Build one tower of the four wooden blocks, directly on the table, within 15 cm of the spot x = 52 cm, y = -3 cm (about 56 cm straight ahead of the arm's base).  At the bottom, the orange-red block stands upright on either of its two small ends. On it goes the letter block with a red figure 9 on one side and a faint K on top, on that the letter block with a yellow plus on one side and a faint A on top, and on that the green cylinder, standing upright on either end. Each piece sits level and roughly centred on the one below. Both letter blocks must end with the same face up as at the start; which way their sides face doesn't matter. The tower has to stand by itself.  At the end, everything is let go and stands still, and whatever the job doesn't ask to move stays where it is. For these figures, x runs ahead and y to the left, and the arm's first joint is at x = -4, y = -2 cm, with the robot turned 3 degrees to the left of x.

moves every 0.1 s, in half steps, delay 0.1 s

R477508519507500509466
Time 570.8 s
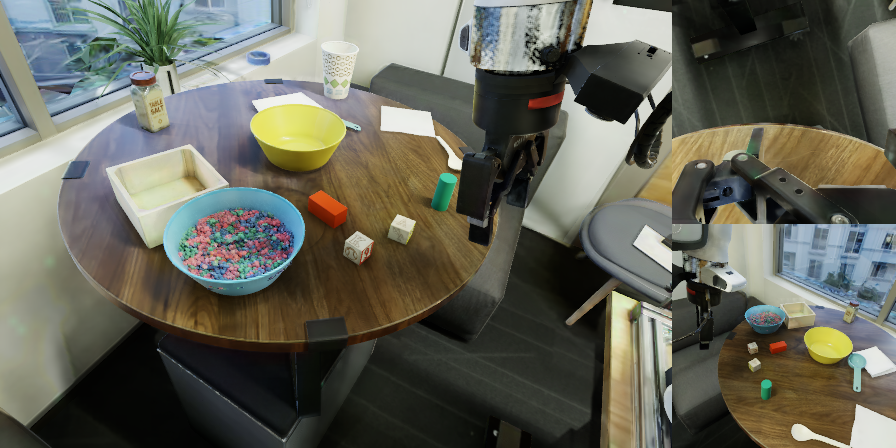C542 R551570329520597483432501427087e651478307

R454514540515500517466
R442520552522500522469
R436524563525500523479
R433526566526500526489
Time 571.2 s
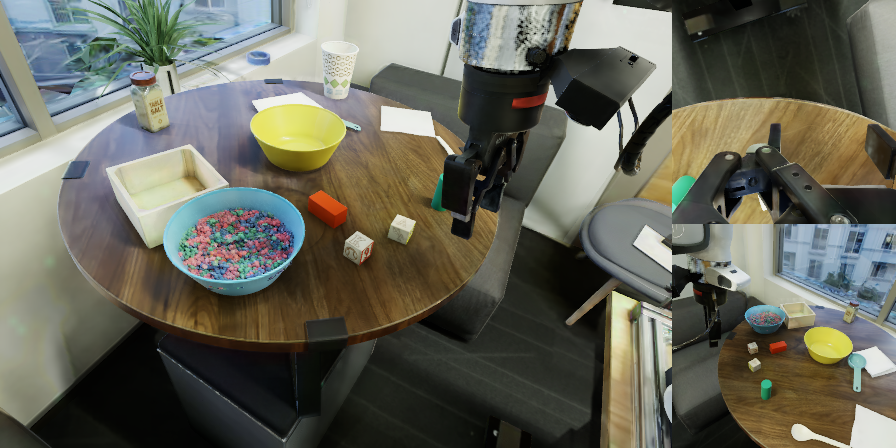C542 R545571334511599489432500427060e650478308

R435524565525502525500
R434524564526502526500
R433522566526502526500
R434522562527502524500
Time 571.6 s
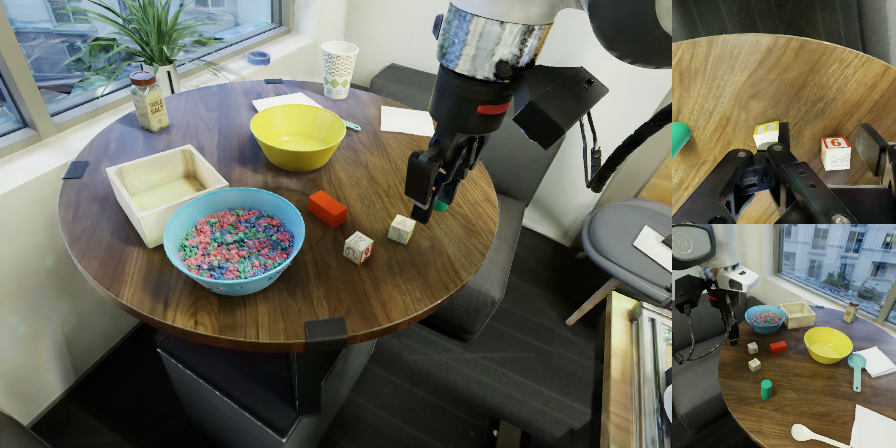C542 R536575342499600500432499427053e648478309

R432522563527502524500
R432522563526502526500
R436522558525502525500
R453516542517500517500
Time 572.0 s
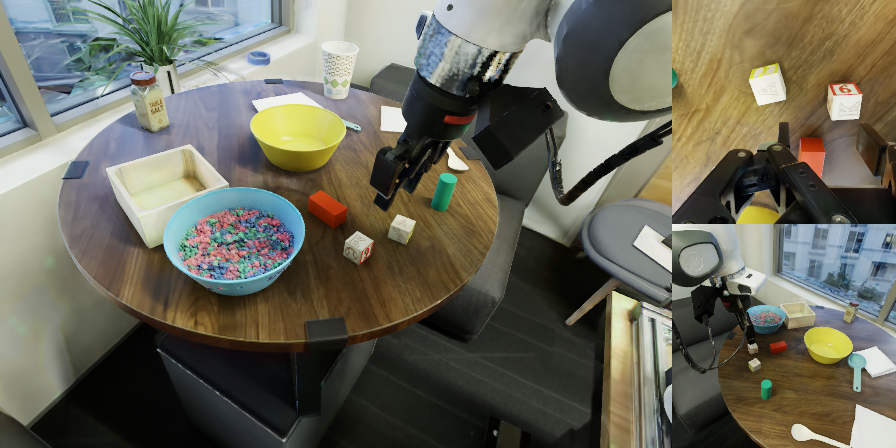C542 R524578352485598514432500427053e644478311

R460512536516500515500
R463508533514502514500
R466506532514502514500
R470508527511502511500
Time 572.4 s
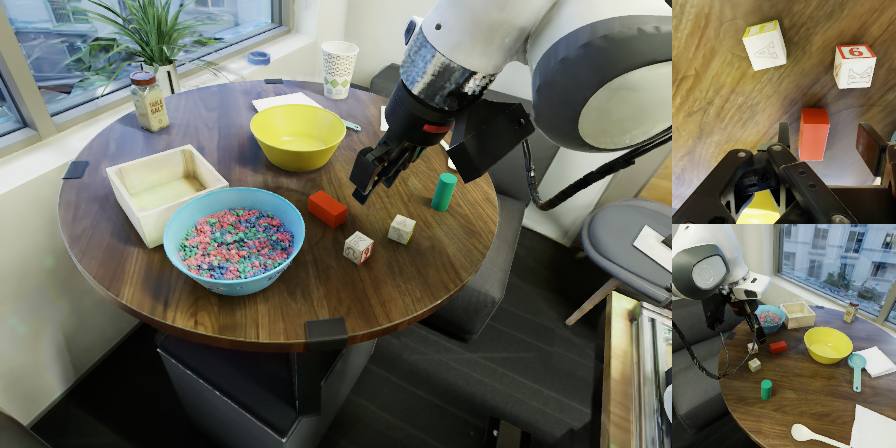C542 R518580358477595521432500427053e641479313

R474508522509500510500
R477506519509500510500
R480504518508502507500
R482502519508502507500
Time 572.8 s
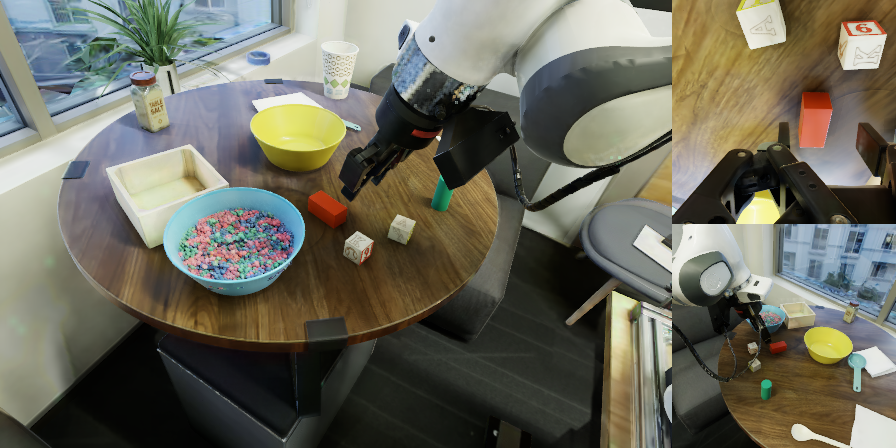C542 R515582361473593525432500427053e638480314

R482502519508502507500
R483500517508500507500
R487500512504500506500
R490500509
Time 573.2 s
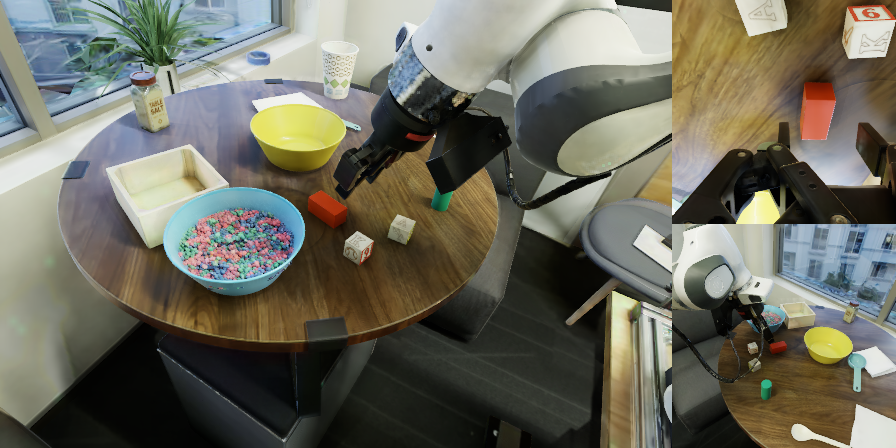C542 R513582362470591528432500427053e637480315

R493498506
R493498506
R493498506
R495498507
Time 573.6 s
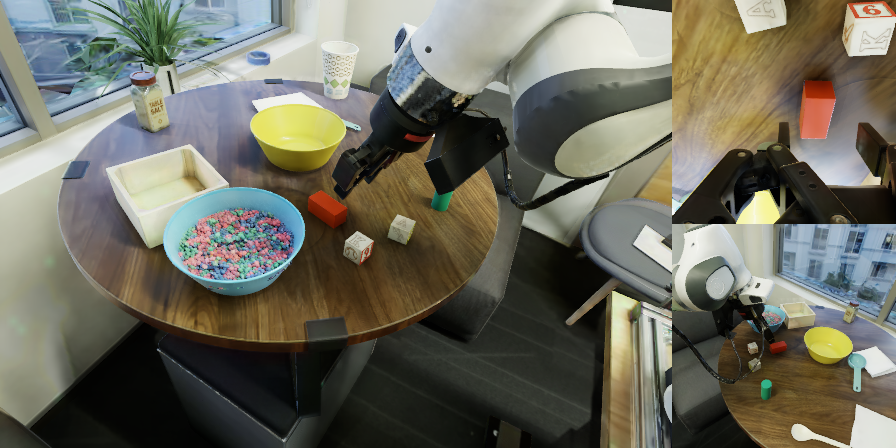C542 R513582363470591528432500427053e637480316

R496498505
R497498503
hold
hold
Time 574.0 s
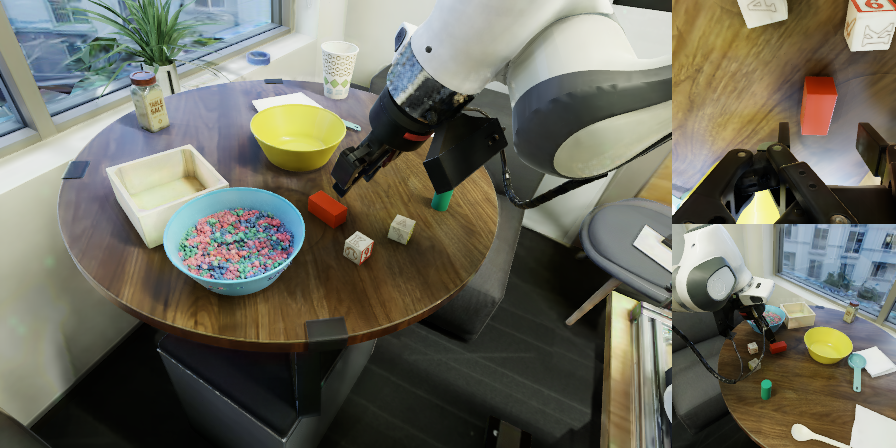C542 R512582363469591528432500427053e637480316

hold
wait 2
R488526502500502500500
R481548505
R474562505500504500500
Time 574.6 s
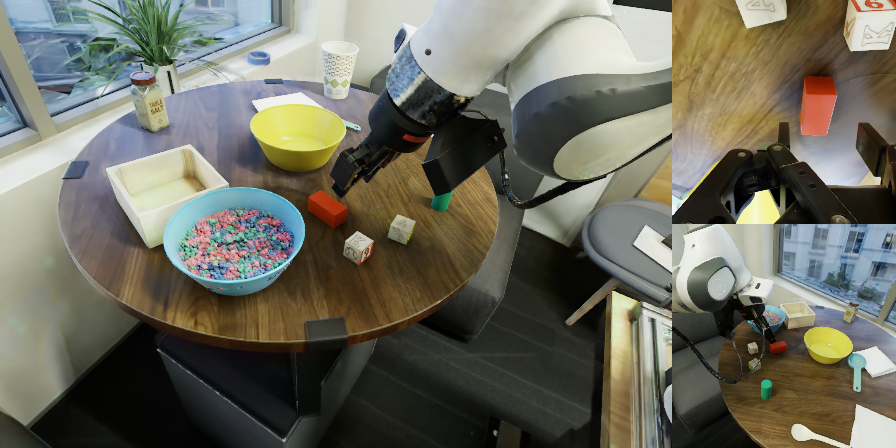C542 R512583363469591529431500427053e636480316

R474554505
R477544510
R478534513
R481528514
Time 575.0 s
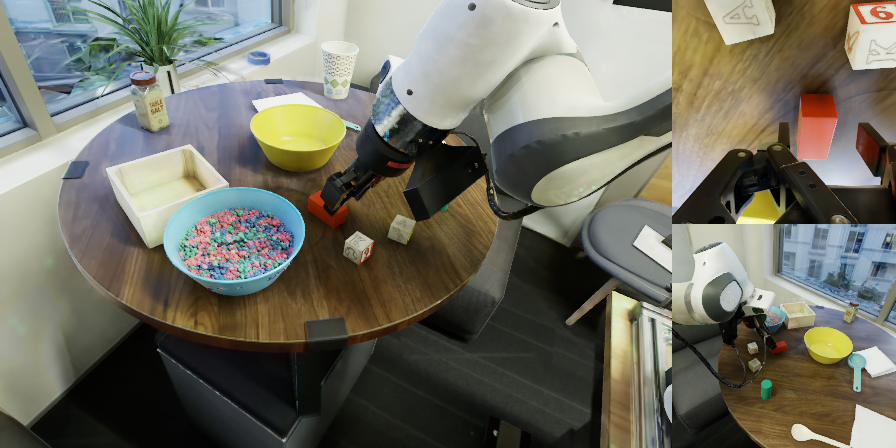C542 R509592364470591529431500428053e630483320

R485524516
R488520514
R488518514
R488516513
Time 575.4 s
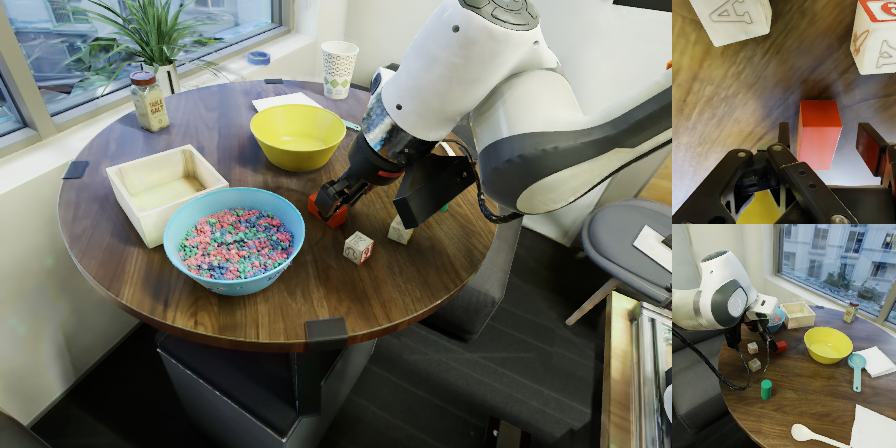C542 R508596365470591529430500428053e627484322

R488516513
R491514512
R492508510
R493504506
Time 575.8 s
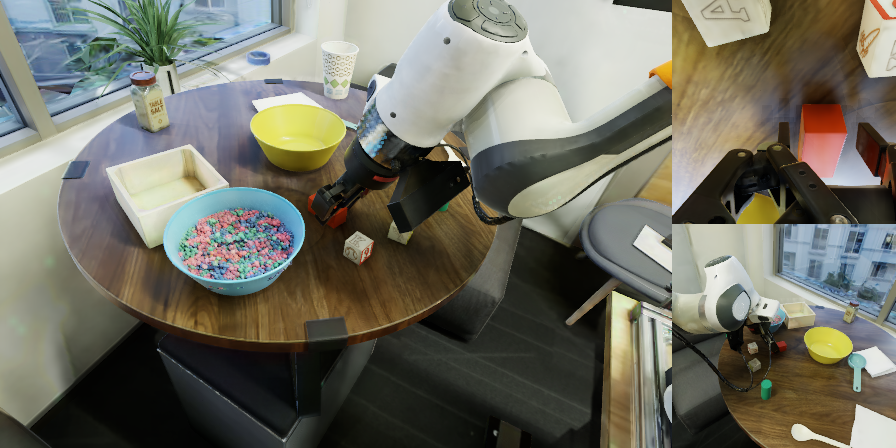C542 R507598366470591529430500428053e625485323

R495500507
R496498505
R496498505
R498498506
R499500504
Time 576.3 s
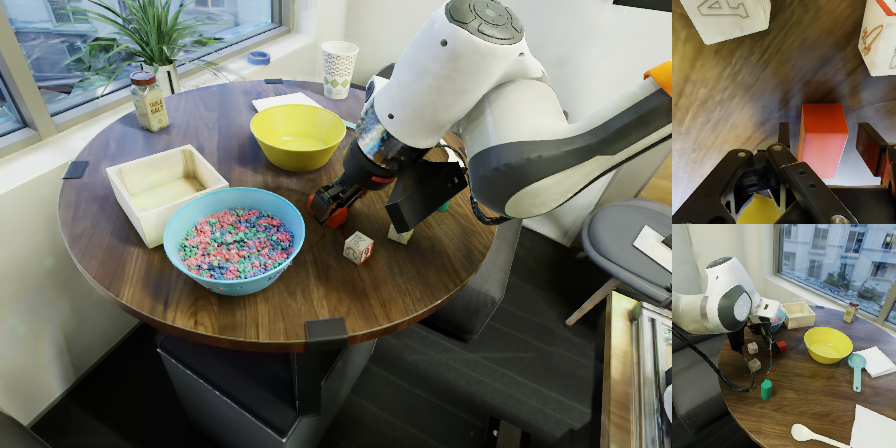C542 R506599366469591529430500428053e625485324

hold
hold
hold
hold
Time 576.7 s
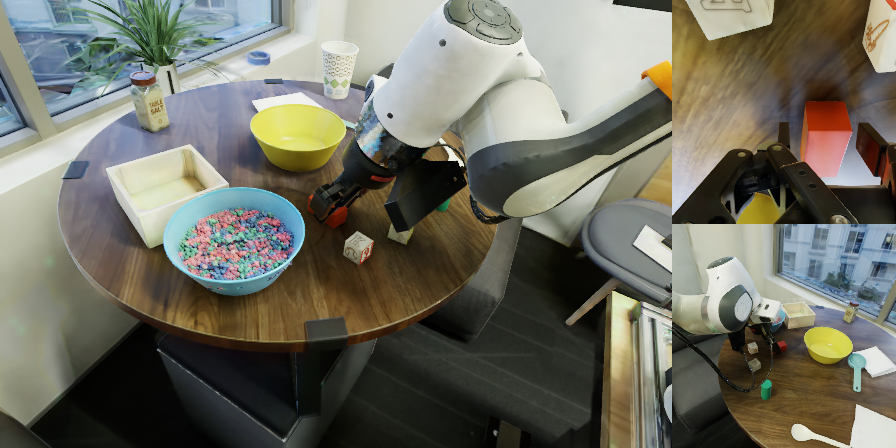C542 R506599367470591529430500428053e625485324

hold
hold
hold
R500498500500502500460
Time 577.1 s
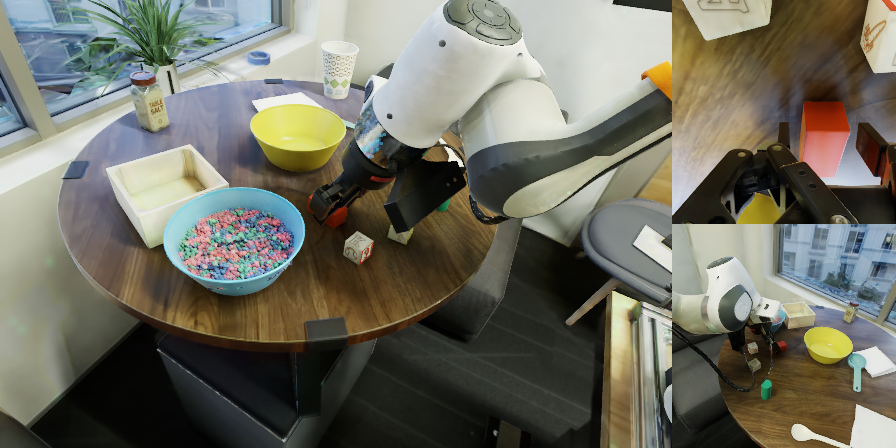C542 R506599367469591529430500428053e625485323

R500498500500502500460
R500500500500500500460
R500500500501500498460
R502500501501500498469
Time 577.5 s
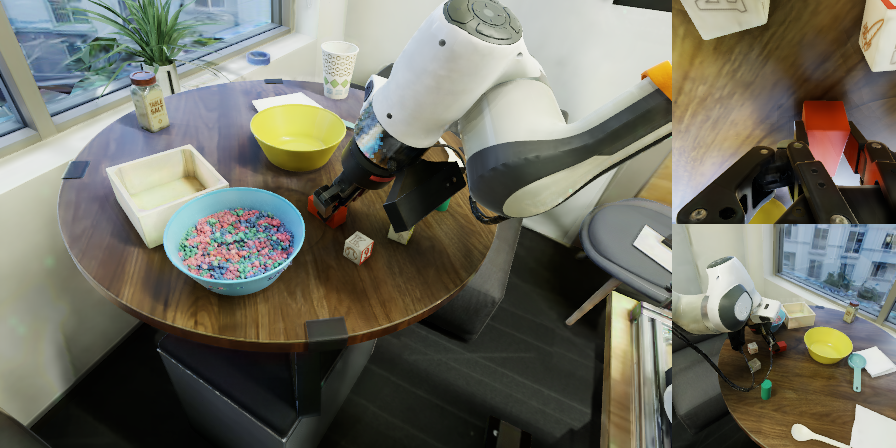C542 R506598367469591529430500429030e625485323

R502500501501500498471
R502500501501500498471
R502500501501500498471
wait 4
R502482501495504496490
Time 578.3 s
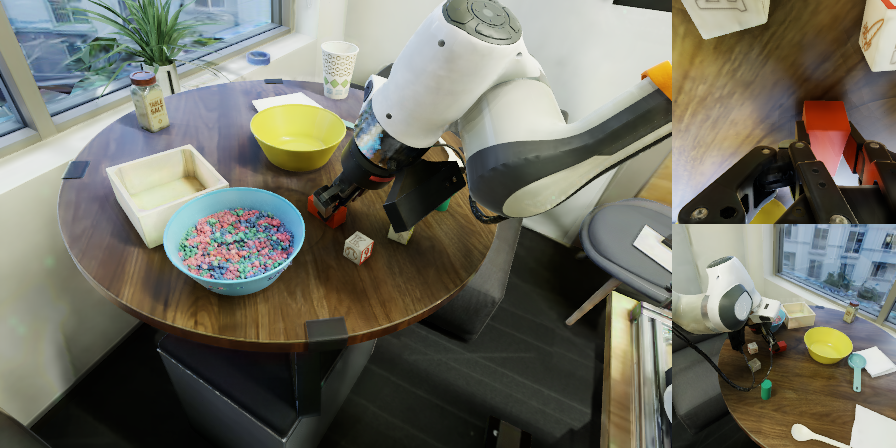C542 R506598367470591530430500428029e624485323

R503462499492508493490
R501454496481516484490
R502450490472520478490
R503452488467524476490
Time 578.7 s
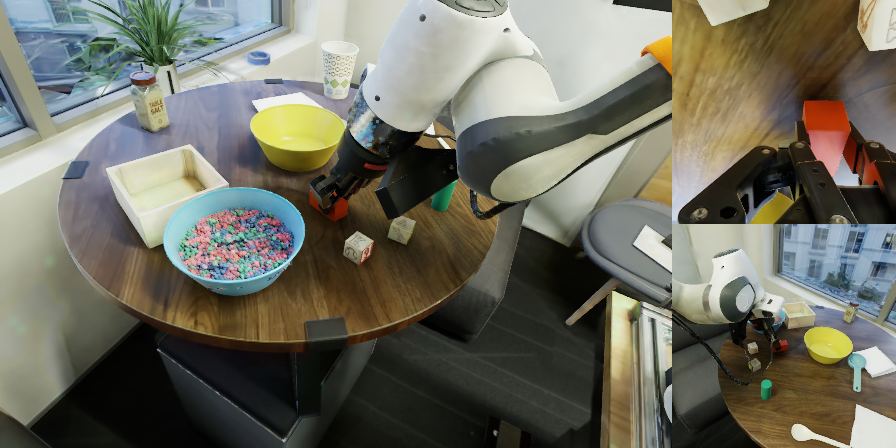C542 R506595368477593528425502434029e624486323

R500458489462524476490
R500466494460524477490
R499474497457524478490
R499482502454526480490
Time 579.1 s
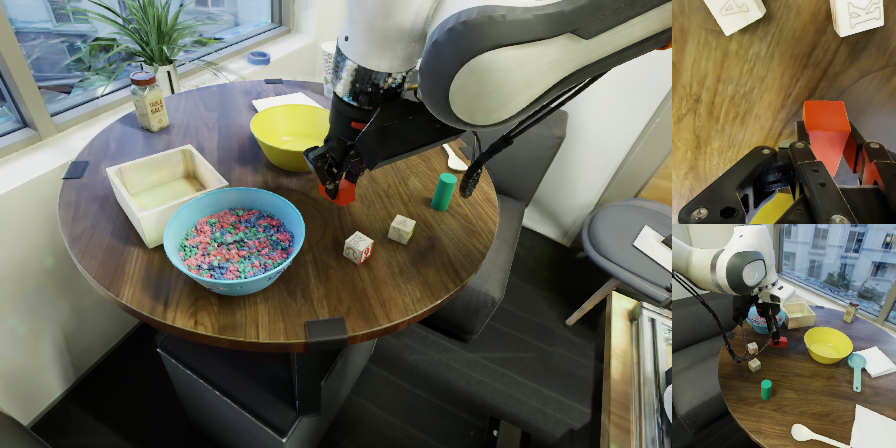C542 R509588367494599516416503445029e623487324

R500484504453526483490
R503490508450526484490
R504492510449526486490
R506496511449526488490
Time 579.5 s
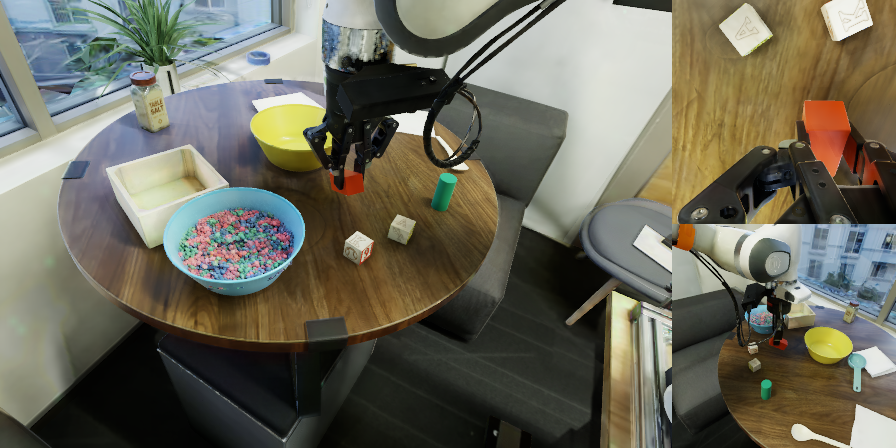C542 R512585369506600496409504459029e618491330

R504496512450526491490
R504498512449528493490
R504498512448528494490
R504498512449530497490
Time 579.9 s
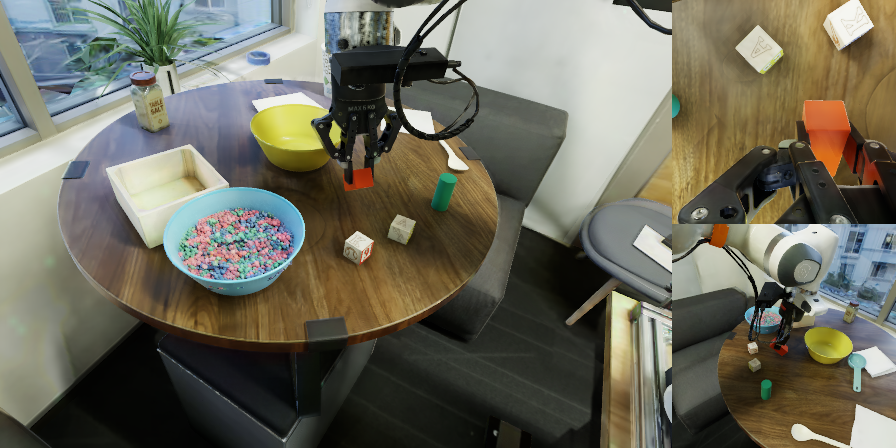C542 R516586371512595473404504471029e614496337

R504498512449532499490
R502498512449534499490
R504496512448534501490
R503494514449534503490
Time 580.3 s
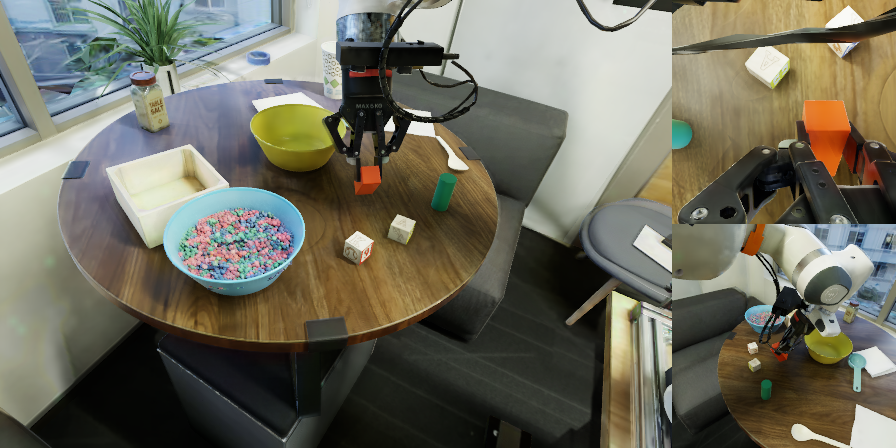C542 R520587374510586450401503485029e612502346

R502494516449534503490
R504492517448534505490
R504490517449536508490
R497488512462526509490
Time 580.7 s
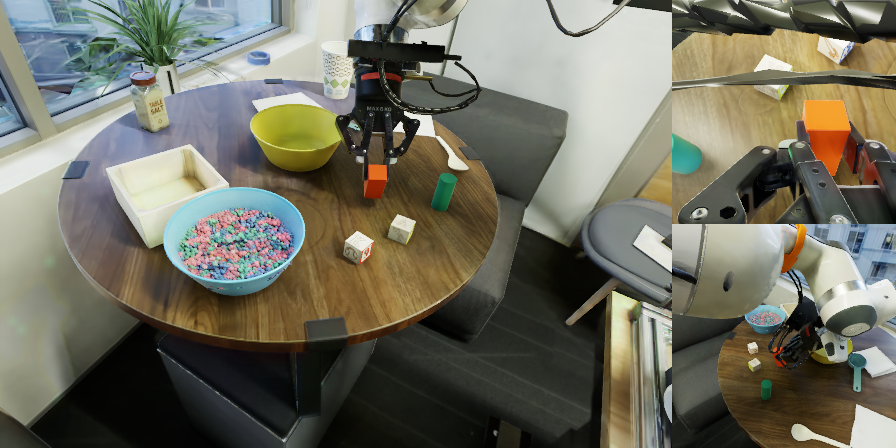C542 R523588376503574433400503498029e613506353

R497486512465524507490
R495484507467524508490
R493482506466524510490
R496484509468524511490
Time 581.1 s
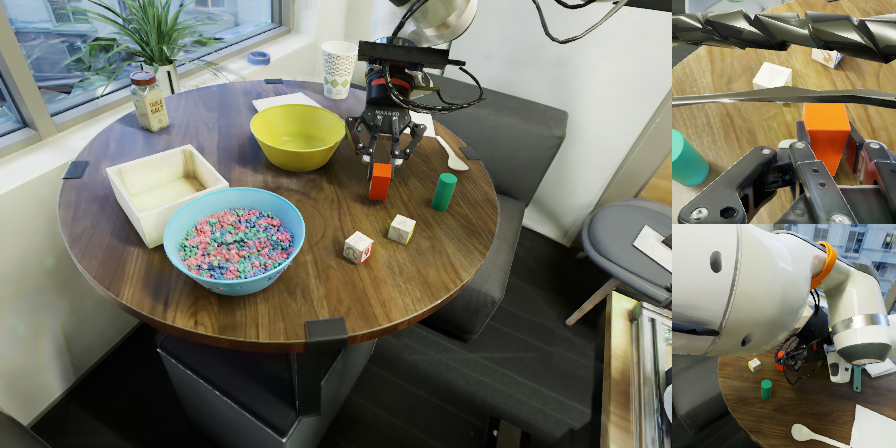C542 R525589378494562422400503509029e615509358

R500486511468524511490
R503486510468526511490
R501484507472522510490
R499482504479518509490
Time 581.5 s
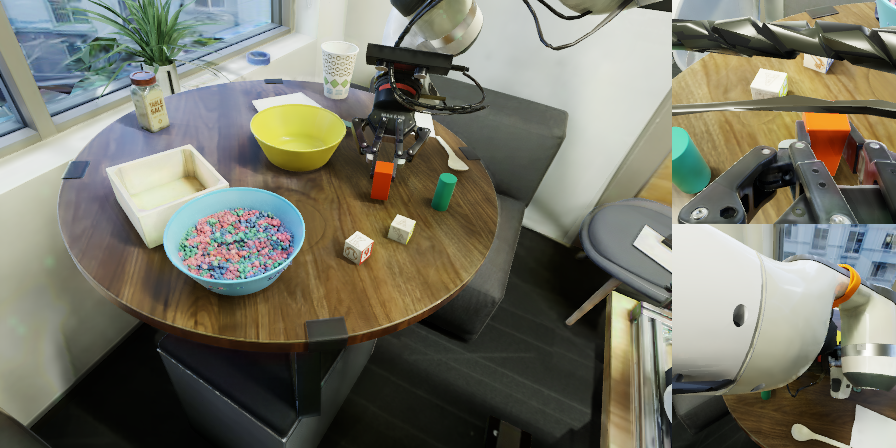C542 R527590380485550415402502519029e617512362

R494480500486512509490
R489480496490508509490
R490480494491508507490
R489480496493508508490
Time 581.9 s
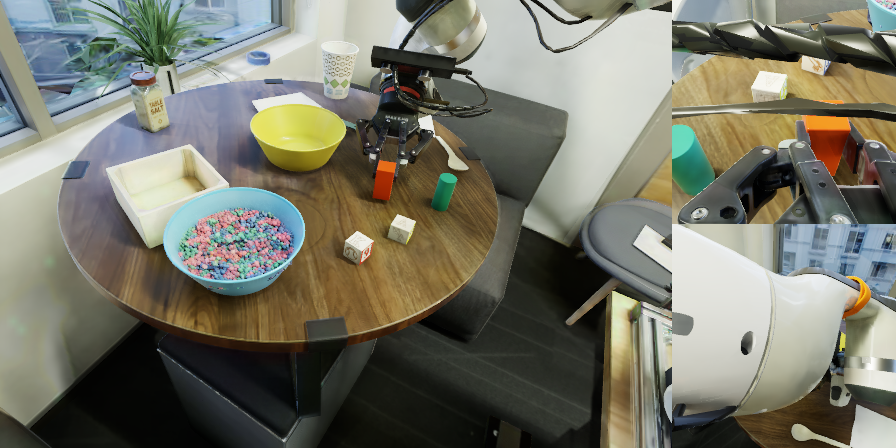C542 R527590381482546413402502522029e618513363

R491482496493508508490
R496484500493508506490
R499490502497506503490
R500494500
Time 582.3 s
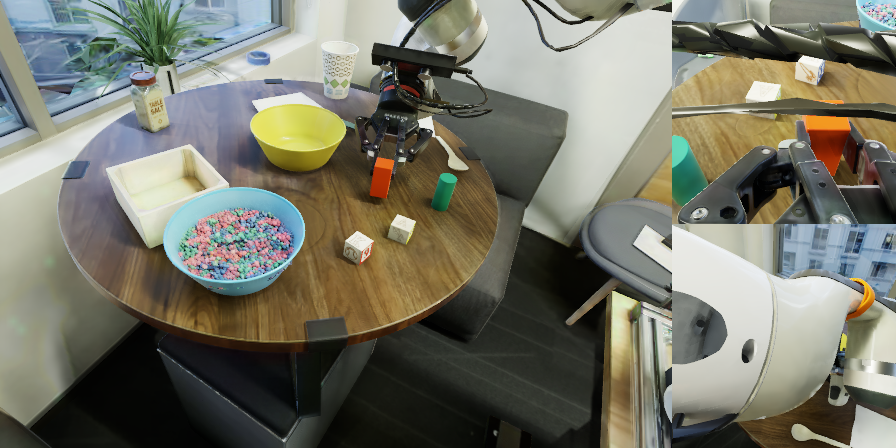C542 R526588381479543412403501524029e619512364

hold
R497498497
hold
hold
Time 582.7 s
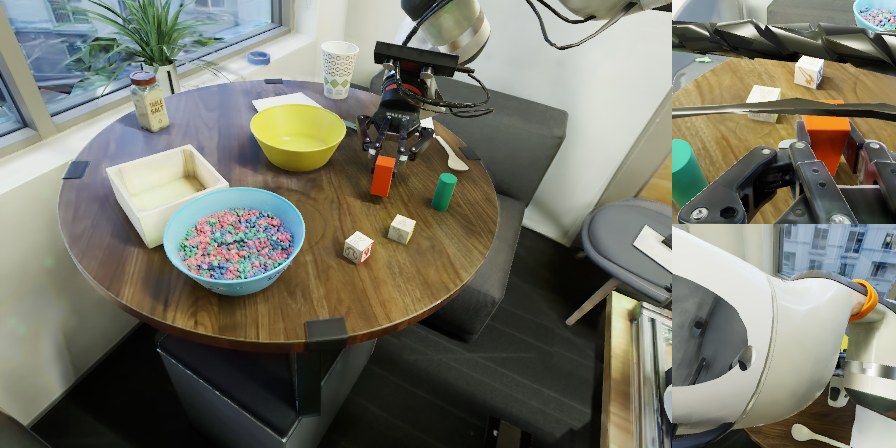C542 R526587380478541412403501525029e620512364

R499504502
R499504502
R499504502
hold
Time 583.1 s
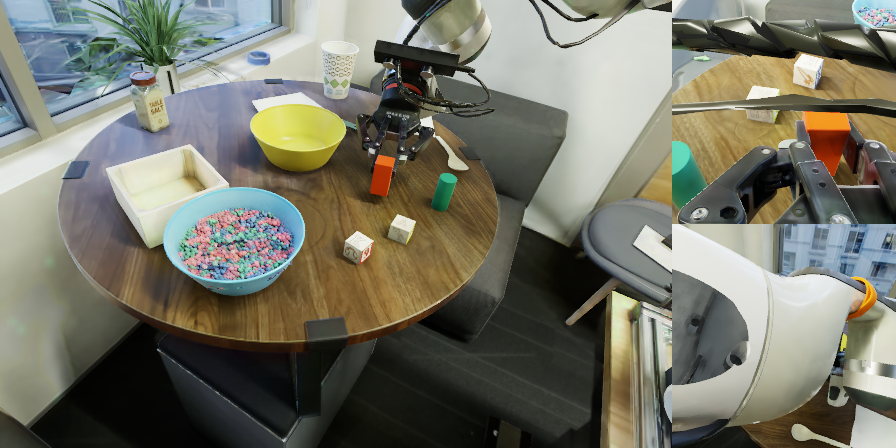C542 R526587380477542412403500525029e620511363

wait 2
R500508500
R500514500
R500518500
R500522500
R502524501
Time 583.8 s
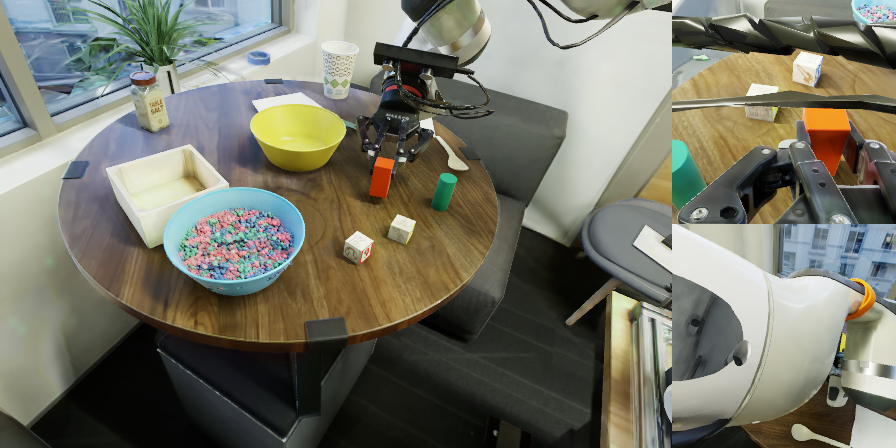C542 R526588380477542412403501526029e620511363

R501526503
R501528503
R500530504
R500530504
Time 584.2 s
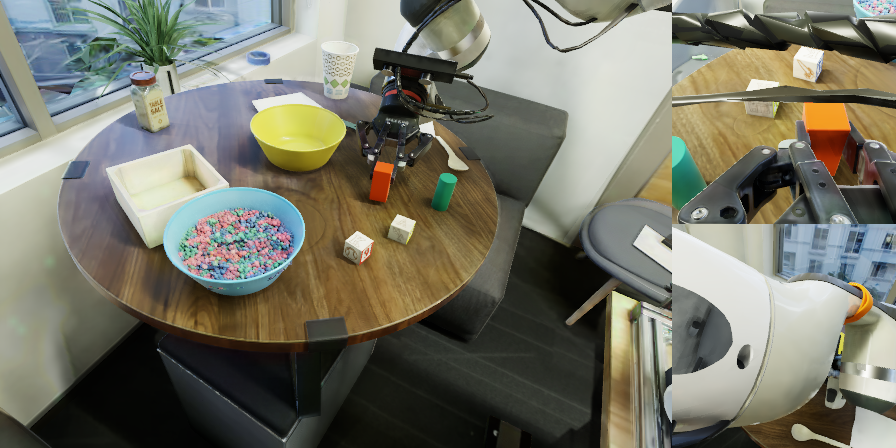C542 R526590380476543413404502527029e620512364

R500530504
R500530504
R500530504
R500500500500500500490
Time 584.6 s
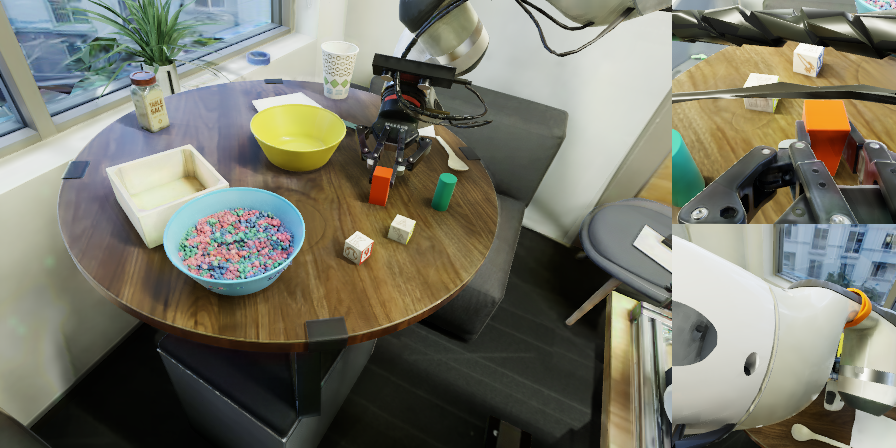C542 R526592380476542413404501527029e619512364

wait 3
R500500500500500500525
R500500500500500500525
R500500500500500500525
R500500500500500500517
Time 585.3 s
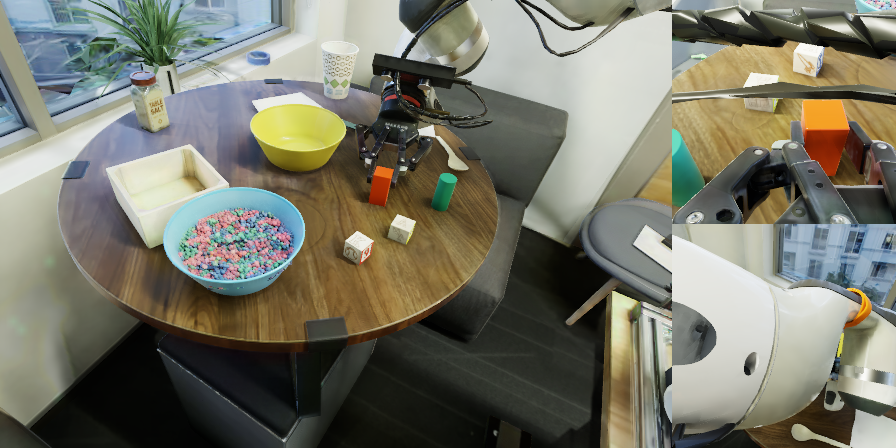C542 R526592380476542413404502527041e619512364

R500500500500500500508
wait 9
R500498500
hold
R501466498502498501500
R501434498504496500500
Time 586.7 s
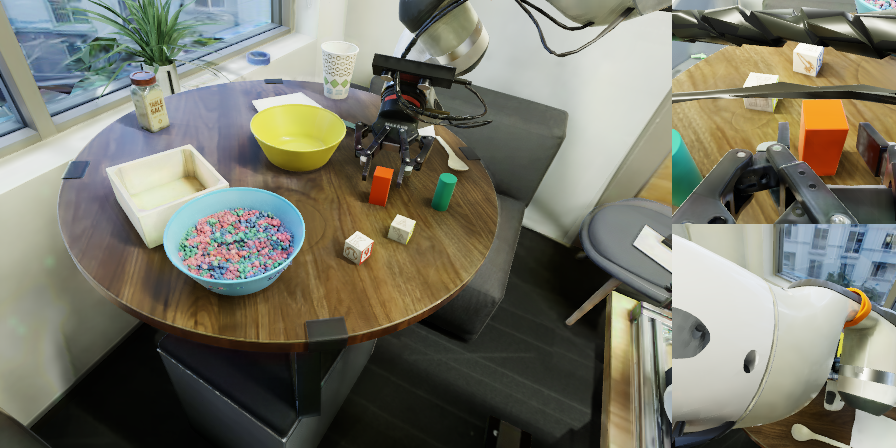C542 R526592380476543413404501527054e619512363

R500430489514484497500
R499436480525472493500
R498460471534464490500
R496480466539458488500
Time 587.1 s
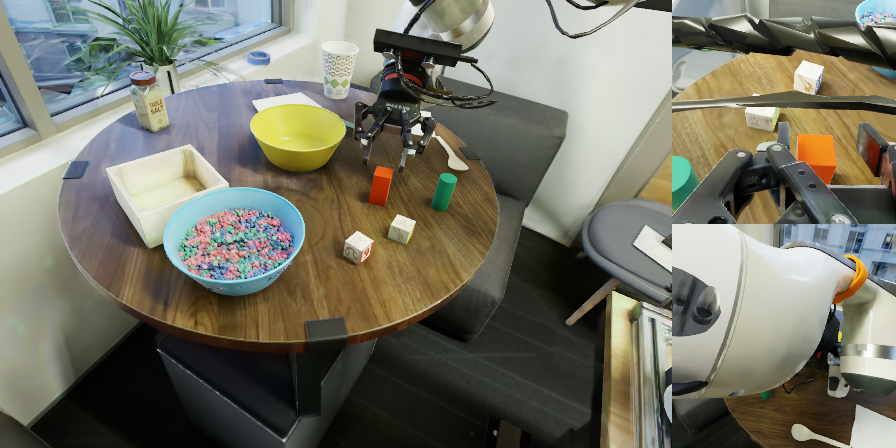C542 R525584379479546414403499523054e620508361

R496496466540458490500
R497502469540458492500
R500508474540458497500
R498510478541456499500
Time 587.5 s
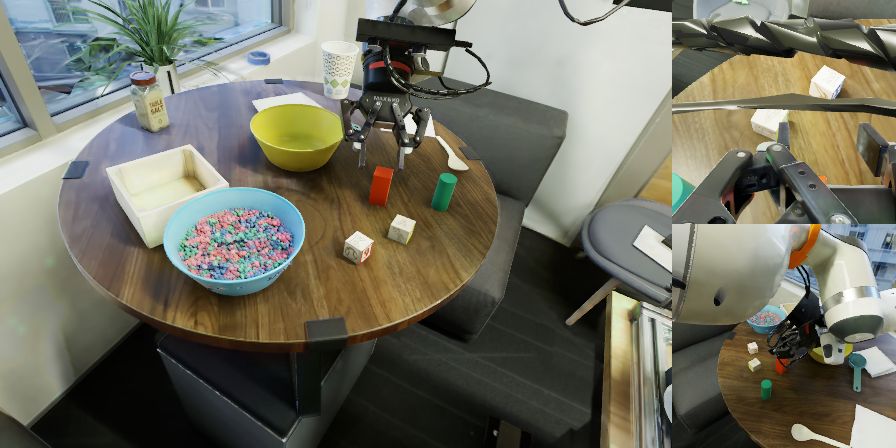C542 R523580370499565424400500501054e615505353

R495514481543458504500
R493514480545458507500
R494516478544458509500
R499516476541456510500
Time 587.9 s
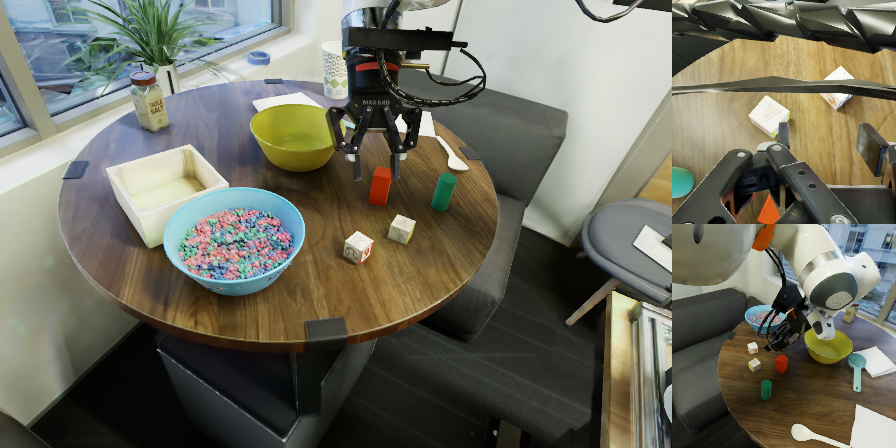C542 R521581365512578439402500481054e613501346

R500518474540456512500
R501518475542456514500
R501518475541456516500
R502516473540456518500
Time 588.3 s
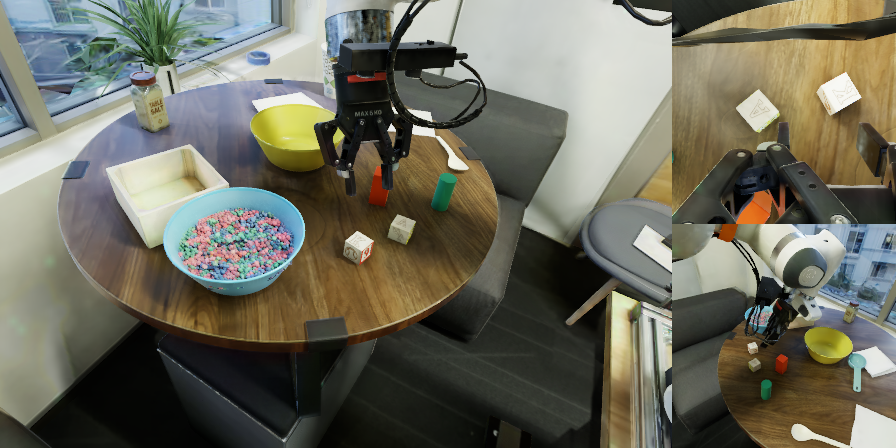C542 R519583360517588456407500464054e613497339

R502514473539456520500
R502514473539454522500
R503512475535456520500
R504512478531460519500
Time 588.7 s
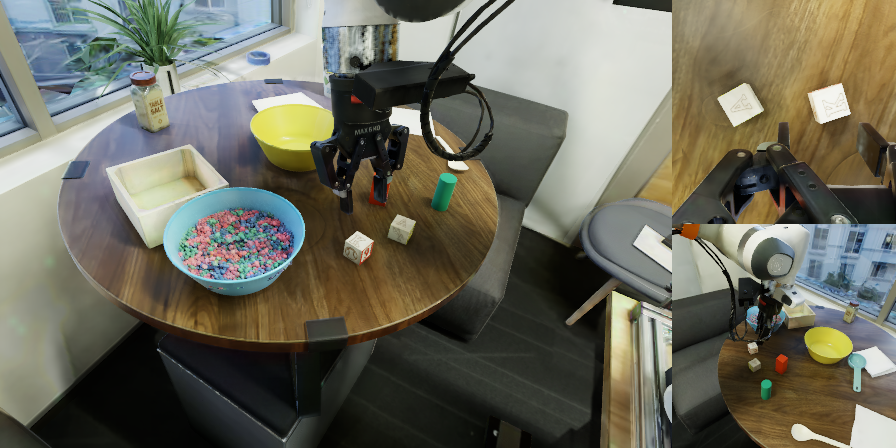C542 R517584354514596475416498446054e617491331

R504510484527466517500
R506508496521476513500
R505506498518478509500
R501504498517478511500
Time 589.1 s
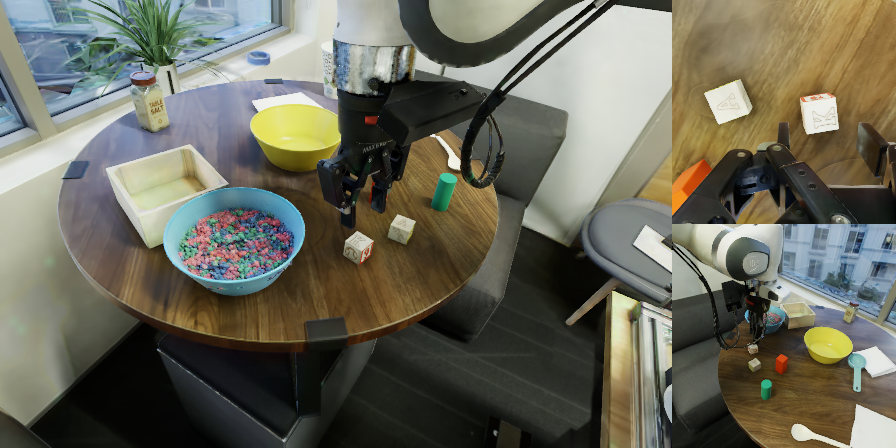C542 R517586349507599489425498433054e623486324

R496504494517476511500
R495504491519476512500
R495504491517478511500
R497502497514482508500
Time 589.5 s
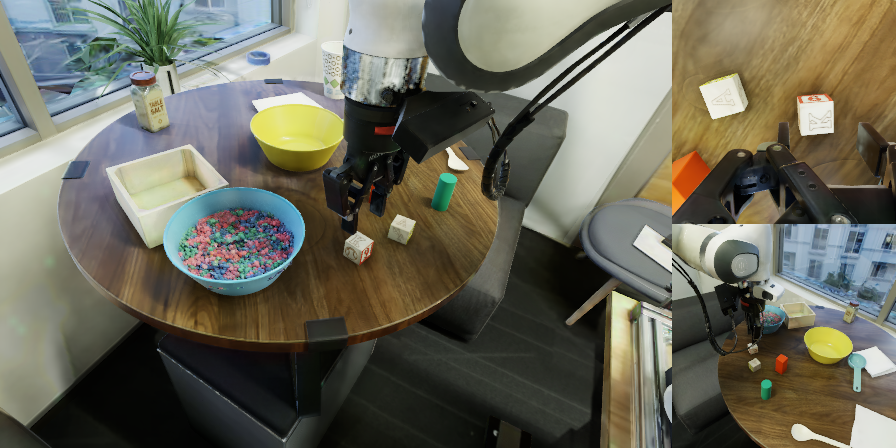C542 R516587347502600495431498428054e626485322

R497500501511486504500
R498500506508490501500
R495500507508492501500
R493500506506492500500
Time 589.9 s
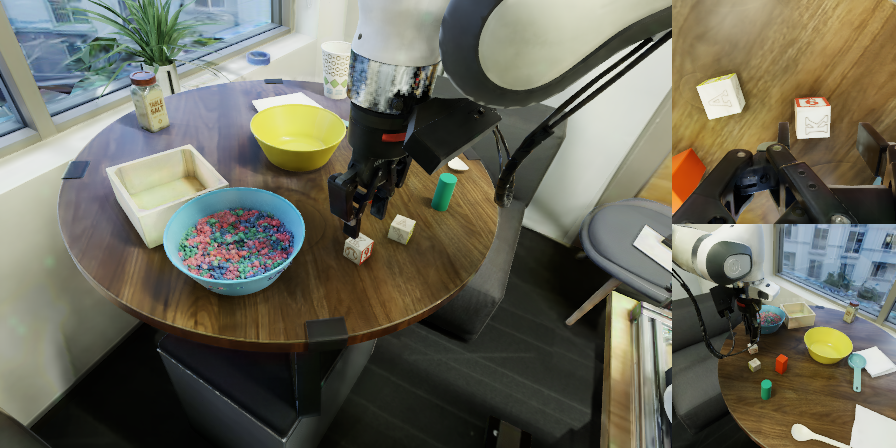C542 R517587346500600497433498426054e628484320

R493500506506492500500
R494500504504492500500
R494500504
R496502505
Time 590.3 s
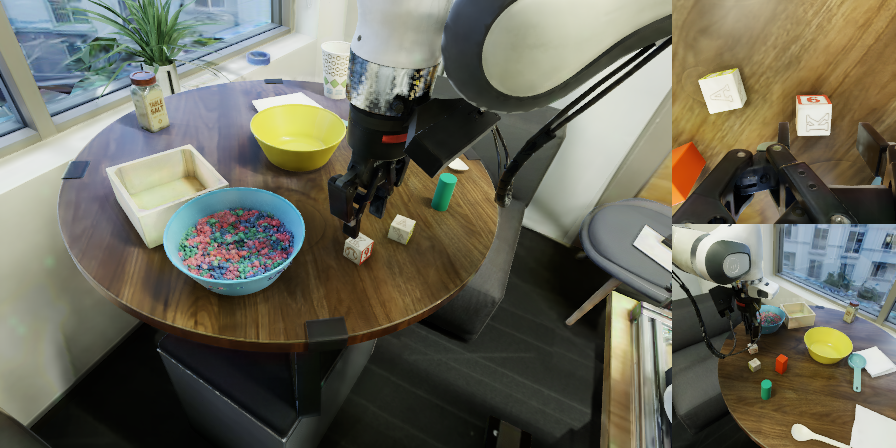C542 R517587347500600500436500424054e628484320

R496502505
R497502503
R497502503
R496502500
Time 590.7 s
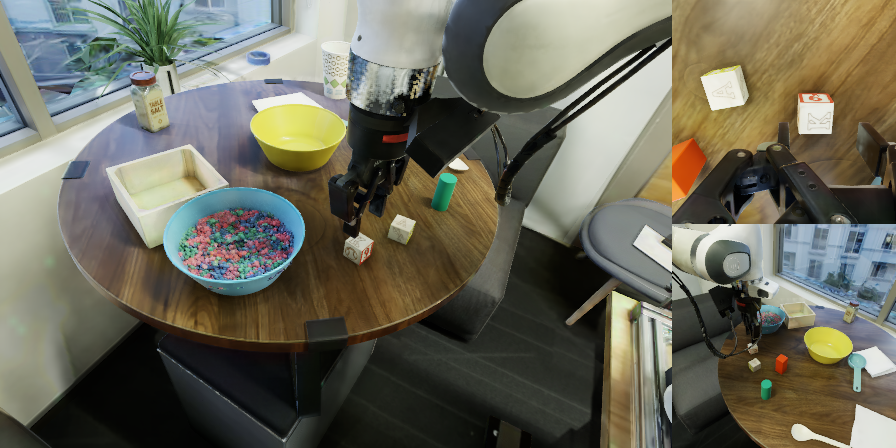C542 R517586347500600500436500423054e628484320

R496502500
R496502499
R496502499
R496500500
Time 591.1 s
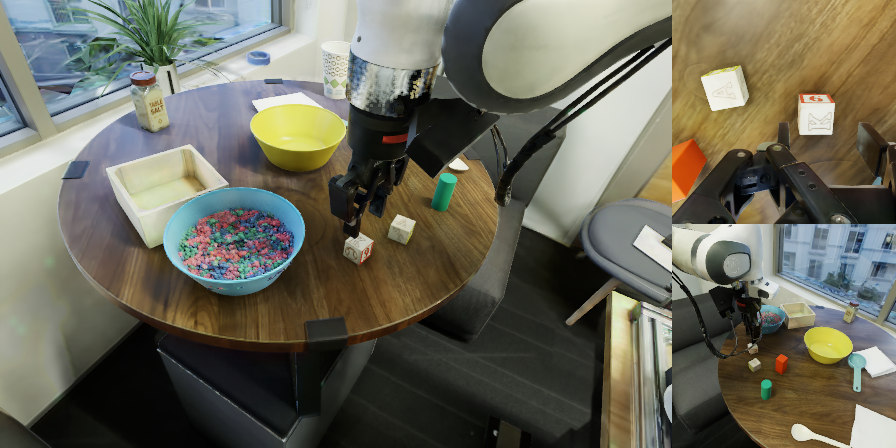C542 R517587347500600500436500423054e628484320

R496498500
R496498500
hold
hold
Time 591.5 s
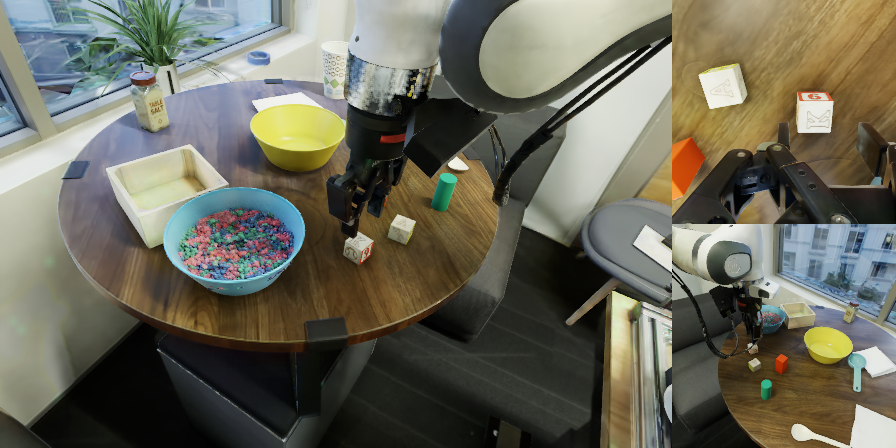C542 R516587347500600500436500423054e627484320

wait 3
R504520500
R505536498500502500500
R507548499
R507540499
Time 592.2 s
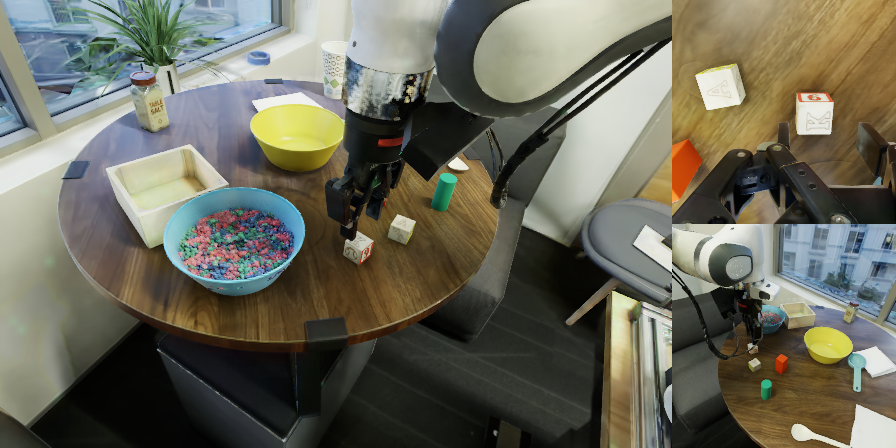C542 R516589347501600499436500423054e626484321

R506536500
R508530501
R508528501
R508528501
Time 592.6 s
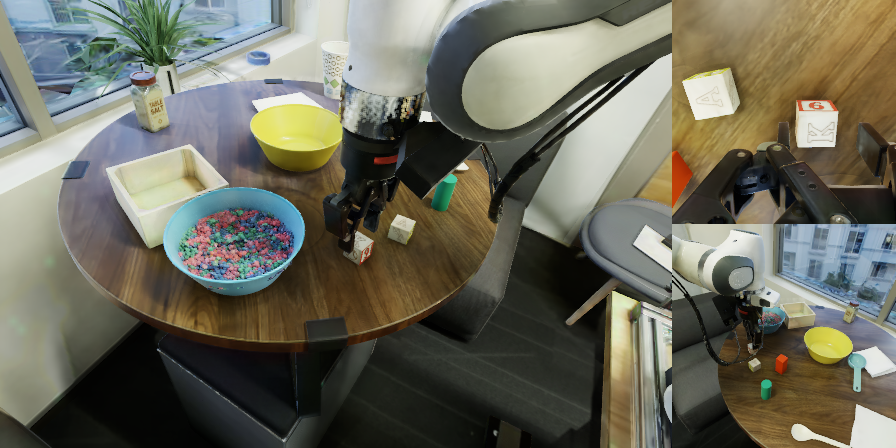C542 R516594347501600499437499423054e624485322

R508526501
R507524503
R507524503
R507520503504504501500
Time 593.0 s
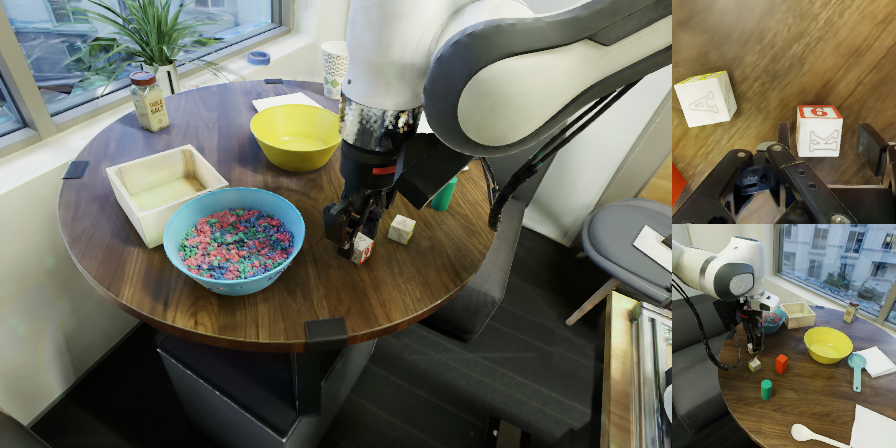C542 R516597347501600499437499422054e624486323

R507516503504504501500
R507510503504504501500
R508506501504504501500
R508504501504506501500
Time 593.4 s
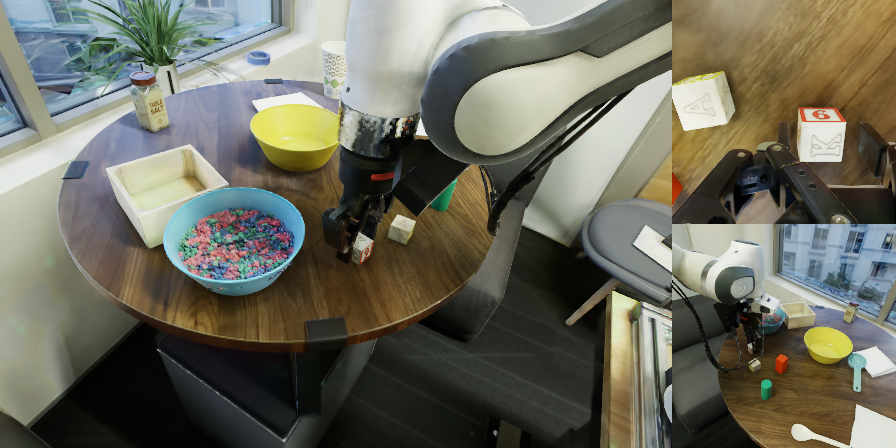C542 R515599347501600499437499422054e623486323

R508504501504506501500
R508504501
R508500501
R508496501
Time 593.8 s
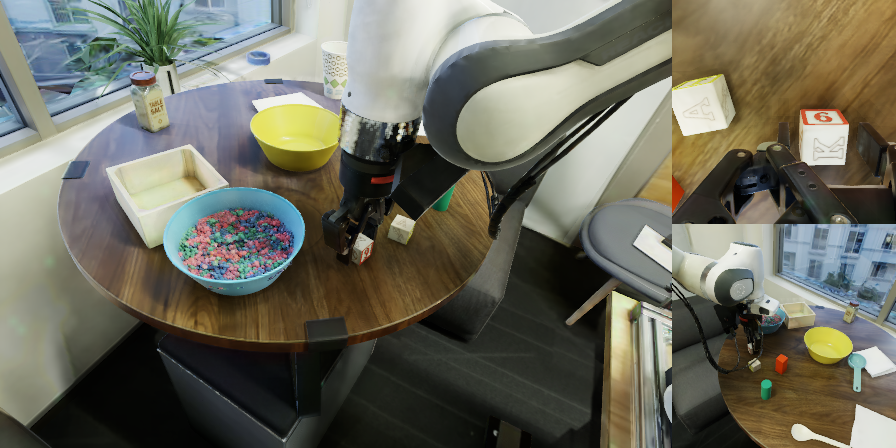C542 R516600347500600500436500423054e623486323

R506494500
R505494498
R503496497
hold
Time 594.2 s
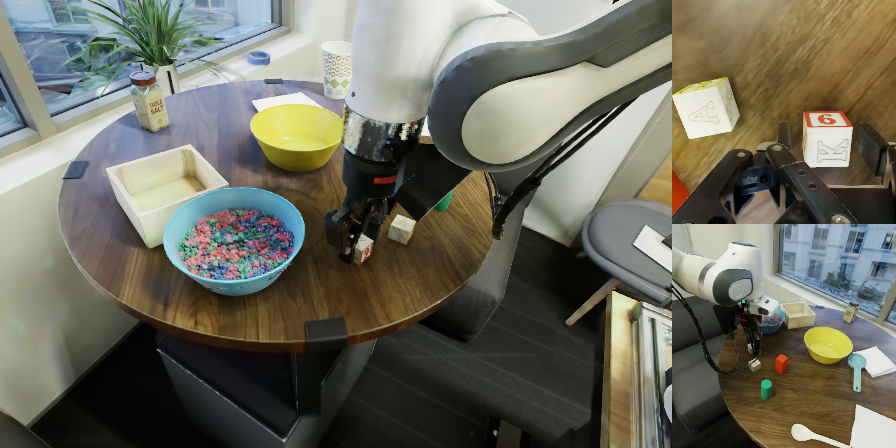C542 R517600347500600500435500424054e624486323

hold
hold
hold
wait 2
R498500499498498499460
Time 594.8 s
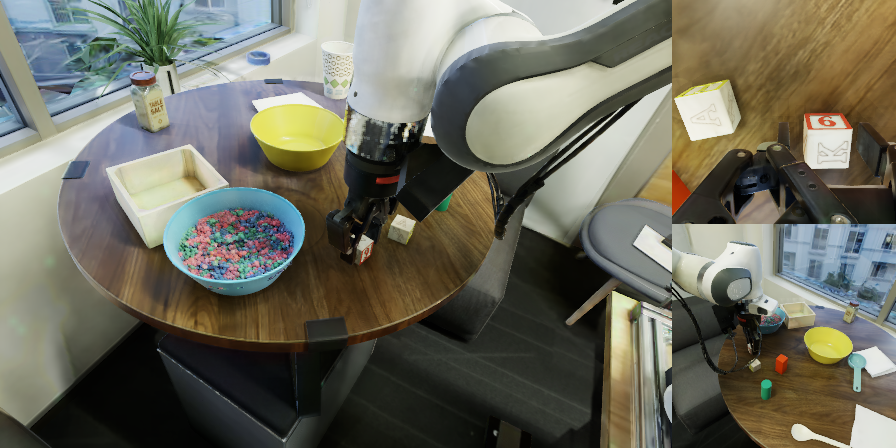C542 R517599347500600501435501424054e624485322

R498500499498498499460
R498500499498498499460
R498500499498498499460
R498500499498498499469
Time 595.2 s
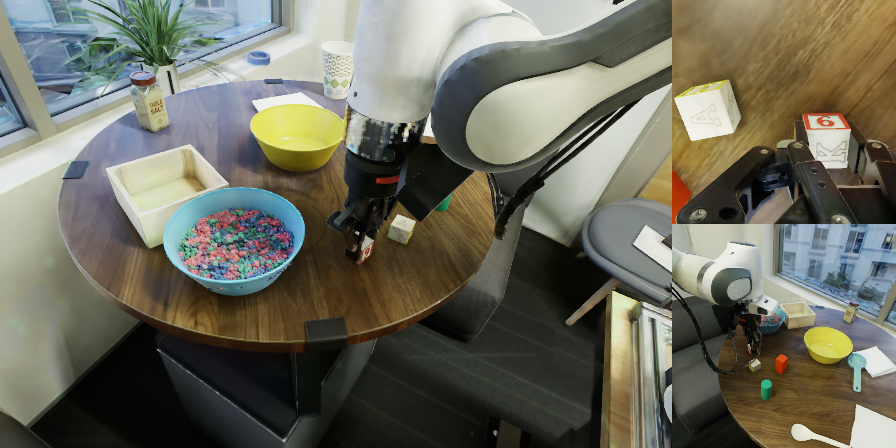C542 R517599347500600501435501424030e624485322

R498500499498498499471
R498500499498498499471
R498500499498500499471
hold
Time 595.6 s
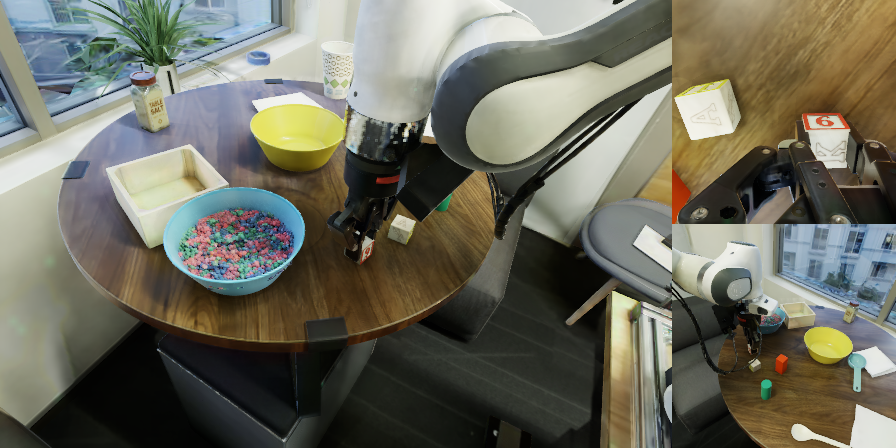C542 R517599347500600501435501424029e624485322

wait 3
R497474501498496499490
R499446504498492499490
R508422533498482499490
R522406563500474500490
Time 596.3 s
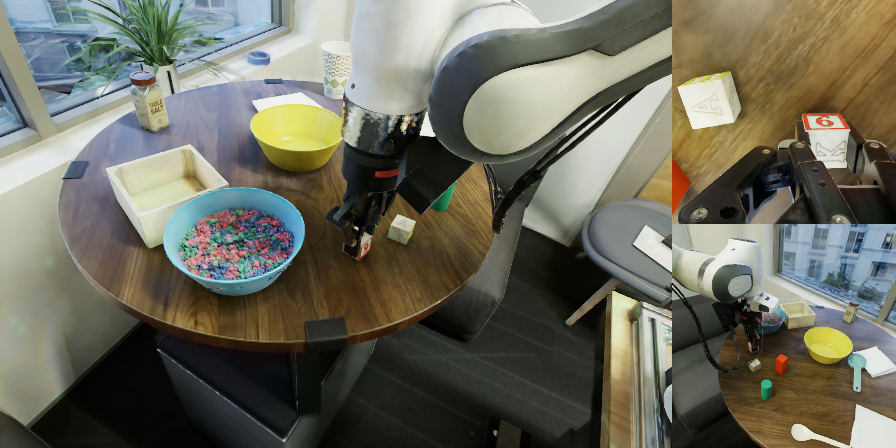C542 R516596348500600500438500422029e624485322

R532414582500470500490
R537426586500470500490
R534442576498474499490
R533454569498474499490
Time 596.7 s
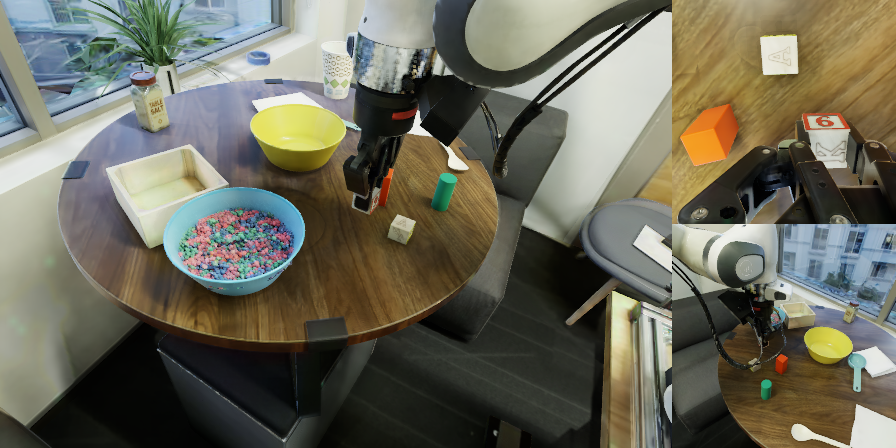C542 R519585360500600501450501413029e628484323

R531460564498476499490
R527464556498478499490
R524466548498482499490
R517474528500488500490
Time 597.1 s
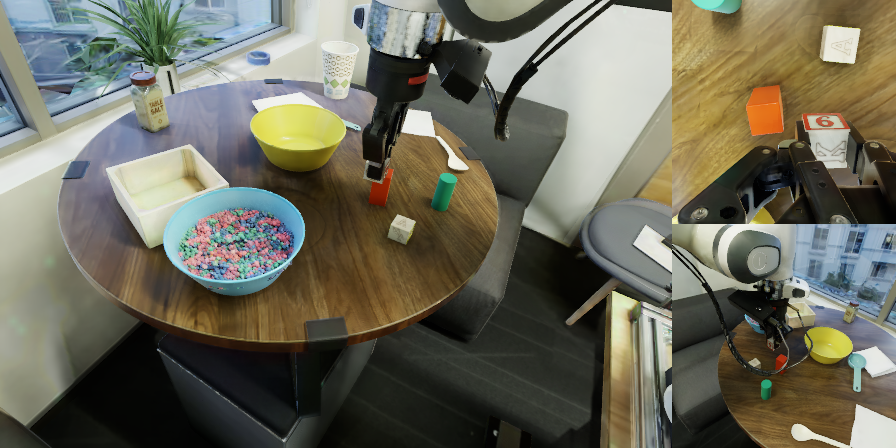C542 R523580371500600500462500408029e629484324

R513486520500490500490
R513496516500490500490
R514502519498490499490
R513504520498490499490
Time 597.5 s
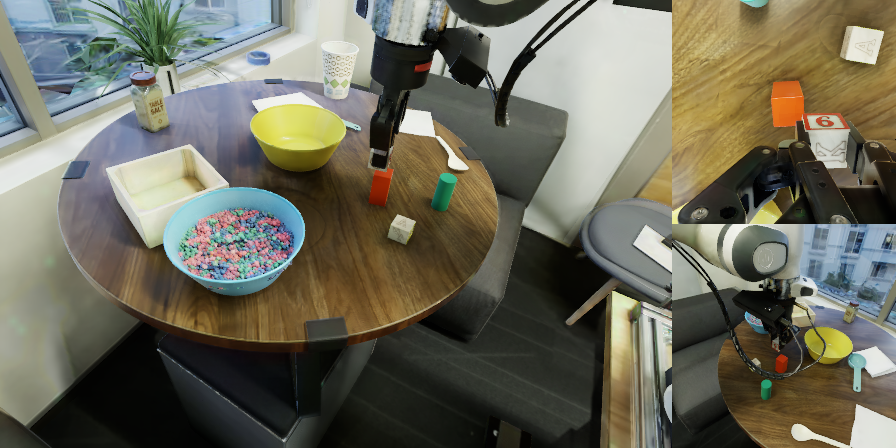C542 R524578375500600501468500405029e630484325

R512506520498492499490
R510506517498492499490
R509506516497492501490
R507506516499492502490
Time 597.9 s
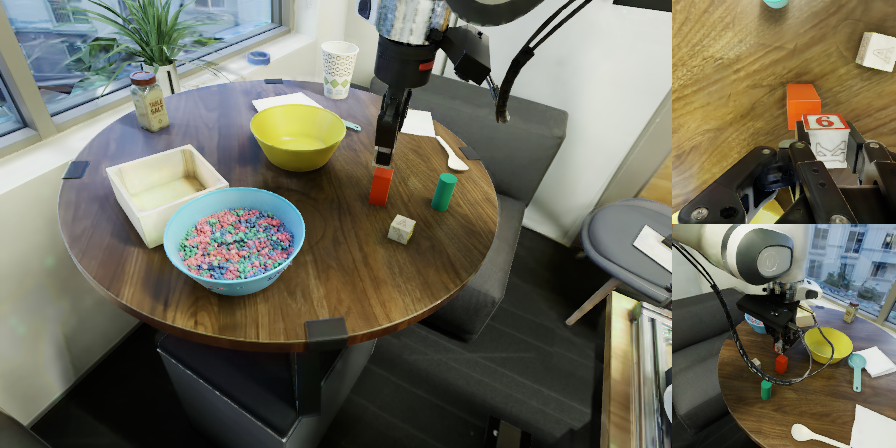C542 R526579378500600500472500404029e630484326

R504504512
R501504507
R499502504
hold
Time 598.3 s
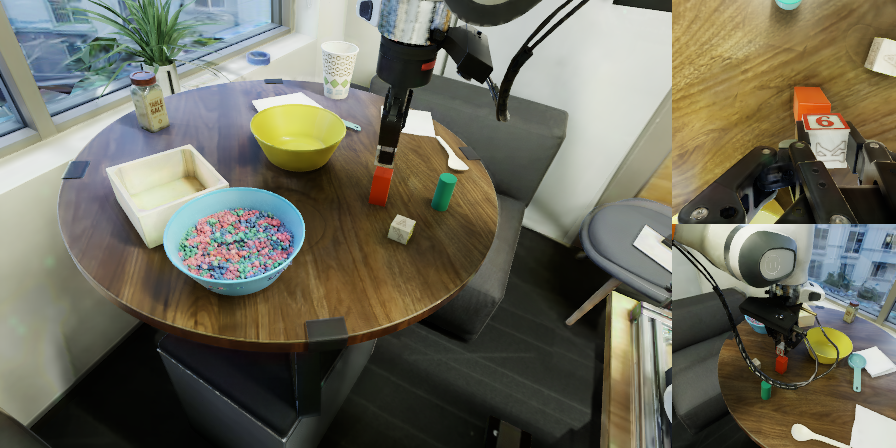C542 R527579380501600500475500403029e630484326

hold
hold
hold
hold
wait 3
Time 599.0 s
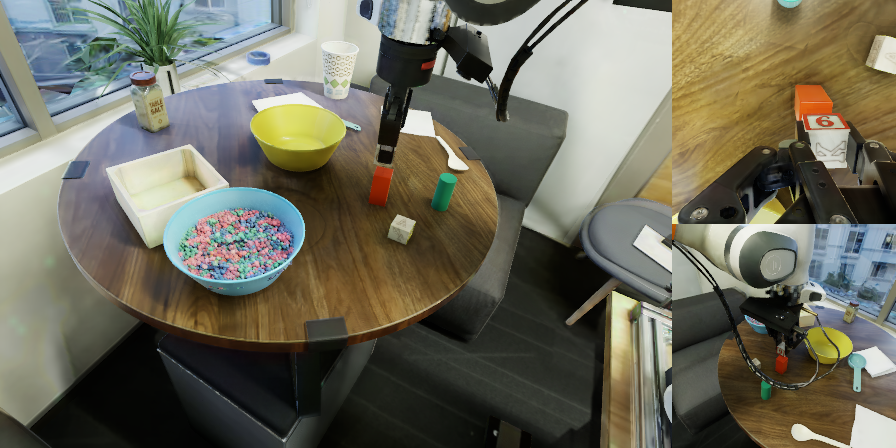C542 R526579380500600500475500403029e630484326

hold
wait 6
R503506499
R504512500
R504516500
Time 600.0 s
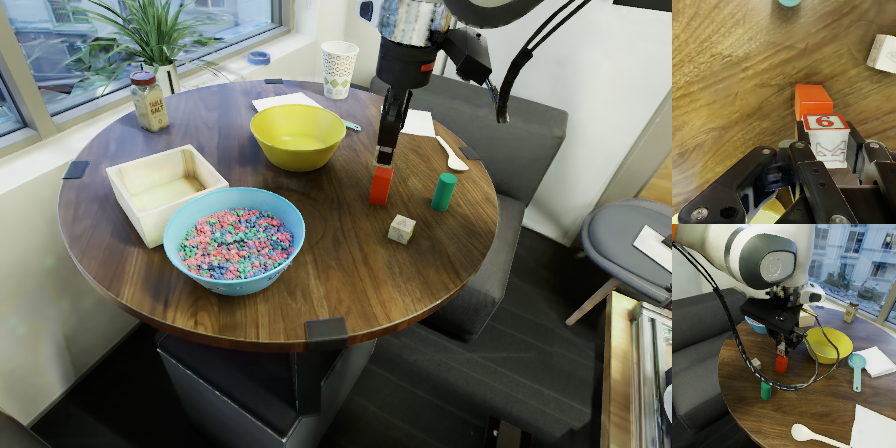C542 R526580380500600500475500403029e630484326

R506518500
R504520501
R504520501
R503514503
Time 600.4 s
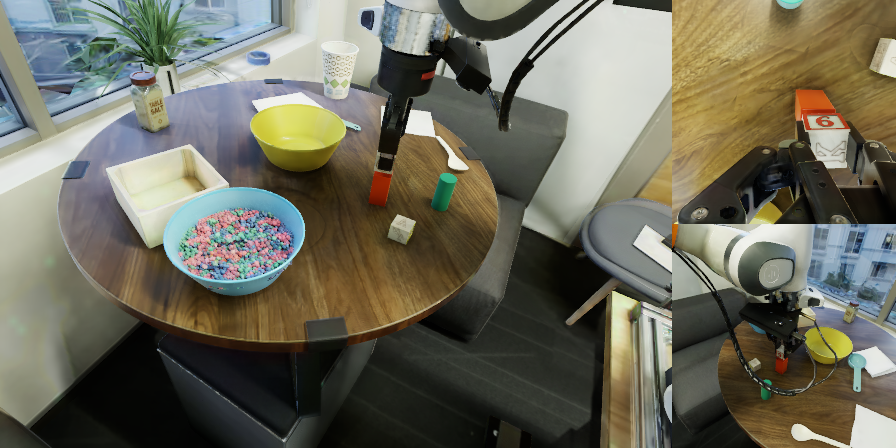C542 R527583380499600500475500403029e630484326

R501508503
R501504503
hold
hold
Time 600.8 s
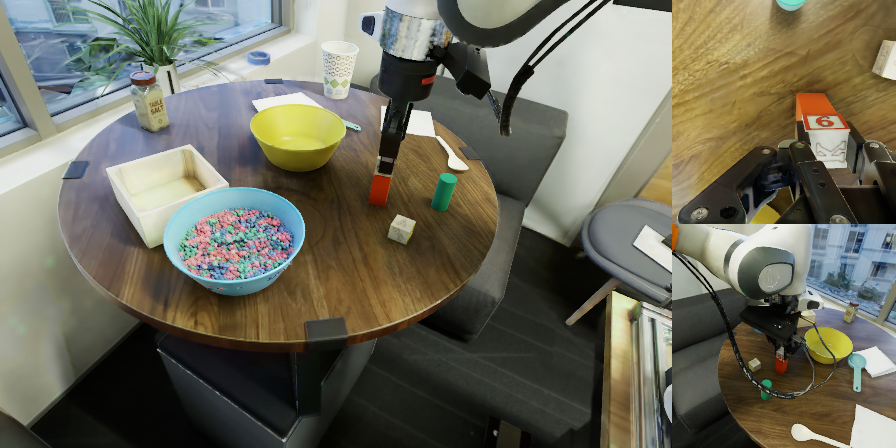C542 R527584380499600500475500403029e630484326

R499500502500500500525
R499500502500500500525
R499500502500500500525
R499500502501500498517
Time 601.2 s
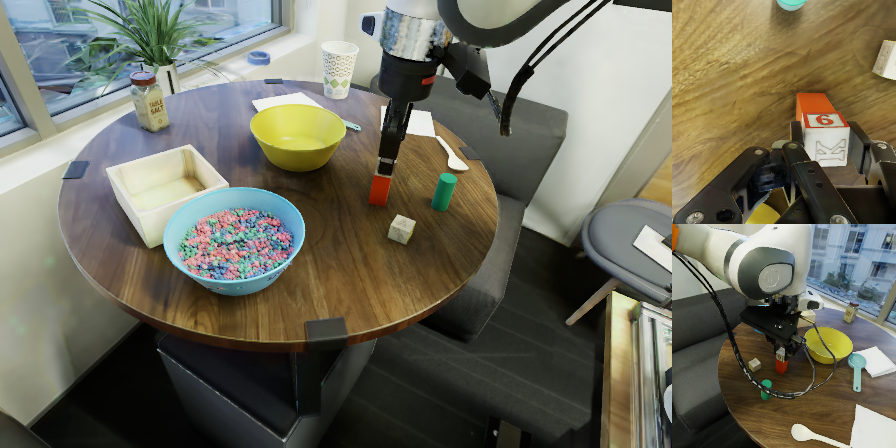C542 R527584380499600500475500403041e630484327

R499500502501500498508
hold
hold
hold
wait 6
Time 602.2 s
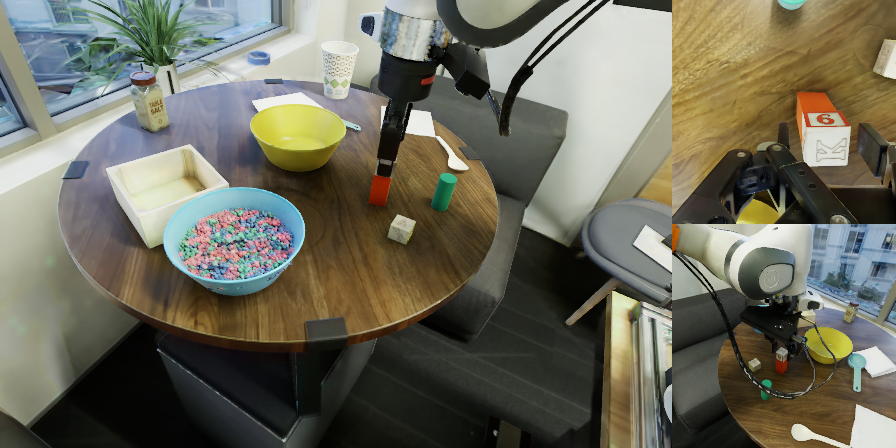C542 R527584380499600500475500403054e630484327

hold
hold
R503468499
R501438496
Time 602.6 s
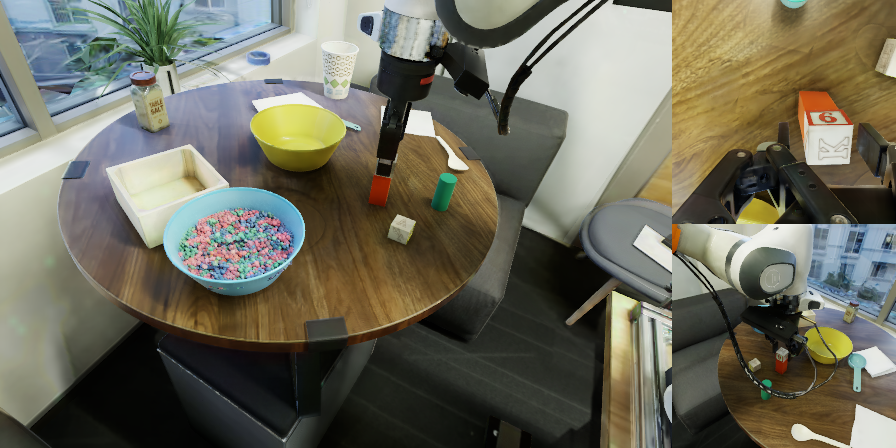C542 R527584381500600500475500403054e630484327

R505406483500508500500
R513388468499514502500
R522422440499520502500
R530462415499520502500
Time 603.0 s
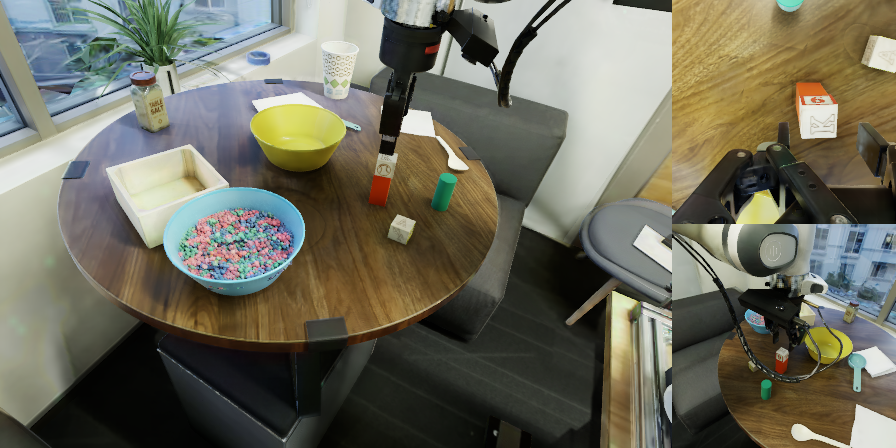C542 R527573380501600501473501404054e631483325

R531500405497520503500
R537534403495520502500
R539550412497520503500
R535554423498518506500
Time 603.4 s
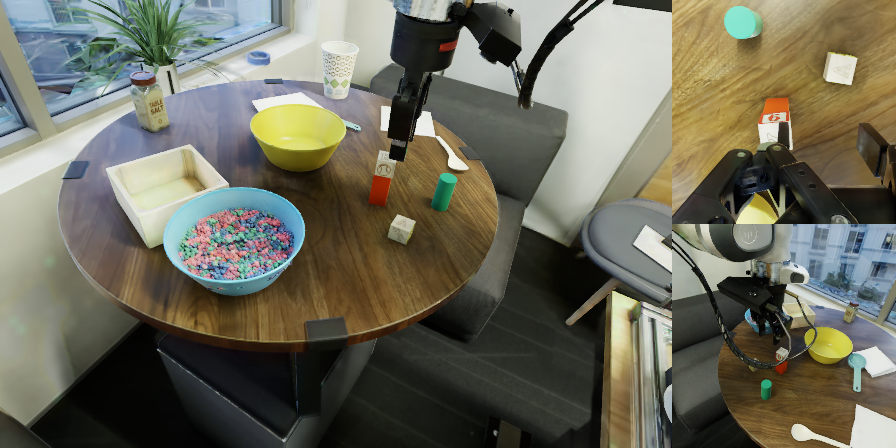C542 R529571368503600501465502406054e635481319

R527540444497514507500
R520540461499514508500
R515538474499514508500
R513538479499514508500
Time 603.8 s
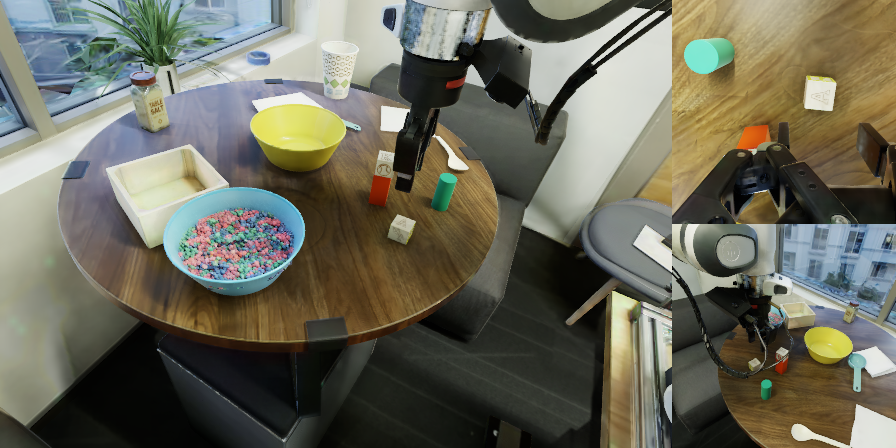C542 R532578362503600501460502408054e637480317

R509536482497512507500
R507532483497510507500
R504528484497510507500
R504526484497508507500
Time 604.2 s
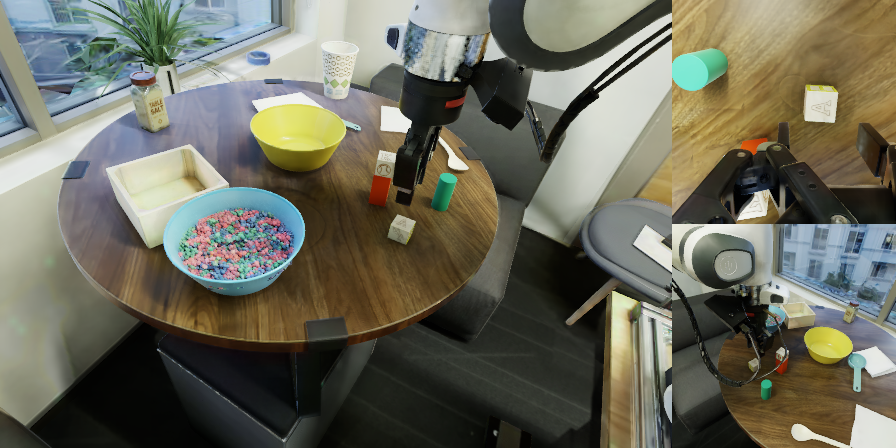C542 R533582361503600501457502410054e638480317

R501526486497508507500
R500526485497508507500
R500524485497508507500
R499520487497508507500
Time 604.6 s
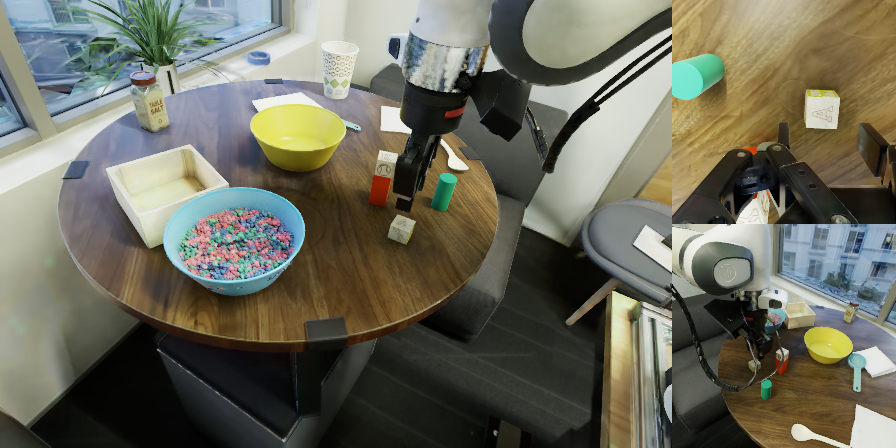C542 R534585361503600501456502410054e637480317

R499514487498506506500
R499510487498506506500
R499508487498506506500
R498508488498506506500
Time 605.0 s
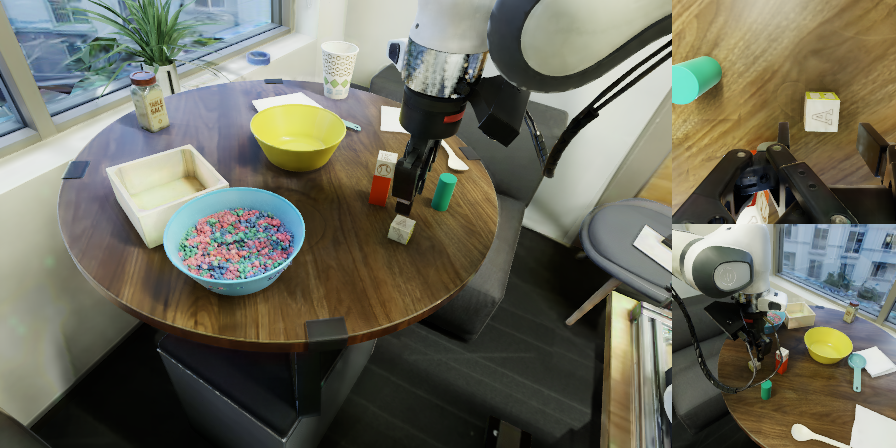C542 R534586360503600501455502411054e637480317

R498508488498504506500
R500506489498504506500
R501504492
R504500495
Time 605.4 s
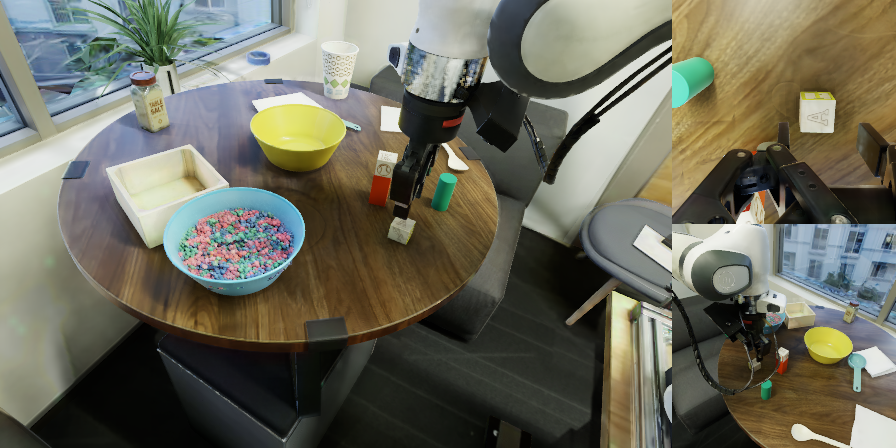C542 R533588359501600500453500412054e637480317

R505496498
R504494500
R504494500
R502496501
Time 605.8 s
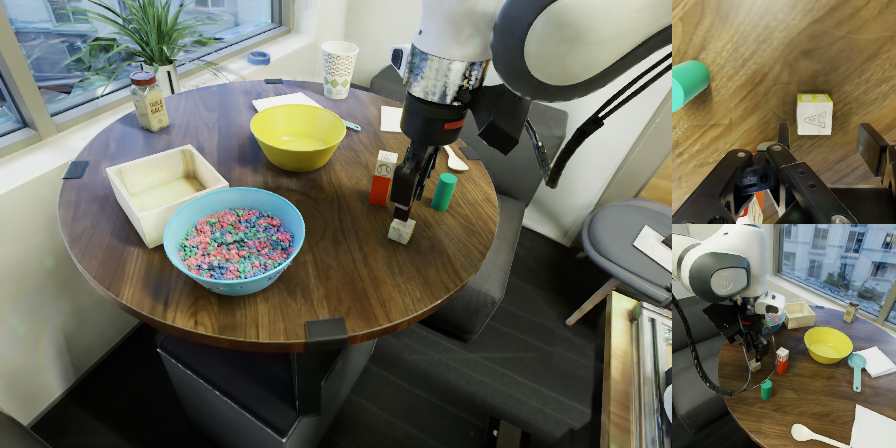C542 R533588359500600500453500412054e638480316

hold
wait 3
R499520502
R499536502
R499548502
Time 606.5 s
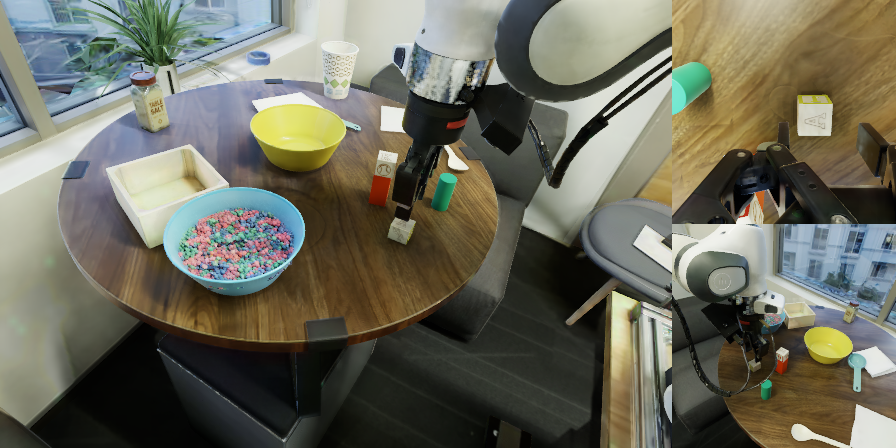C542 R534588358500600500453500412054e638480316

R497550503
R494544504
R493536506
R493530506
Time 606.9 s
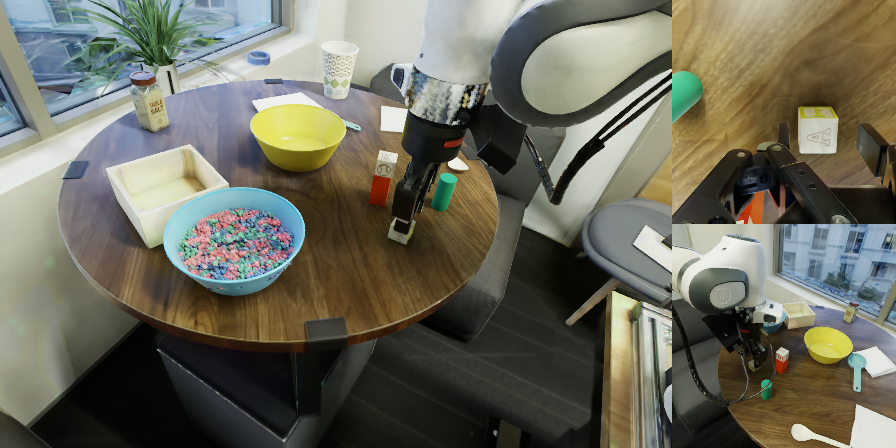C542 R535594358500600499453499412054e637480317

R493528508
R493528508
R493528508
R494524509
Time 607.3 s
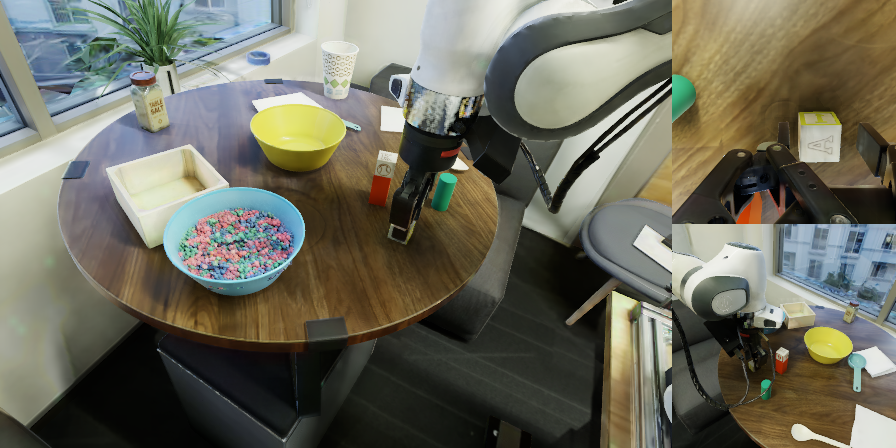C542 R534597358499600499452499412054e636481318

R494518509
R494512509
R494508509
R494508509
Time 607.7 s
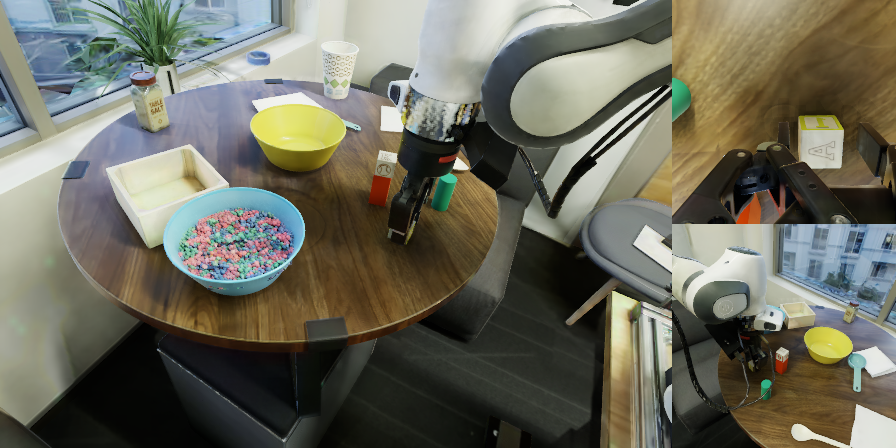C542 R534599358499600498452498412054e635481319

R494508509
R495506507
R495502507
R494498504
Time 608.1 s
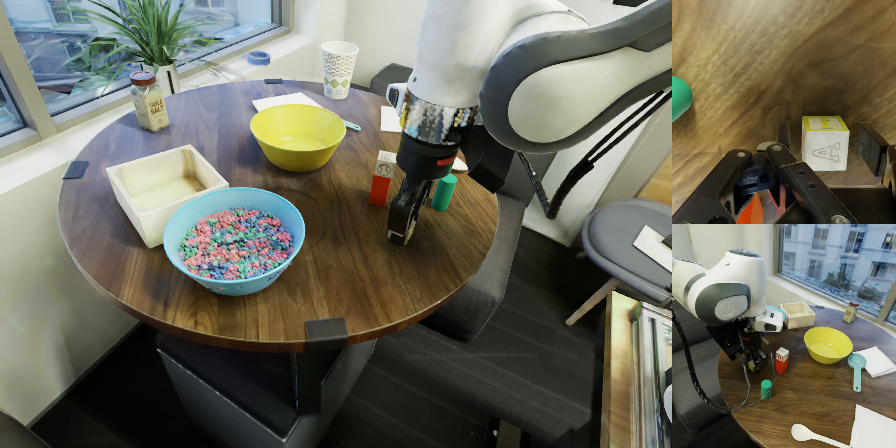C542 R534600358500600500453500412054e634481319

R495496502
R497496501
hold
hold
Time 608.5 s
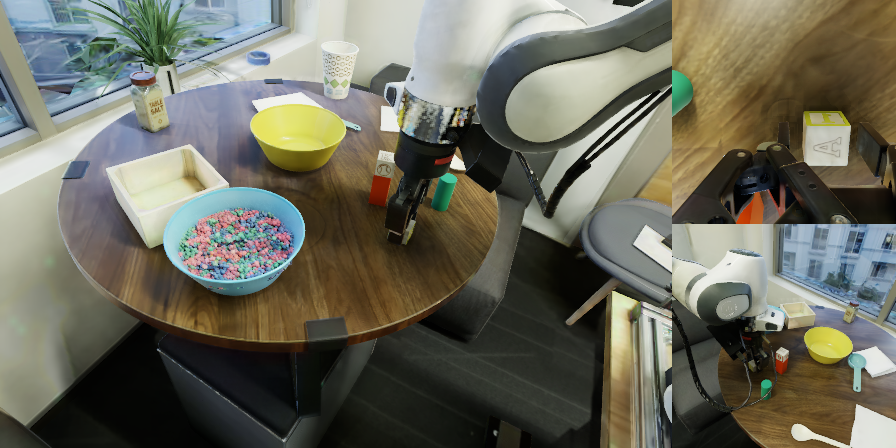C542 R534600359500600500453500412054e634481320

hold
hold
R503500499500498500460
R503500499500498500460
R503500499500498500460
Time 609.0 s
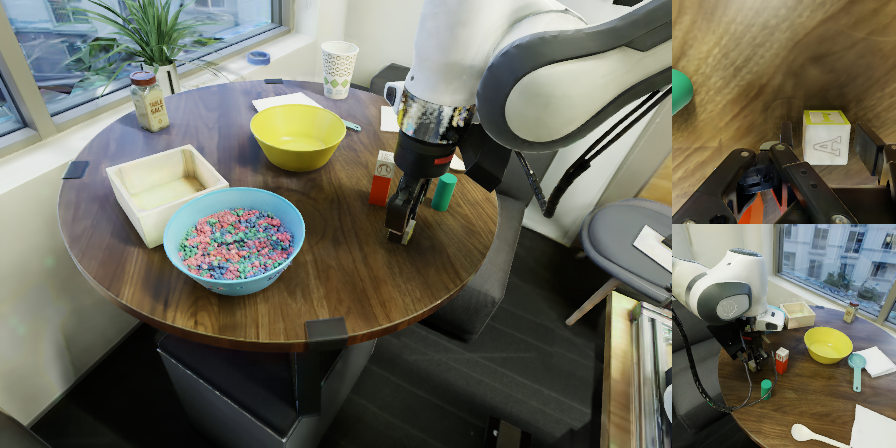C542 R533599359499600500453500412045e634481320

R503500499500498500460
R503500499500498500469
R503500499500498500470
R503500499500498500470
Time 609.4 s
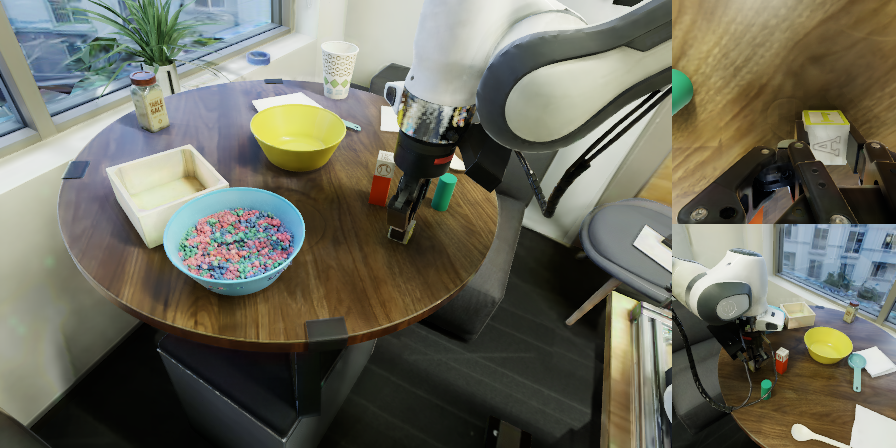C542 R533599359499600500453500412030e634481320

R503500499500498500470
hold
hold
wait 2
R503470499500498500490
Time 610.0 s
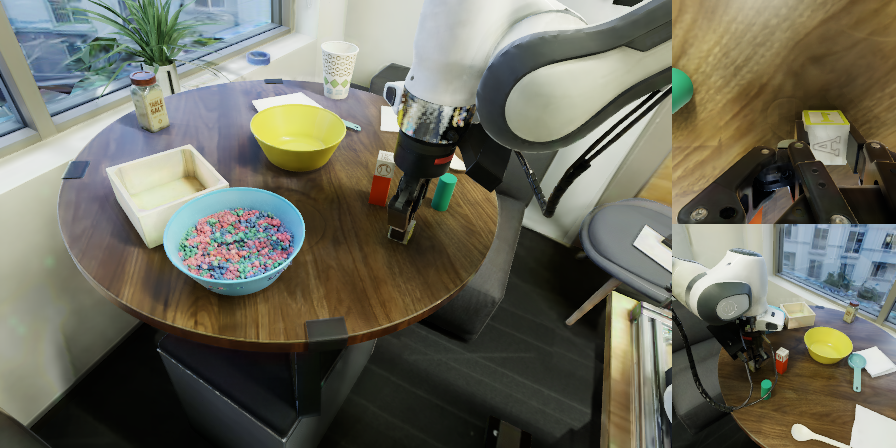C542 R533599359499600500454500411030e634481319

R503438499500496500490
R503394499500490500490
R500358500500486500490
R495344513497484501490
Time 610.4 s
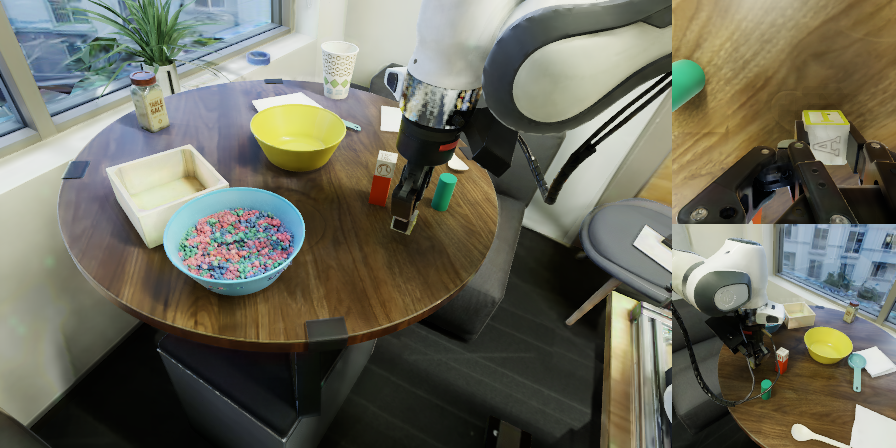C542 R534592360500600501457501410030e636481318

R490344526496482500490
R481384548493484501490
R473424562493486501490
R469460567491490501490
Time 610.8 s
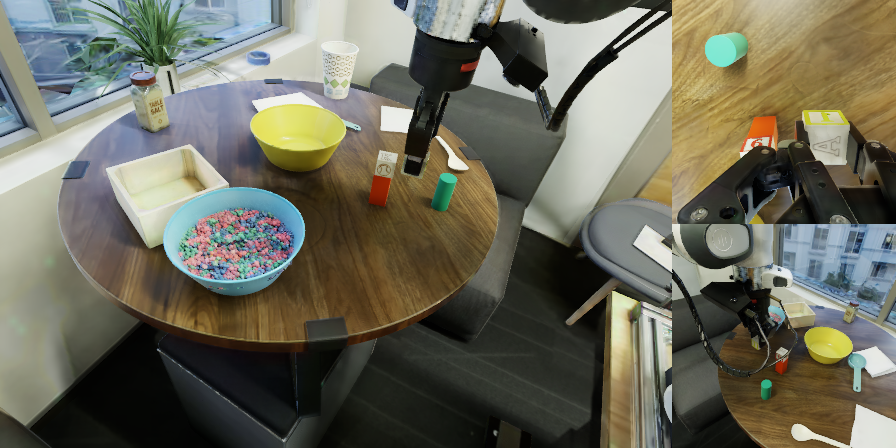C542 R533571365500600504466503406030e640479315

R470482559491492501490
R469502550492492499490
R473514541494492500490
R476518533494494500490
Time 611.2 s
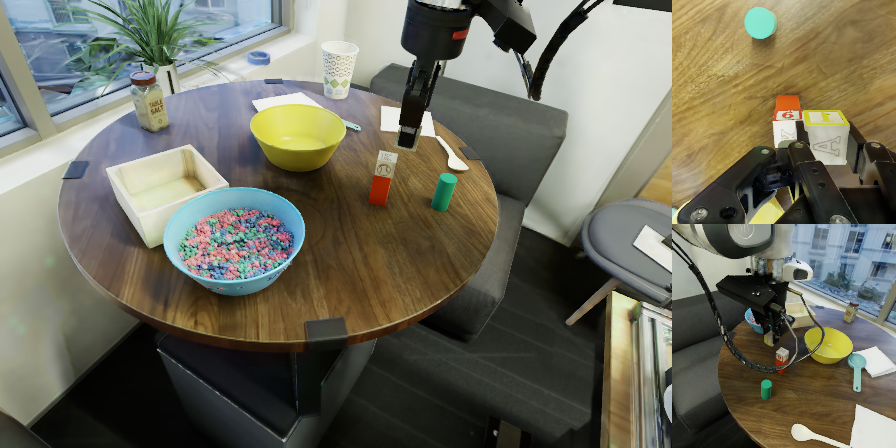C542 R531568373500600502470502405030e637480319

R480516529496494500490
R481512527
R481508525
R483506526499498502490
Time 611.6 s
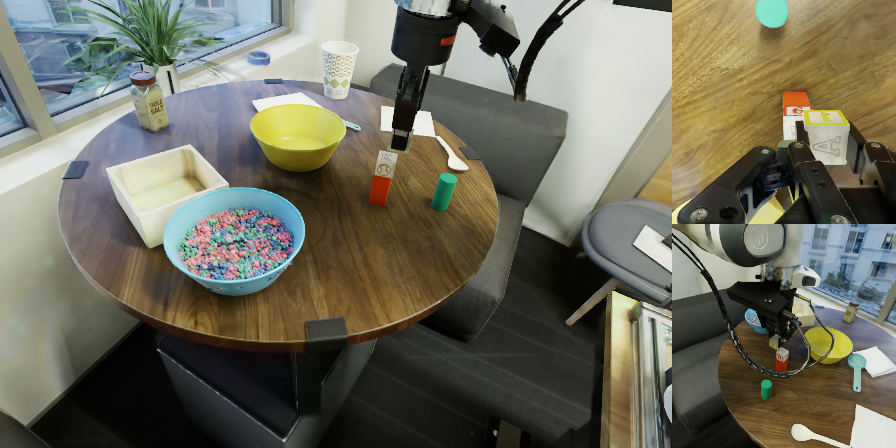C542 R529571376501600500473500404030e634482322

R483508527499496502490
R483508527
R484506524
R486502520
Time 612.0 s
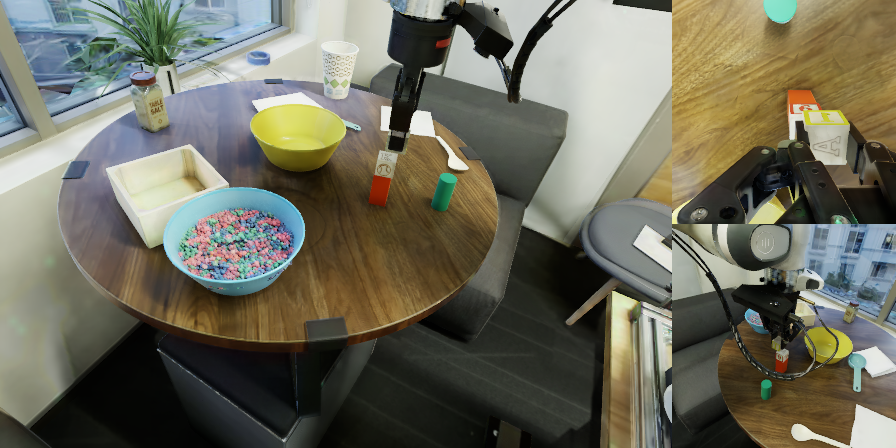C542 R529572378501600500475500403030e633482323

R486500518
R487498516
R487498516
R488498513
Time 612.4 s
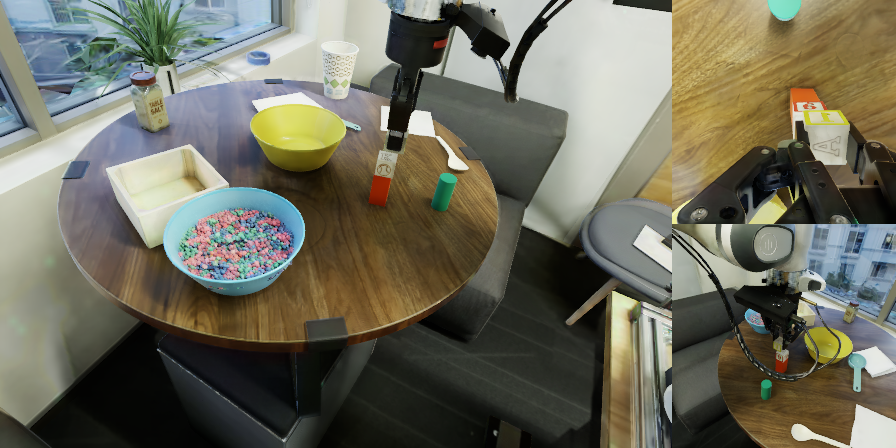C542 R528572379501600500475500403030e632483324

R490500509
R492502503
R496502500
hold
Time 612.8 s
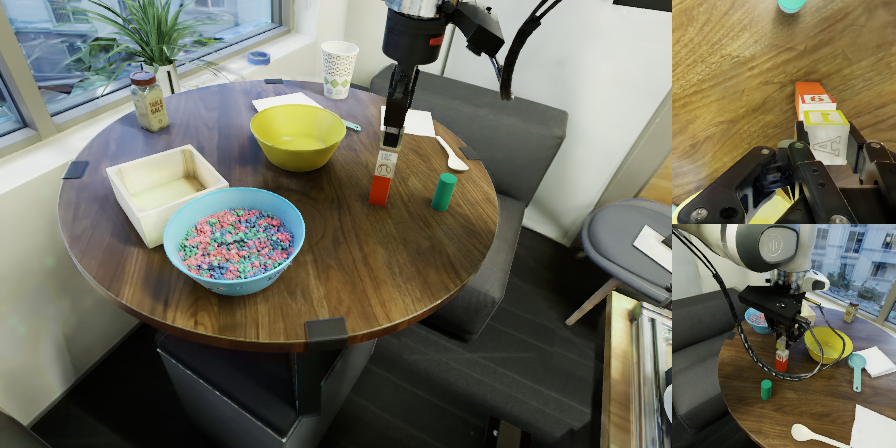C542 R527572380500600500475500403030e631483325

hold
hold
hold
hold
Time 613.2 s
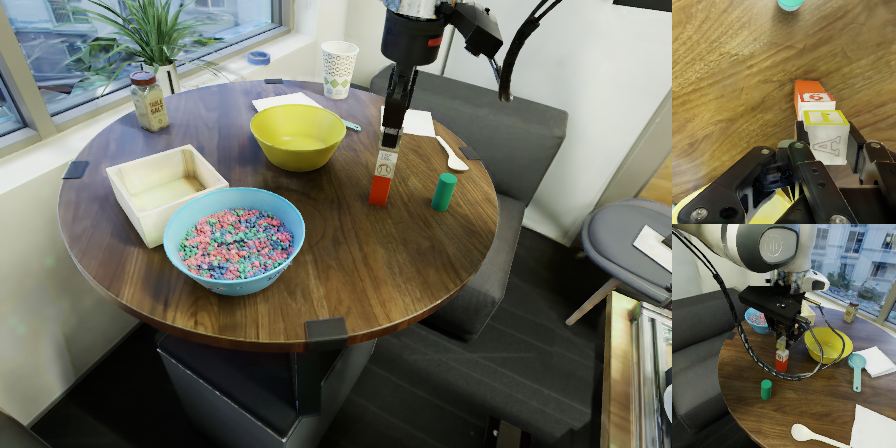C542 R527573380500600500475500403030e631483325

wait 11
R501506498
R501512498
R501518498
R501524498
R501526498
R501528498
R498522499
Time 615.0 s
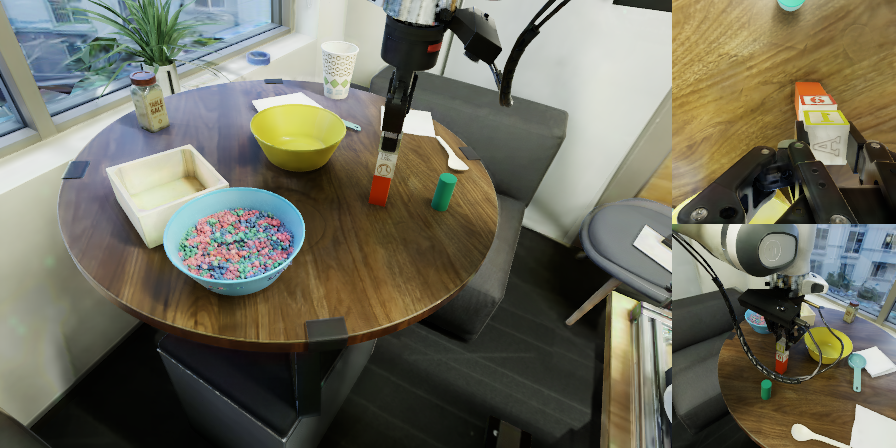C542 R527574380500600500475500403030e631483325

R498518499
R498512499
R498510499
R498510499
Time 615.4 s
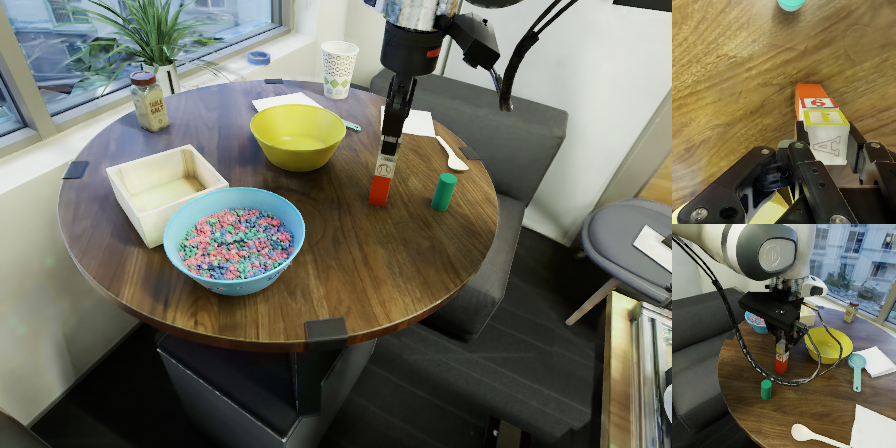C542 R527576380500600500475500403030e631483325

R498510499
R498510499
R498506499
hold
hold
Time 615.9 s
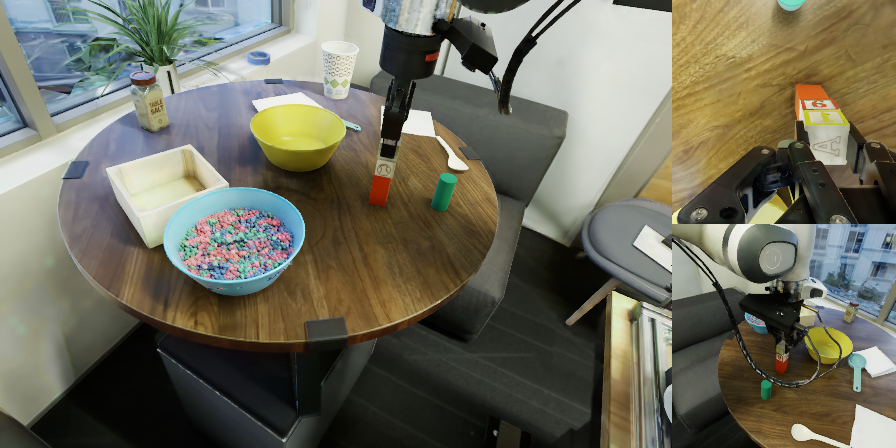C542 R527577380500600500475500403030e631484325

hold
hold
R500498500500500500524
R500498500500500500524
R500498500500500500524
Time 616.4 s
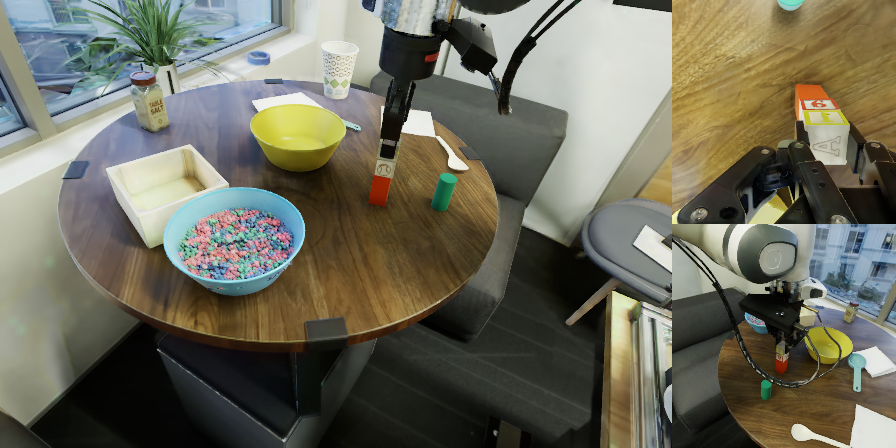C542 R527577380500600500475500403034e631484326

R500498500500500500516
R500498500500500500507
hold
hold
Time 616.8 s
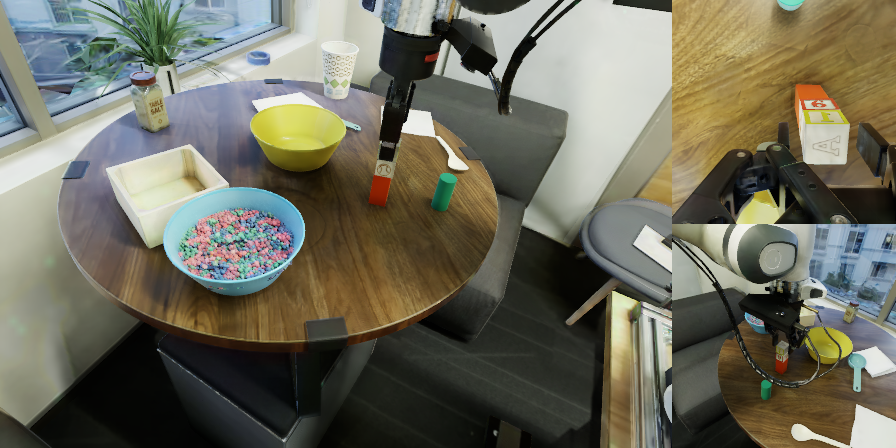C542 R527577380500600500475500403054e631483325

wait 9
R502466501
R503432499
R536432497
R569448493
R587470492
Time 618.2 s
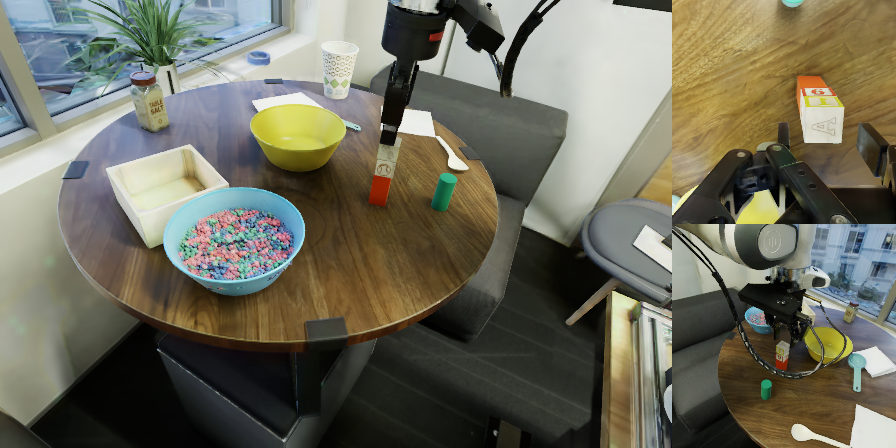C542 R527570381499600501475501403054e633483324

R601502489
R607522485494498498500
R602534481494496500500
R581532481495496502500
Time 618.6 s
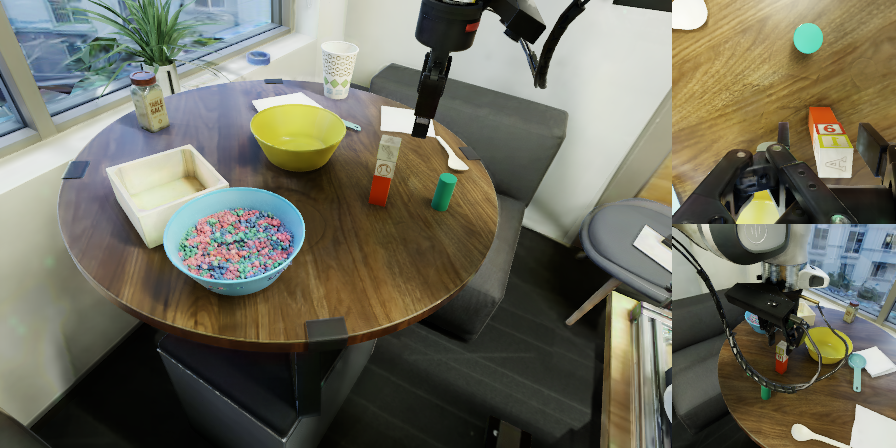C542 R537567382501600503474503404054e639480320

R561534481494496504500
R548536483493498506500
R538538485493498506500
R530536488495498507500
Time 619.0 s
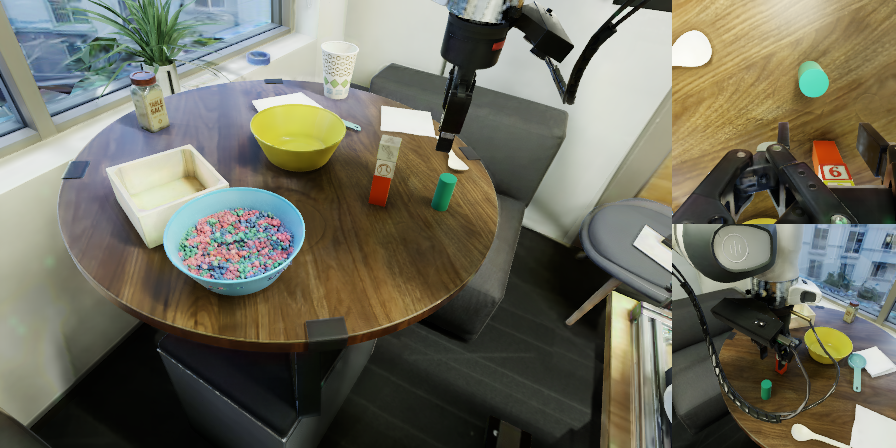C542 R548572381503600502474503403054e644479315

R526530489495496507500
R522524489495496507500
R522520489495498507500
R519520490496498505500
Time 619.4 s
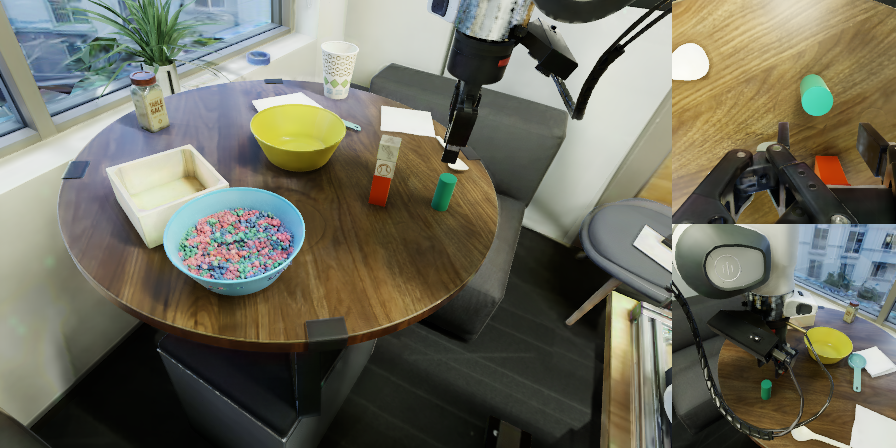C542 R551576380502600502474503403054e645478314

R519520490496498505500
R516518491496498505500
R514512493496498505500
R511508494496496505500
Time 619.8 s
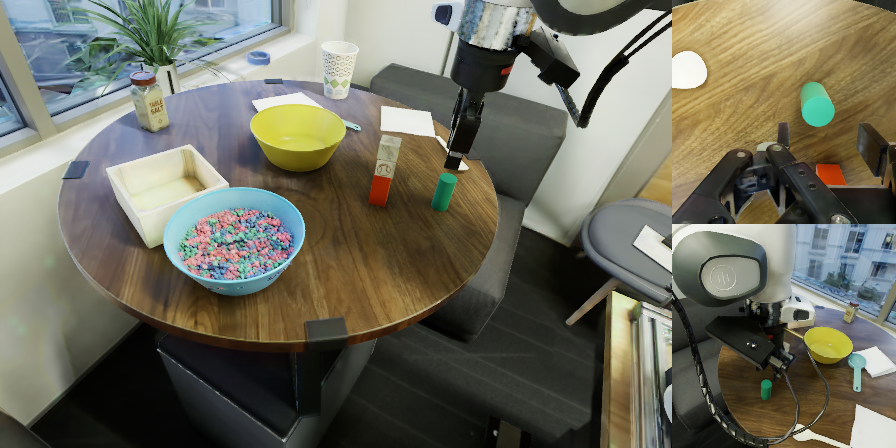C542 R552579380502600502474503404054e646478314

R509504495495496507500
R509504495495496507500
R509504495494498504500
R509504495
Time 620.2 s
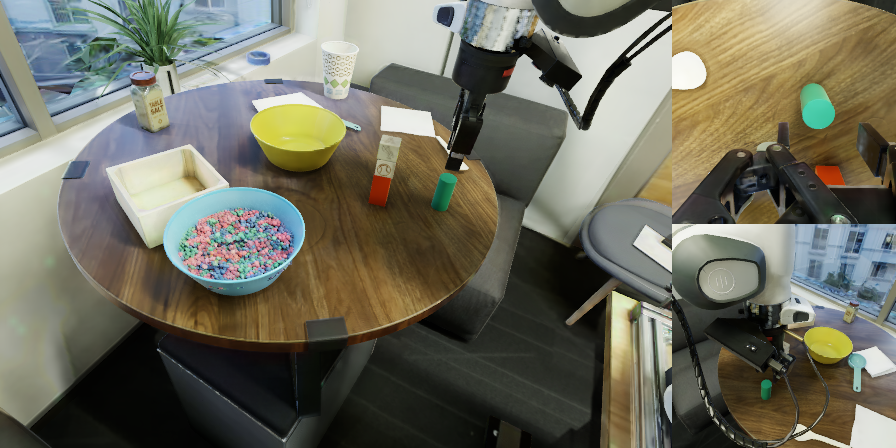C542 R553579380501600501475502403054e647478314

R504502495
R500502496
hold
hold
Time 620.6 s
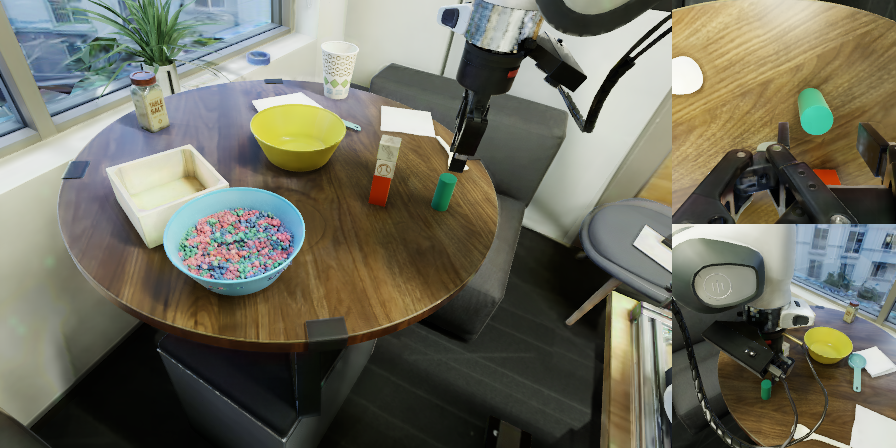C542 R554579379500600500475500403054e647478313

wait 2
R498524499
R498542499
R498554499
R497546501
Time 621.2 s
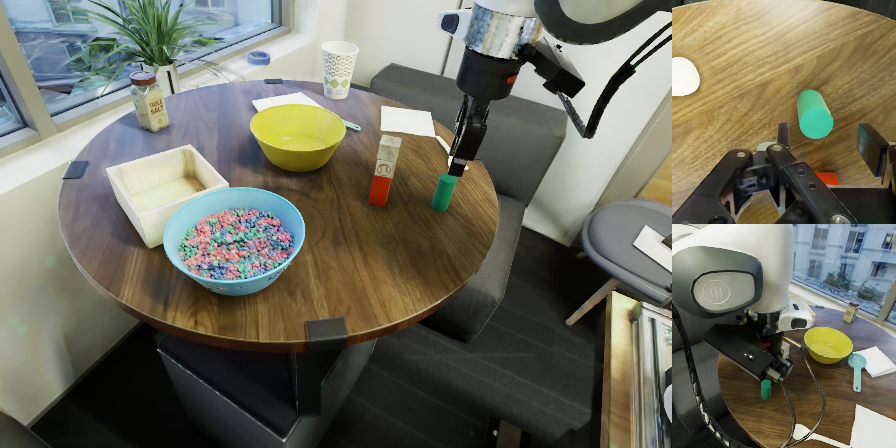C542 R554582379500600500475500403054e647478313

R495542502
R494536504
R494534504
R494532504
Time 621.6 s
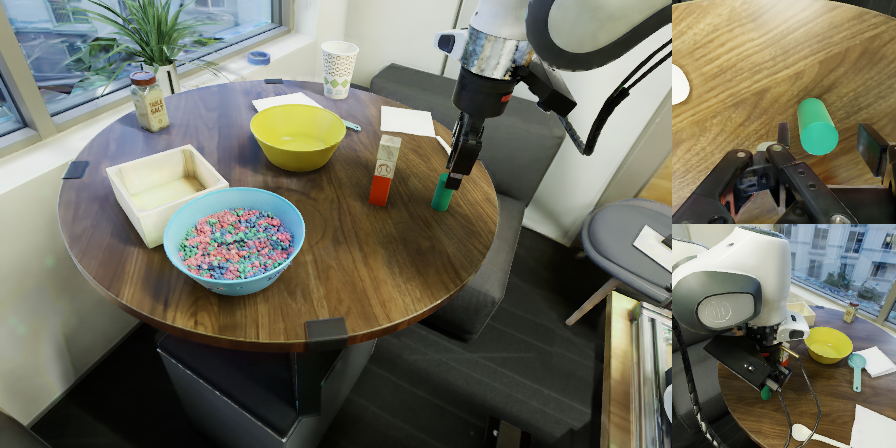C542 R554587379500600500475500403054e646478314

R494530504
R494528504
R494528504
R494526504
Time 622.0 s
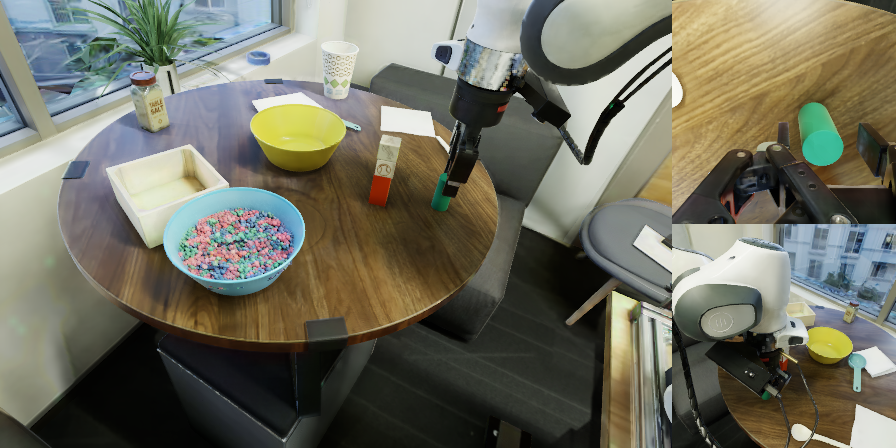C542 R554591379499600500475499403054e645479315

R494520504
R494516504
R494510504
R496508505
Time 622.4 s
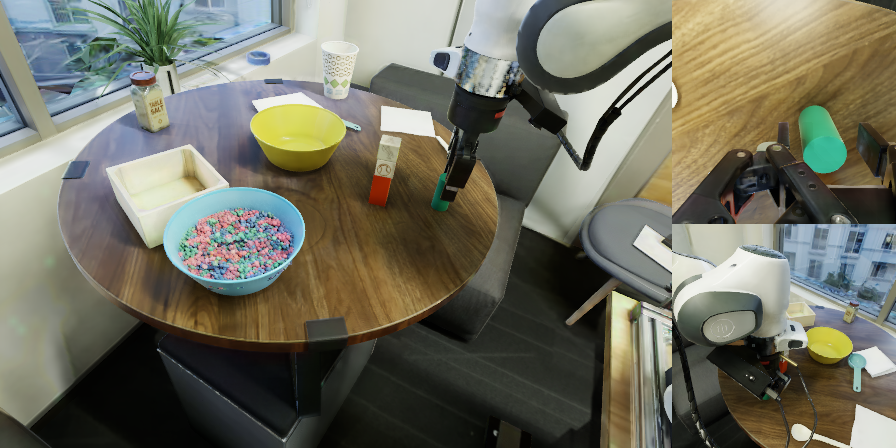C542 R554593379499600499475499403054e644479316

R496508505
R496508505
R496508505
R496506505
R496502505
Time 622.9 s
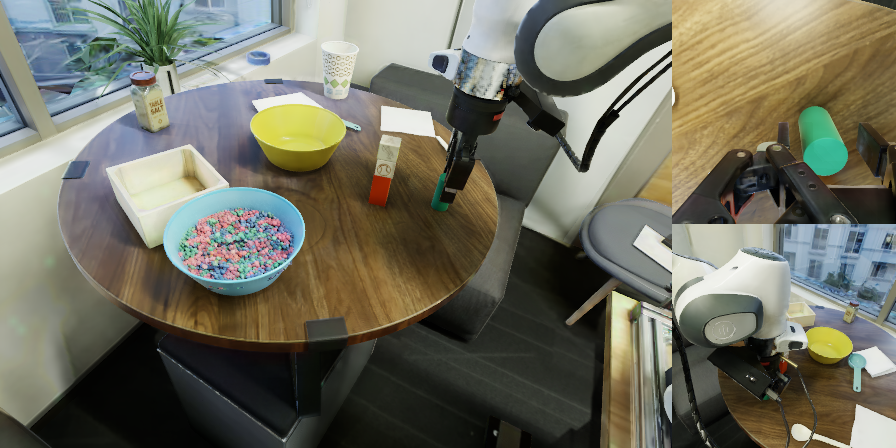C542 R554594379500600499475499403054e643479317

R496498505
R498496506
R498496506
R499498504
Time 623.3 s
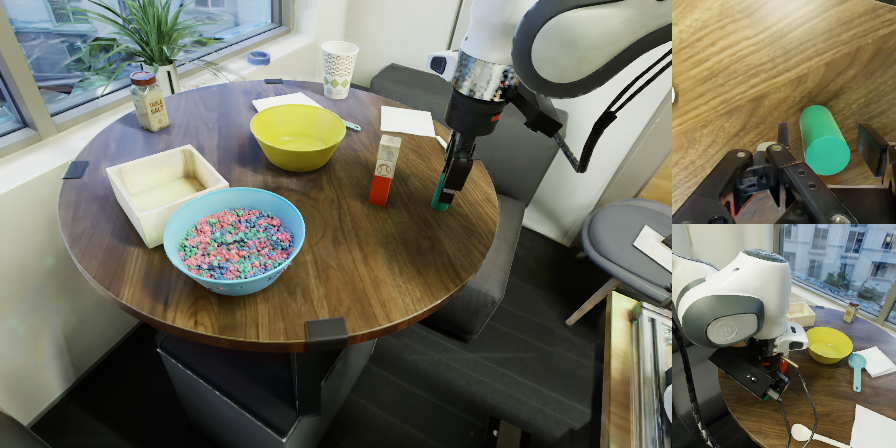C542 R553594379500600499475499403054e643479317

hold
hold
hold
hold
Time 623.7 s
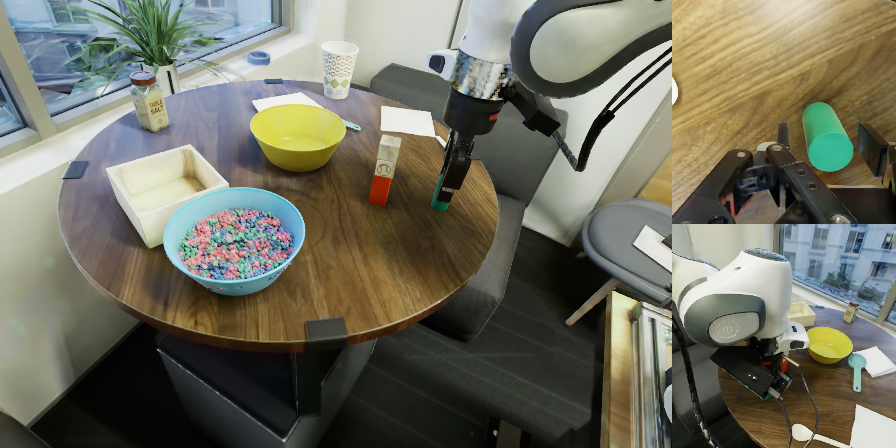C542 R553594380500600500475500403054e643479317

R503498497
R503498497
R503498497
R503498497
R503498497
R503498497
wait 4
R500498500501500503460
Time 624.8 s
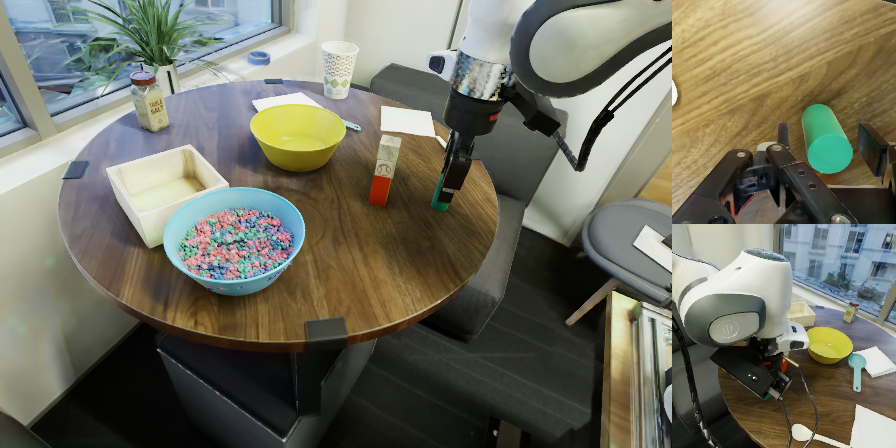C542 R553594379500600500475500403054e643479317

R500498500501500503460
R500498500501500503460
R501498498501500503460
R501500498500500500469
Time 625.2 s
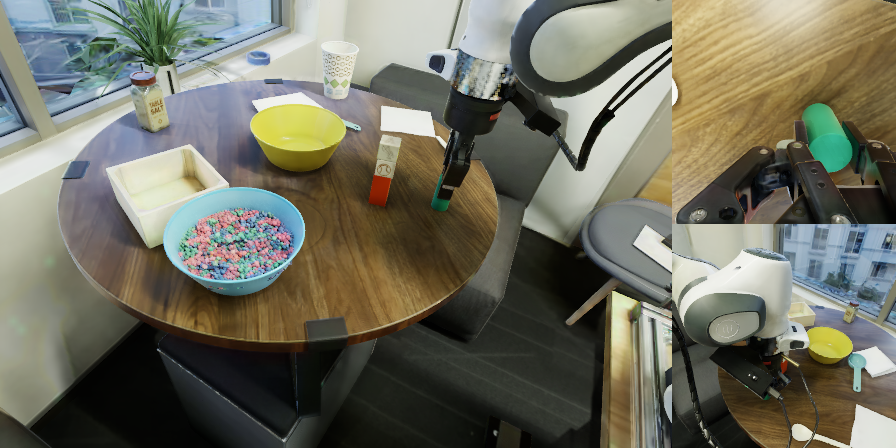C542 R553594379500600500475500403030e643479317

R501502498500500500471
R501502498500500500471
R501502498500500500471
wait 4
R501474498
R500448500
R500406500
R500376500
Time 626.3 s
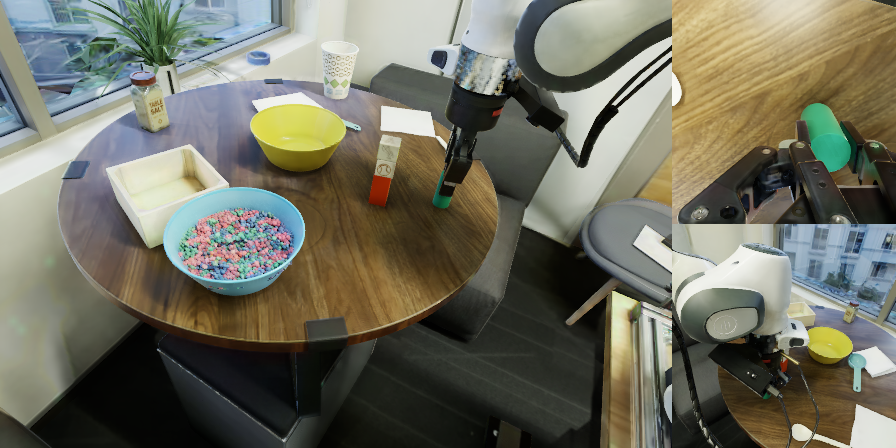C542 R554591379500600500475500403028e644479316

R487358499
R478356500
R448370501
R422386501
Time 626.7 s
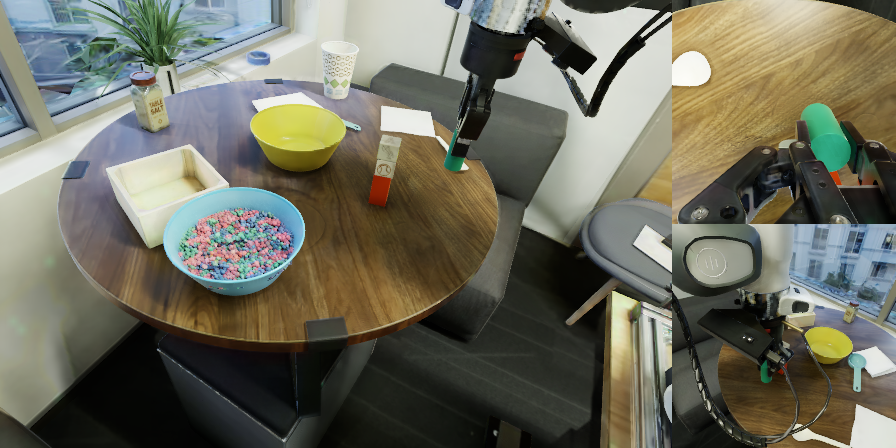C542 R553571379500600502475502403028e648478312

R404420503
R401450506
R408476510494500498490
R421488516494500498490
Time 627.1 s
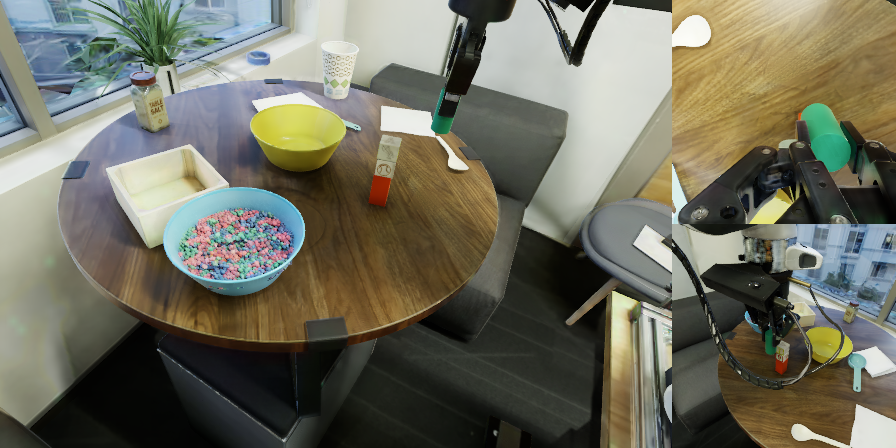C542 R544558378498600502475502403028e646478313

R435500517
R446508517
R455512515
R462512513
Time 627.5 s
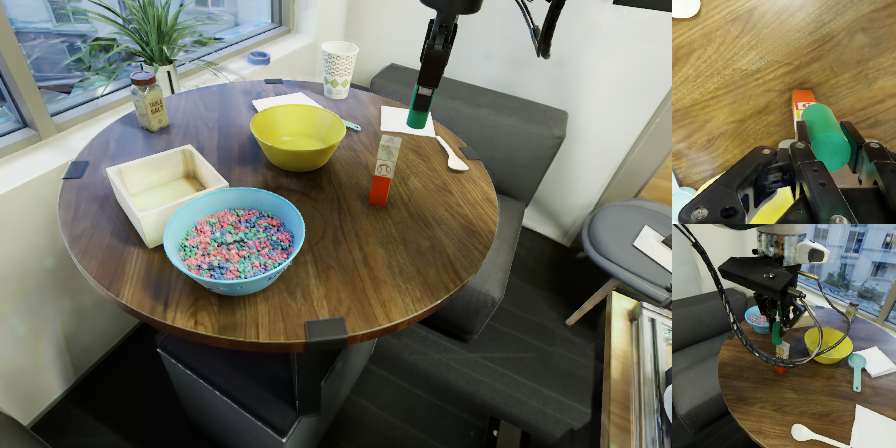C542 R534557378498600501475500403028e640480318

R468510511
R470510512
R470510510
R470510512
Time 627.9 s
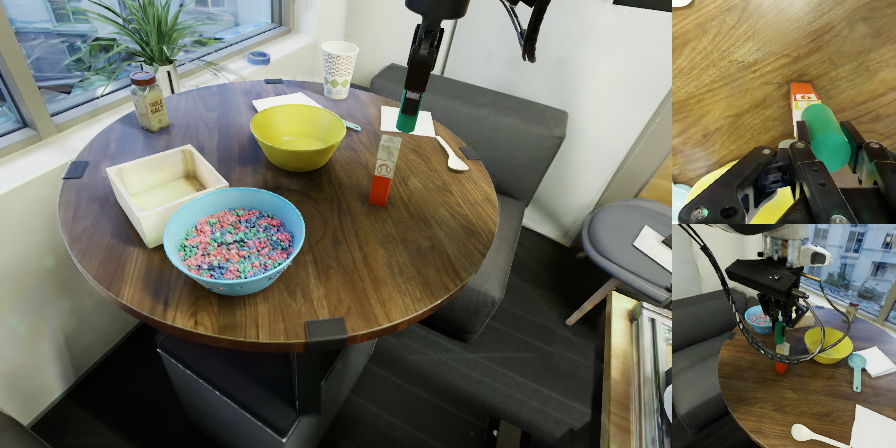C542 R531559379498600500475500403028e637481320

R474508511
R478506511
R483502510
R485502511
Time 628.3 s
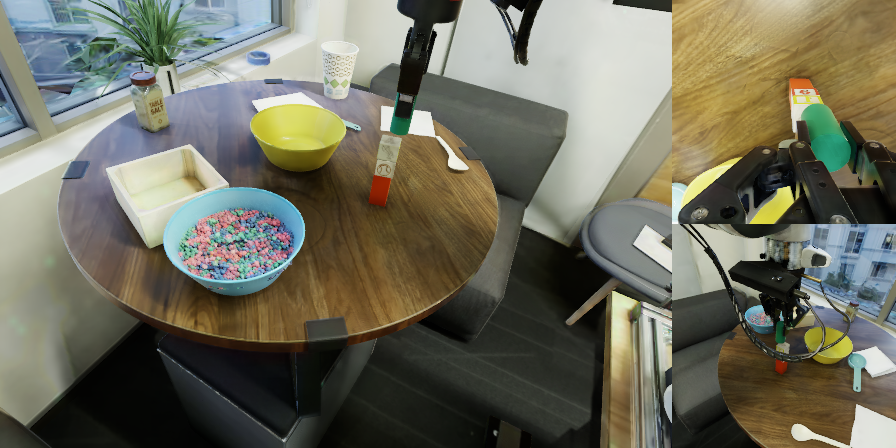C542 R529560379499600500475500403028e635481322

R488500508
R493502506
hold
hold
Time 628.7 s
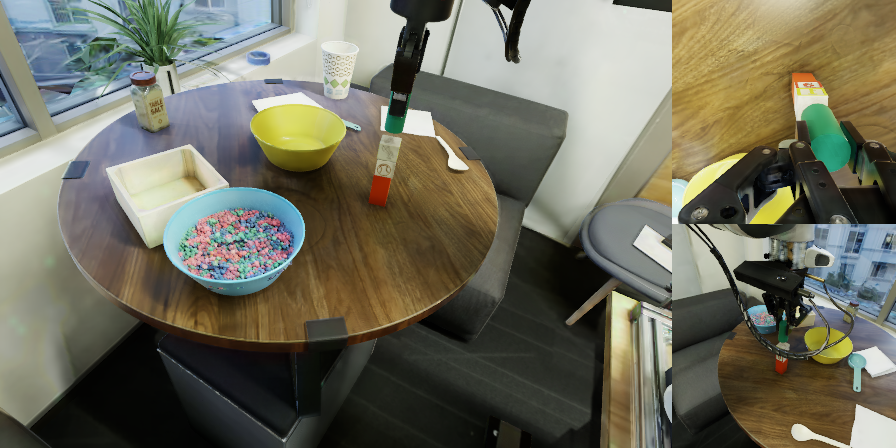C542 R527560380499600500475500403028e633482323

hold
R503498499
hold
hold
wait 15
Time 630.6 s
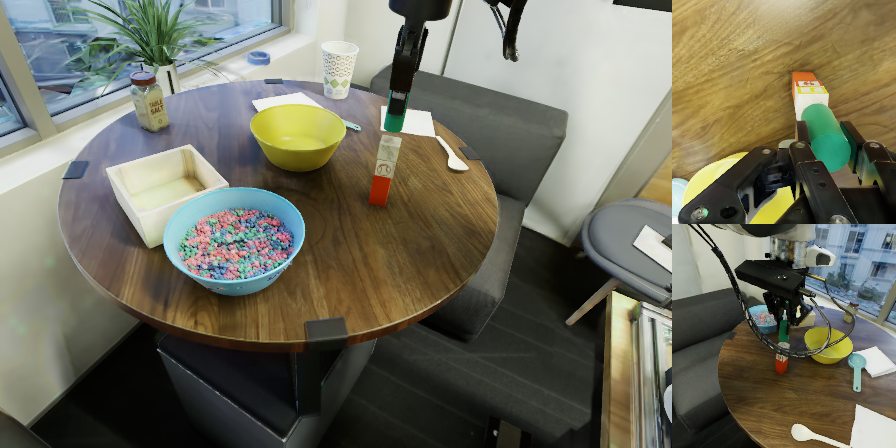C542 R527560380499600500475500403028e633482323

hold
R503510499
R503516499
R500520500
R497522501
R494522504
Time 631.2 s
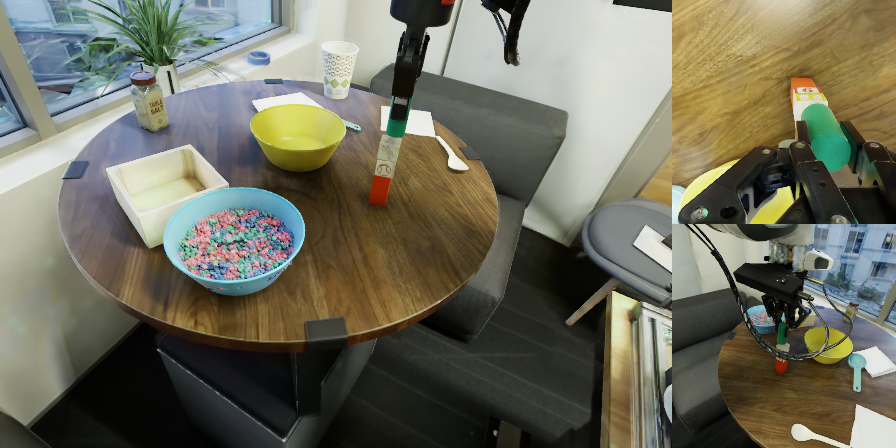C542 R528562379501600499475499403028e633482323

R491522505
R489518506
R488514508
R488508508
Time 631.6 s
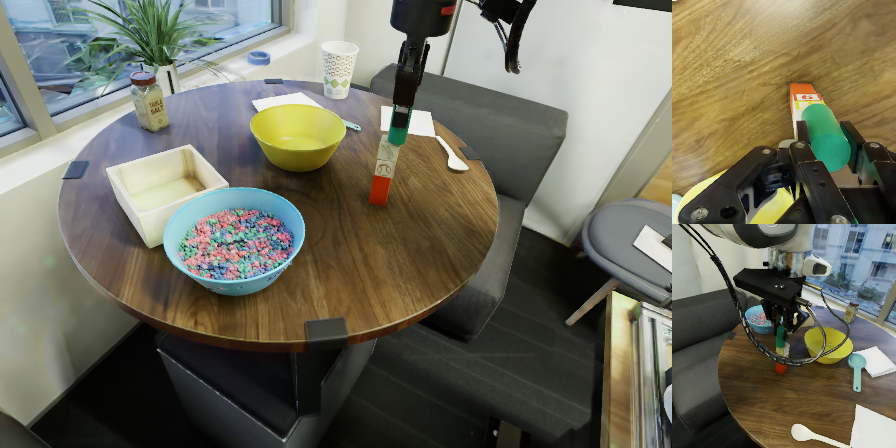C542 R529564379502600499475499403028e633482323

R486506507
R486504507
R486504507
R491504507
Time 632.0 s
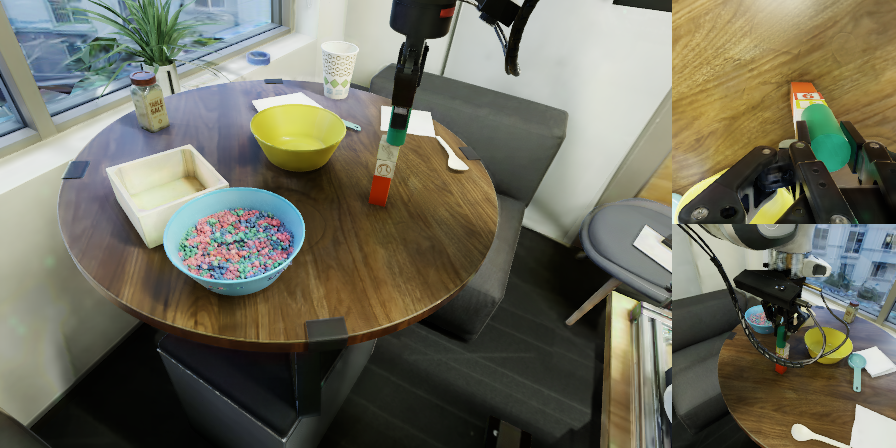C542 R528564379501600499475499403028e633482323

R494504504
R497502503
hold
hold
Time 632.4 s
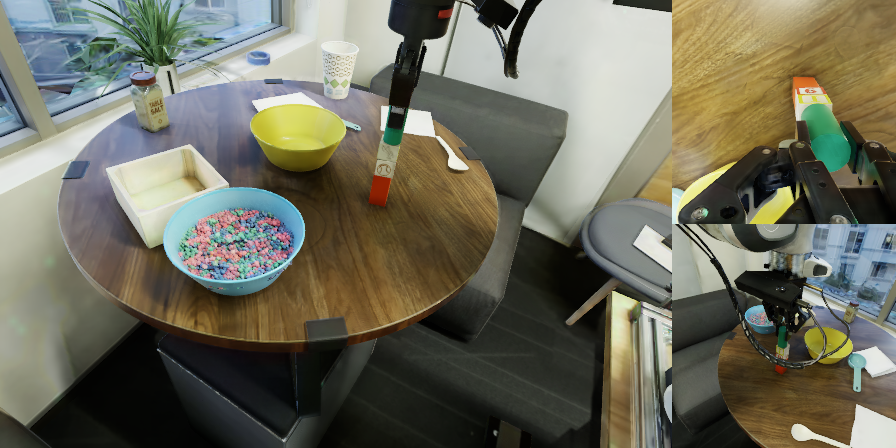C542 R527565380499600500475500403028e633482323

hold
R498502499500500500540
R498502499500500500540
R498502499500500500540
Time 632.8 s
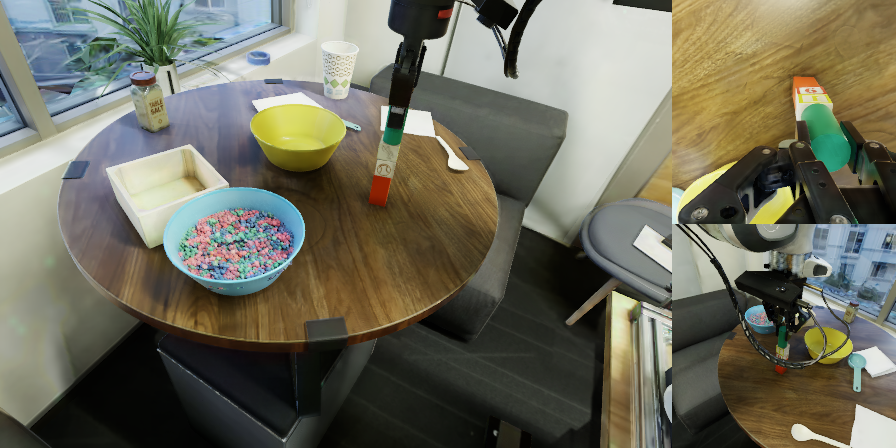C542 R527565380499600500475500403033e633482323

R498502499500500500540
R498500499500500500540
R498500499500500500532
R497500501500500500523
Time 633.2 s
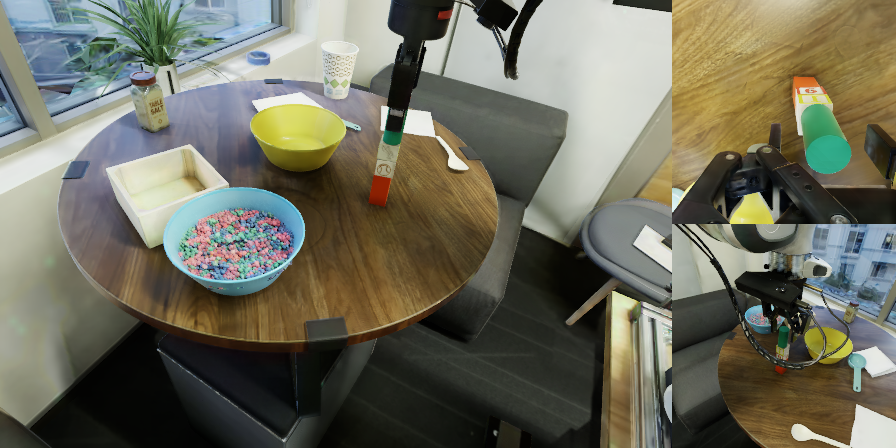C542 R527565380499600500475500403069e633482323

R499500502500500500514
R499500502500500500505
hold
hold
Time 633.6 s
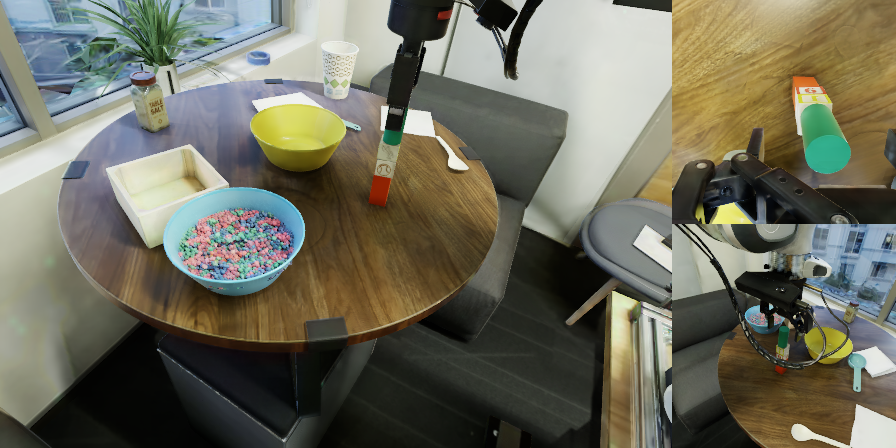C542 R527565380499600500475500403087e633482323

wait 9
R500460500
R501422498
R524384484
R549362468
R548394467
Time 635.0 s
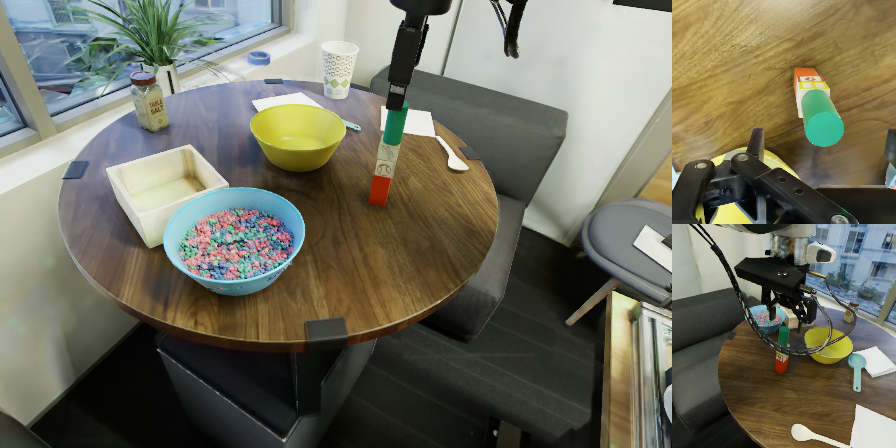C542 R527556381498600501475501403087e634482323

R538434470
R524474477495498496500
R516496483493498495500
R512502486493498495500
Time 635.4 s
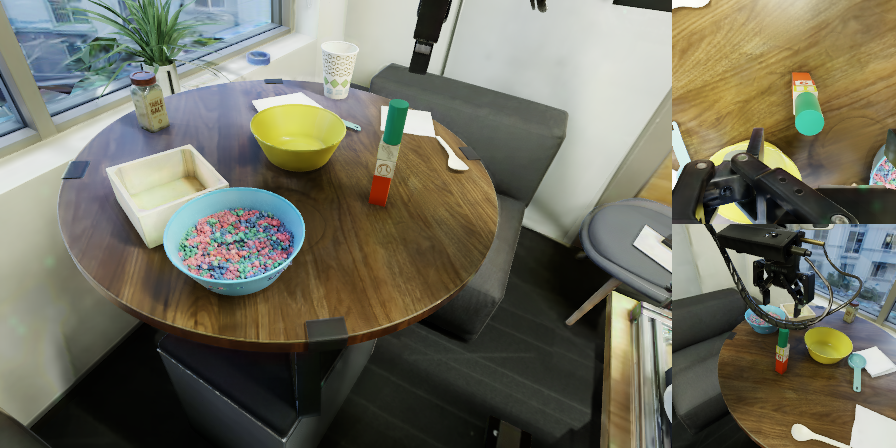C542 R531545378498600503475502403087e638480319

R512502487493498497500
R507500488494498498500
R504498491
R501498492
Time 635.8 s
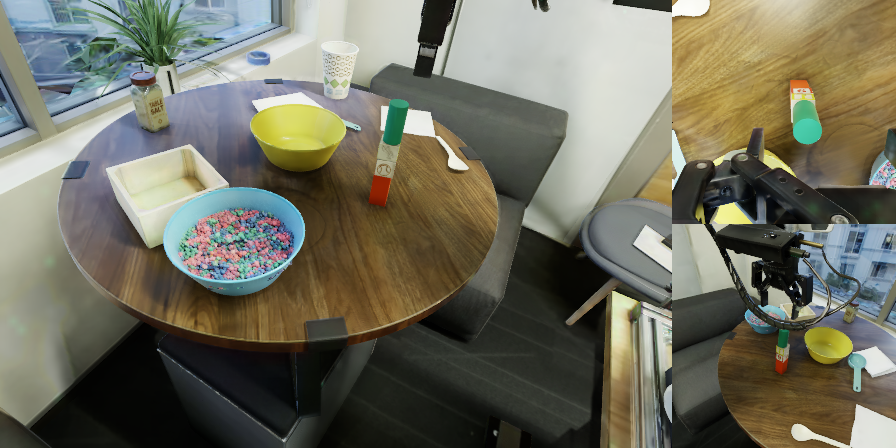C542 R532545378500600502475502403087e638480319

R500496496
R499496497
R500496500
hold
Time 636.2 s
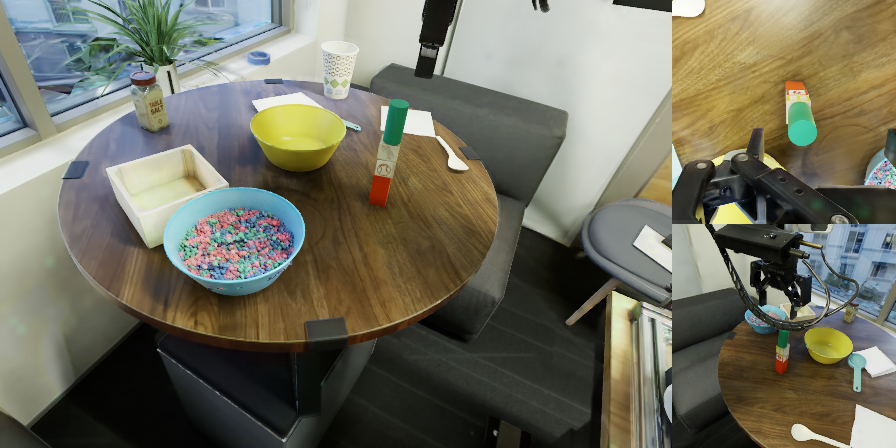C542 R532545377500600500475500403087e638480319

hold
hold
hold
hold
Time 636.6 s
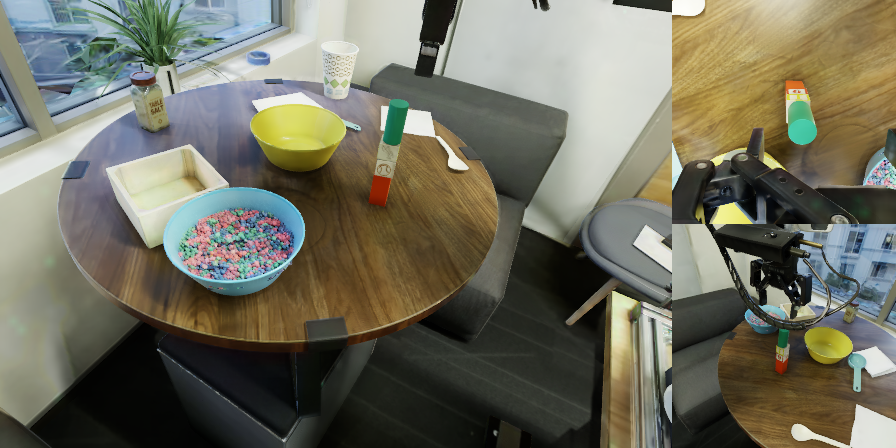C542 R532545377500600500476500403087e638480319

hold
hold
hold
hold
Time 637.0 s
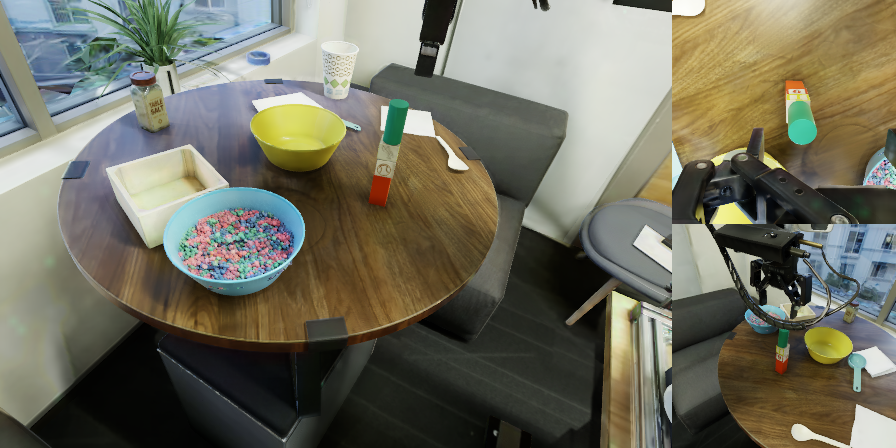C542 R532545377500600500476500403087e638480319

hold
hold
hold
hold
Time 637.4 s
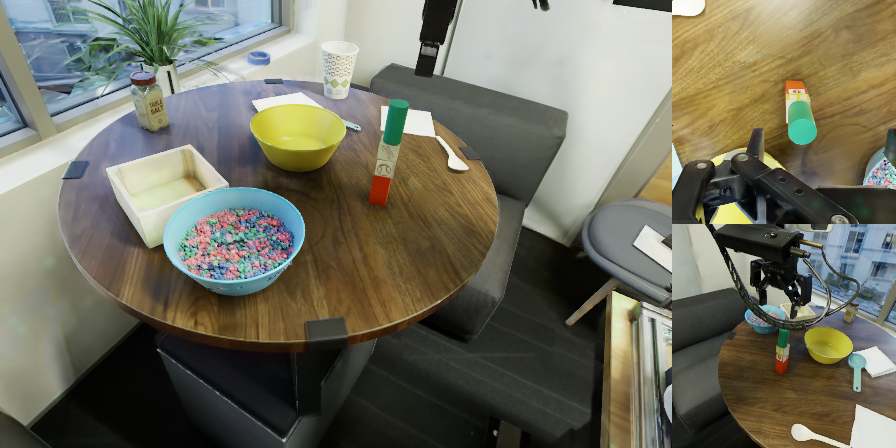C542 R532545377500600500476500403087e638480319

done
